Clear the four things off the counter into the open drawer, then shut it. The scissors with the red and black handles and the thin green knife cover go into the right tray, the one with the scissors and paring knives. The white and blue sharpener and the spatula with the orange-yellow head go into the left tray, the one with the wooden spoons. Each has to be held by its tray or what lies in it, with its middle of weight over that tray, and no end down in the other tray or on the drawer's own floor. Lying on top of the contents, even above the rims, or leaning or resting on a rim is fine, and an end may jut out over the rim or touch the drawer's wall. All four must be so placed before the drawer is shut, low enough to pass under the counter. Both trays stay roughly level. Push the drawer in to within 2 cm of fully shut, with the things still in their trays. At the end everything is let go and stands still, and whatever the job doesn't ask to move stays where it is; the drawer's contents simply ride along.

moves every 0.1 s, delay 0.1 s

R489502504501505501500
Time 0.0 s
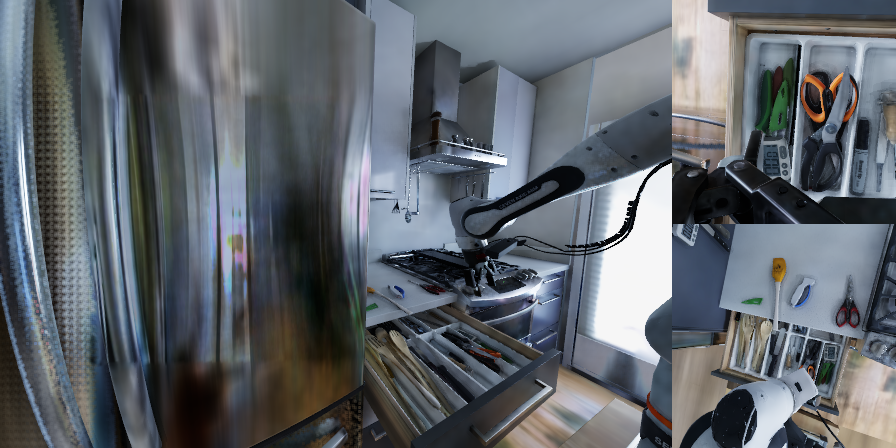C505 R638577414530595492414523456088e661469317

R478504507502509501500
R464506512503514502493
R454506517503517503493
R454506519503517503495
R452506521503518503500
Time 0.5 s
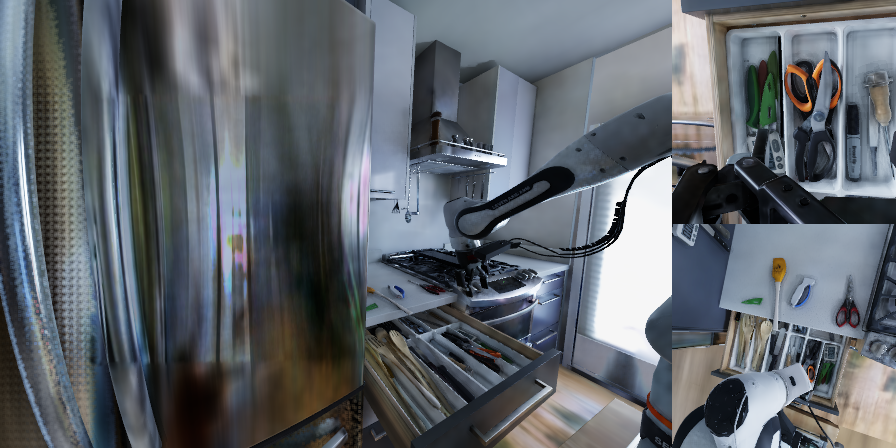C505 R628579416527596491408523469081e659469321

R451507522503520503500
R453506520503519503500
R452507521503519503491
R451507521503520504491
R453506520503519504494
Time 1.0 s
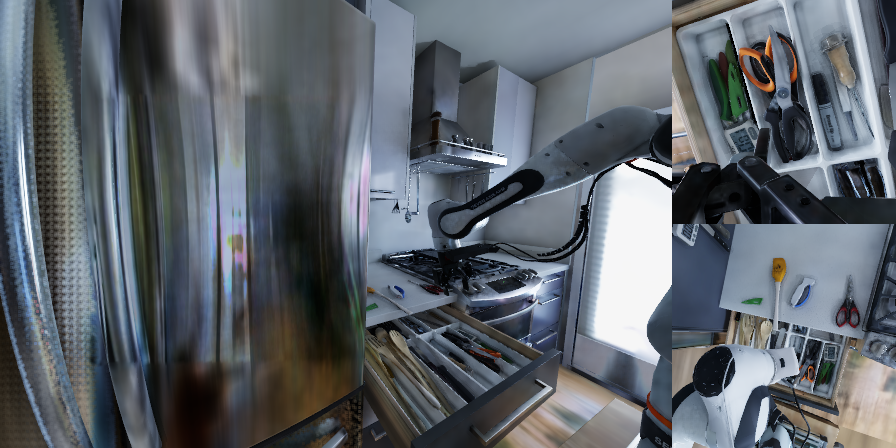C505 R612582421521597491403521491072e654469331

R452506520503519504500
R450506521503520503500
R452506520503519503500
R451506520503519503492
R449507520503519504491
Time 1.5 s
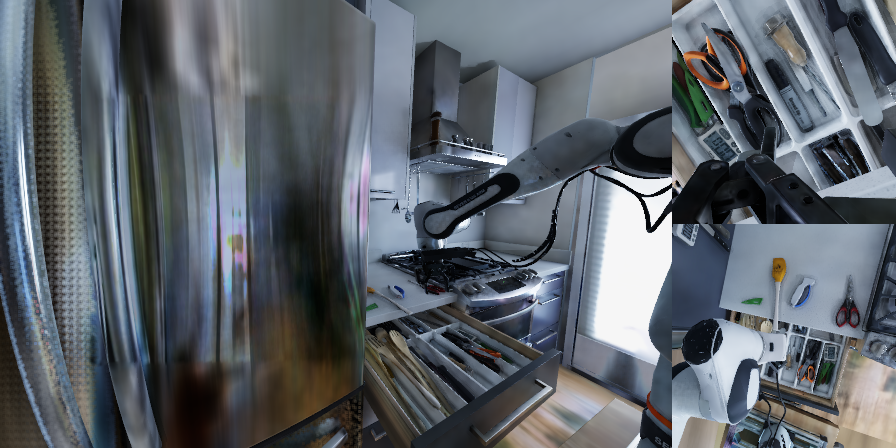C505 R597584426516598491403517514070e649471340

R452506519502518504494
R451507520502519504496
R450507520502520504500
R452507520503519504500
R450508520503519504500
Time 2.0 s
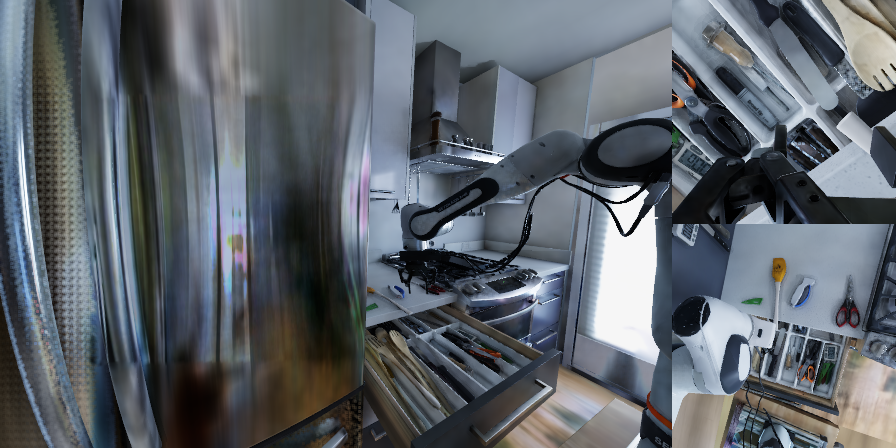C505 R581587431510599493408512536059e644475349

R449509520503520504495
R452508519502519503495
R452510520502518503494
R451512521503518503500
R453513522503517502500
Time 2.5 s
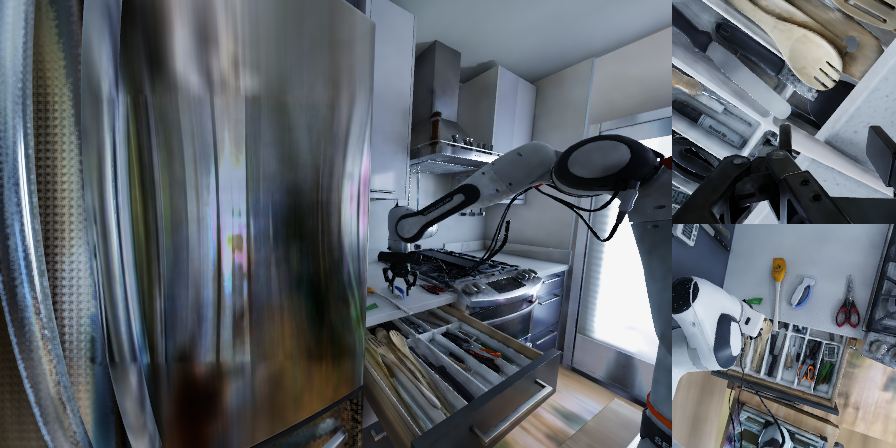C505 R564590436504600495418506556052e638480357

R453515522503516502500
R455515523503514501500
R460515522503512501500
R465513521503510500500
R475509518503508500500
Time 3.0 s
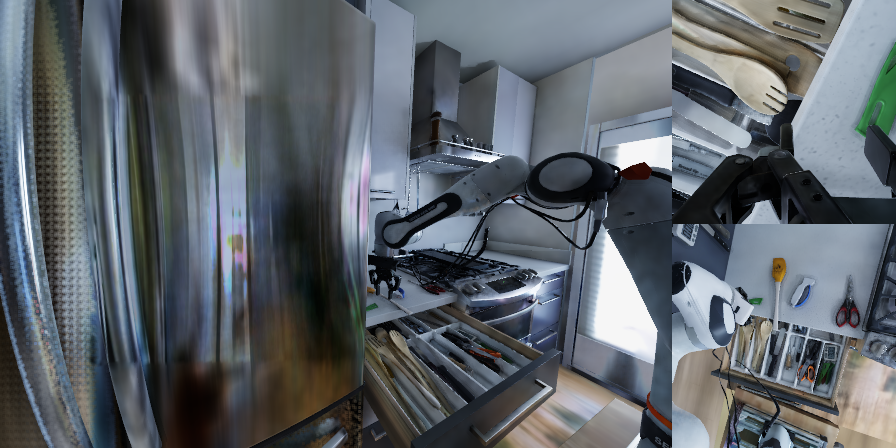C505 R550596439501600497428503569052e631486364

R479507517503506500500
R482505516503506500500
R484504514502505500500
R485504513502505500500
R486504512502504500500
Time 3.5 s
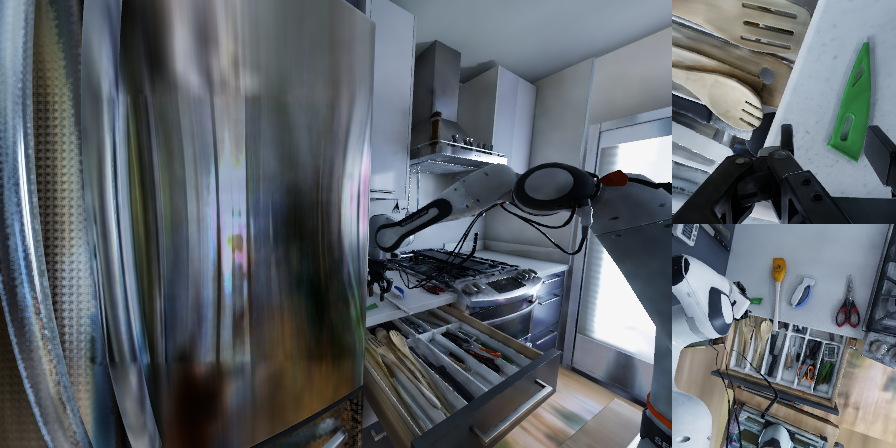C505 R544598442500600498432502573052e628490367

R487504512502504500500
R487504512502504500500
R488504512502504500500
R490503511502503499500
R492501510502502499500
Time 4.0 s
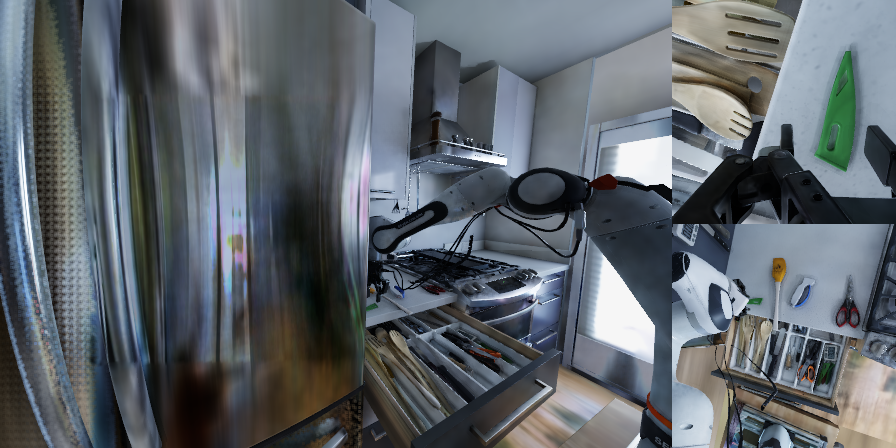C505 R541600443499600498434501575052e626492369

R494500509502502499500
R496499508
R497499507
R497499507
R498500506
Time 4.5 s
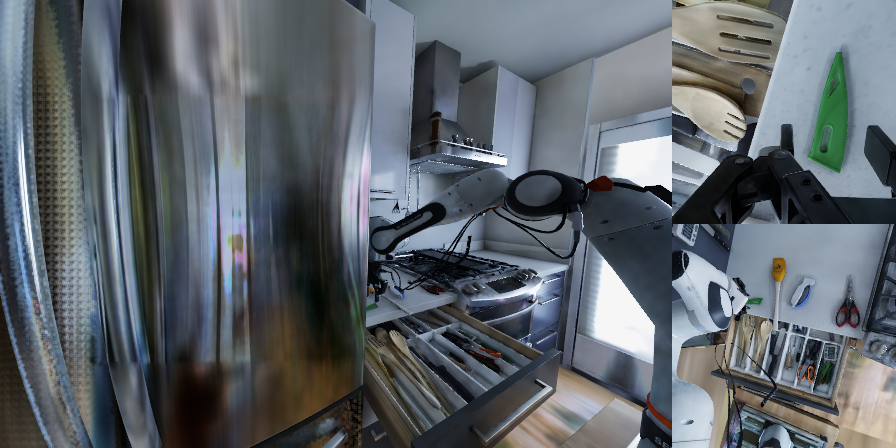C505 R540600444499600499435500576052e625494369

R498500503
hold
hold
R502499499
R502499499
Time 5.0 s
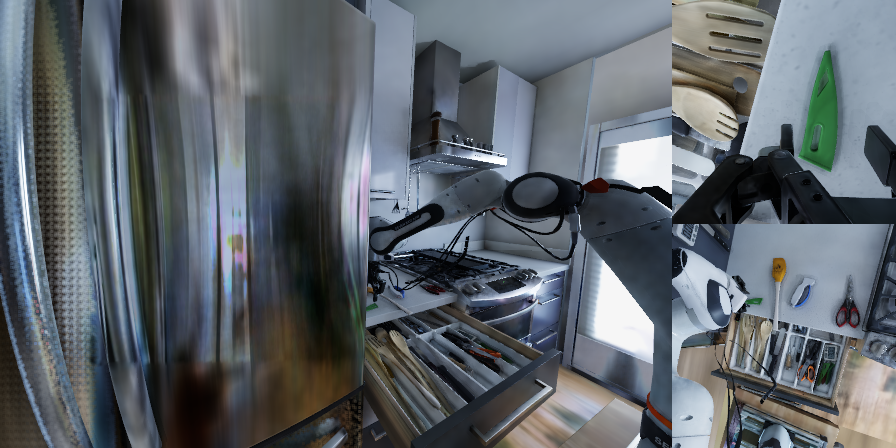C505 R539600446500600500436500577052e624494370

R502499499
R502499499
hold
hold
R501511503500502500500
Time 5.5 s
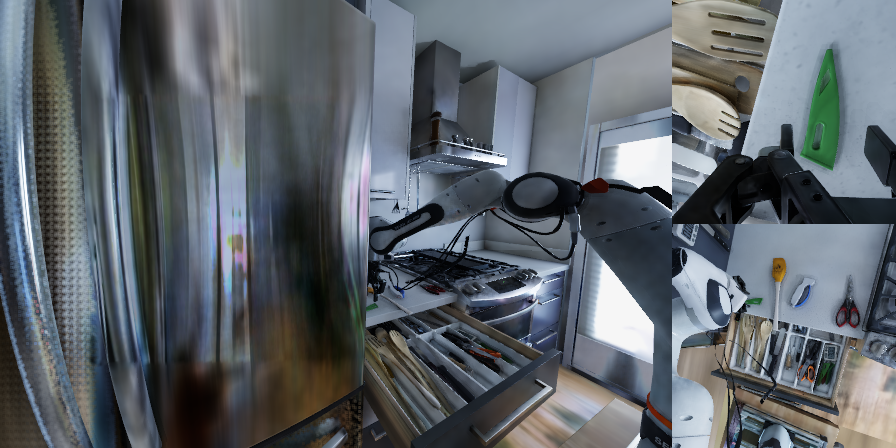C505 R540600446500600499436501577052e624495370

R501521506500505500500
R501528506500505500500
R498531506501503501500
R495526506502502502500
R494521505502501502500
R494514504
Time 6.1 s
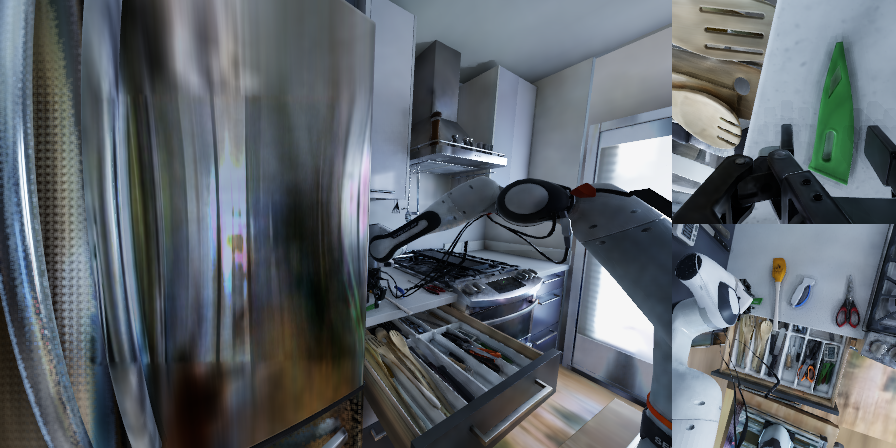C505 R541610446502600498439503579052e622498372

R495509504502500502500
R495507504502500502500
R495507504502500502500
R495506504502500502460
R495506504502500502460
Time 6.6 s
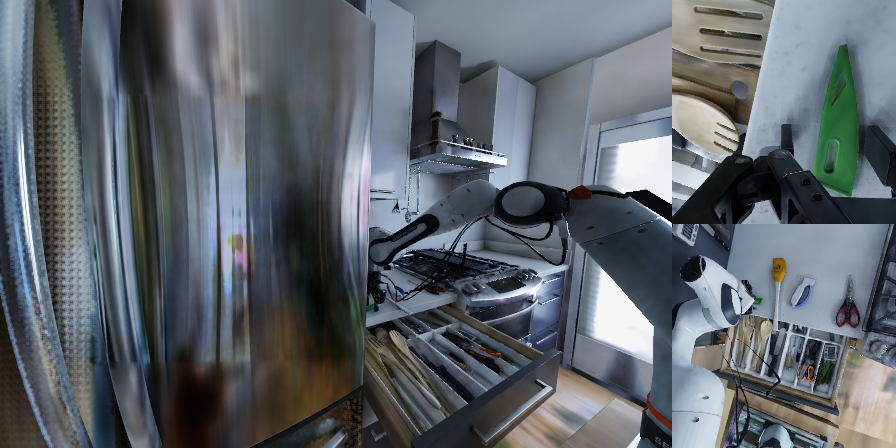C505 R541611446502600498439503579049e622499373

R495506503502501502460
R496507502501501502460
R498508500501500501470
R499508499500500501474
R499508499500500501474
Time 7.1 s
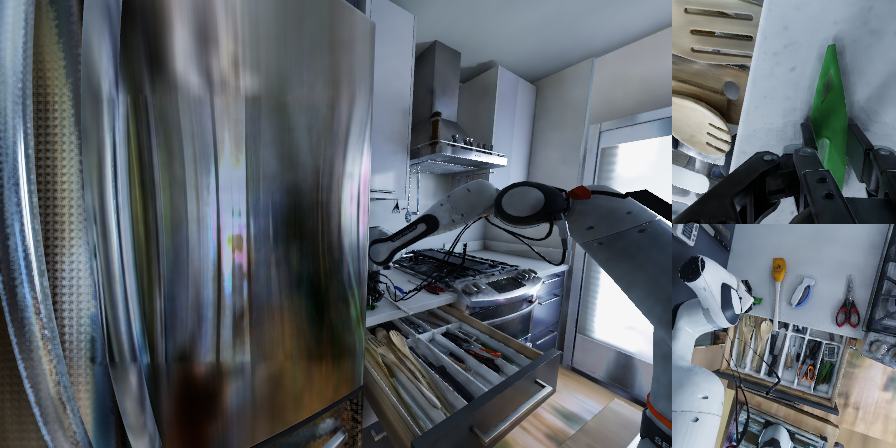C505 R540611447501600500439501580026e622498372

R499508499500500501474
R499508499
R499508499
R499508499
R499508499
R499497499
R499485499
R503472498
R507459497
R517453493
R525452489
R524464488
R520477487
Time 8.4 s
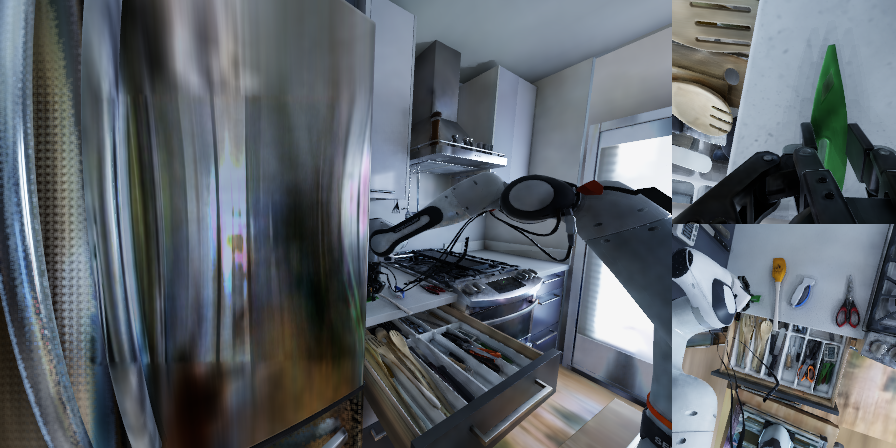C505 R542599449500600502440499580026e624495370

R515488486497499501490
R511494486497498501490
R510495487497498501490
R509493489497498501490
R507492491
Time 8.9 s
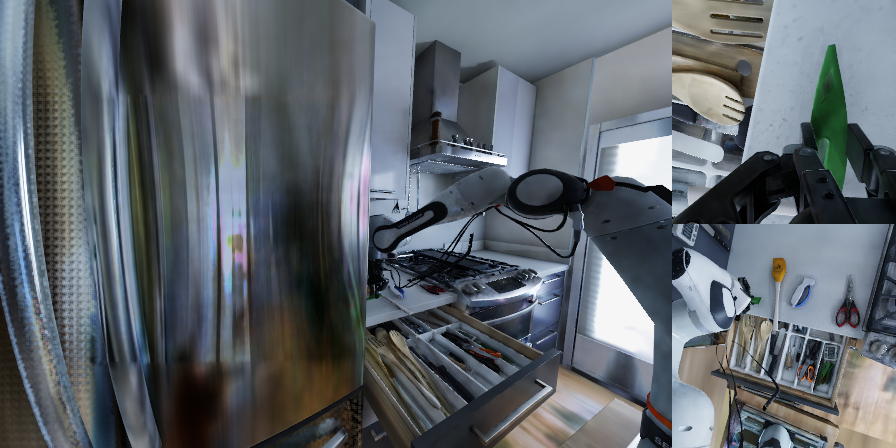C505 R544598447501600501440500580026e626492368

R505492494
R503495495
R501498497
R499501498
R499502500
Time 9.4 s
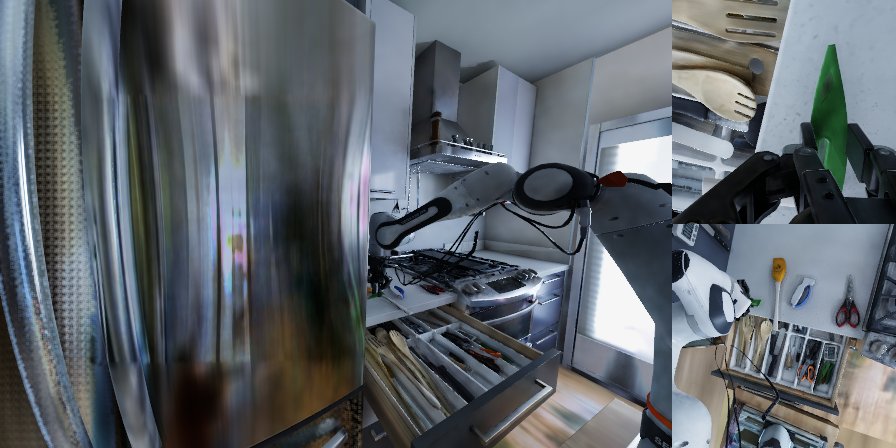C505 R546595445500600500439500579026e628490367

R498502501
R499502502
R498501503
R498501502
R498501502
R498501502
R498501502
R498501502
R498501502
R498501502
R498501502
R498501502
R498500502
R499500502
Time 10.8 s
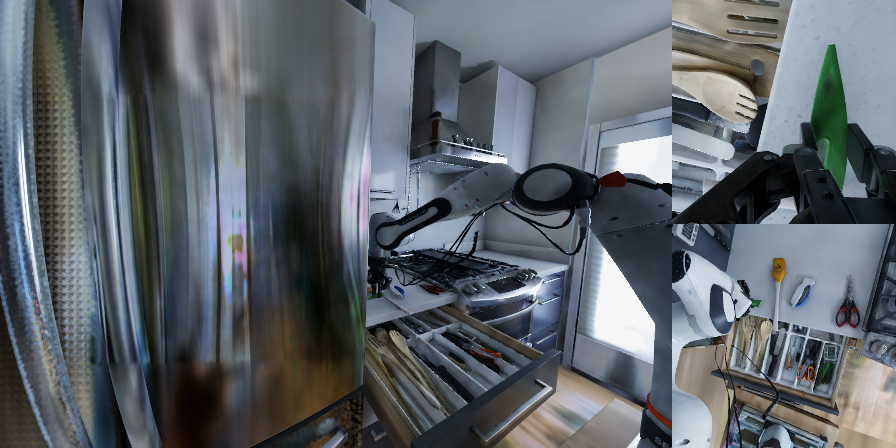C505 R546596446500600499439500579026e628490367

hold
hold
hold
hold
R507500498501495500490
R514500496501491500490
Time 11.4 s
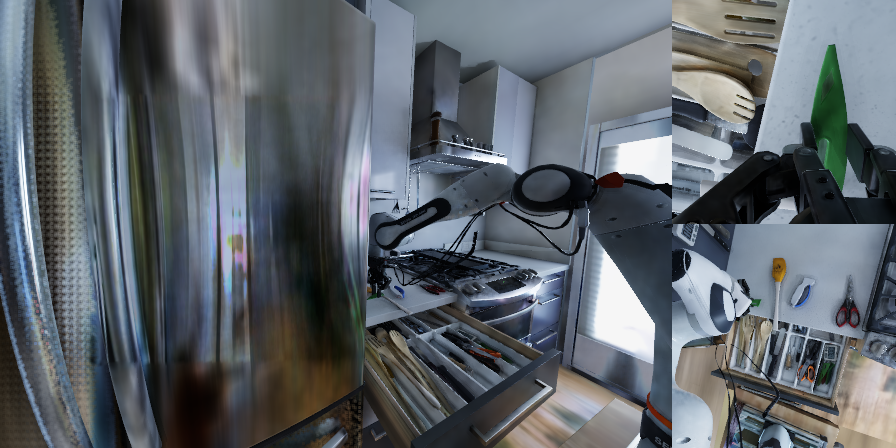C505 R546596446500600499439500579026e628490367

R526501494501484500490
R536501491501478500490
R544500488501475500490
R547498485502473501490
R547497483503473501490
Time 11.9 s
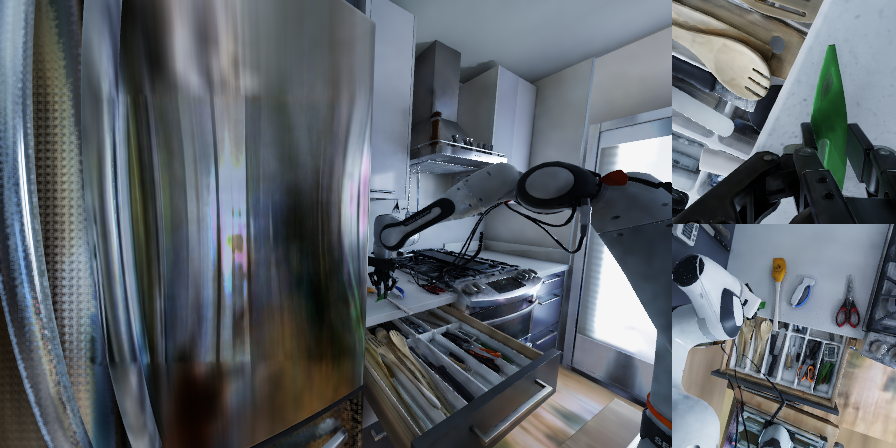C505 R555598446501600497421503561026e632487366

R547497481503472502490
R547498480503472502490
R547498480503472502490
R547498480502473502490
R547498480502473502490
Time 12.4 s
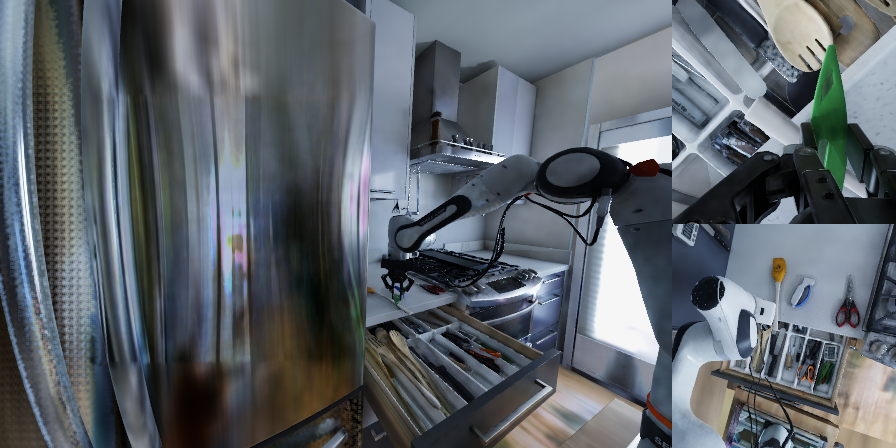C505 R570598443502600497405502530026e639481361

R546499481503473502490
R546500482503473502490
R544502482503473502490
R542504482503473502490
R540507483503473502490
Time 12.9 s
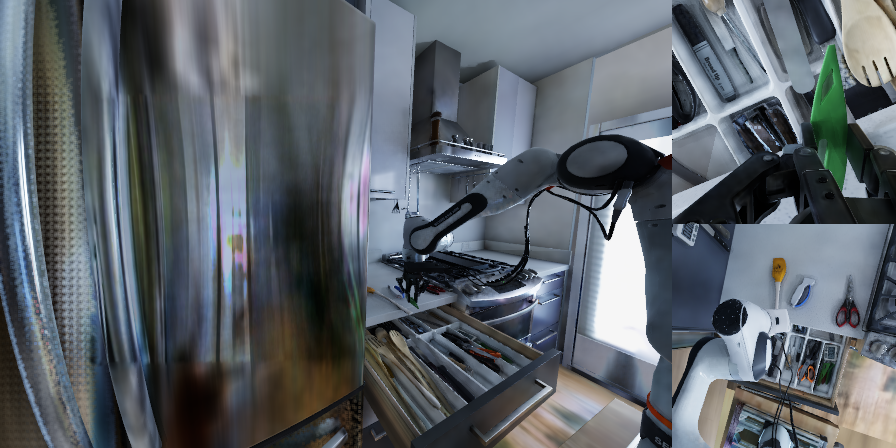C505 R585600439501600497400501495026e644477355

R539509483503473502490
R539517484503478502490
R540523484504482502490
R542528485504486502490
R533521487504491501490
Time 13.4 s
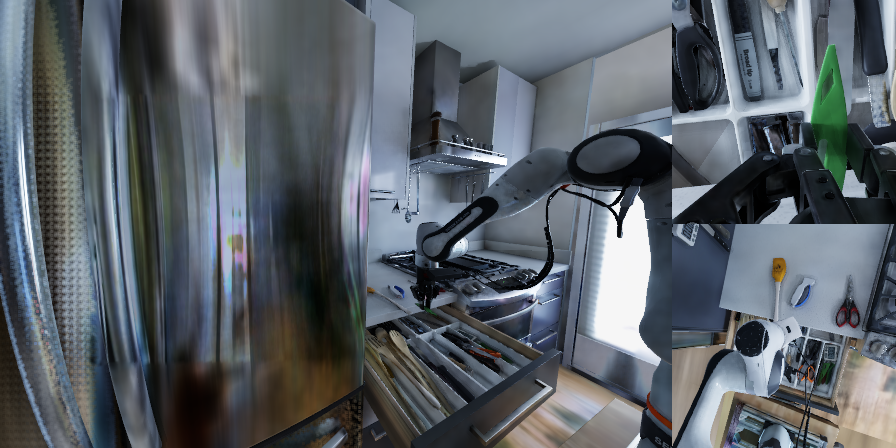C505 R597607436501600497405500468026e647475353

R530524488503492501490
R526528490504491501490
R527536491504490501490
R523531493503492501490
R522536494503493500490
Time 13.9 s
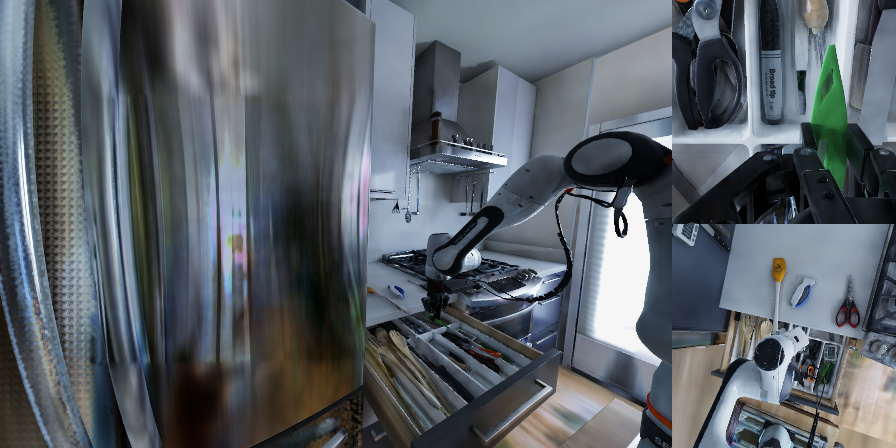C505 R605618433500600497409499459026e648476355

R520539496503493500490
R516533497503494500490
R513535497503495500490
R510534499503497501490
R508532499504498501490
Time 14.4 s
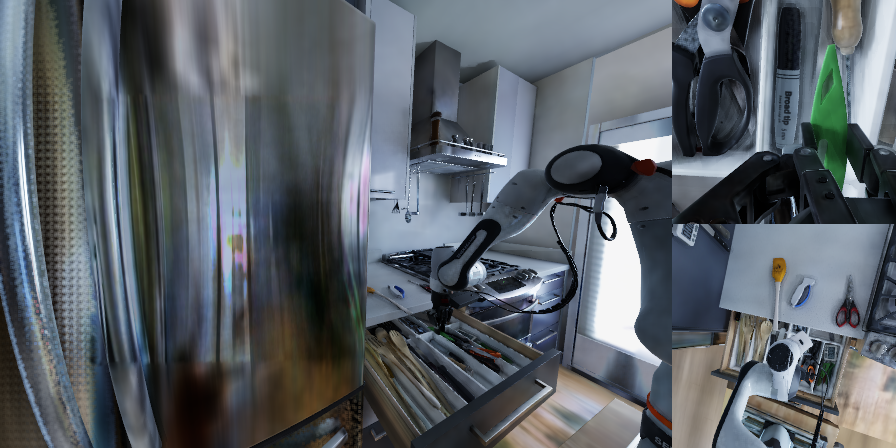C505 R609630432500600497411499454026e648480363

R507529499503498500490
R506524499503499500490
R504519499503499500490
R502513501504500500490
R501511502504500500490
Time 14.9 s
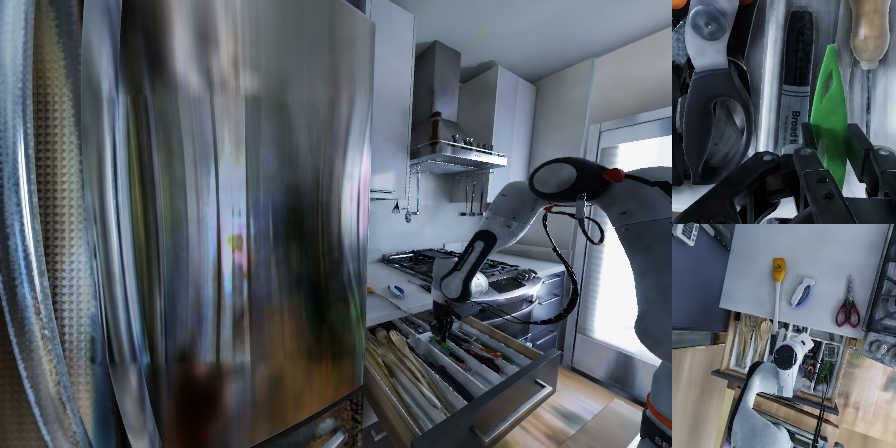C505 R610639431500600497412498452026e646484369

R501509502504500500490
R501510502504500500490
R502510502503501500490
R502509502503501500490
R501506502503501500490
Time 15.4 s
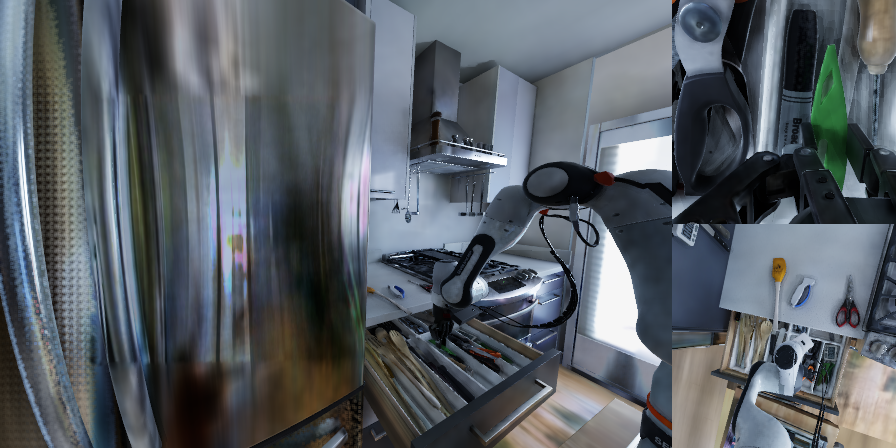C505 R610642431500600497412498452026e646486371

R501504502504501500490
R501502502504501500490
R501501502504501500490
R502500502503501500490
R502500501503500500490
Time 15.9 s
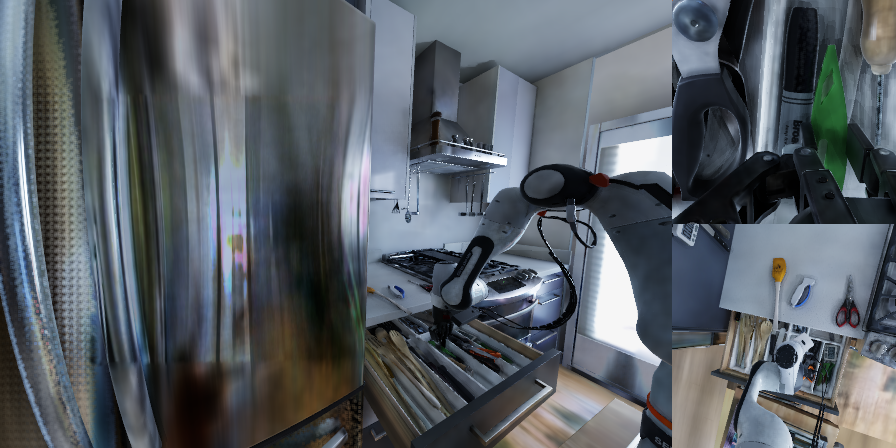C505 R610643432500600498412498452026e645487372

R502500500
R502500498
R502500497
R502500496
R501499497
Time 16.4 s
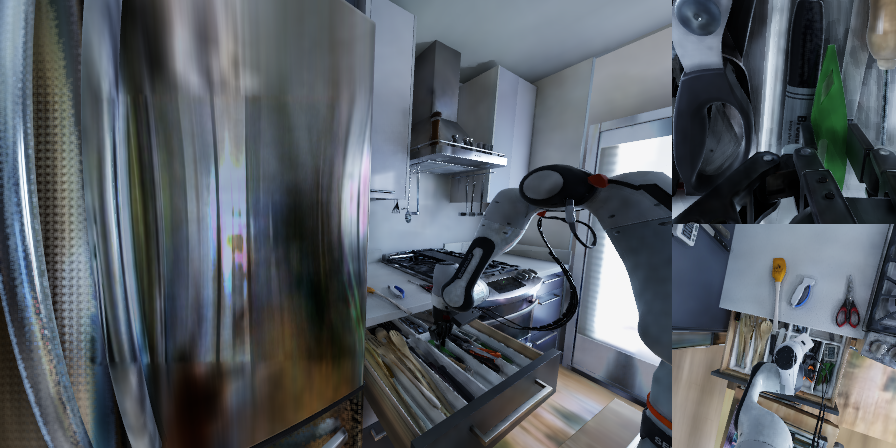C505 R610644432500600500412499452026e645487372

R501498498
R501498499
R500497500
R500497500
R500497500
R500497500
R500497500
R501498500
hold
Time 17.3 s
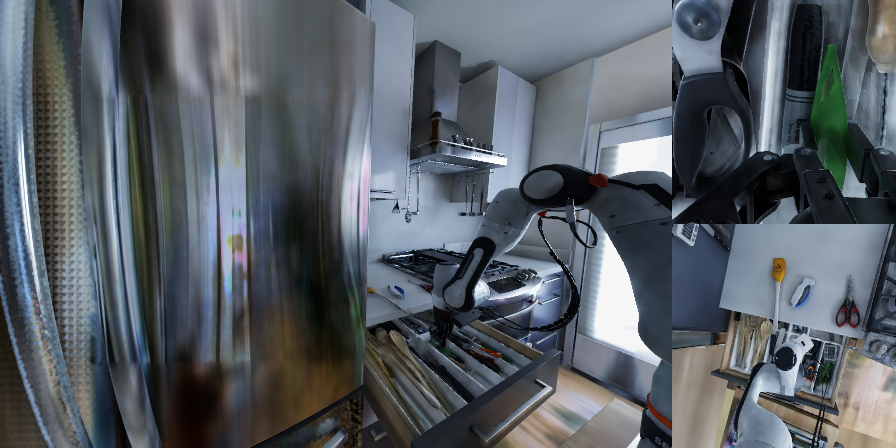C505 R610643432499600500412500452026e645487372

hold
hold
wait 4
R500500500500500499514
R500500500500500499514
R500500500500500499514
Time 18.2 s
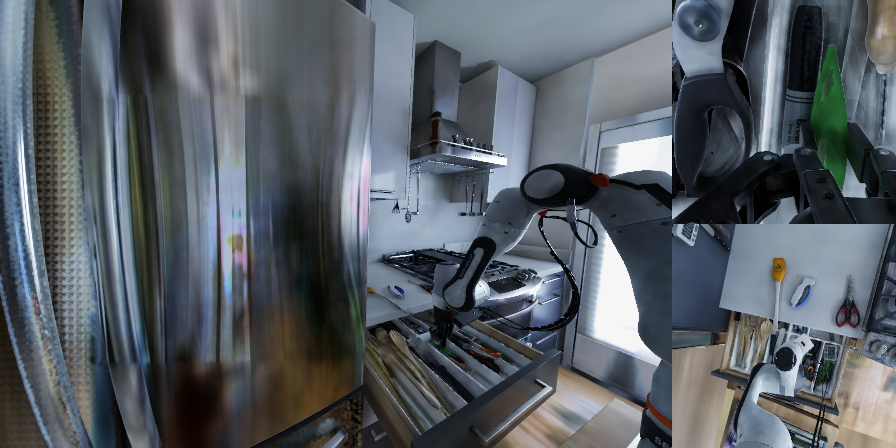C505 R611643432500600500412500452033e645487372

R500500500500501500507
hold
hold
hold
hold
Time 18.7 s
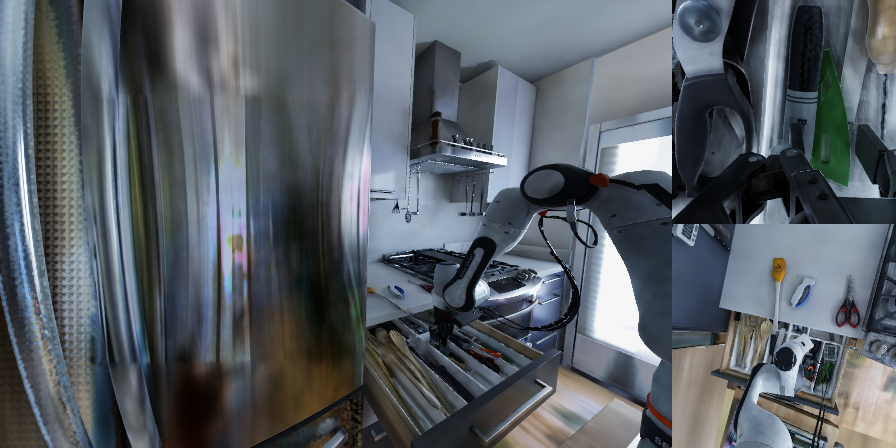C505 R611643432500600500412500453040e645486371

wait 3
R500486499
R500472499
R500451499
R499434498
R501424500500498500506
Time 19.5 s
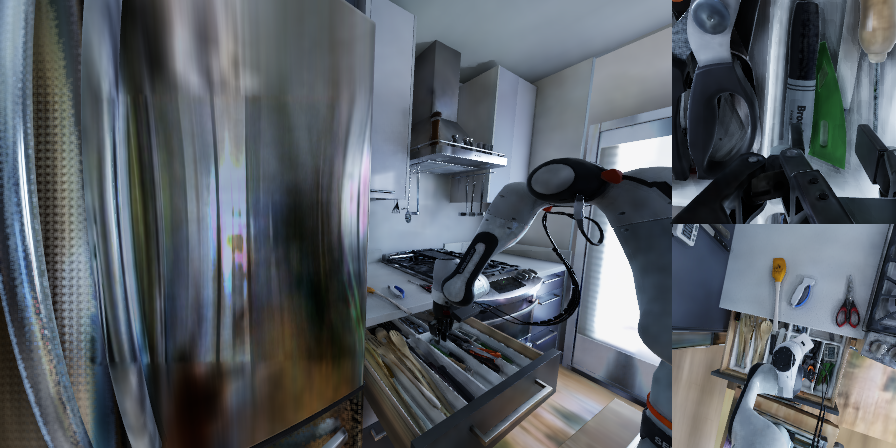C505 R610634433500600500411500454040e647482365

R503420501500497500506
R505421505499496501511
R505424509499495501506
R507436527499495501511
R507446543499495501506
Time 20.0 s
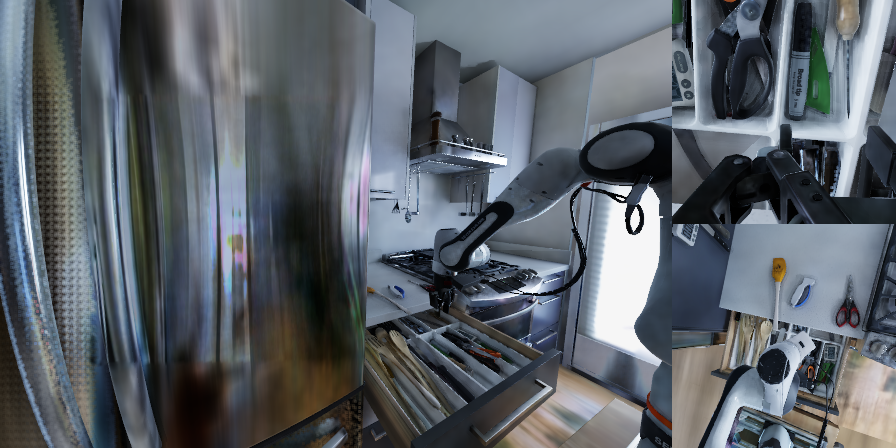C505 R612604436502600502412502452053e651473348

R507467552498495502510
R507485556497495502505
R506498558497496502500
R502508545497496502500
R501513547497496502500
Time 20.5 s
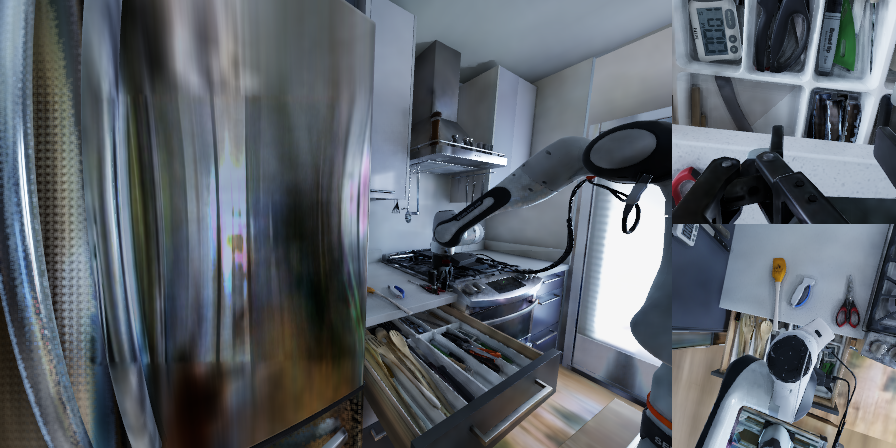C505 R616592451501600503413502451063e652473349

R503514549497496501500
R505512555497496501500
R504511546498496501500
R505512549498496501505
R505513551498496500505
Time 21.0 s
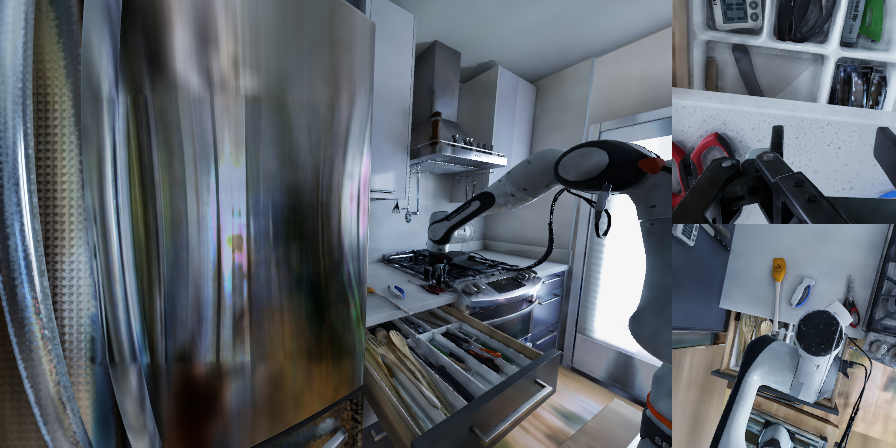C505 R617594464501600502413501450064e652478360

R506513557498496500500
R505512547498496501500
R505514549498496501500
R507514551498496501500
R507514557498496501500
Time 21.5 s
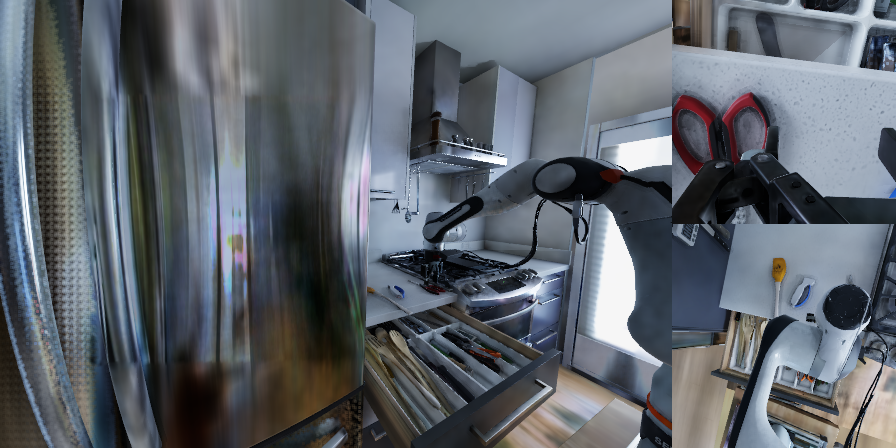C505 R620595478501600501414502449068e651484370

R505513547499496501500
R506514549499496501506
R506515547498496501506
R506514547498496501500
R506514545499496501500
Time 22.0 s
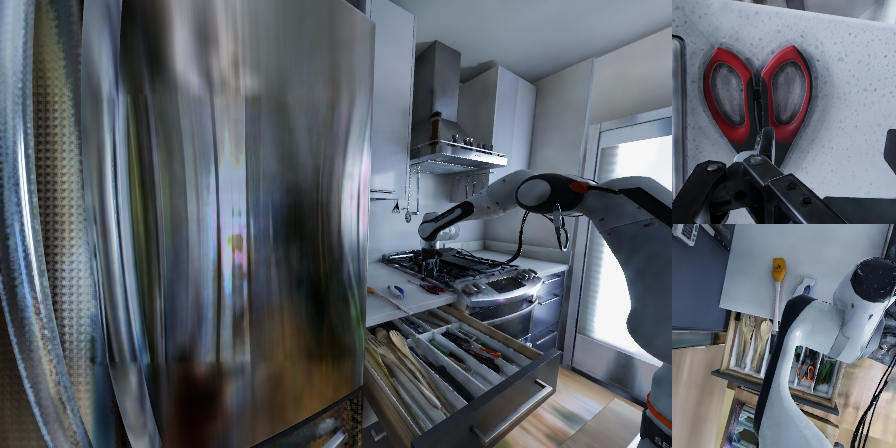C505 R622596491501600501415501448074e651492380

R505514538499497501500
R504514533499497501500
R503513529499497501500
R503512527499497501500
R504512525499496501500
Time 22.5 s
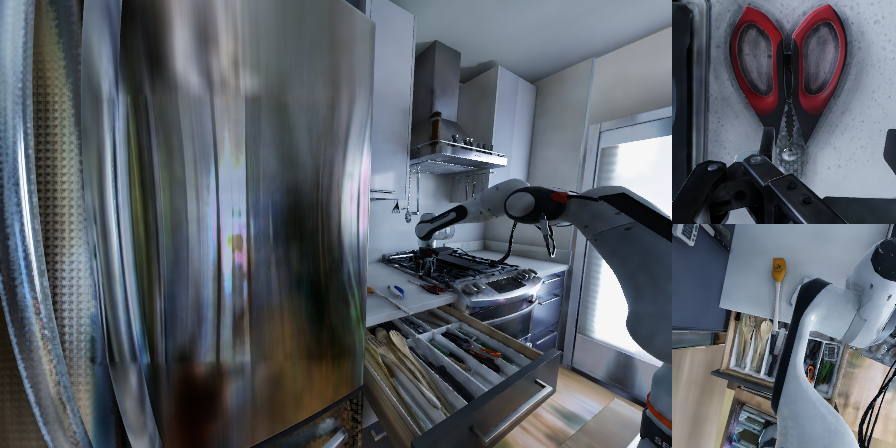C505 R623597500501600501415502448074e651499386

R504512523499496501500
R504512522499497501500
R504512521499497501500
R504512520499497501500
R504512517499497501500
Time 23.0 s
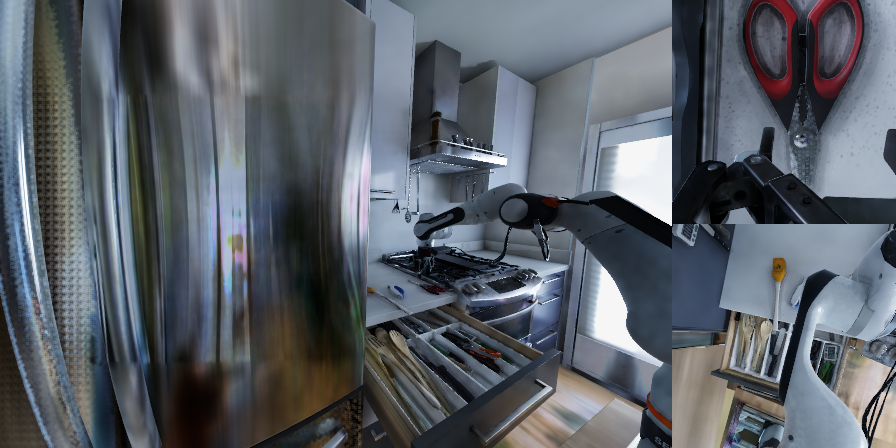C505 R624597504502600500415501448074e650503389

R504512514499497501500
R503512512499497501500
R503512511500497501500
R503511510500497501500
R503510510
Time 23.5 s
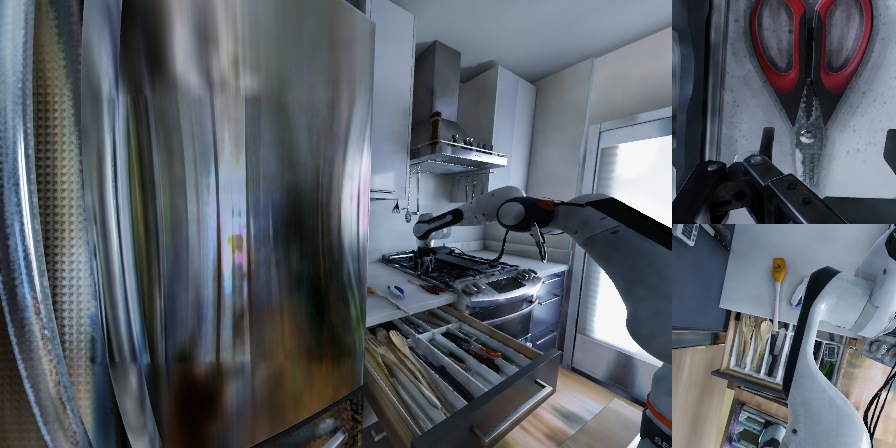C505 R624598505502600500416501446074e650506391

R502506508
R500502506
R498498503
R497497501
R497497499
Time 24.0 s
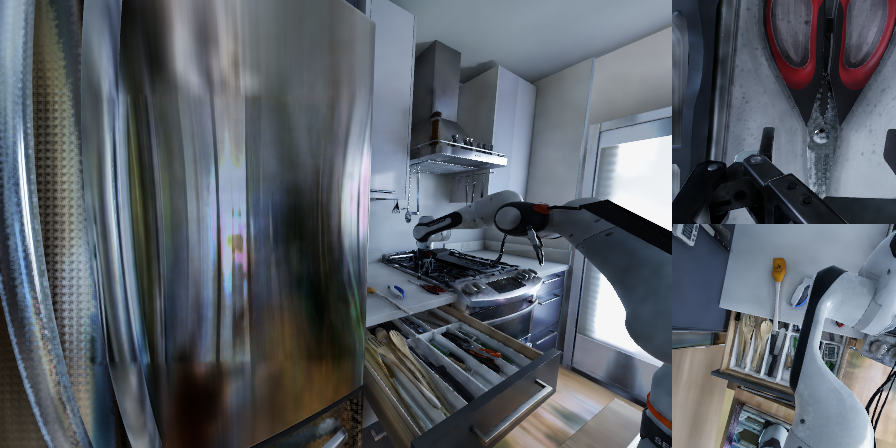C505 R625600508501600500416501445074e651509393

R499498498
R500500497
R501500497
R501500498
R501500498
R501500498
R500500498
R500500498
R500500498
R500500498
R500500498
R500500498
R501500498
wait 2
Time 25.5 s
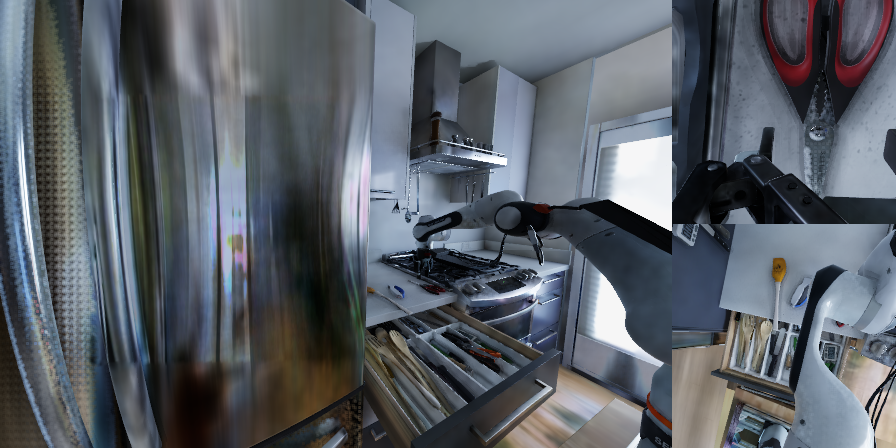C505 R625600508501600500416500445074e651509393

hold
R500498499
R500510501500499500500
R499521502500497501500
R499530503500497501500
R498535506501497501500
R498532508502497501500
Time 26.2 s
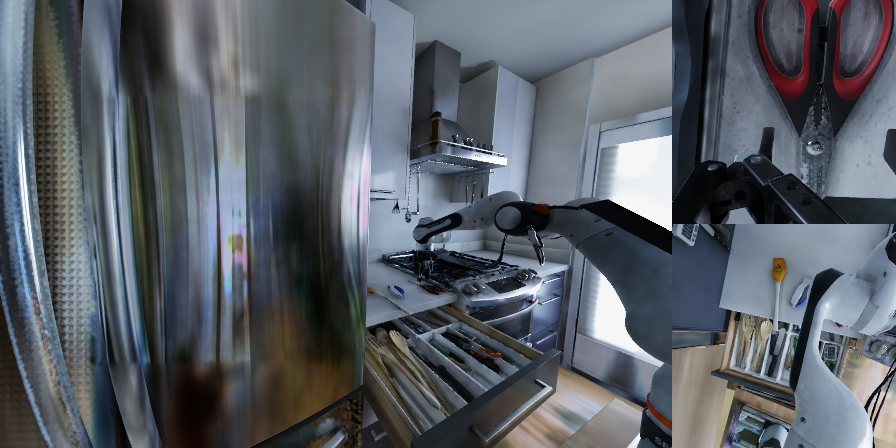C505 R625605506501600498417500445074e651509393

R498528509502497501500
R498521510502498501500
R498515510502498501500
R498511510502498501460
R498508510502498501460
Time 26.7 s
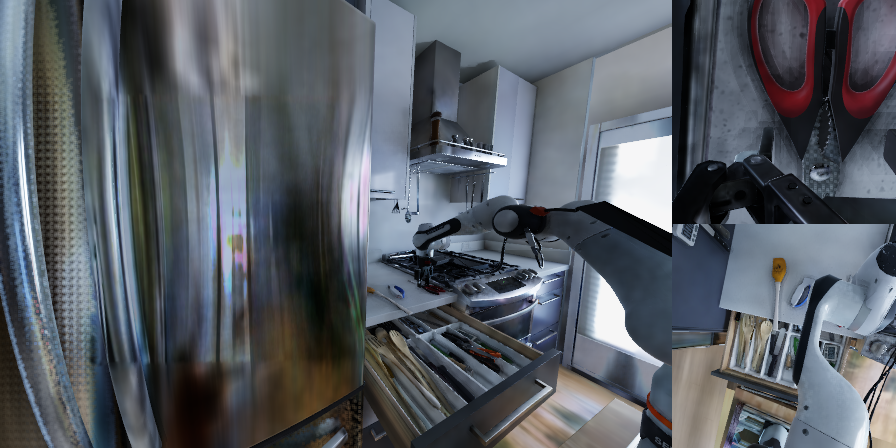C505 R625611505501600498417500444071e651511394

R498507510502498501460
R498507510502498501460
R498507510502498501460
R498507510502498501460
R498507508502499501460
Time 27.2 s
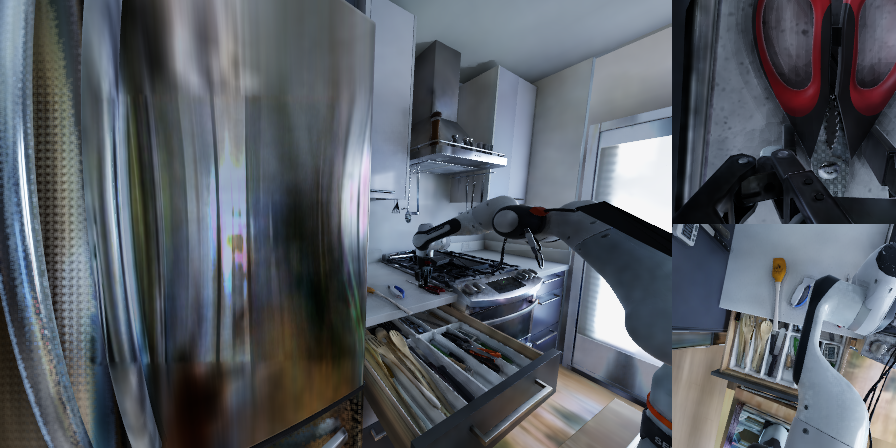C505 R625611506501600499417500444049e651511394

R498507507501499501460
R499507505
R499507503
R499507501
R499507500
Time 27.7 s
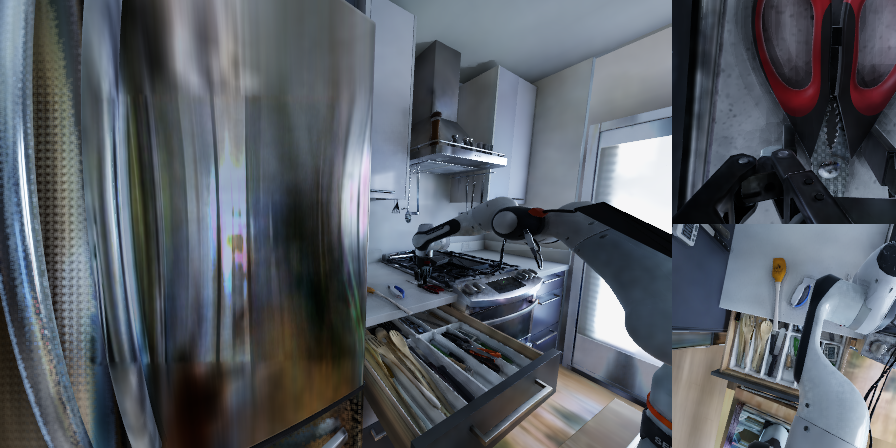C505 R624611508500600500418501443049e651512395

R499495499
R499484499
R499470495
R499457490
R498450480
R498447469
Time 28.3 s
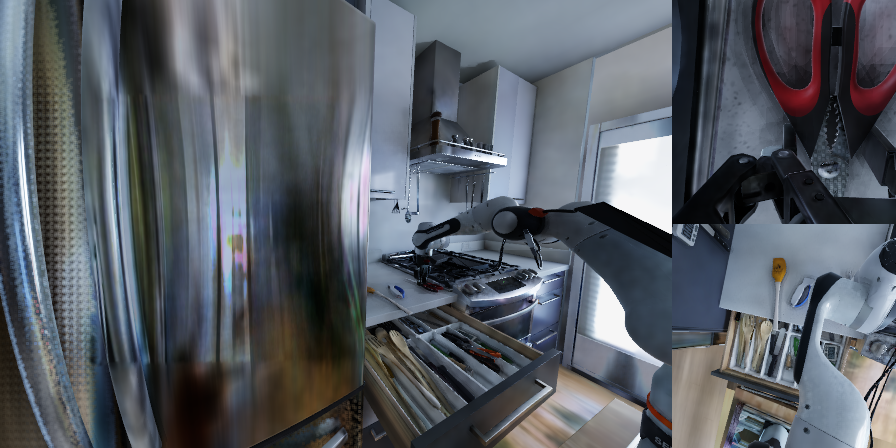C505 R624607510500600502418501443049e651511394

R499456469497501500490
R501468469496501500490
R502479473496501500490
R503485476496502500490
R502487479496502500490
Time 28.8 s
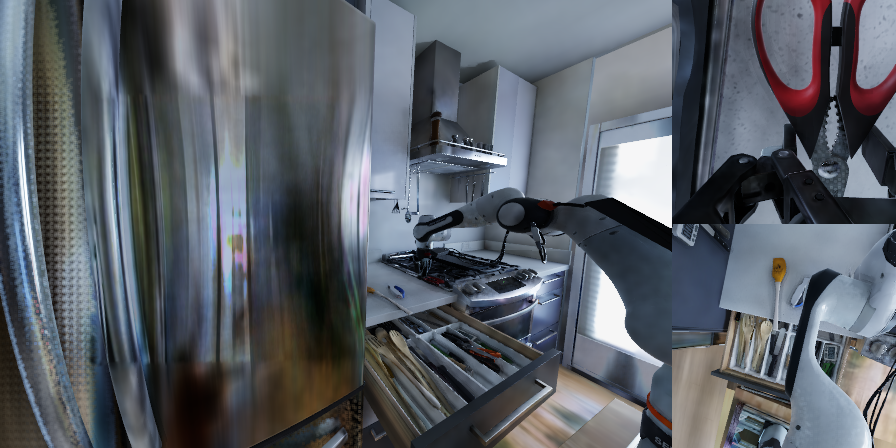C505 R623600507500600502419502442049e651505391

R502486480497502500490
R501485483
R500486487
R500489491
R500495496
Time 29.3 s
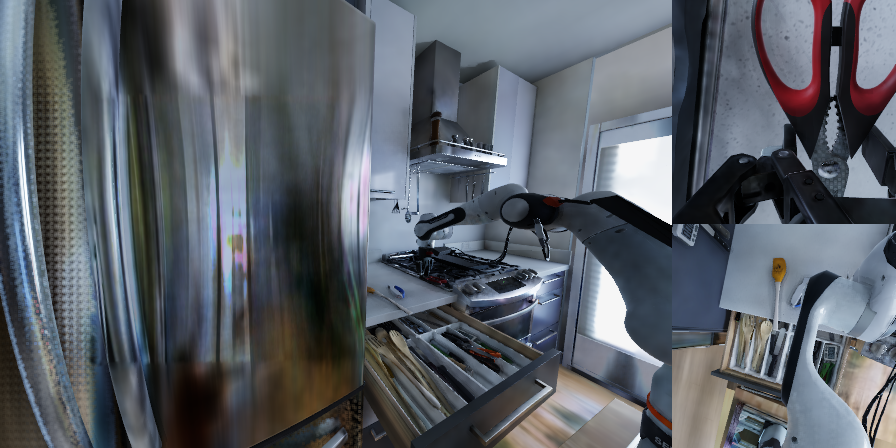C505 R624596502500600500418500443049e651502389

hold
R500503502
R500504504
R500502505
R499502505
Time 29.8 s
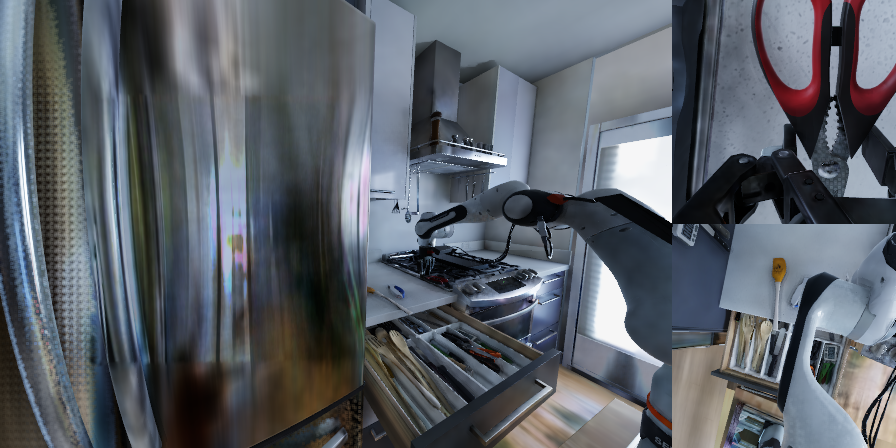C505 R624596500500600499418500443049e652501387

R499502505
R499502505
R499502505
R499502505
R499501505
R499501505
R499500505
R499500504
R499499503
hold
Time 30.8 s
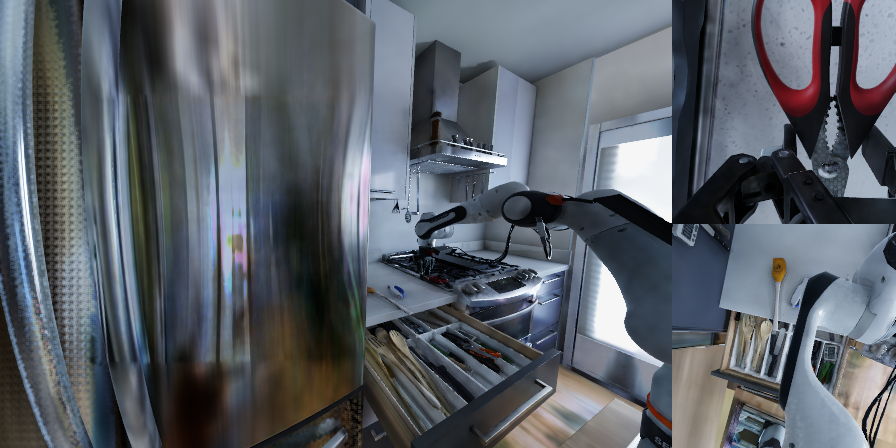C505 R624596502500600500418500443049e652501388

hold
hold
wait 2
R499501485
R498501471500501500490
R498502456
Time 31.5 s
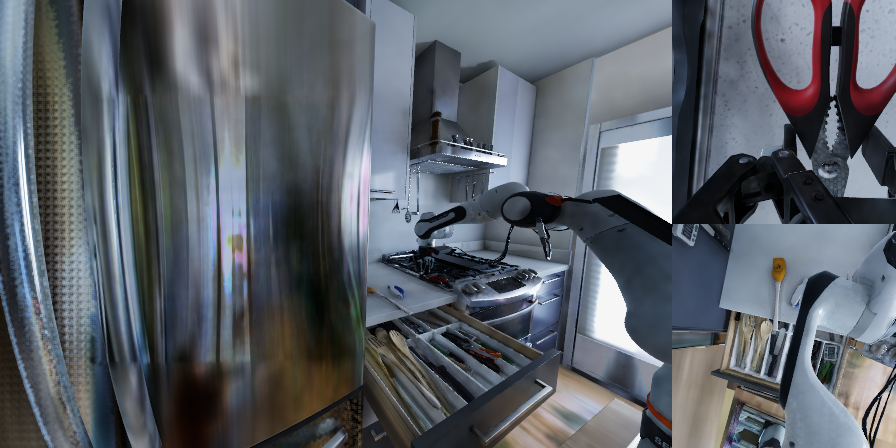C505 R623597502500600500418500443048e651500387

R498499443500503500490
R500496435499504500490
R502493444499504500490
R503493442500504499490
R503495440500504499490
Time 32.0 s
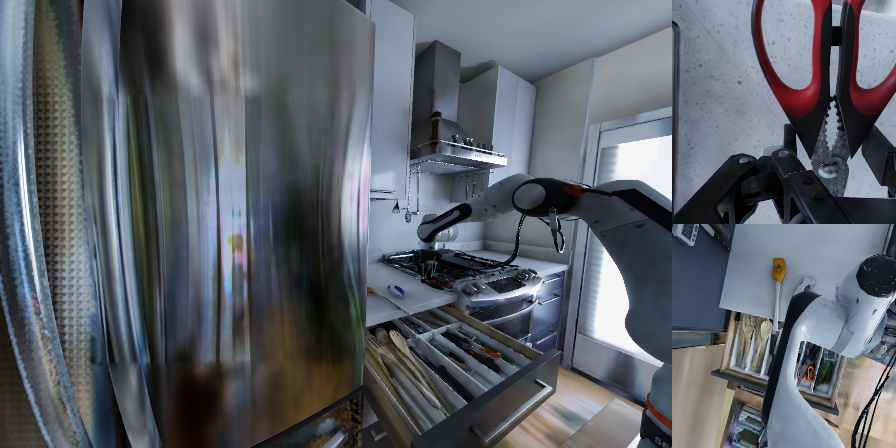C505 R621598488500600499416499446048e652492379

R502497435500504500490
R503497444
R504497443501503500490
R504497441501503500490
R503497436501504500490
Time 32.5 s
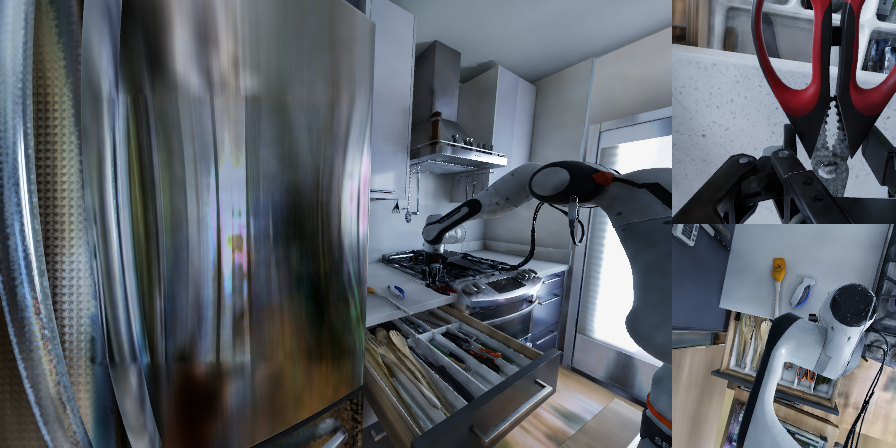C505 R620598473499600499415499448048e652483369

R503497445501503499490
R504496444501504499490
R504497442501504499490
R504498438501504500490
R504498447501503500490
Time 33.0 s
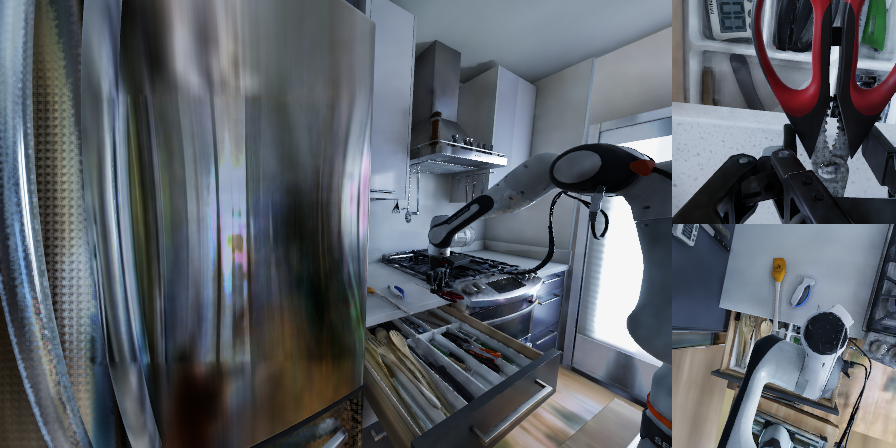C505 R618598458500600499413499451048e652477358

R505498445501504500490
R505499443501504500490
R504501438501504500490
R505501448502504499490
R505506448501504499490
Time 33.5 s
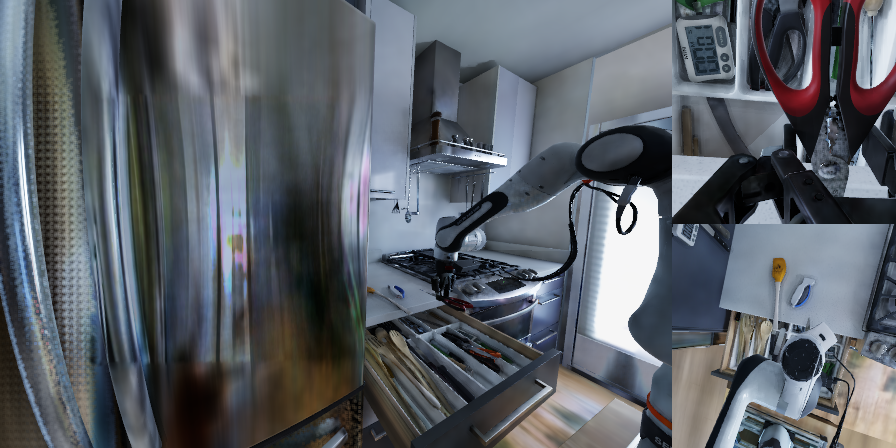C505 R617599443500600498411499453048e653473348

R506511447501504499490
R506517444501504499490
R506514453501503499490
R506520456500503499490
R507525459500503499490
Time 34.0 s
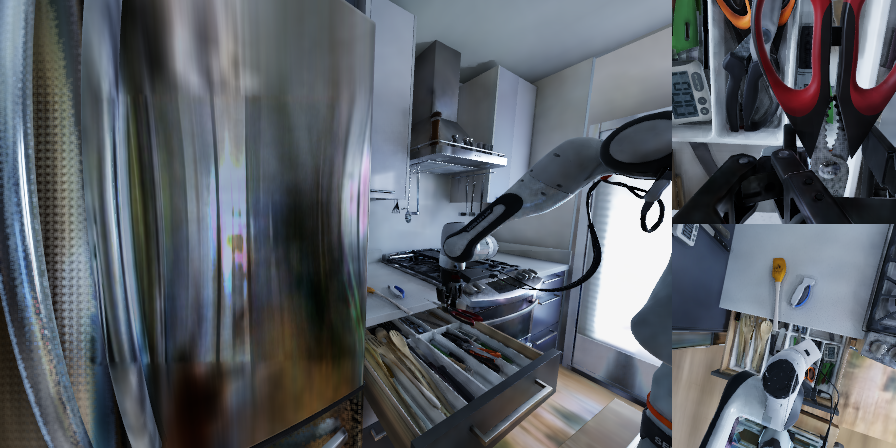C505 R616605429500600498410499456048e653471341

R507533459499503499490
R507527466
R506531468499502499490
R505536471498503499490
R504542470498503498490
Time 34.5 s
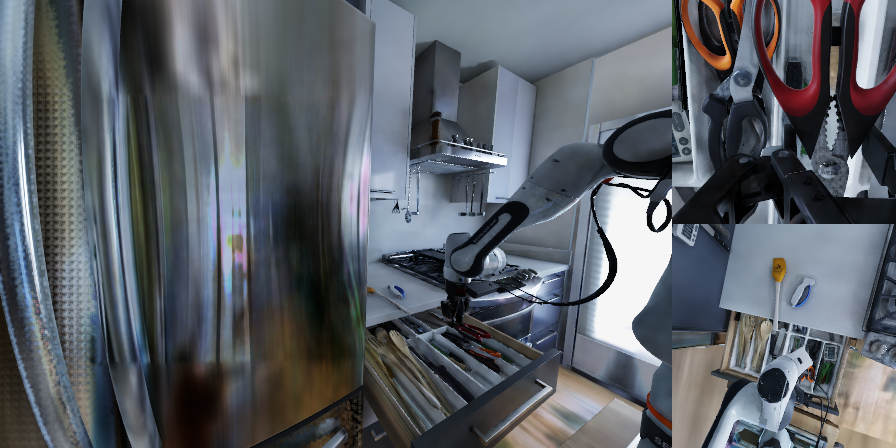C505 R616615420501600496409499458048e652472343

R504545474497502498490
R505544479497501498490
R506538483498500498490
R506532488
R507526490499500498490
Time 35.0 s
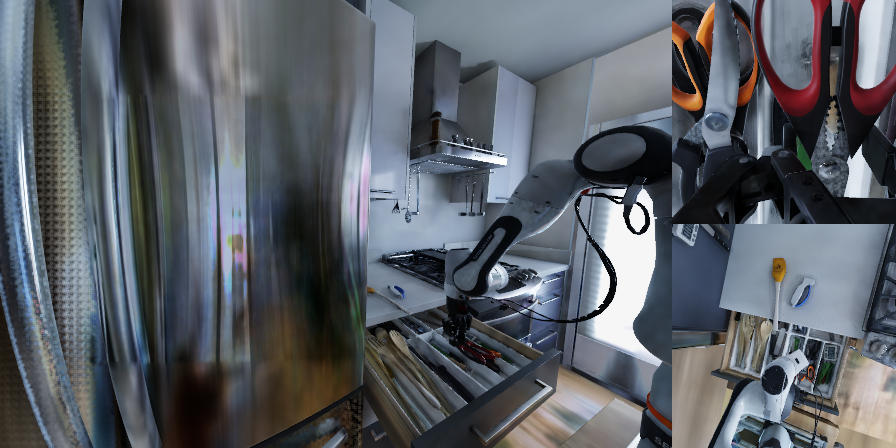C505 R616629415502600493409499459048e650475352

R507521492
R507516494
R506513496
R506512496
R506512496
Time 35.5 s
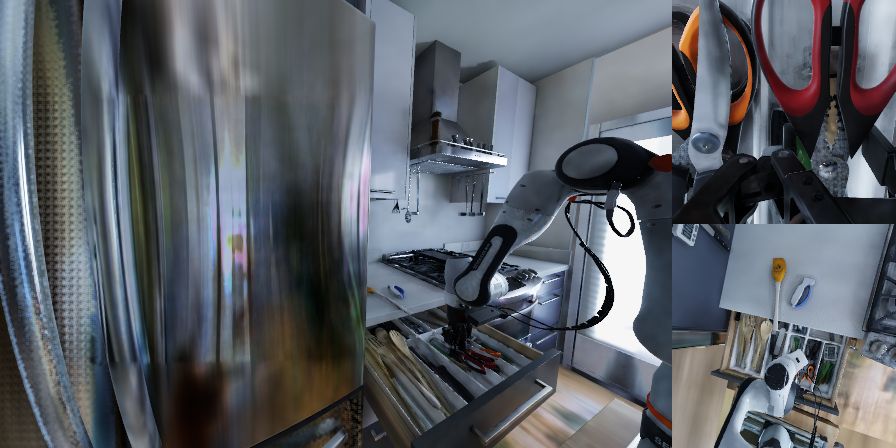C505 R616635414502600492409499459048e649477358

R506512495
R506511495
R505508495
R505505495
R505503495
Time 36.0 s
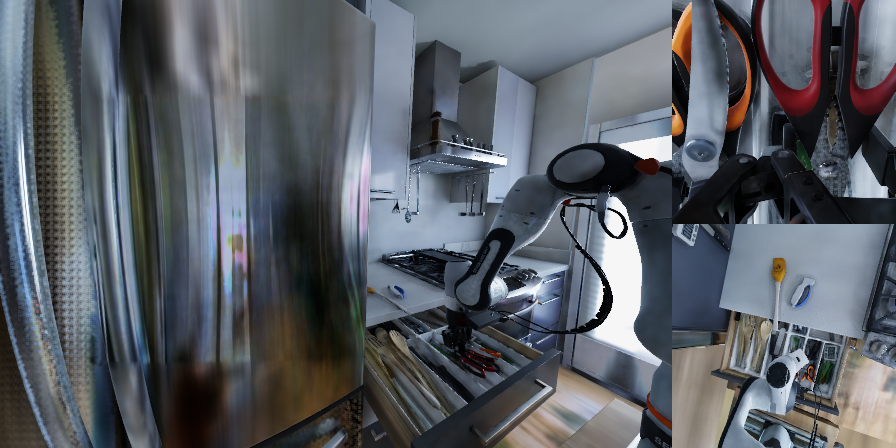C505 R616638414502600492409499459048e648479361

R506502495
R506502494
R505501494
R504501494
R504500495
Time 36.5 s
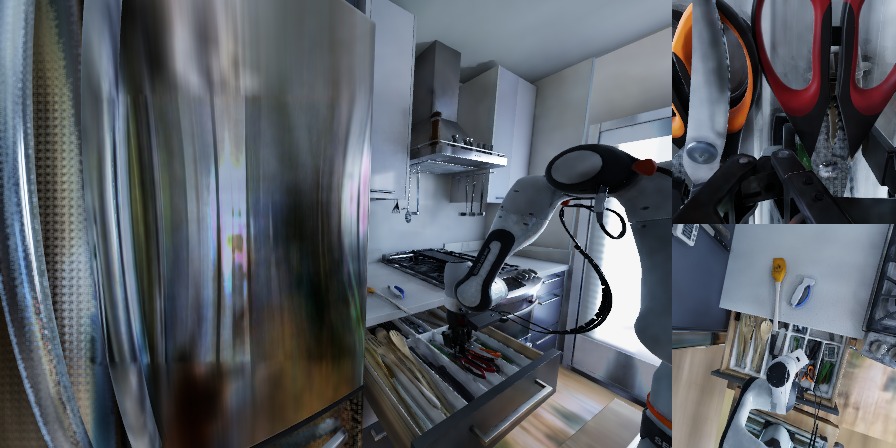C505 R617638414503600492409500459048e648479361

R503500496
R502499498
R501498499
R500497500
R500497500
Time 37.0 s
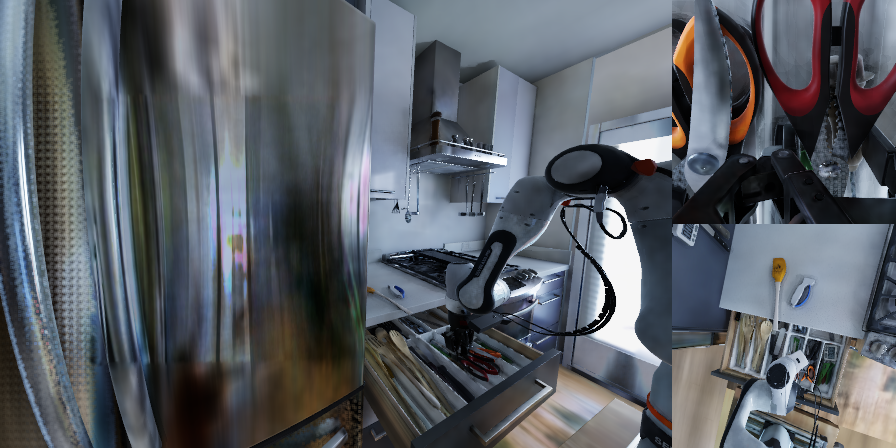C505 R617639413503600492409500459048e648479361

R500497500
R500497500
R500497500
R500498499
hold
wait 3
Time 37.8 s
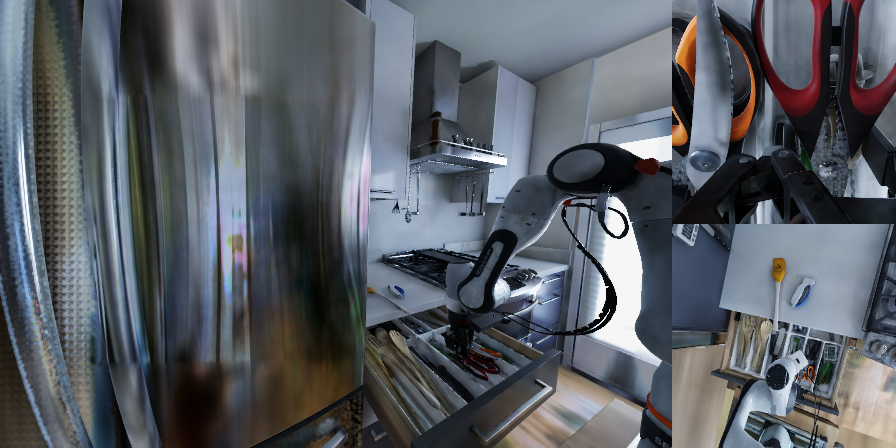C505 R618638413503600493409500459048e648479360

hold
R500500500499500500514
R500500500499500500512
R500500500499500500512
R500500500499500500506
hold
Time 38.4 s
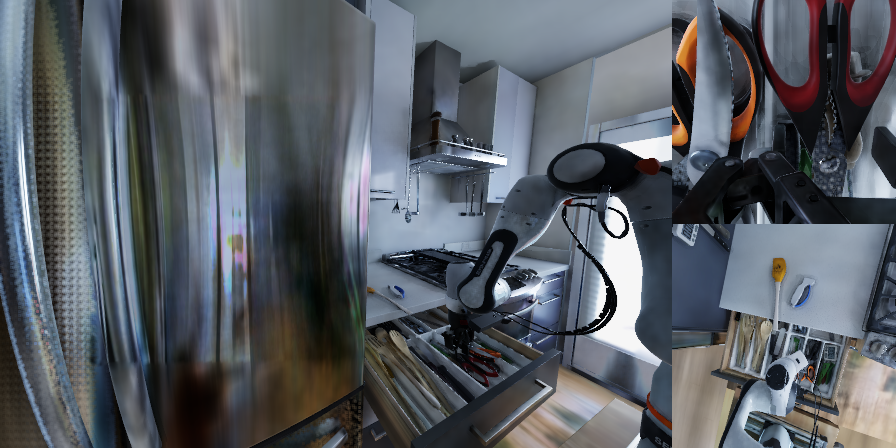C505 R618638413503600493409500459060e648479360

hold
hold
hold
hold
hold
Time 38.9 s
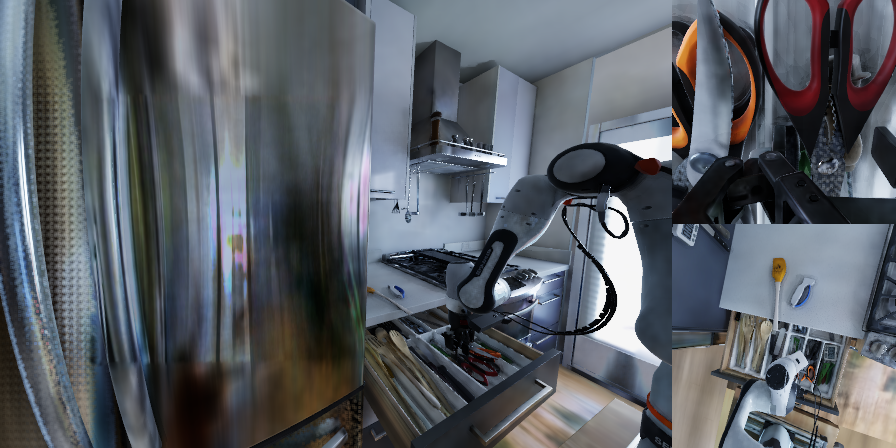C505 R618638412504600492409500459060e648478360

hold
R500486502
R500472501
R498452505501500500500
R497436509
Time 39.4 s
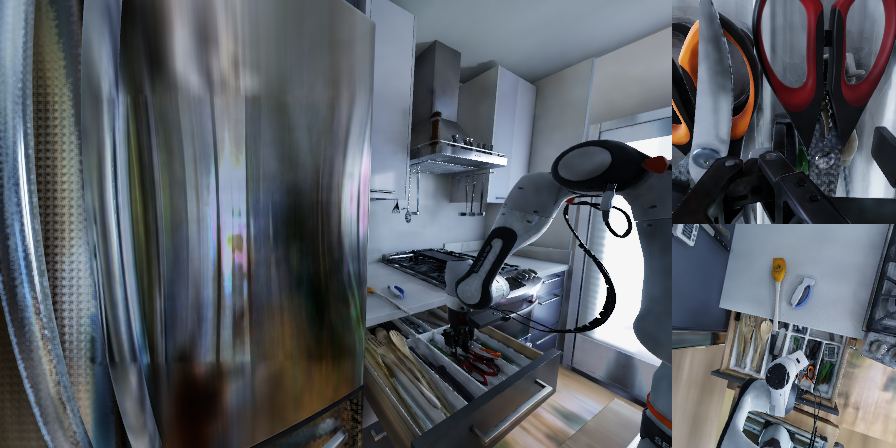C505 R617633413503600491408499460060e649476355

R492429519502503500505
R488429528503505500505
R484434536503506500508
R481441541503508500505
R480457543502508500508
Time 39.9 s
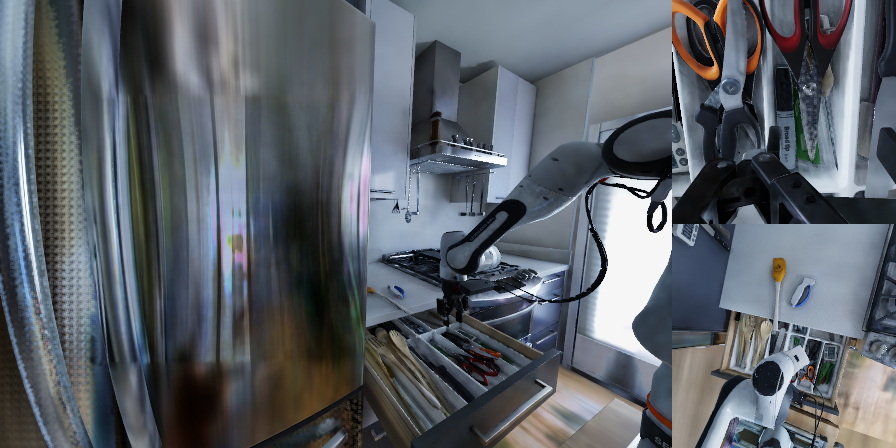C505 R612606423503600494406501465070e651471341

R479470543501508501505
R479480543501508500500
R485493533500506500500
R484501536500506500500
R482506541500506499500
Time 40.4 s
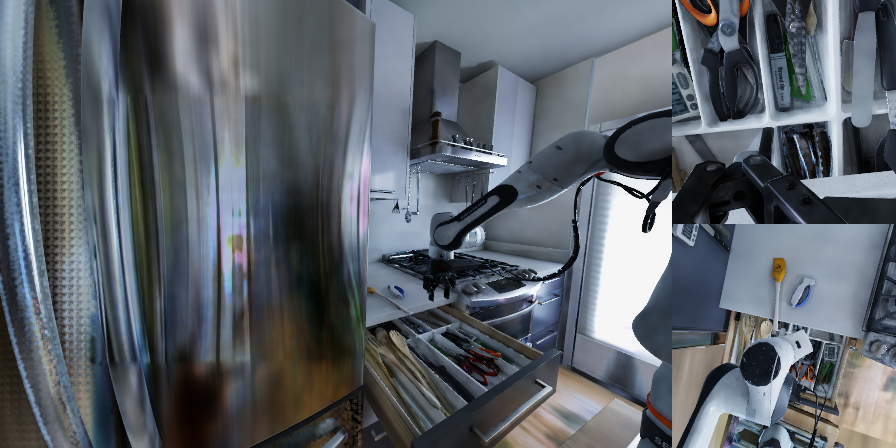C505 R605594435500600497404499472075e651472343

R480506548500506499500
R484508540500505498500
R482511542500505498506
R481514544500505498506
R477515549500505498500
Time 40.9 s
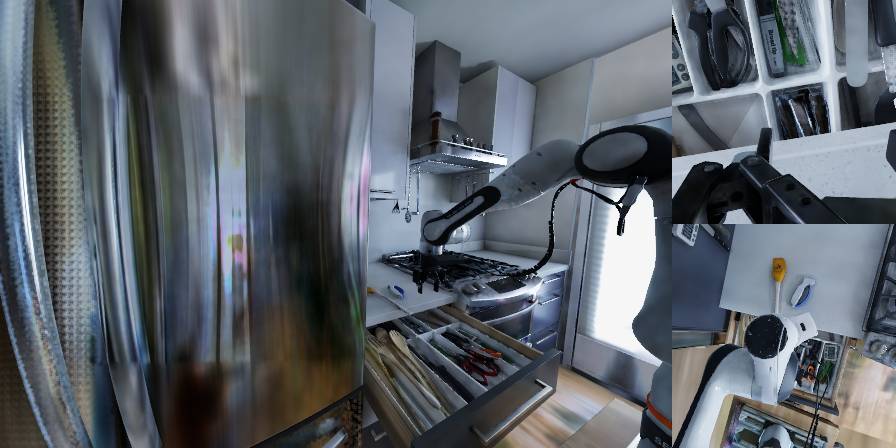C505 R600593447500600497403499477081e649475353

R481515540500504498500
R480517542500504498500
R479518545500505498500
R477517550501505498500
R482517541501504498500
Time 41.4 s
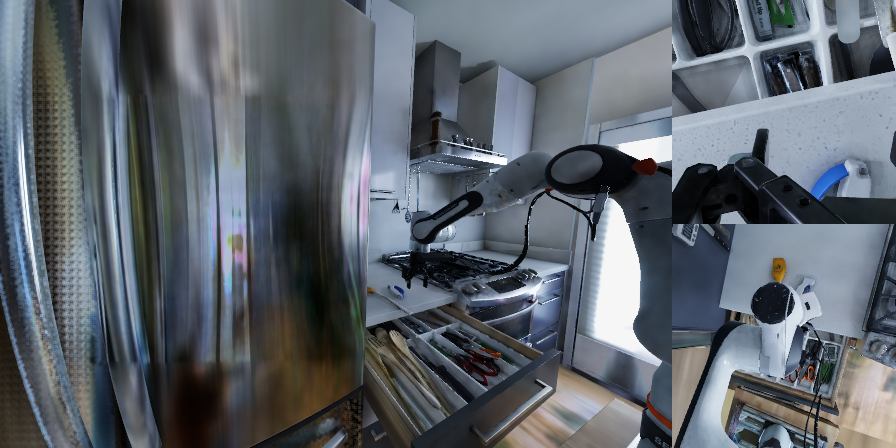C505 R593594460499600498402498481081e647481364

R482518543501504498505
R483519542501505497505
R483518543501505497500
R484518540501504497500
R487518533501503497500
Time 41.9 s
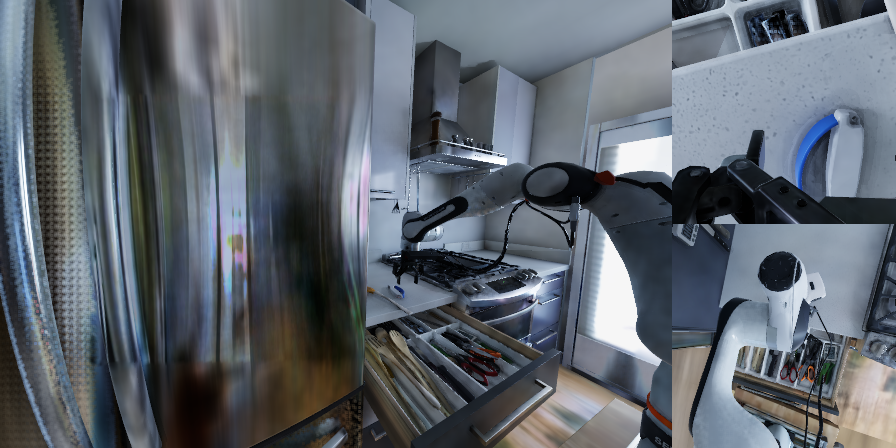C505 R587595471498600498401497485086e644488373

R490517529501503497500
R491516526501503497500
R492515524502503497500
R493515522502502496500
R494516520502502496500
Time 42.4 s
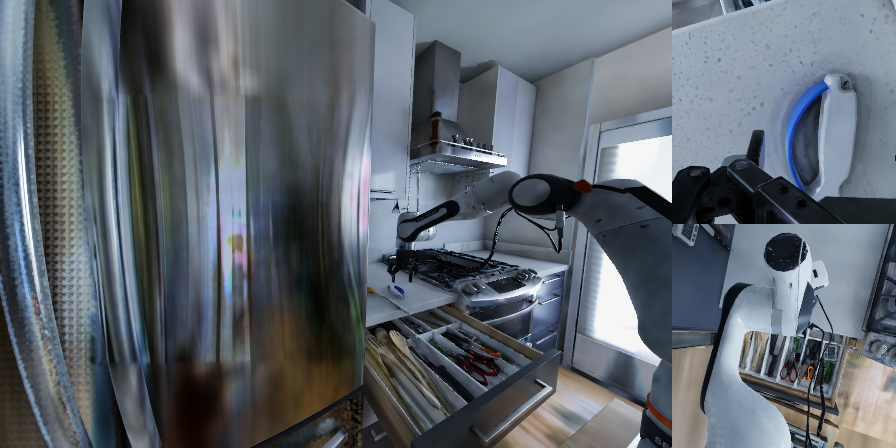C505 R583596478497600498401497487086e641493378

R495516518501502496500
R495516518501503497500
R496516518502502497500
R497515515502502496500
R498515512501502496500
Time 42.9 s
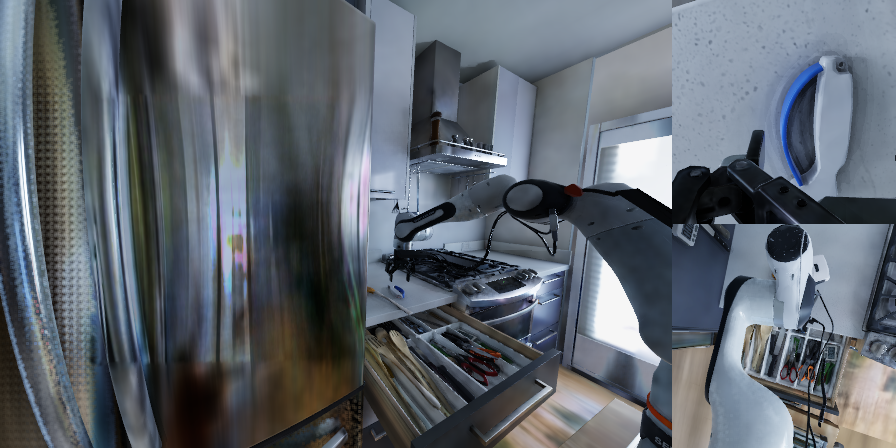C505 R582596481497600498401497488086e640496381

R498515510501502496500
R499514510502501496500
R499515509502501496500
R500515509502501496500
R499513507501501497500
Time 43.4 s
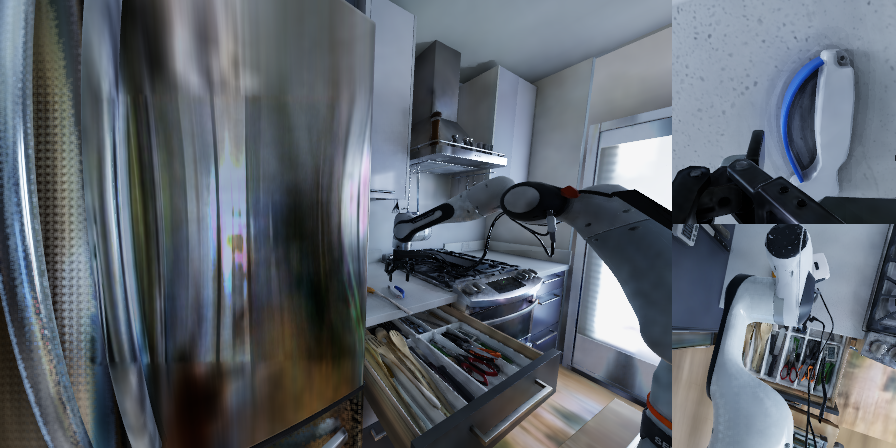C505 R582598482499600499401499488086e639498382

R498509506
R499504504
R500500503
R501498501
R501497500
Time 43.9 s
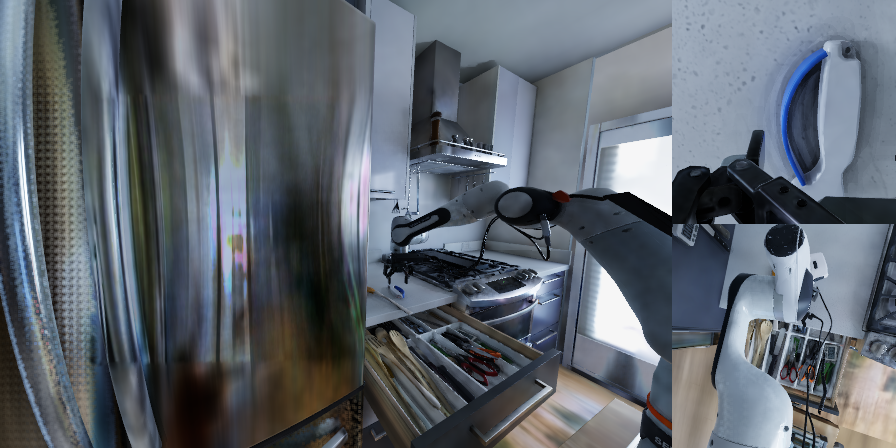C505 R581600484501600499401501489086e638500383

R501498498
R501499497
R501499497
R501499497
R501499497
R501499497
R501499497
R501499497
R501499497
R501499497
R501499497
R501499498
R501499498
R500500498
hold
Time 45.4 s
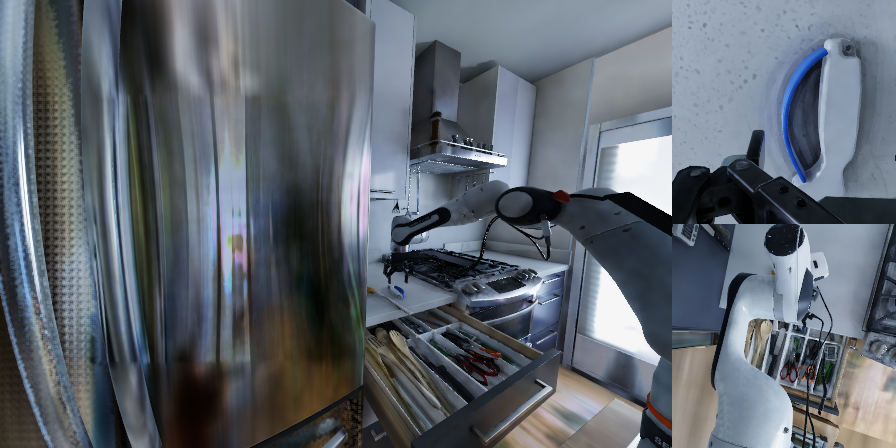C505 R581600484501600499401501489086e638500383

hold
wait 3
R500510504500498501500
R500521506500495501500
R499529507501495501500
R497535509501496502500
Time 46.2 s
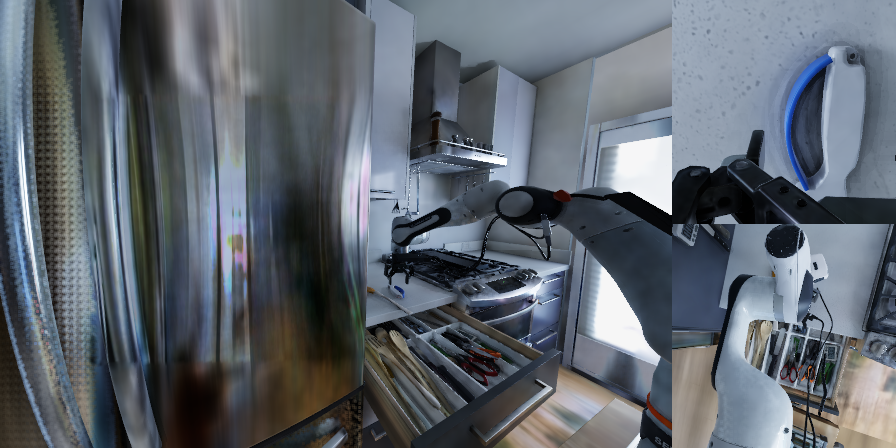C505 R582602483501600498401501487086e638500383

R496534510502498502500
R496530510
R496521510
R497513510
R497507510502498501460
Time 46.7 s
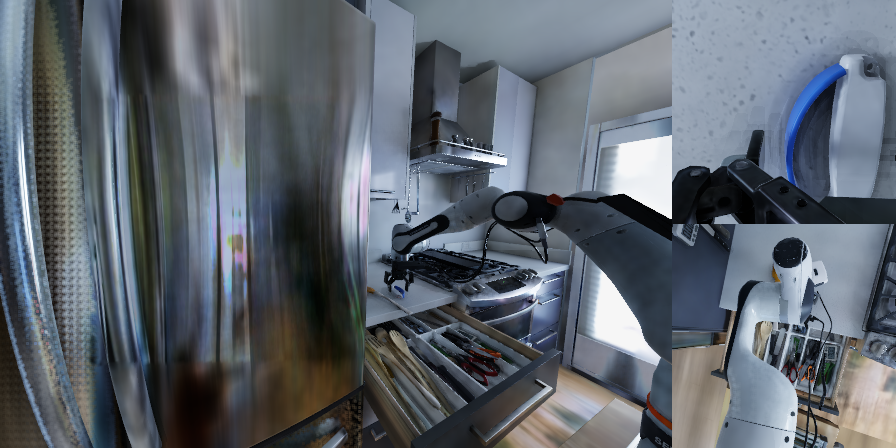C505 R582611482500600498401500486086e638503385

R497505510502498500460
R498505509502498500460
R498505508501499500460
R498504506501499500460
R498503505500500500460
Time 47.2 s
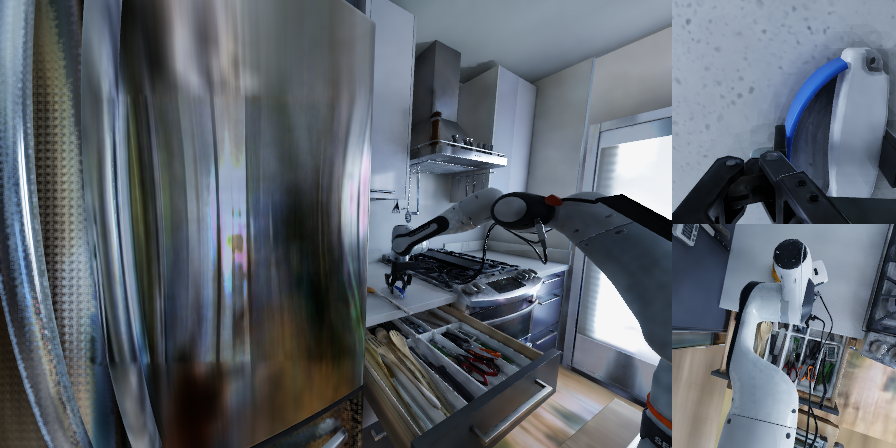C505 R582611484500600500401500485059e637504386

R498503503500500500460
R499503502500500500460
R499503500
R500503499
R500503499
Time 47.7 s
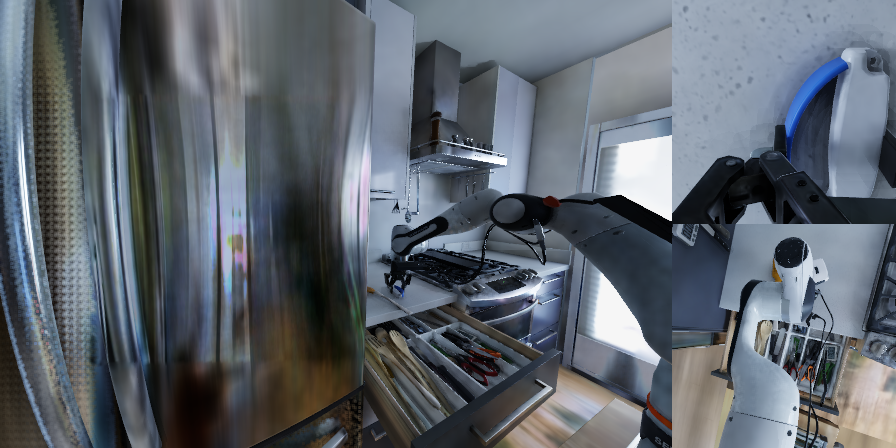C505 R581611485500600500401500485059e637504386

R500503499
R500491499
R500480499
R500467494
R500456489
R501452477
R502451468
R503462469
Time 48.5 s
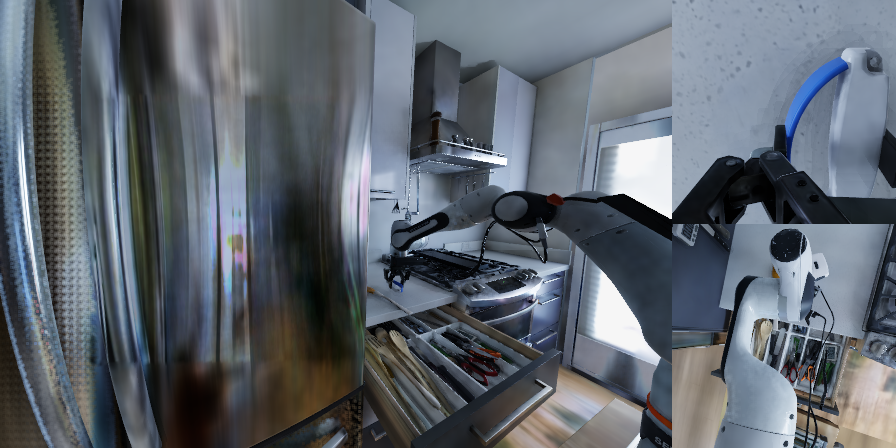C505 R580602486499600502401499484059e638502385

R505474472497501499490
R507484476497502499490
R507489479497502500490
R506491481497502500490
R506489482497502500490
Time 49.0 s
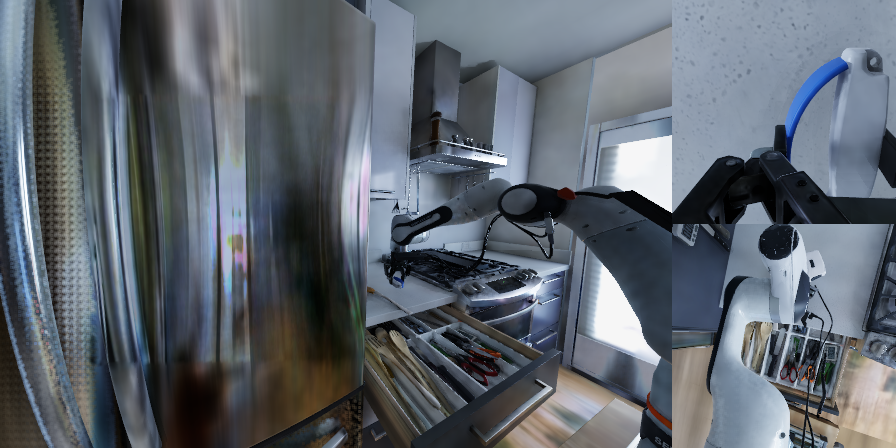C505 R580599483500600501401500483059e638498381

R506488485
R505489489
R504493493
R502498497
R501502499
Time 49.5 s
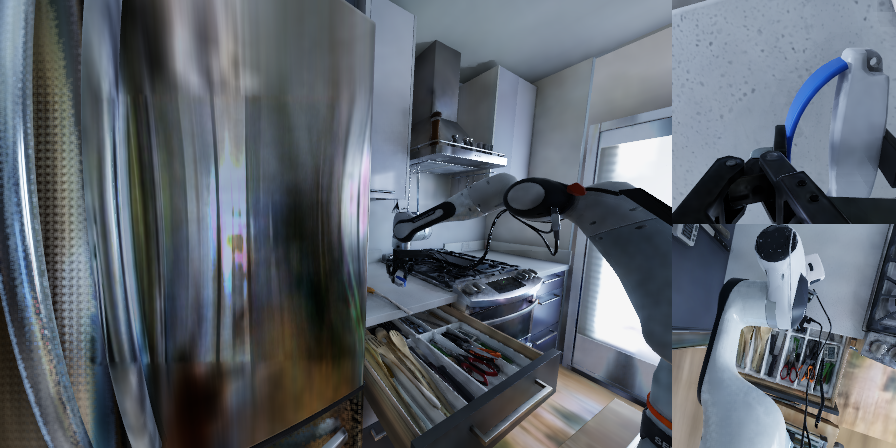C505 R581595478500600499401500484059e639495379

R499504502
R499503503
R498502504
R497502504
R497502504
R497502504
R497502504
R497502504
R497501504
R497501504
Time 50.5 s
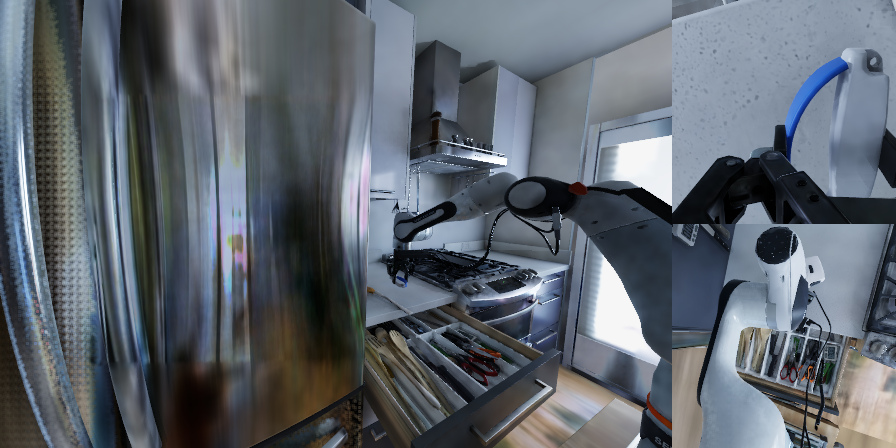C505 R582596478500600499401500485059e639494379

R497500504
R497500503
R498500502
hold
hold
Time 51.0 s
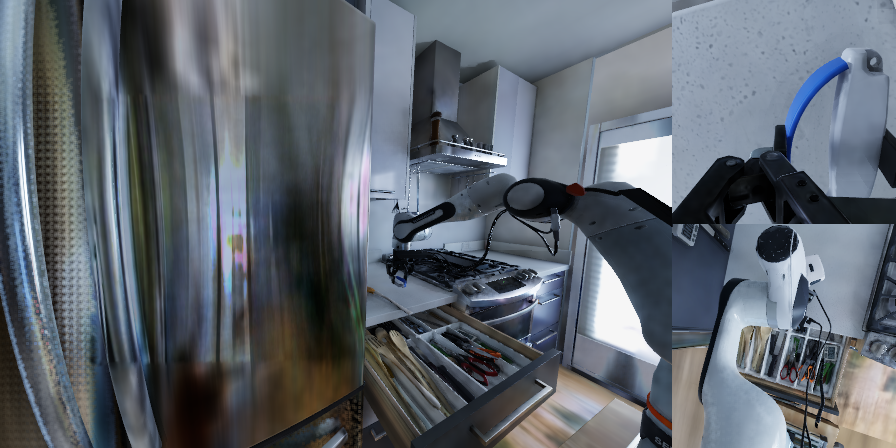C505 R581596479500600499401500485059e639495379

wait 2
R500500486
R500501472501498500490
R500501457500497500490
R502499444500496499490
R505496437500496499490
R508494448500497499490
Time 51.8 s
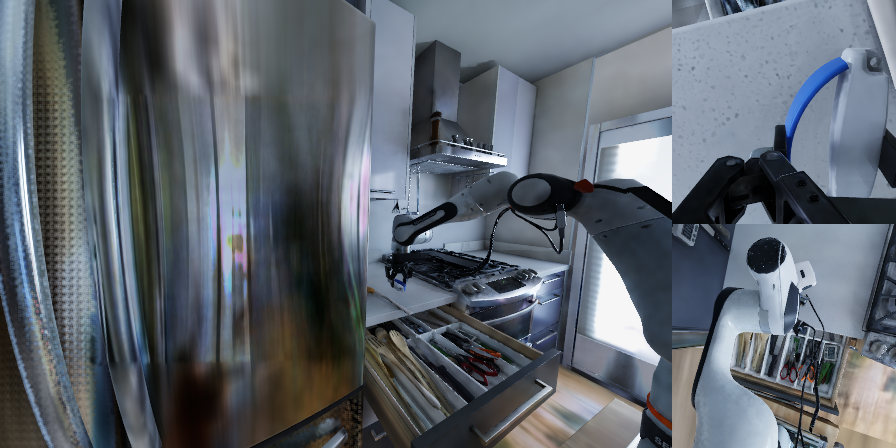C505 R578598470499600499402499481059e639491375

R510494447500497499490
R511495445501497500490
R510497440501496500490
R511497449500497500490
R511496447500497499490
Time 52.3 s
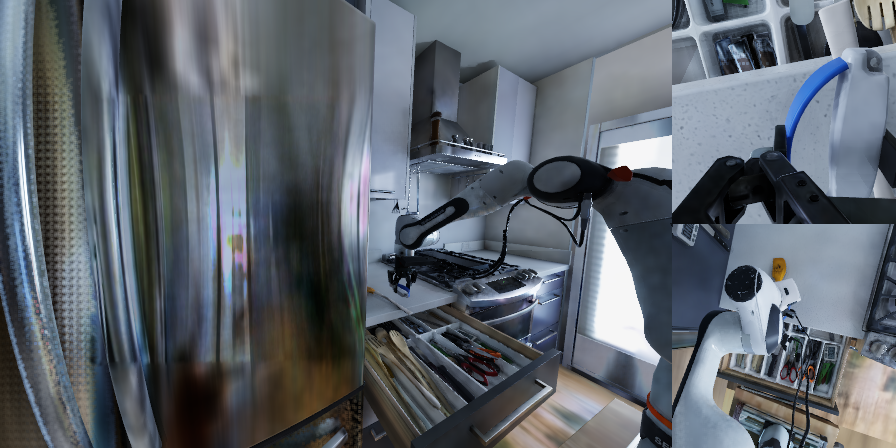C505 R577598455500600499403499477059e641484366

R511496446500496500490
R510497441501496500490
R510497450501496500490
R511497448501496499490
R512497446501496499490
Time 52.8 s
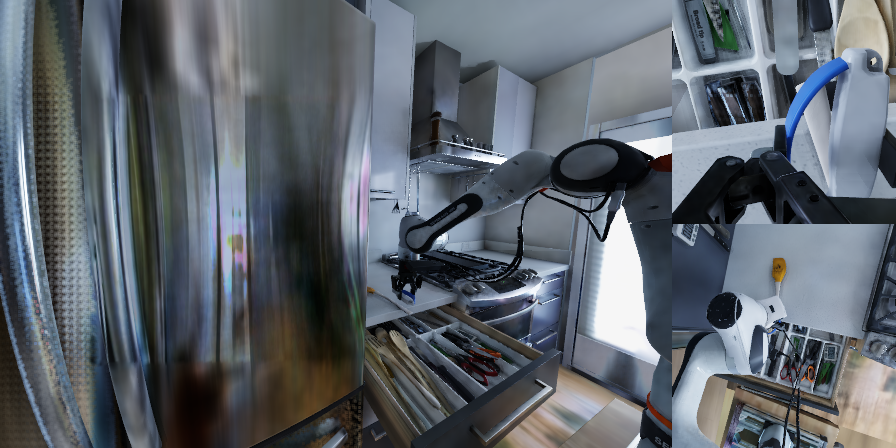C505 R577598440500600499404499473059e643478356

R511498442501495500490
R512498452501496500490
R513499451501496500490
R513500449501496499490
R513502444501495499490
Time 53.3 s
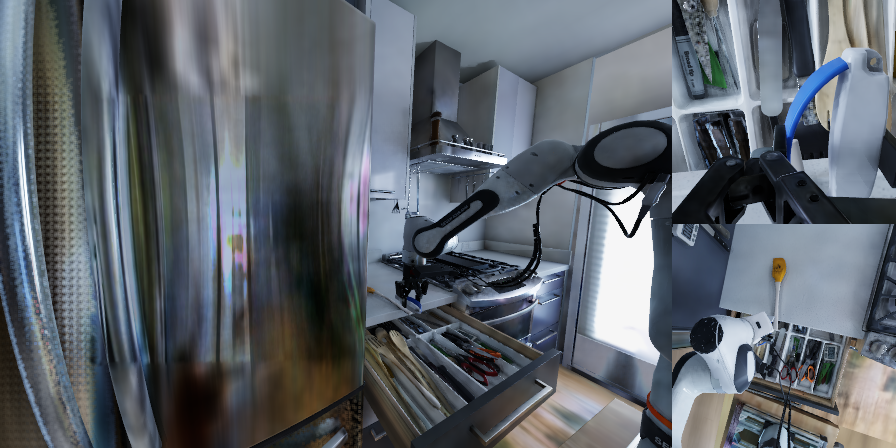C505 R576598425499600499405499469059e645474347

R512501454501495499490
R513505454502496500490
R513510454502496500490
R514516449502495500490
R514513458502496500490
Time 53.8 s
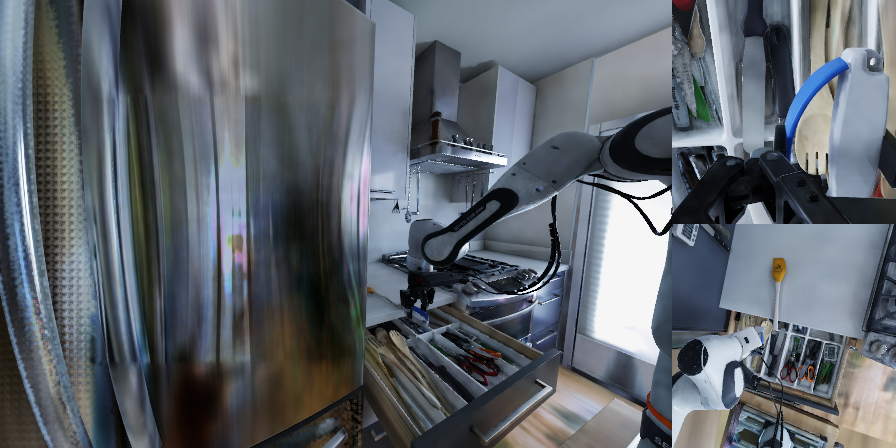C505 R575602410499600499407499464059e646472340

R514518461503497501490
R514523464503498501490
R514530462503498502490
R514525469
R514528470503499501490
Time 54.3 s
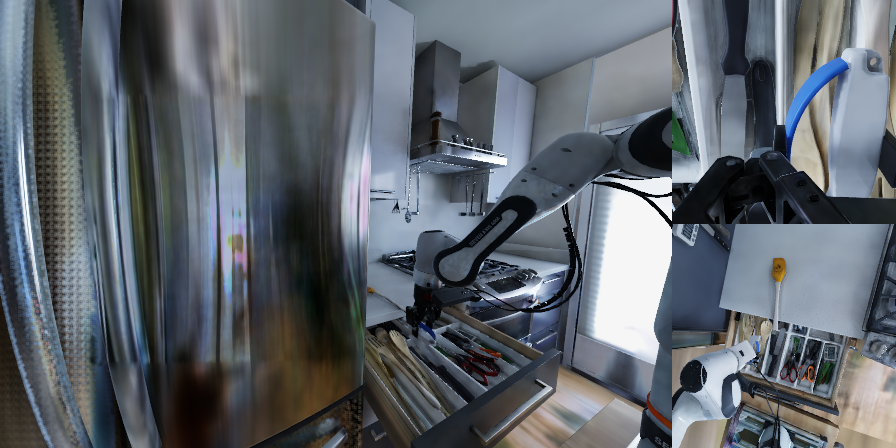C505 R575610398496600501408497460059e646471337

R512532472503499501490
R511539470503499501490
R511532476
R510534480502499501490
R509532485
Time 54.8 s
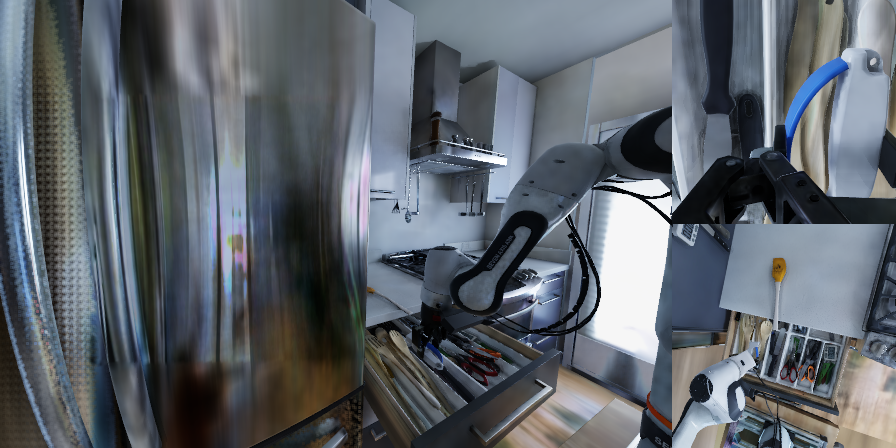C505 R576621391494600504409496460059e643473340

R509532486502499501490
R510525489
R510523492
R509519493501499500490
R509518494
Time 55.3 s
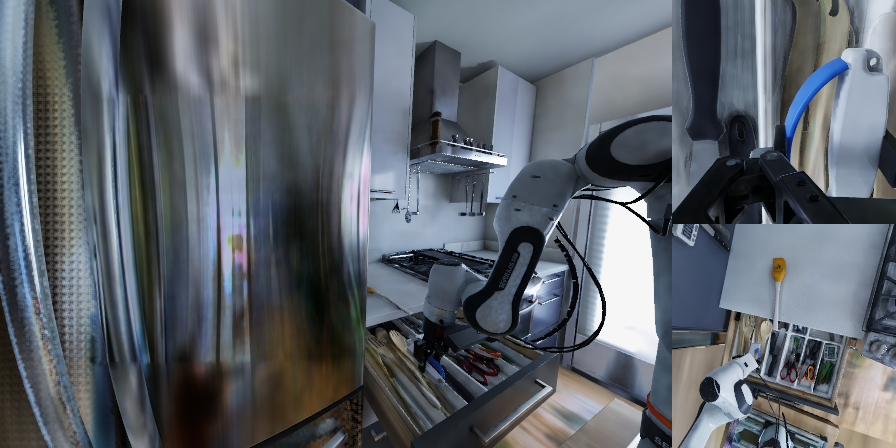C505 R576629389492600506409495459059e640475347

R508515494
R507514494
R506512494
R505512495
R504512496
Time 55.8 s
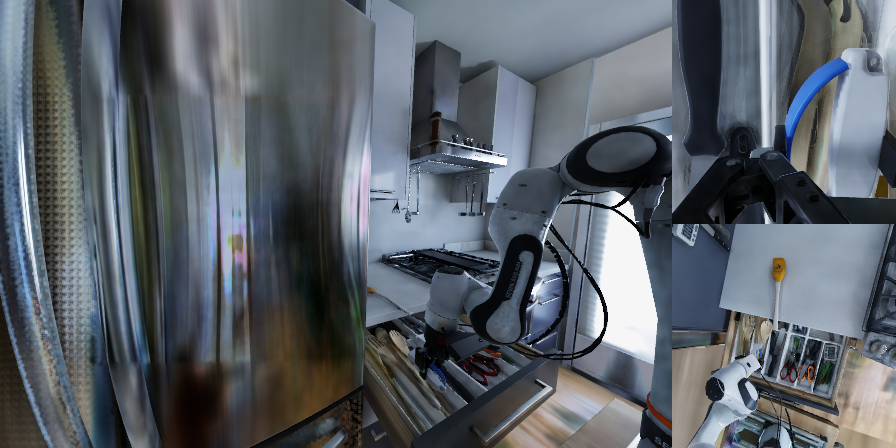C505 R577634388492599507409496459059e638477351

R504511496
R504508496
R504505496
R504503496
R504501496
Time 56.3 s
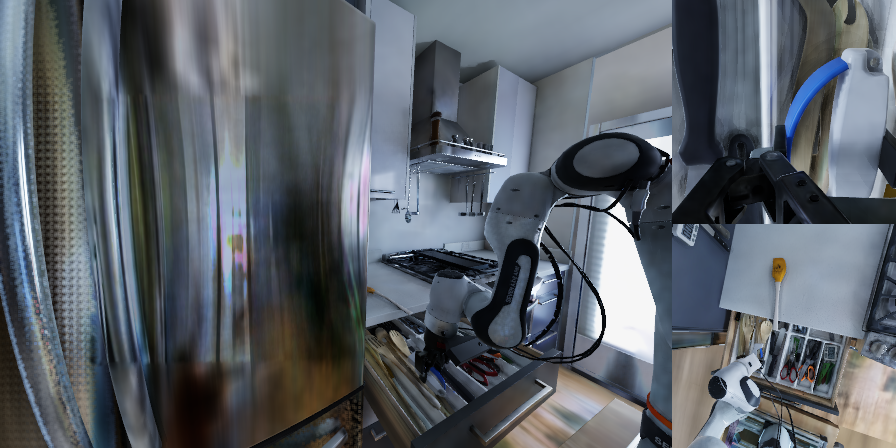C505 R577636388492600506409496459059e636479353

R504501496
R503500496
R503500496
R503500496
R503500497
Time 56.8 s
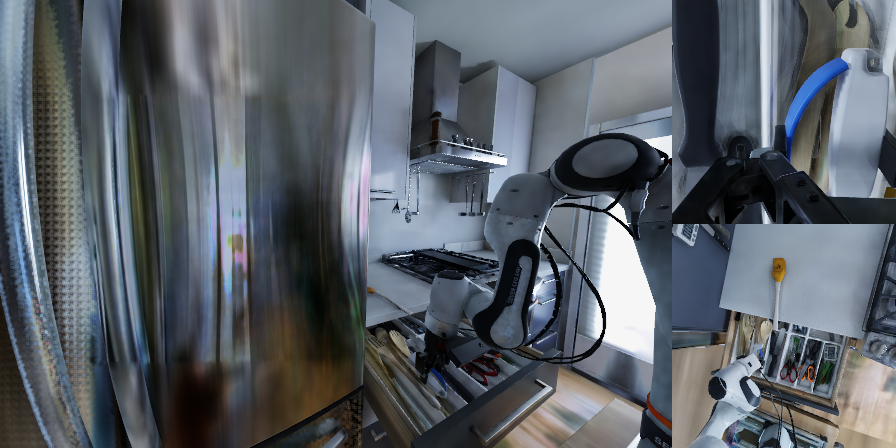C505 R578637388493600506409496459059e636479354

R502499499
R502499500
hold
hold
hold
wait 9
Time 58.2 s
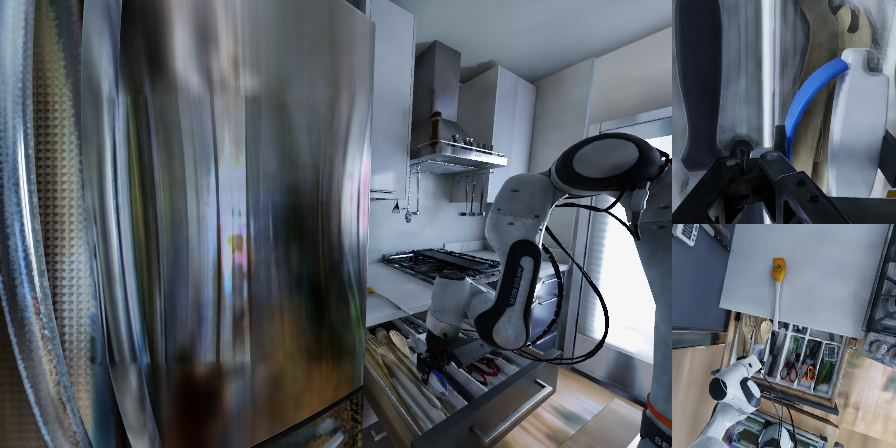C505 R578637387492600506409496459059e636479353

hold
hold
hold
R500500500500500501514
R500500500500500501511
R500500500500500501511
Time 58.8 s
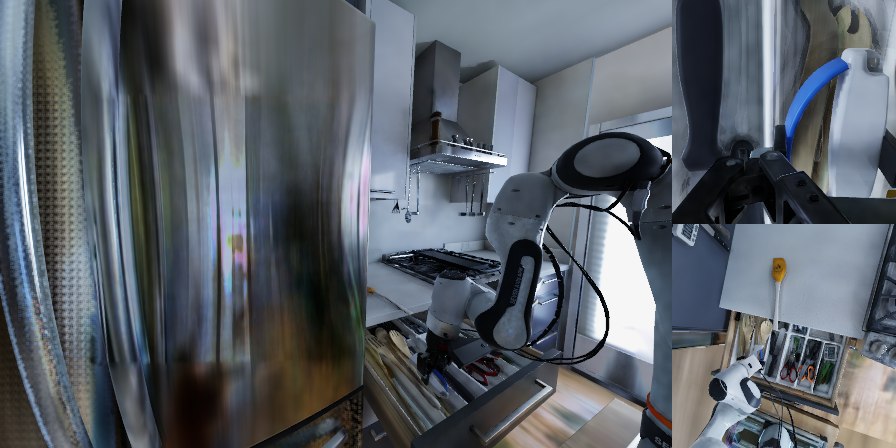C505 R578637387492599507409495459065e636479353

R500500500500500500505
hold
hold
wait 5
R500488500
R500475500
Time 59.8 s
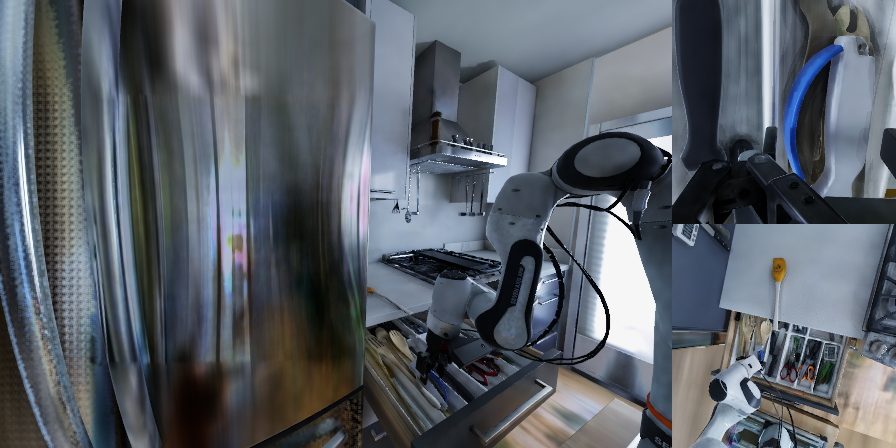C505 R578636387492599507409495459071e637477351

R500455505
R501440510
R500434523500497497500
R497435533500495497500
R492439541499495497500
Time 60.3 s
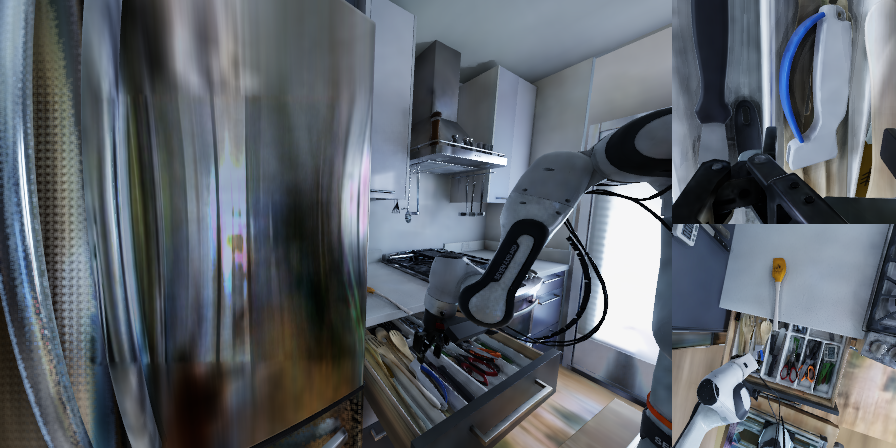C505 R577618394492599507409495459071e644472340

R486445546497495497500
R482453550496495498500
R479459554495495498500
R479470552494496498500
R479481550494496498500
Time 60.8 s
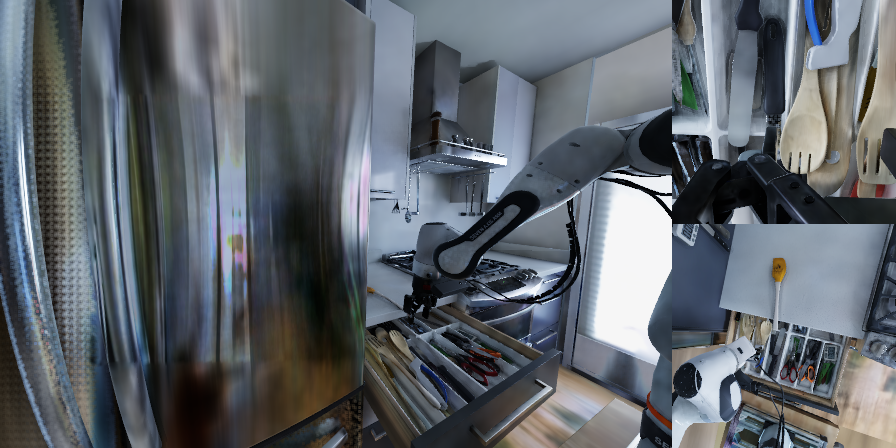C505 R574598412495600508411499455071e647471336

R478491548494495499500
R478499548494495499500
R478504549494495499500
R478505549494496498500
R478508550494496498495
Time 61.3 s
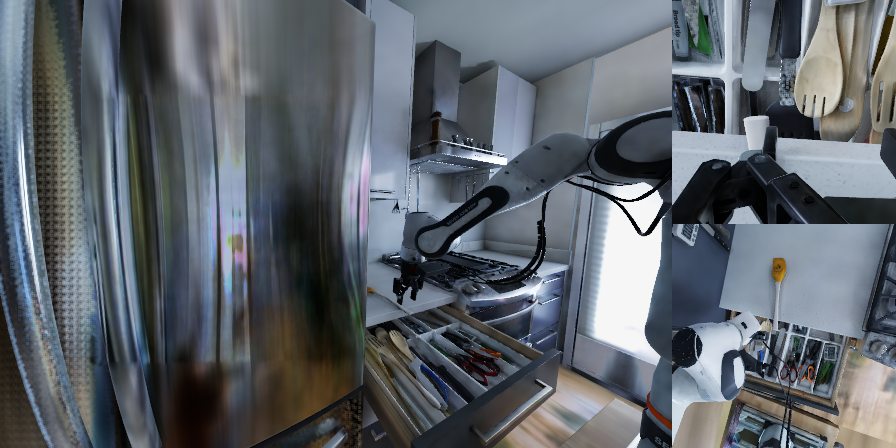C505 R570593430496600507412500452071e645474347

R477510551494496499495
R477512551495496499500
R477513551495496499500
R477513551495496499500
R477513550495496499500
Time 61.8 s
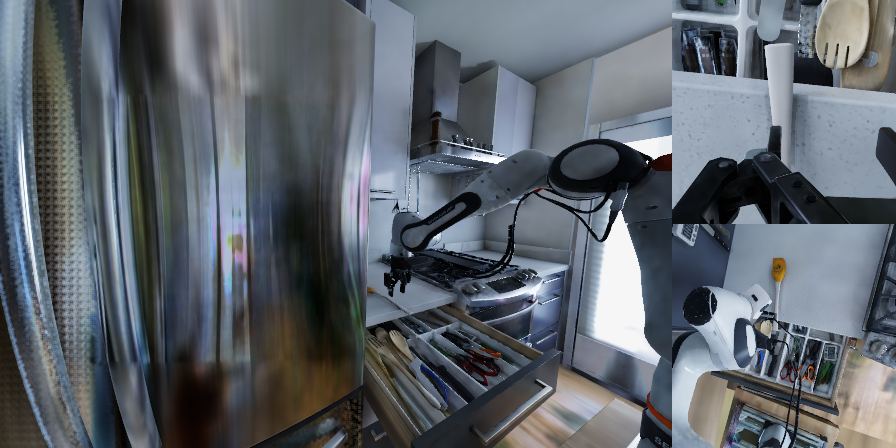C505 R566595447498600505413501450065e641481362

R477513550495496499500
R477513546495496499500
R478513540495496499500
R479513534496496499500
R481511525496496499500
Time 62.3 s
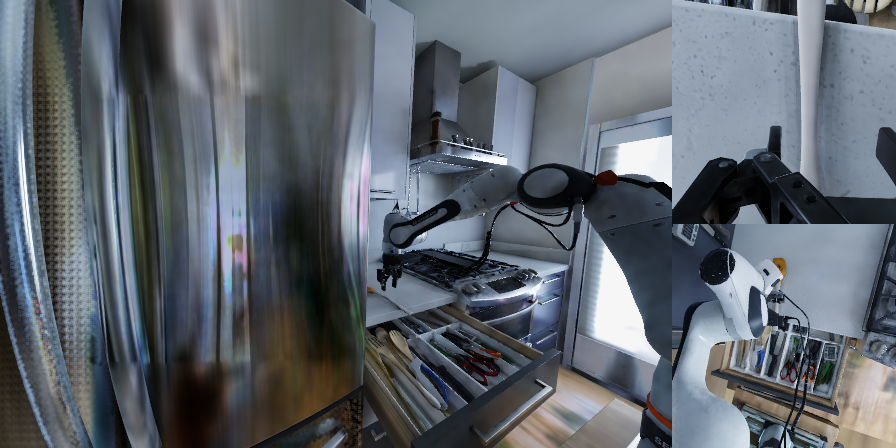C505 R563596463499600503414501448065e637490373

R483510520496497500500
R484509517497497500500
R486508515497497500500
R487509513497497499500
R488509512497497499500
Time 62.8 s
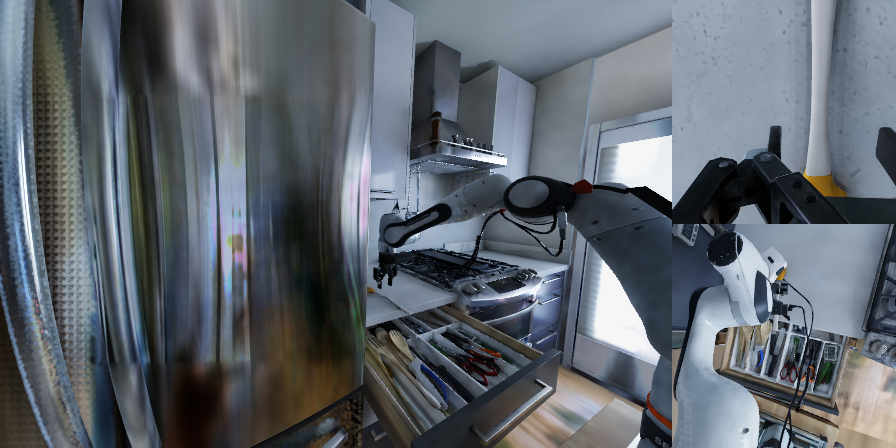C505 R560597469499600503415501447065e635496378

R488509511497497499500
R488509511497497499500
R489509509497497500500
R489509506497498500500
R490508503497498500500
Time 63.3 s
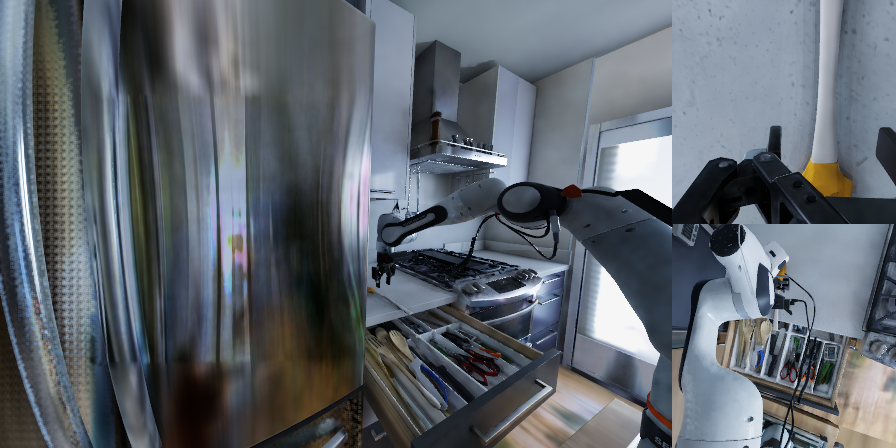C505 R559597473499600503415501447065e633499380

R491508501497498499500
R491507500497498499500
R491507500497498499500
R491506502
R494504503
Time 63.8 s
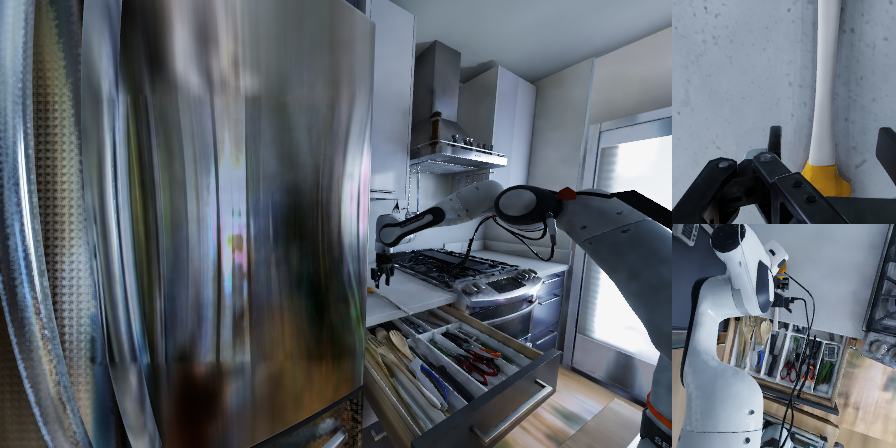C505 R558599472501600500416501446065e632501382

R497501503
R499498502
R500497500
R500497499
R500498498
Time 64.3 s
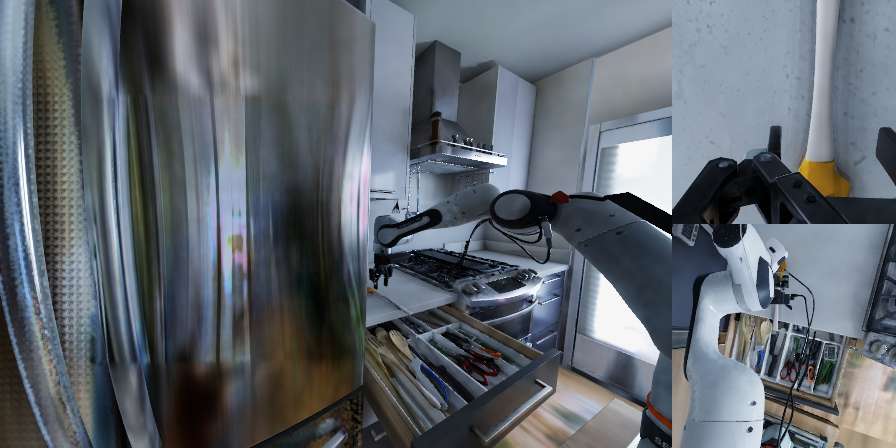C505 R557600474501600500416501445065e631504383

R500499497
R500499497
R500500497
R501500497
R501500498
R501500498
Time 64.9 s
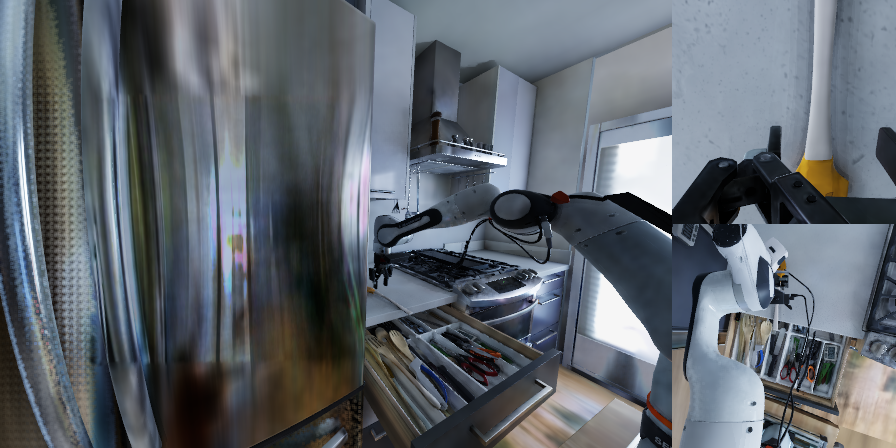C505 R557600473500600500416500446065e631504383

R501500498
R501500498
R501500498
R502500498
R502499498
R501499499
R501498499
R501498499
R500508503500499501500
R498517507500498501500
R498525508
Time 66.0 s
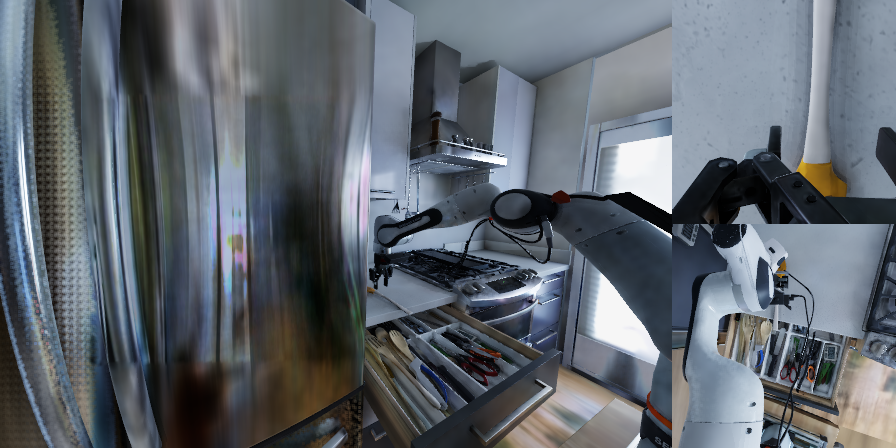C505 R557600473501600499417500445065e631504383

R496530510
R494531511
R494528511
R494522510
R494517510
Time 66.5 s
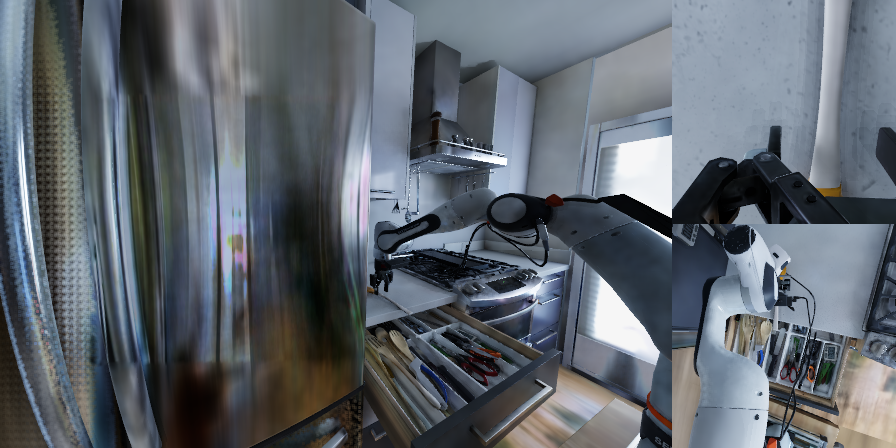C505 R558608473501600498417499444065e630506385

R494514510503499501500
R494513510503499501500
R494511510503499501460
R495510509503499501460
R495509509503499501460
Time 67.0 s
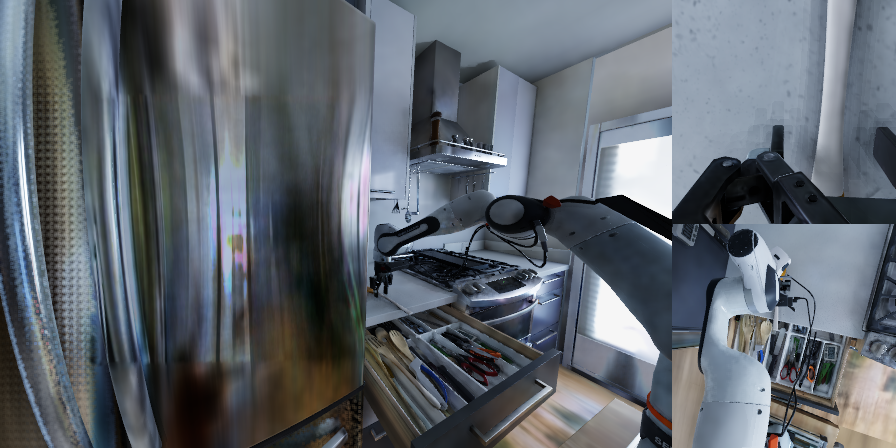C505 R557610473500600498417499444053e630507385

R495508509503500500460
R495508509502500500460
R495508509502500500465
R496507509502500500474
R496506509502500500481
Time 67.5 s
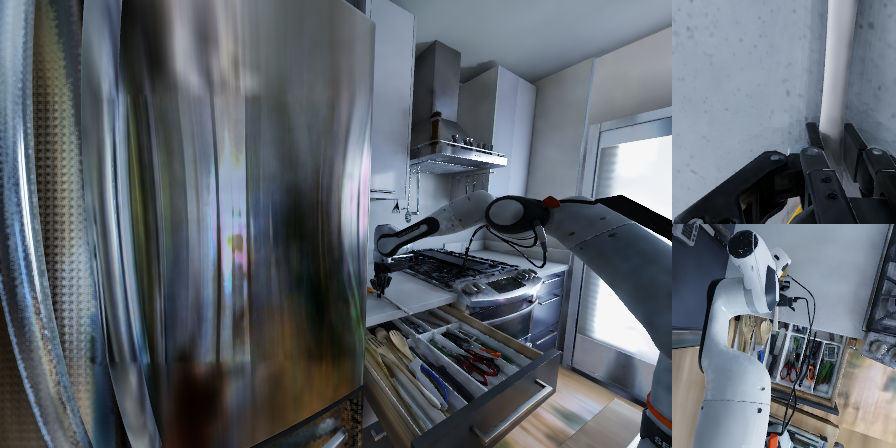C505 R557610473500600498418499443019e630507385

R496506509502500500481
R496506508502500500481
R497506507
R497506507
R497506506
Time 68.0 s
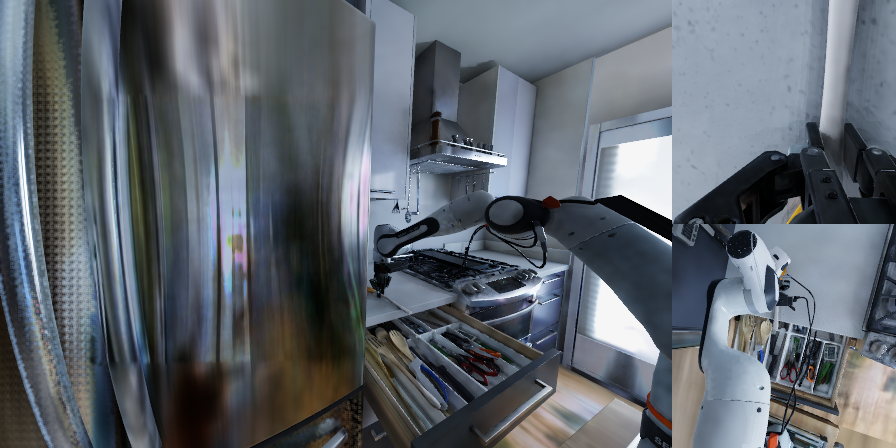C505 R557610474500600499418500443019e630507385

R497506506
R497493506
R497480506
R500465501
R504452494
R510446483
R514444474
R513458473497501499490
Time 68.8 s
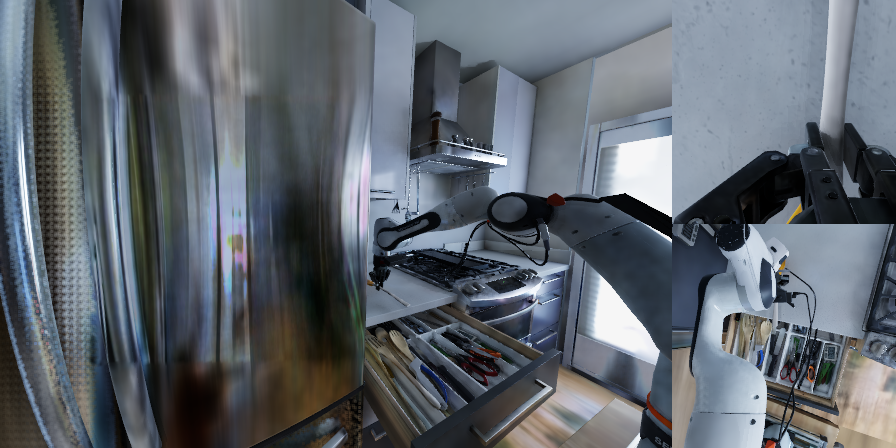C505 R556598476499600503418501443019e630504383

R513474475496501499490
R511487478495501500490
R510494481495501500490
R509496483495501500490
R508494485496501500490
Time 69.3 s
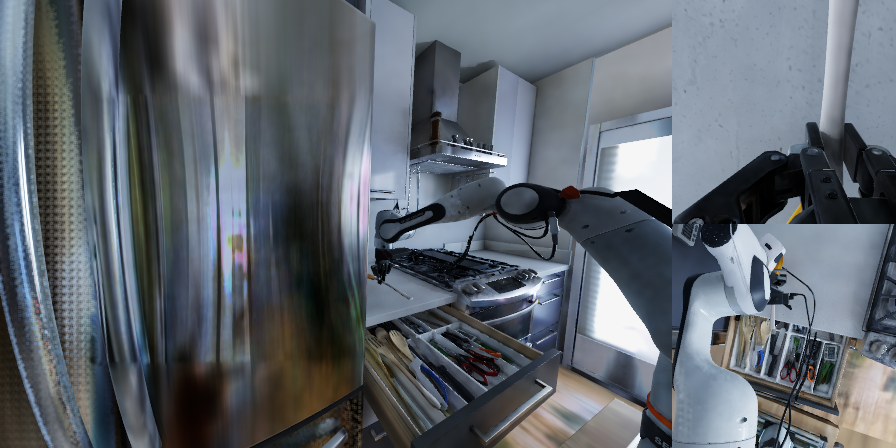C505 R558594473500600503418501443019e632499380

R506492487497500500490
R504492491
R503494494
R501498497
hold
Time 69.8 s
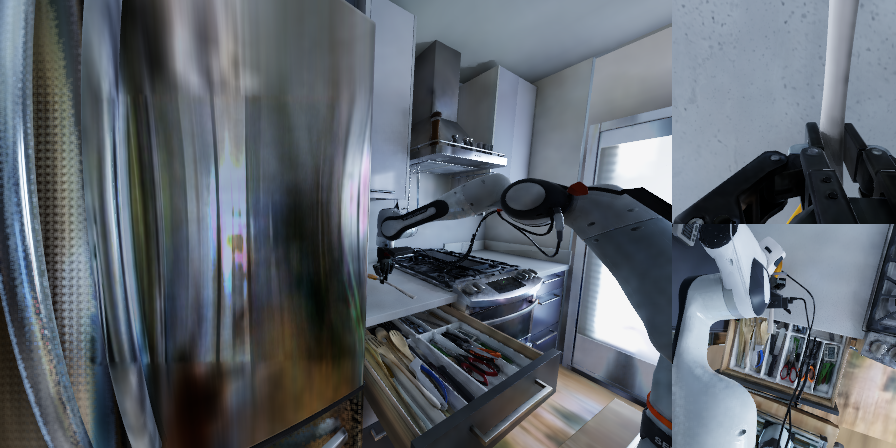C505 R559591469500600500417500444019e634497378

R499503502
R499503503
R499502503
R498501503
R498501503
R498501503
R498501503
R498501503
R498501503
R498501503
R498501503
R498501503
R498501503
R498500503
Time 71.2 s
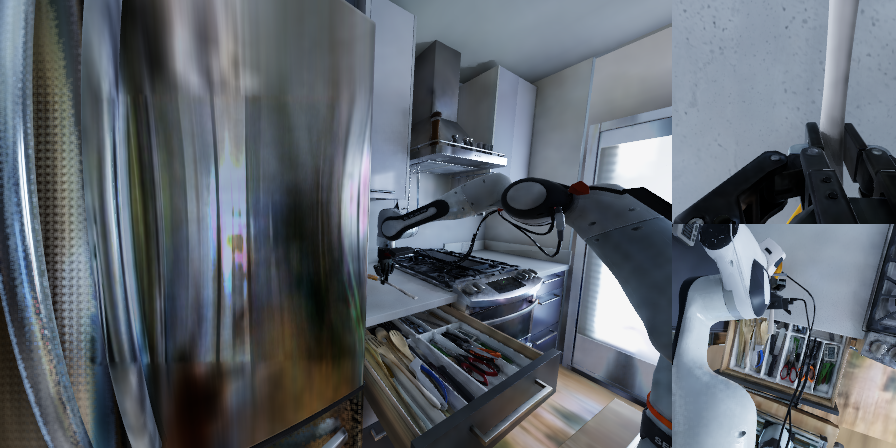C505 R560592469500600500418500443019e634497378

R498500502
R498500502
hold
hold
hold
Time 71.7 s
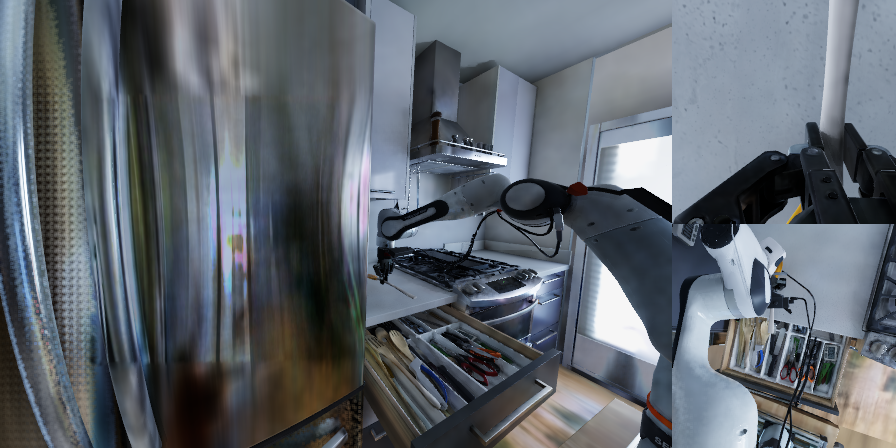C505 R559592470500600500418500443019e634497379

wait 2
R506500487499501499490
R513501475498502499490
R521501462497504498490
R528500451497505498490
R534497446498506497490
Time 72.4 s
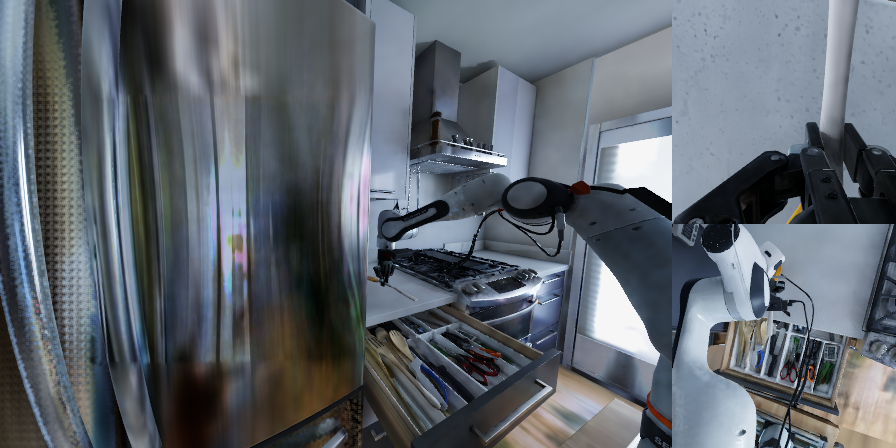C505 R560594465500600497417498444019e635495376

R531495454499505498490
R533495453499506497490
R534496450498506497490
R536498445498507497490
R531498454498506498490
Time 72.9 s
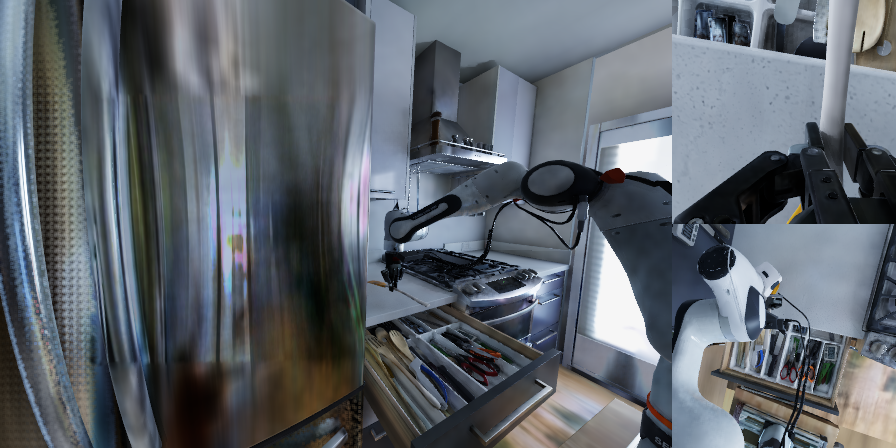C505 R568594451502600494416498446019e638486368

R532498453499506498490
R533498451499506498490
R536499447498507497490
R531498455499506497490
R532498454499506497490
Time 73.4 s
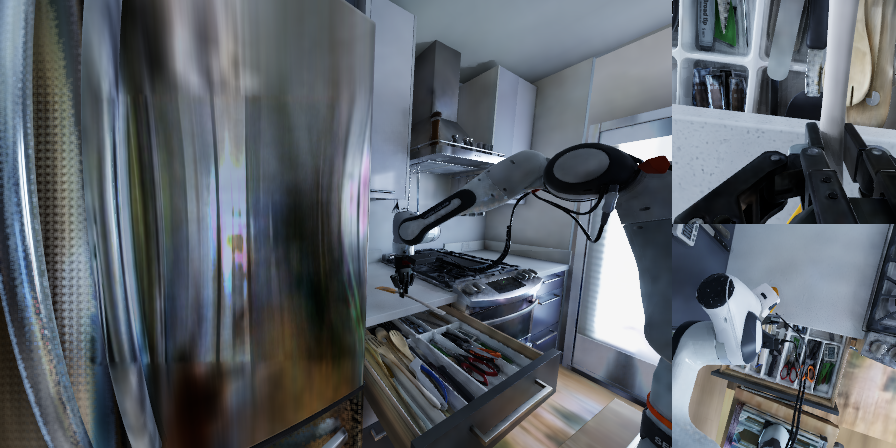C505 R575594438503599490414498449019e642480359

R533498452499507497490
R536500448499507497490
R532499457500506498490
R533502456500507497490
R534505453499507497490
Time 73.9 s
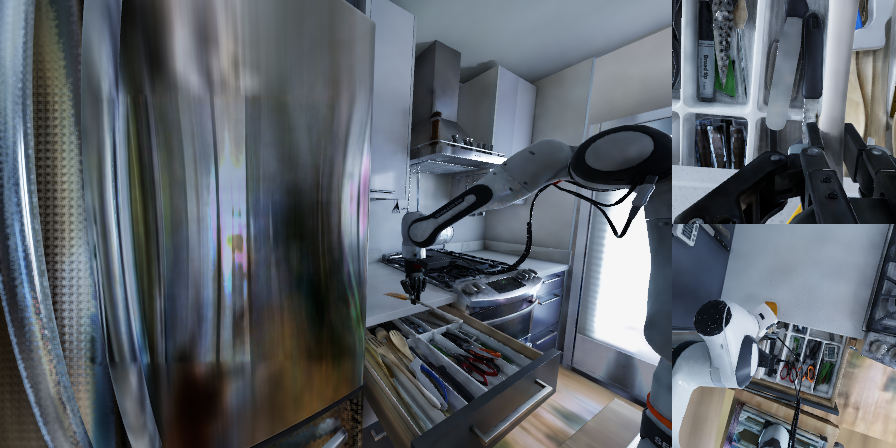C505 R581594425505599487412498452019e645475350

R536508449498508497490
R530506460499507497490
R529514463500506497490
R527522465499505497490
R524522470499505497490
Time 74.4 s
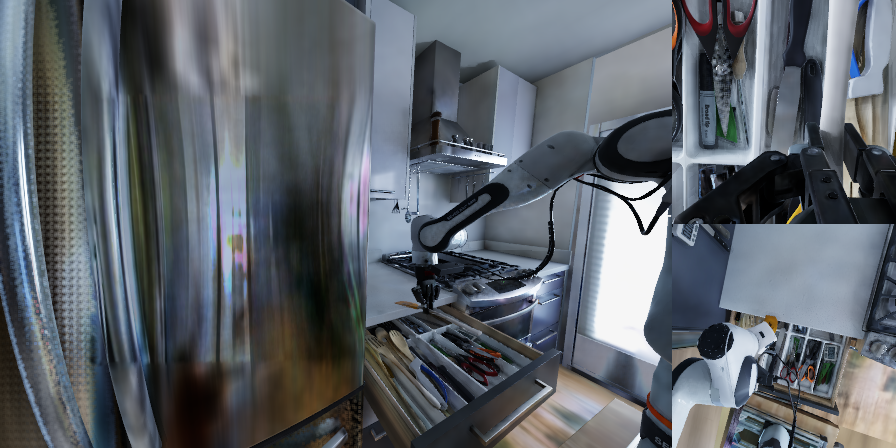C505 R588598413506598483410498456019e647472343

R521530475499504497490
R517536480499504497490
R514530484499504497490
R512537487498504497490
R511543490498503496490
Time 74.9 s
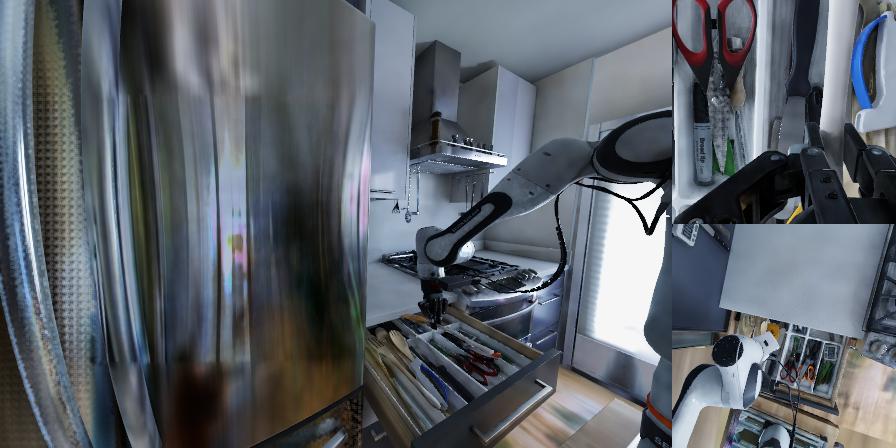C505 R591609408507598480410497457019e646473345

R511536492498503496490
R508535499501503497490
R504533507504503499490
R501530517507502500490
R499527522508502501490
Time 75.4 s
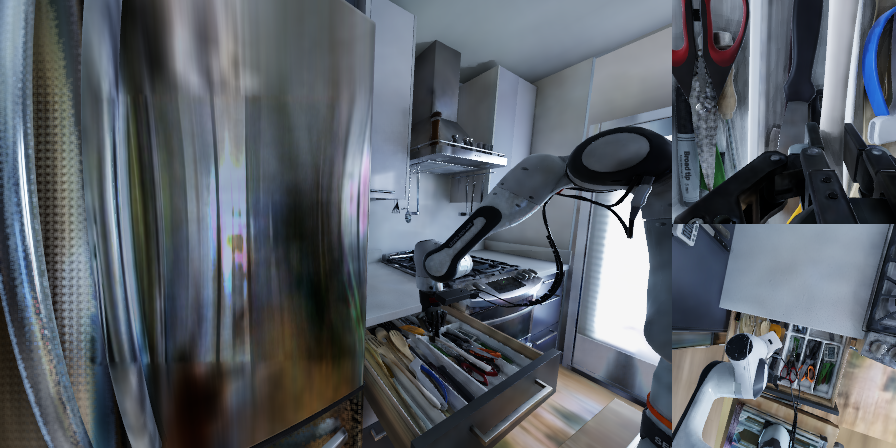C505 R590621409506598482410497457019e644476353

R502519516506502500490
R501518515507503501490
R500516514508503501490
R501514511507503501490
R502515506508502502490
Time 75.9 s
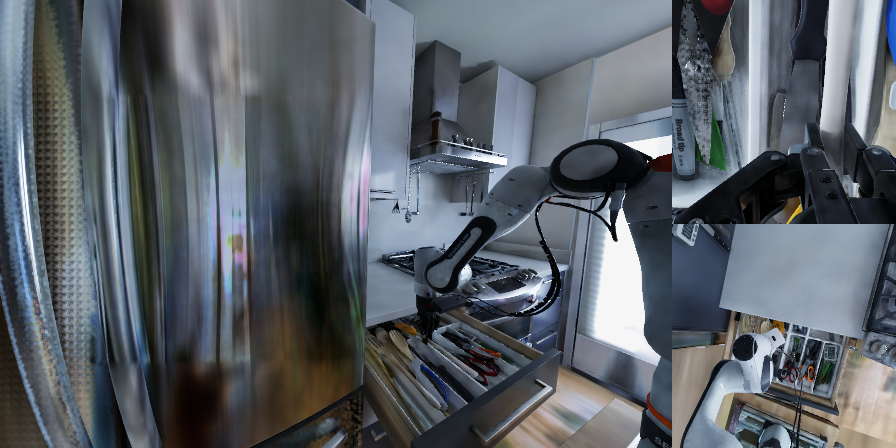C505 R587627417501600491410497457019e642480359

R504515503509502502490
R506515500509502502490
R508512495507502502490
R508510494506502502490
R508509494506502502490
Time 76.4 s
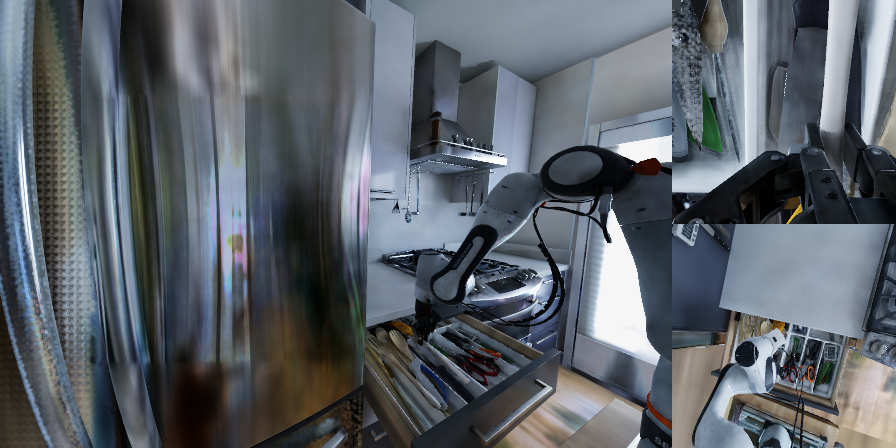C505 R586632421496600501410497457019e641481362

R508510495507502502490
R508510494506502502490
R508508492504502501490
R508505491502502500490
R508502491
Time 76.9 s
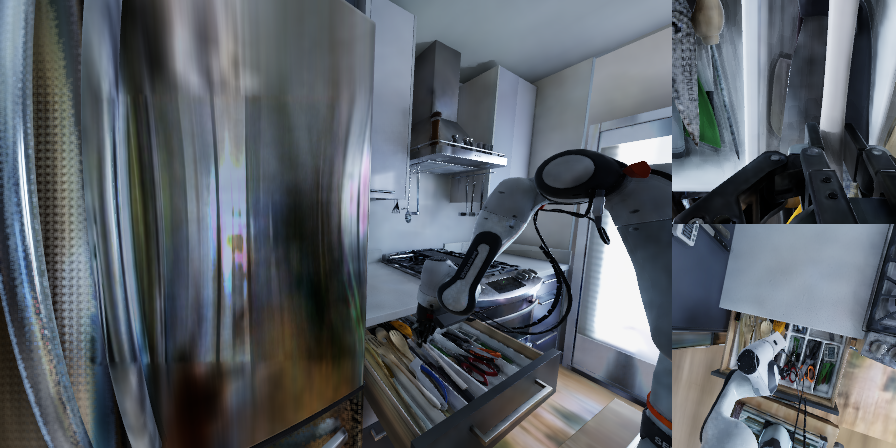C505 R586634422493599508410497457019e640482363

R508501491
R508501491
R508501491
R507500492
R506498494
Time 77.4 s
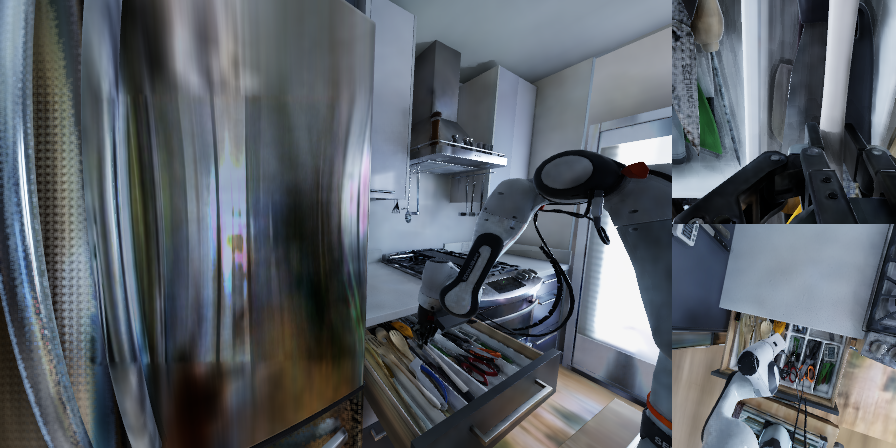C505 R587635420493599508409497458019e640482363

R504497497
R502496499
R501495500
R500496500
R501498500
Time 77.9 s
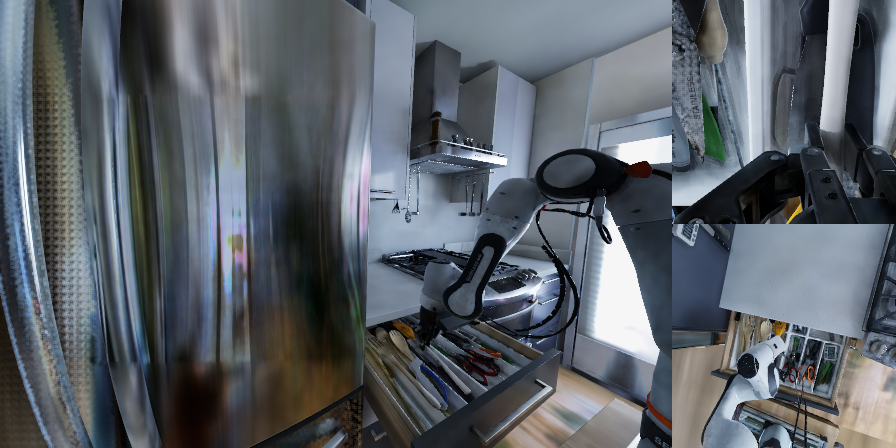C505 R587635420493599508409497459020e640482363

hold
hold
hold
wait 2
R500501500500500500516
R500501500500500500516
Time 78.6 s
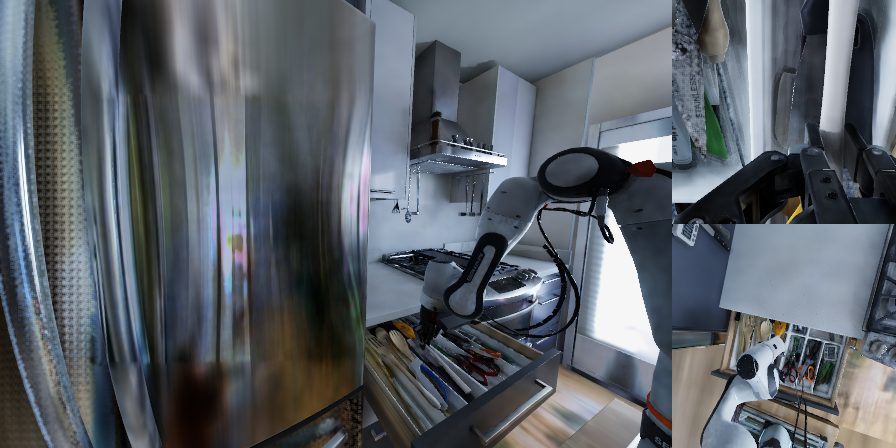C505 R588634420493599509409497459019e640482362

R500501500500500500516
R500501500500500500509
hold
hold
hold
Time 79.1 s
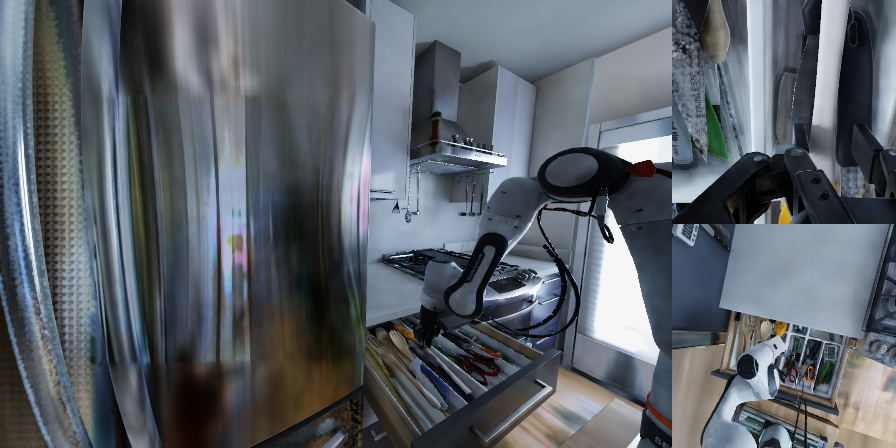C505 R588634420493599509409497458036e641480360

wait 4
R499487499
R500474498
R503460482497501498491
R508449466495500495491
R513451455493499494482
R516457451494498494489
R518465451494498494491
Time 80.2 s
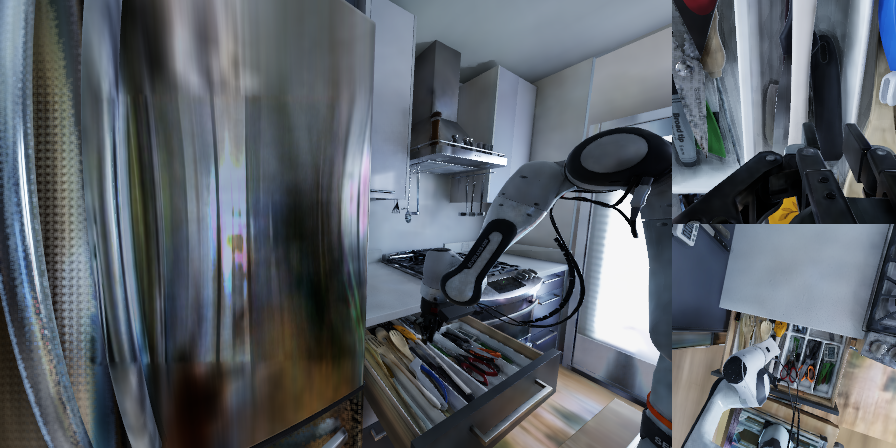C505 R587622410498600503408499460015e644475349

R519472451493498494489
R518476450493499494489
R516477450493499495492
R515480450494498495500
R516482450495498494500
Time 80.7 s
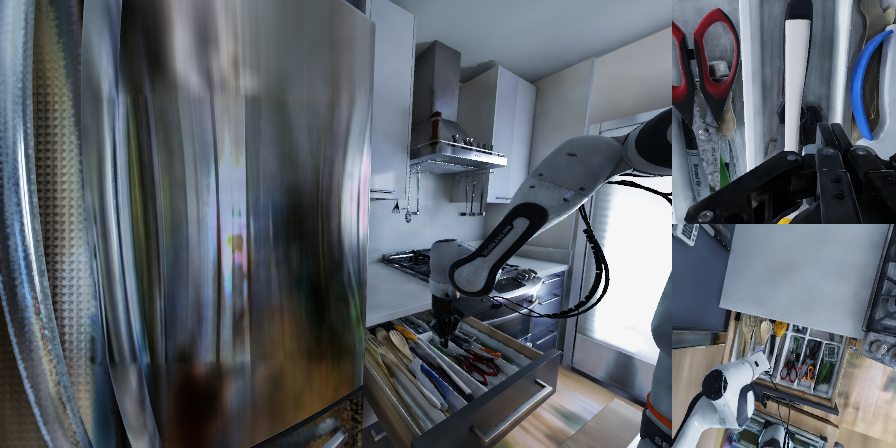C505 R593614393506600495408504461004e649470332

R517484450495498494500
R518488449496499494490
R518490449497500494496
R519493450498500494500
R519494450498500493500
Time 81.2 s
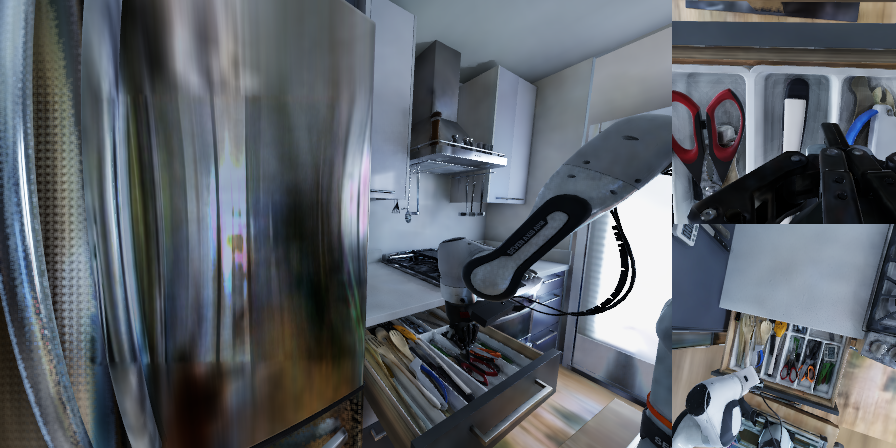C505 R599611376515598491410510458000e654469319

R520495450498500493500
R519495451499501493500
R519497451499501493500
R519499452499501493500
R519501452498501493500
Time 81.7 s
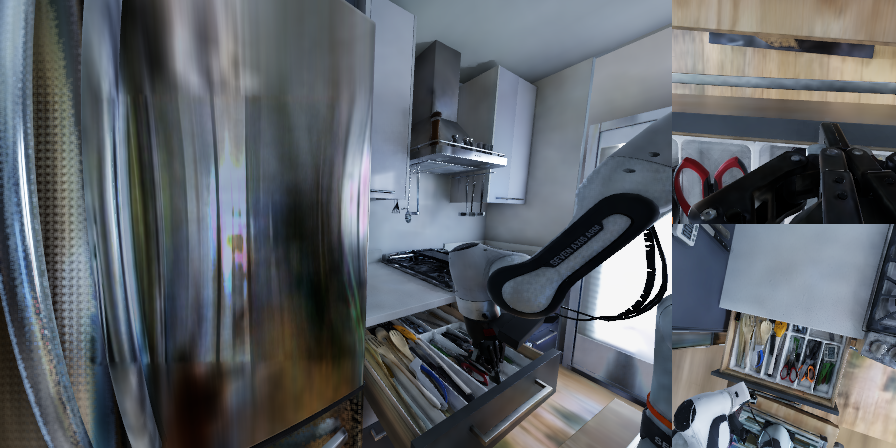C505 R606612358525596489411518457000e660470309

R516512458498501494500
R514522463498501496500
R510522473498501497500
R504528483
R498532490
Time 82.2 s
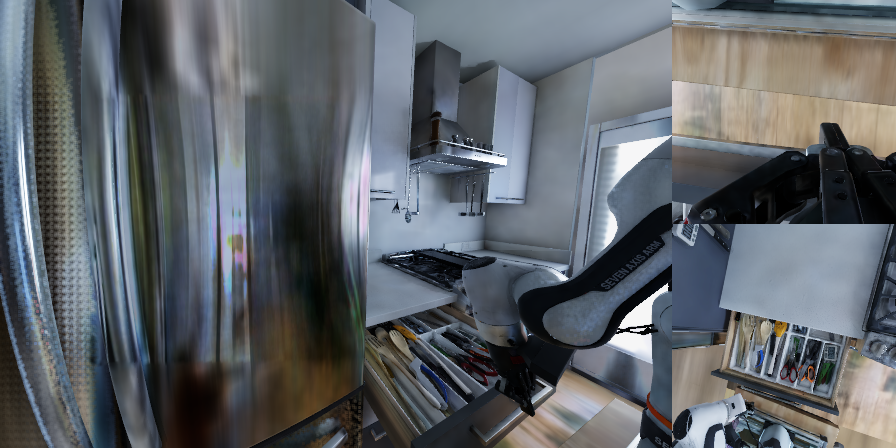C505 R613617347532594489413525457000e661470306

R495534492
R495530494497501500500
R495526496497501500500
R495522497
R494519498
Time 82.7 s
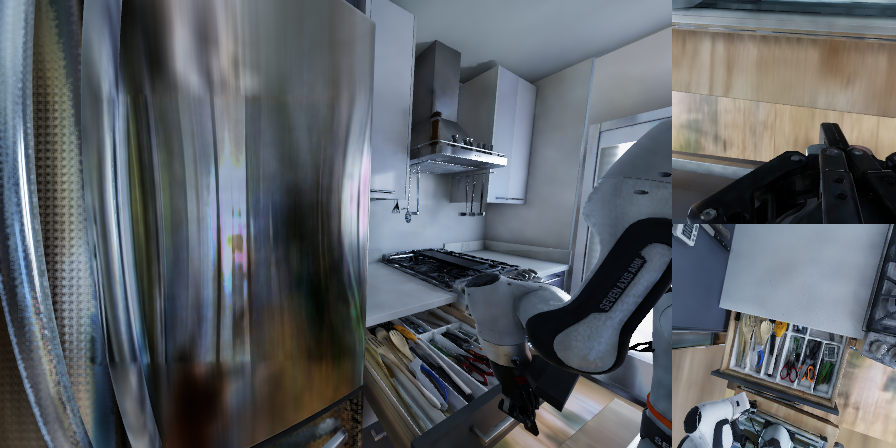C505 R613626345532594488413524457000e653470314

R494517499
R493515499
R493514499
R492514499
R492512499
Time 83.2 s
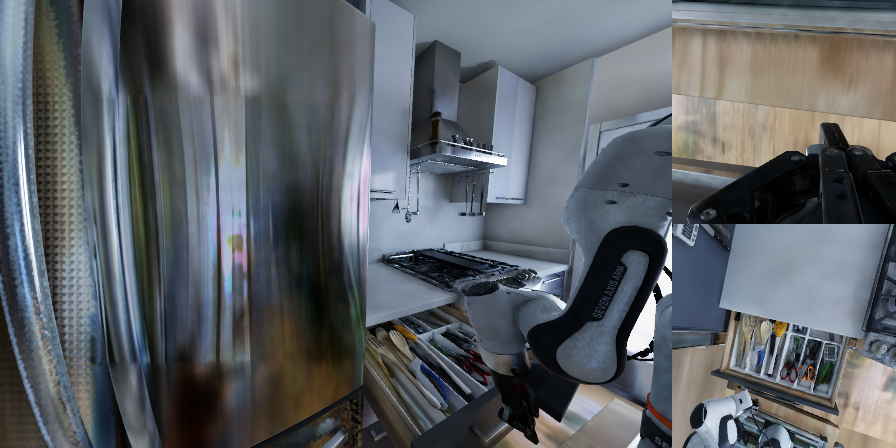C505 R614631345532594488413524457000e648470321

R492509498
R491506498
R491504499
R490502500
R491502500
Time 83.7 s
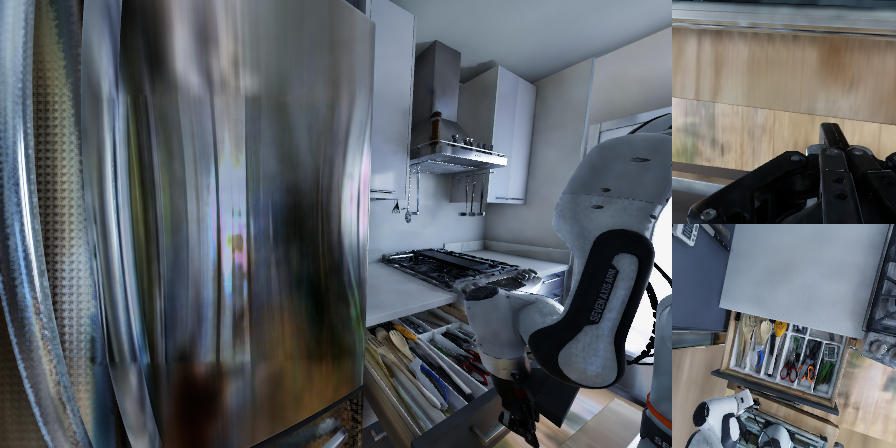C505 R613633345532594488413524457000e646470324

R492502500
R495502499
R498502499
hold
hold
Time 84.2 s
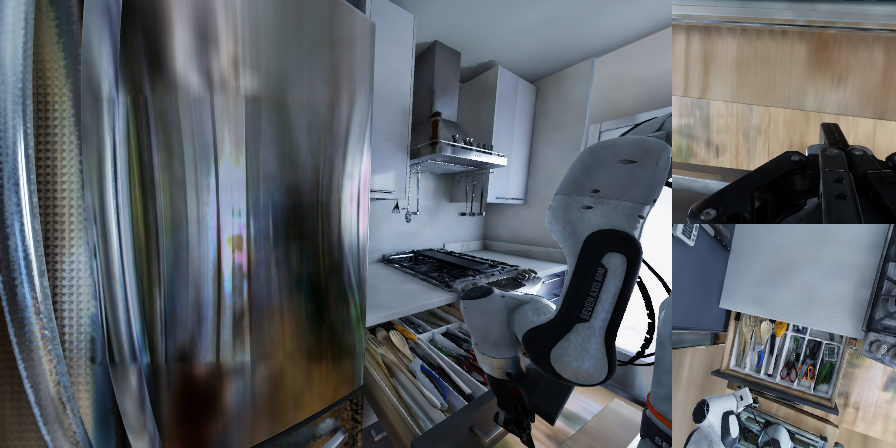C505 R611633345531594486412523458000e645470326

hold
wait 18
R498499506499500501500
R495499513
R492499520499500503500
R488500525498500503500
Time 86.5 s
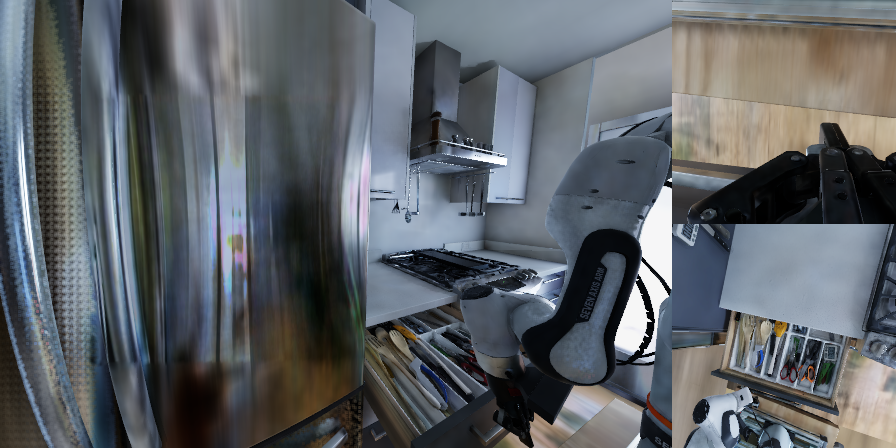C505 R611633347531594487412523458000e645470327

R484500532498500505500
R481502536498500507500
R477503542499500509500
R472503551500500510500
R474503548500500510500
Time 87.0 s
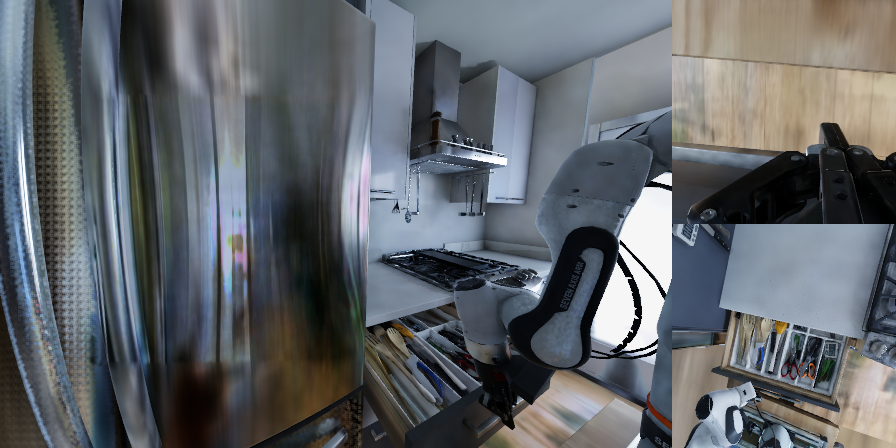C505 R607632357525596489411519458000e645471330

R472504550500500510500
R472504551501500510500
R475505544500500509500
R474505546500500510500
R473506549500499510500
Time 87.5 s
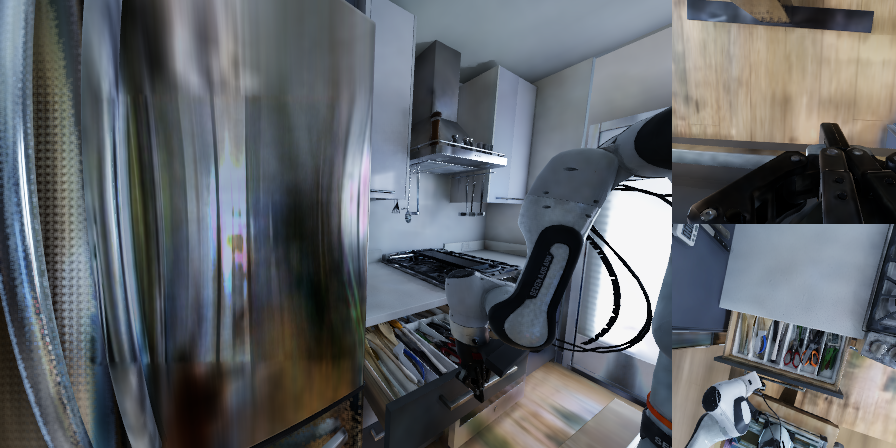C505 R601632371516598493409512460000e644472337

R475506545500499509500
R473506549502499510500
R471506552504499510500
R474506548504499510500
R472507551506500510500
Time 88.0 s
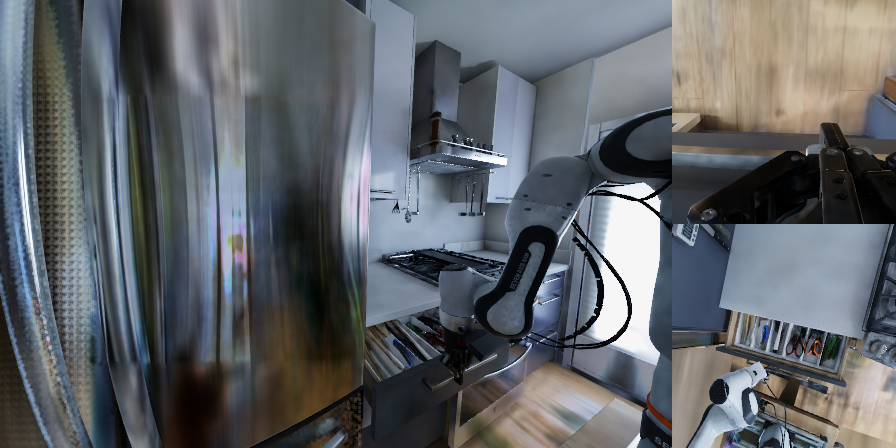C505 R594632384507600498409505459000e643474345

R471507553507500510500
R474507548506501509500
R473507550506501510500
R472508552507501510500
R474508547507501509500
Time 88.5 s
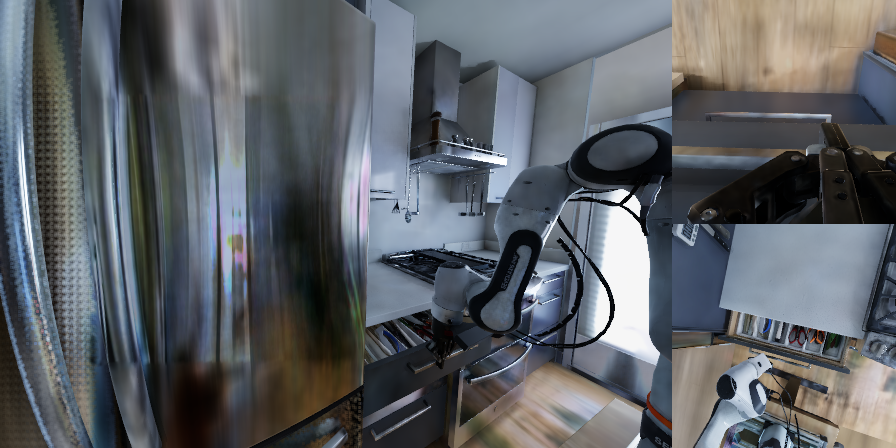C505 R588632399496600507409500458000e642476352

R473508550507501509500
R472508553508501509500
R475508548507501508500
R473508551508501509500
R473509553509500509500
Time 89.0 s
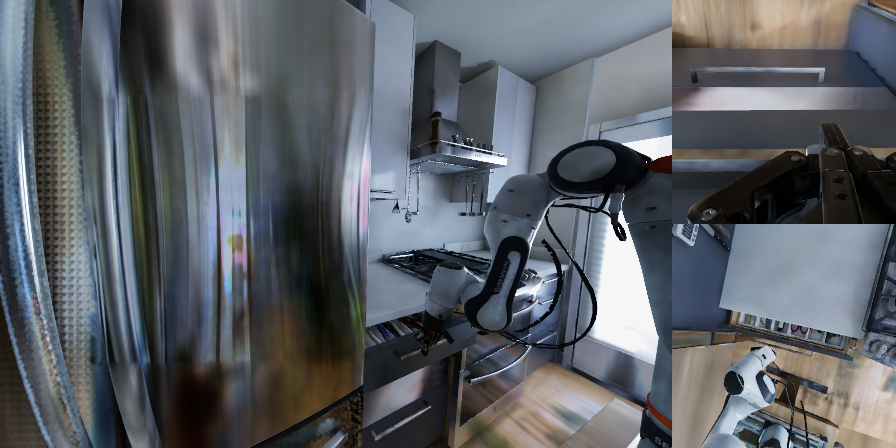C505 R581632412486598517409495458000e639480358

R474509553508500508500
R475510552507500506500
R477510550506500505500
R479510547506500504500
R483510538505500503500
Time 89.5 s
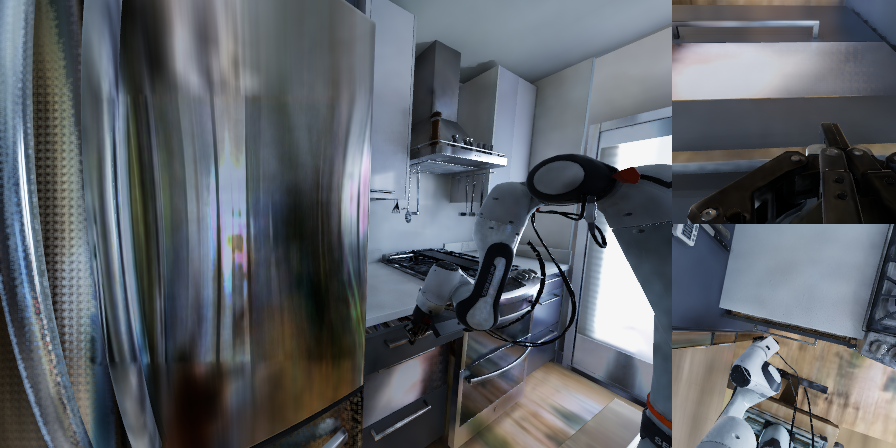C505 R575632425479595524410491458000e634484363

R486510533504500502500
R488510529503500501500
R492510524
R493510524
R494510523
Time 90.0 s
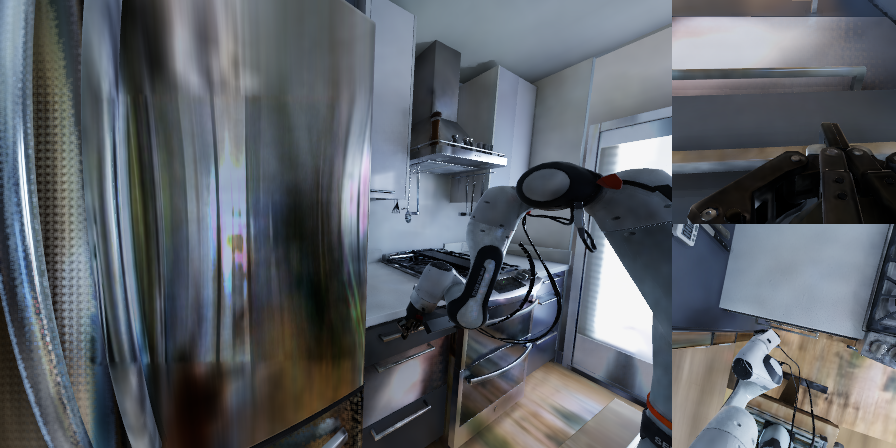C505 R571632431477594527410491457000e632487366

R494510524
R495510524
R495510525
R495510525
R496510523
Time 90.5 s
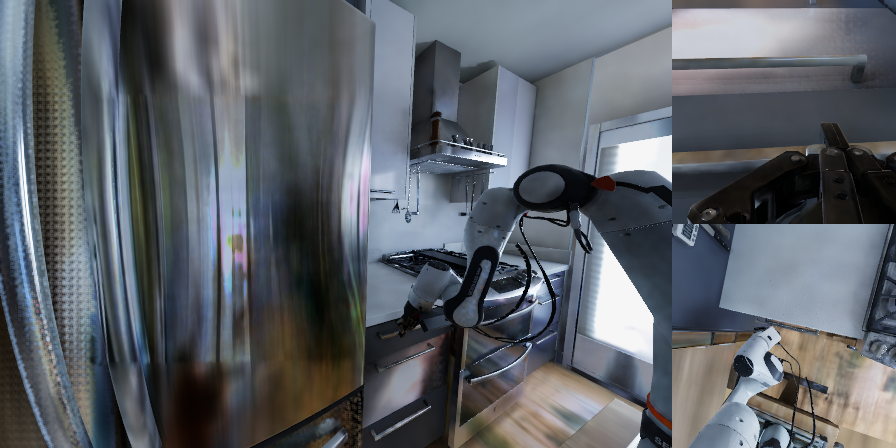C505 R569632434477593528410490458000e631488367

R497510520
R498510518
R500510516
R500510515
R501510514
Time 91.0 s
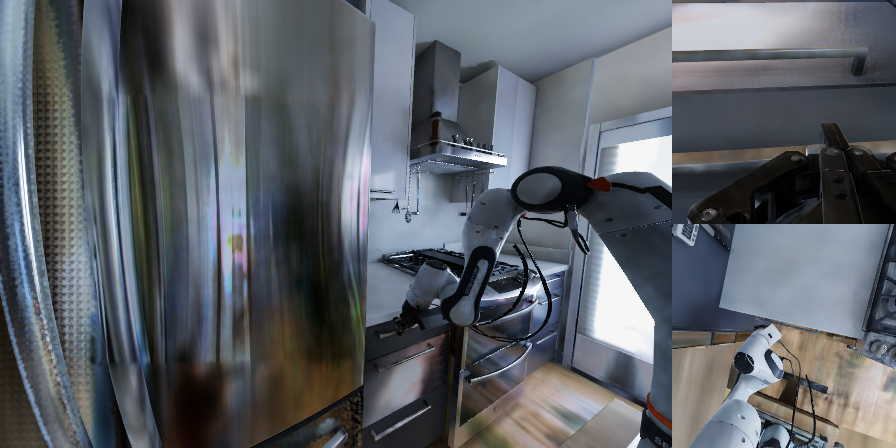C505 R568632436476593528410490458000e631489368

R501510514
R502508511
R502507509
R502505505
R501502504
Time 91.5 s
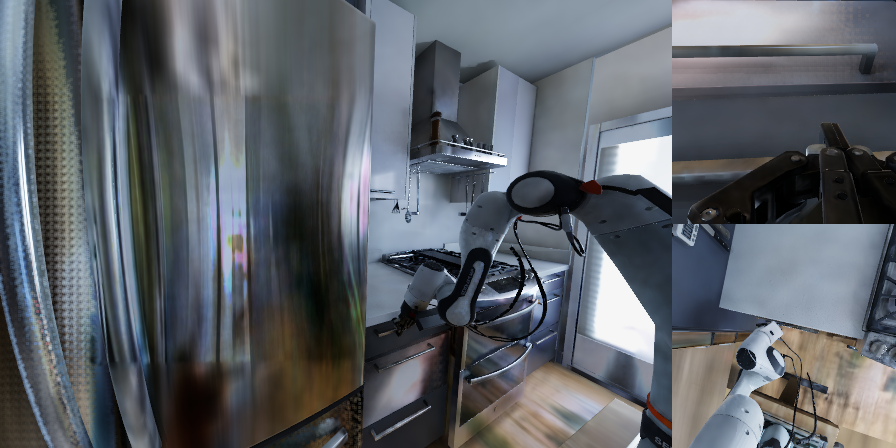C505 R568635438478594527410491457000e631491370

R500499504
R500497503
R500497502
R500496502
R505494490501501501523
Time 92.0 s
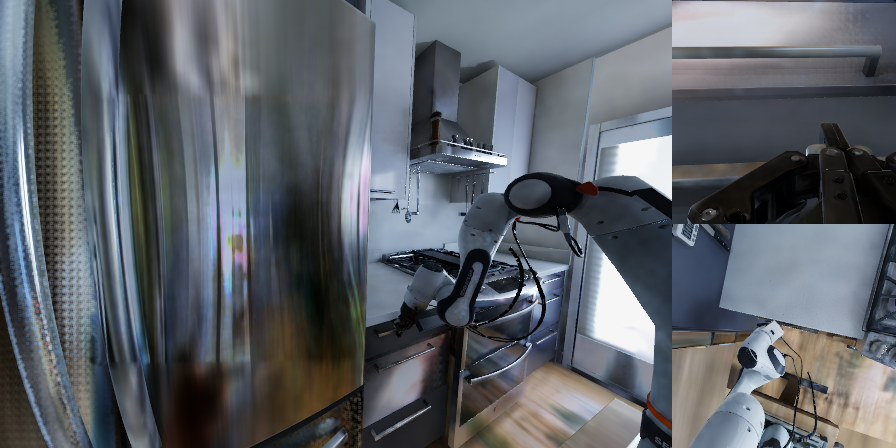C505 R568636438478594527410491457000e631491371

R511492478501501501523
R517479461496501497540
R521467445490501494540
R521467449490501494540
R527463452490500492540
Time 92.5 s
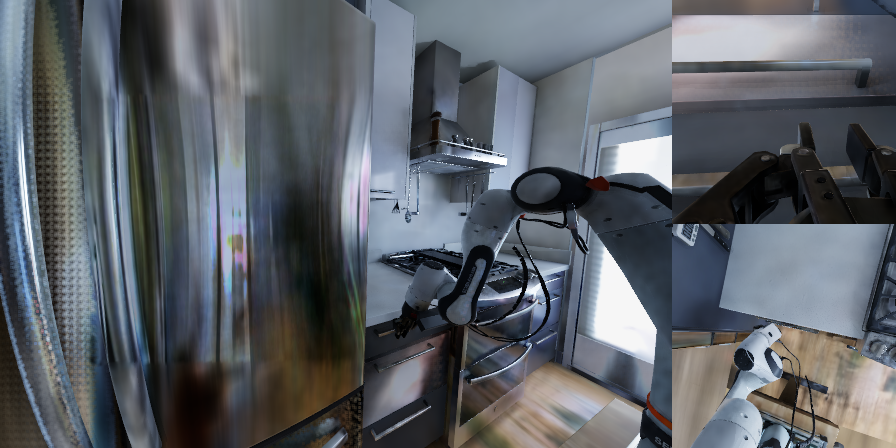C505 R569631432480595522409491459037e635488368

R531466453489499490540
R527477459492499491540
R522487467495499494534
R520496474498499496525
R518503478498500496517
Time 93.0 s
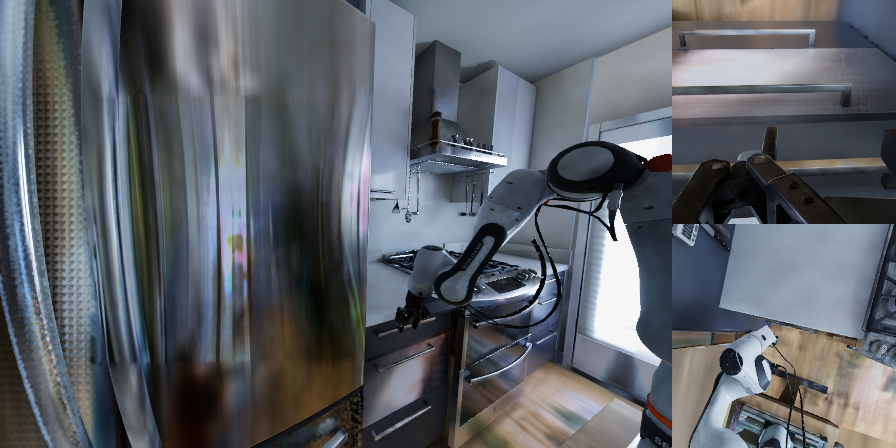C505 R573622425485598515409493459079e643480360

R517504481498500497508
R515503483499500497500
R512501485
R508499490
R504497494
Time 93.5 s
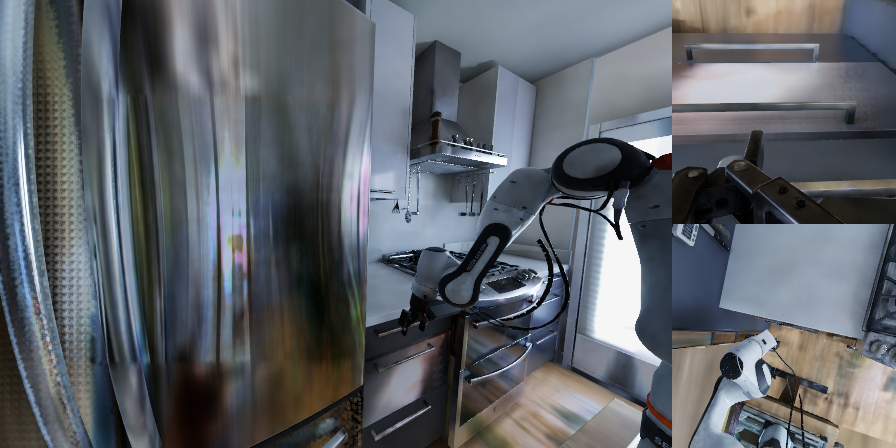C505 R577623421488598513409494459088e644479358

R501497498
R498499500
R497501500
R497502500
R497502501
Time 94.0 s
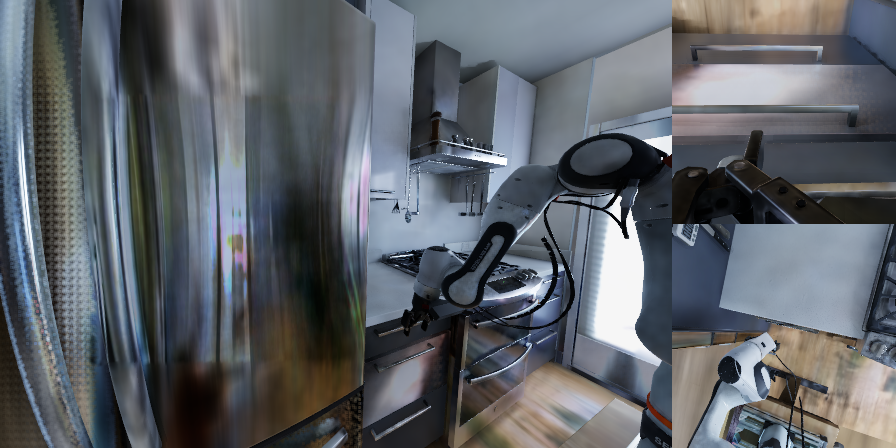C505 R577622420488598514409495458088e644478356

R498502501
R499502502
R499502502
R499502502
R499502502
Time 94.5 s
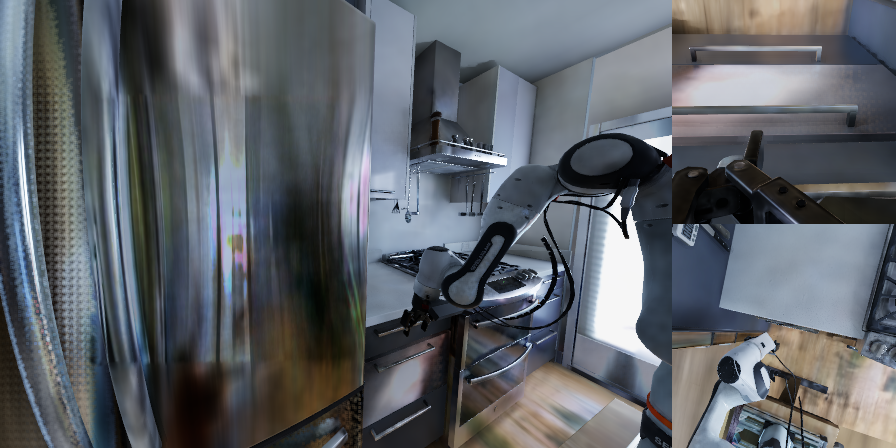C505 R577622420488598514409495459088e644478356

R498502502
R498502501
R498502501
R498501502
R498501502
R499500502
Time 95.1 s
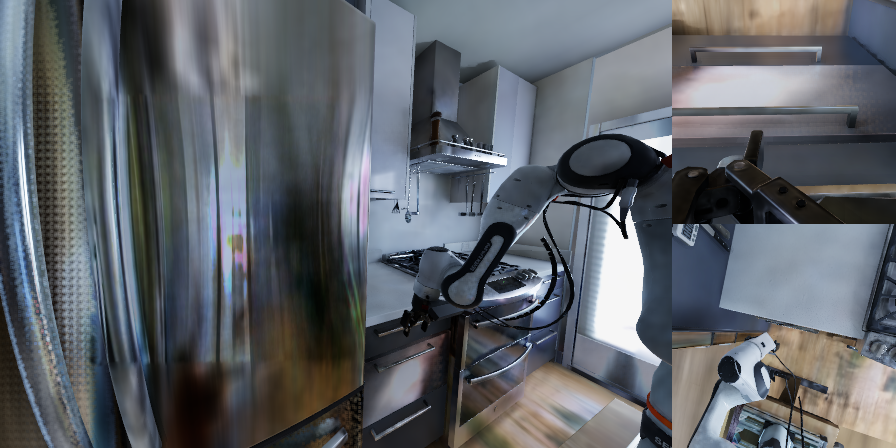C505 R577622420488598514409495459088e644478357

hold
hold
hold
hold
hold
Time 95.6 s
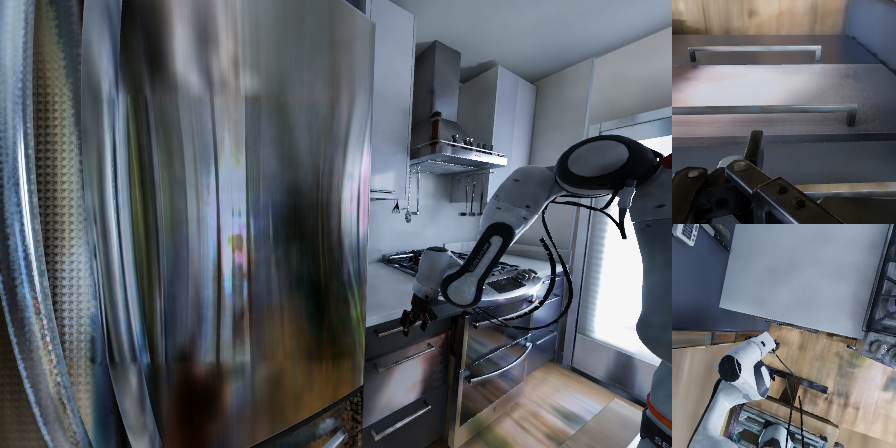C505 R577623420488598514409495459088e644478357

hold
hold
hold
hold
hold
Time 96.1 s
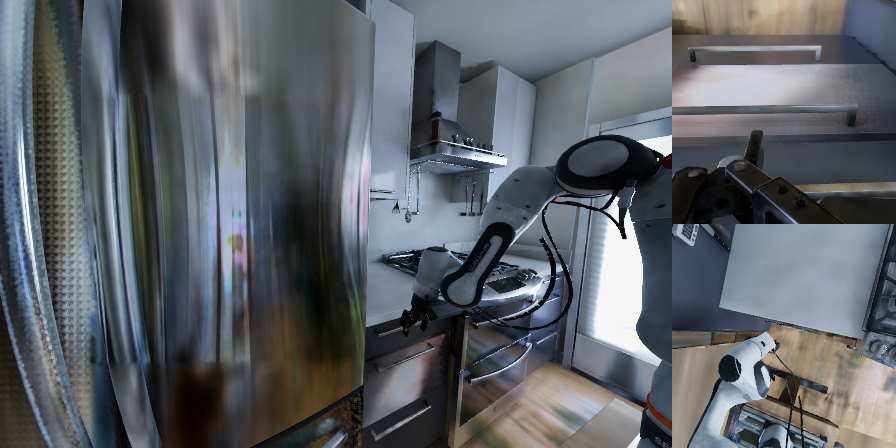C505 R577623420488598514409495459088e644478357

hold
hold
hold
hold
hold
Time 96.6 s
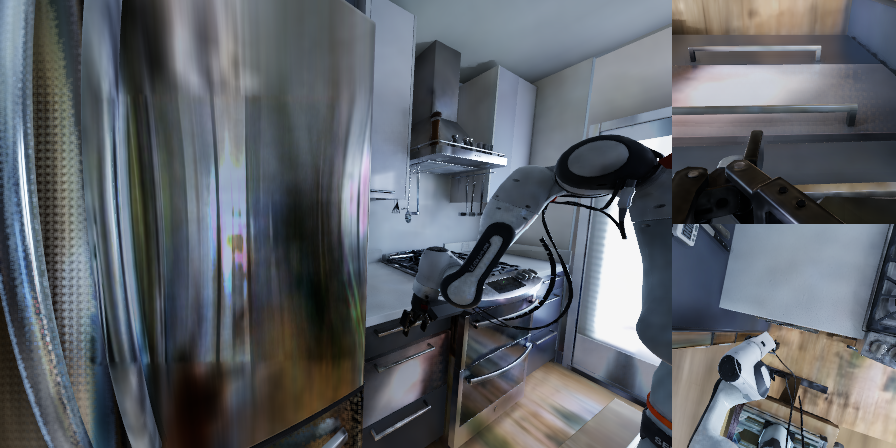C505 R577623420488598514409495459088e644478357

done
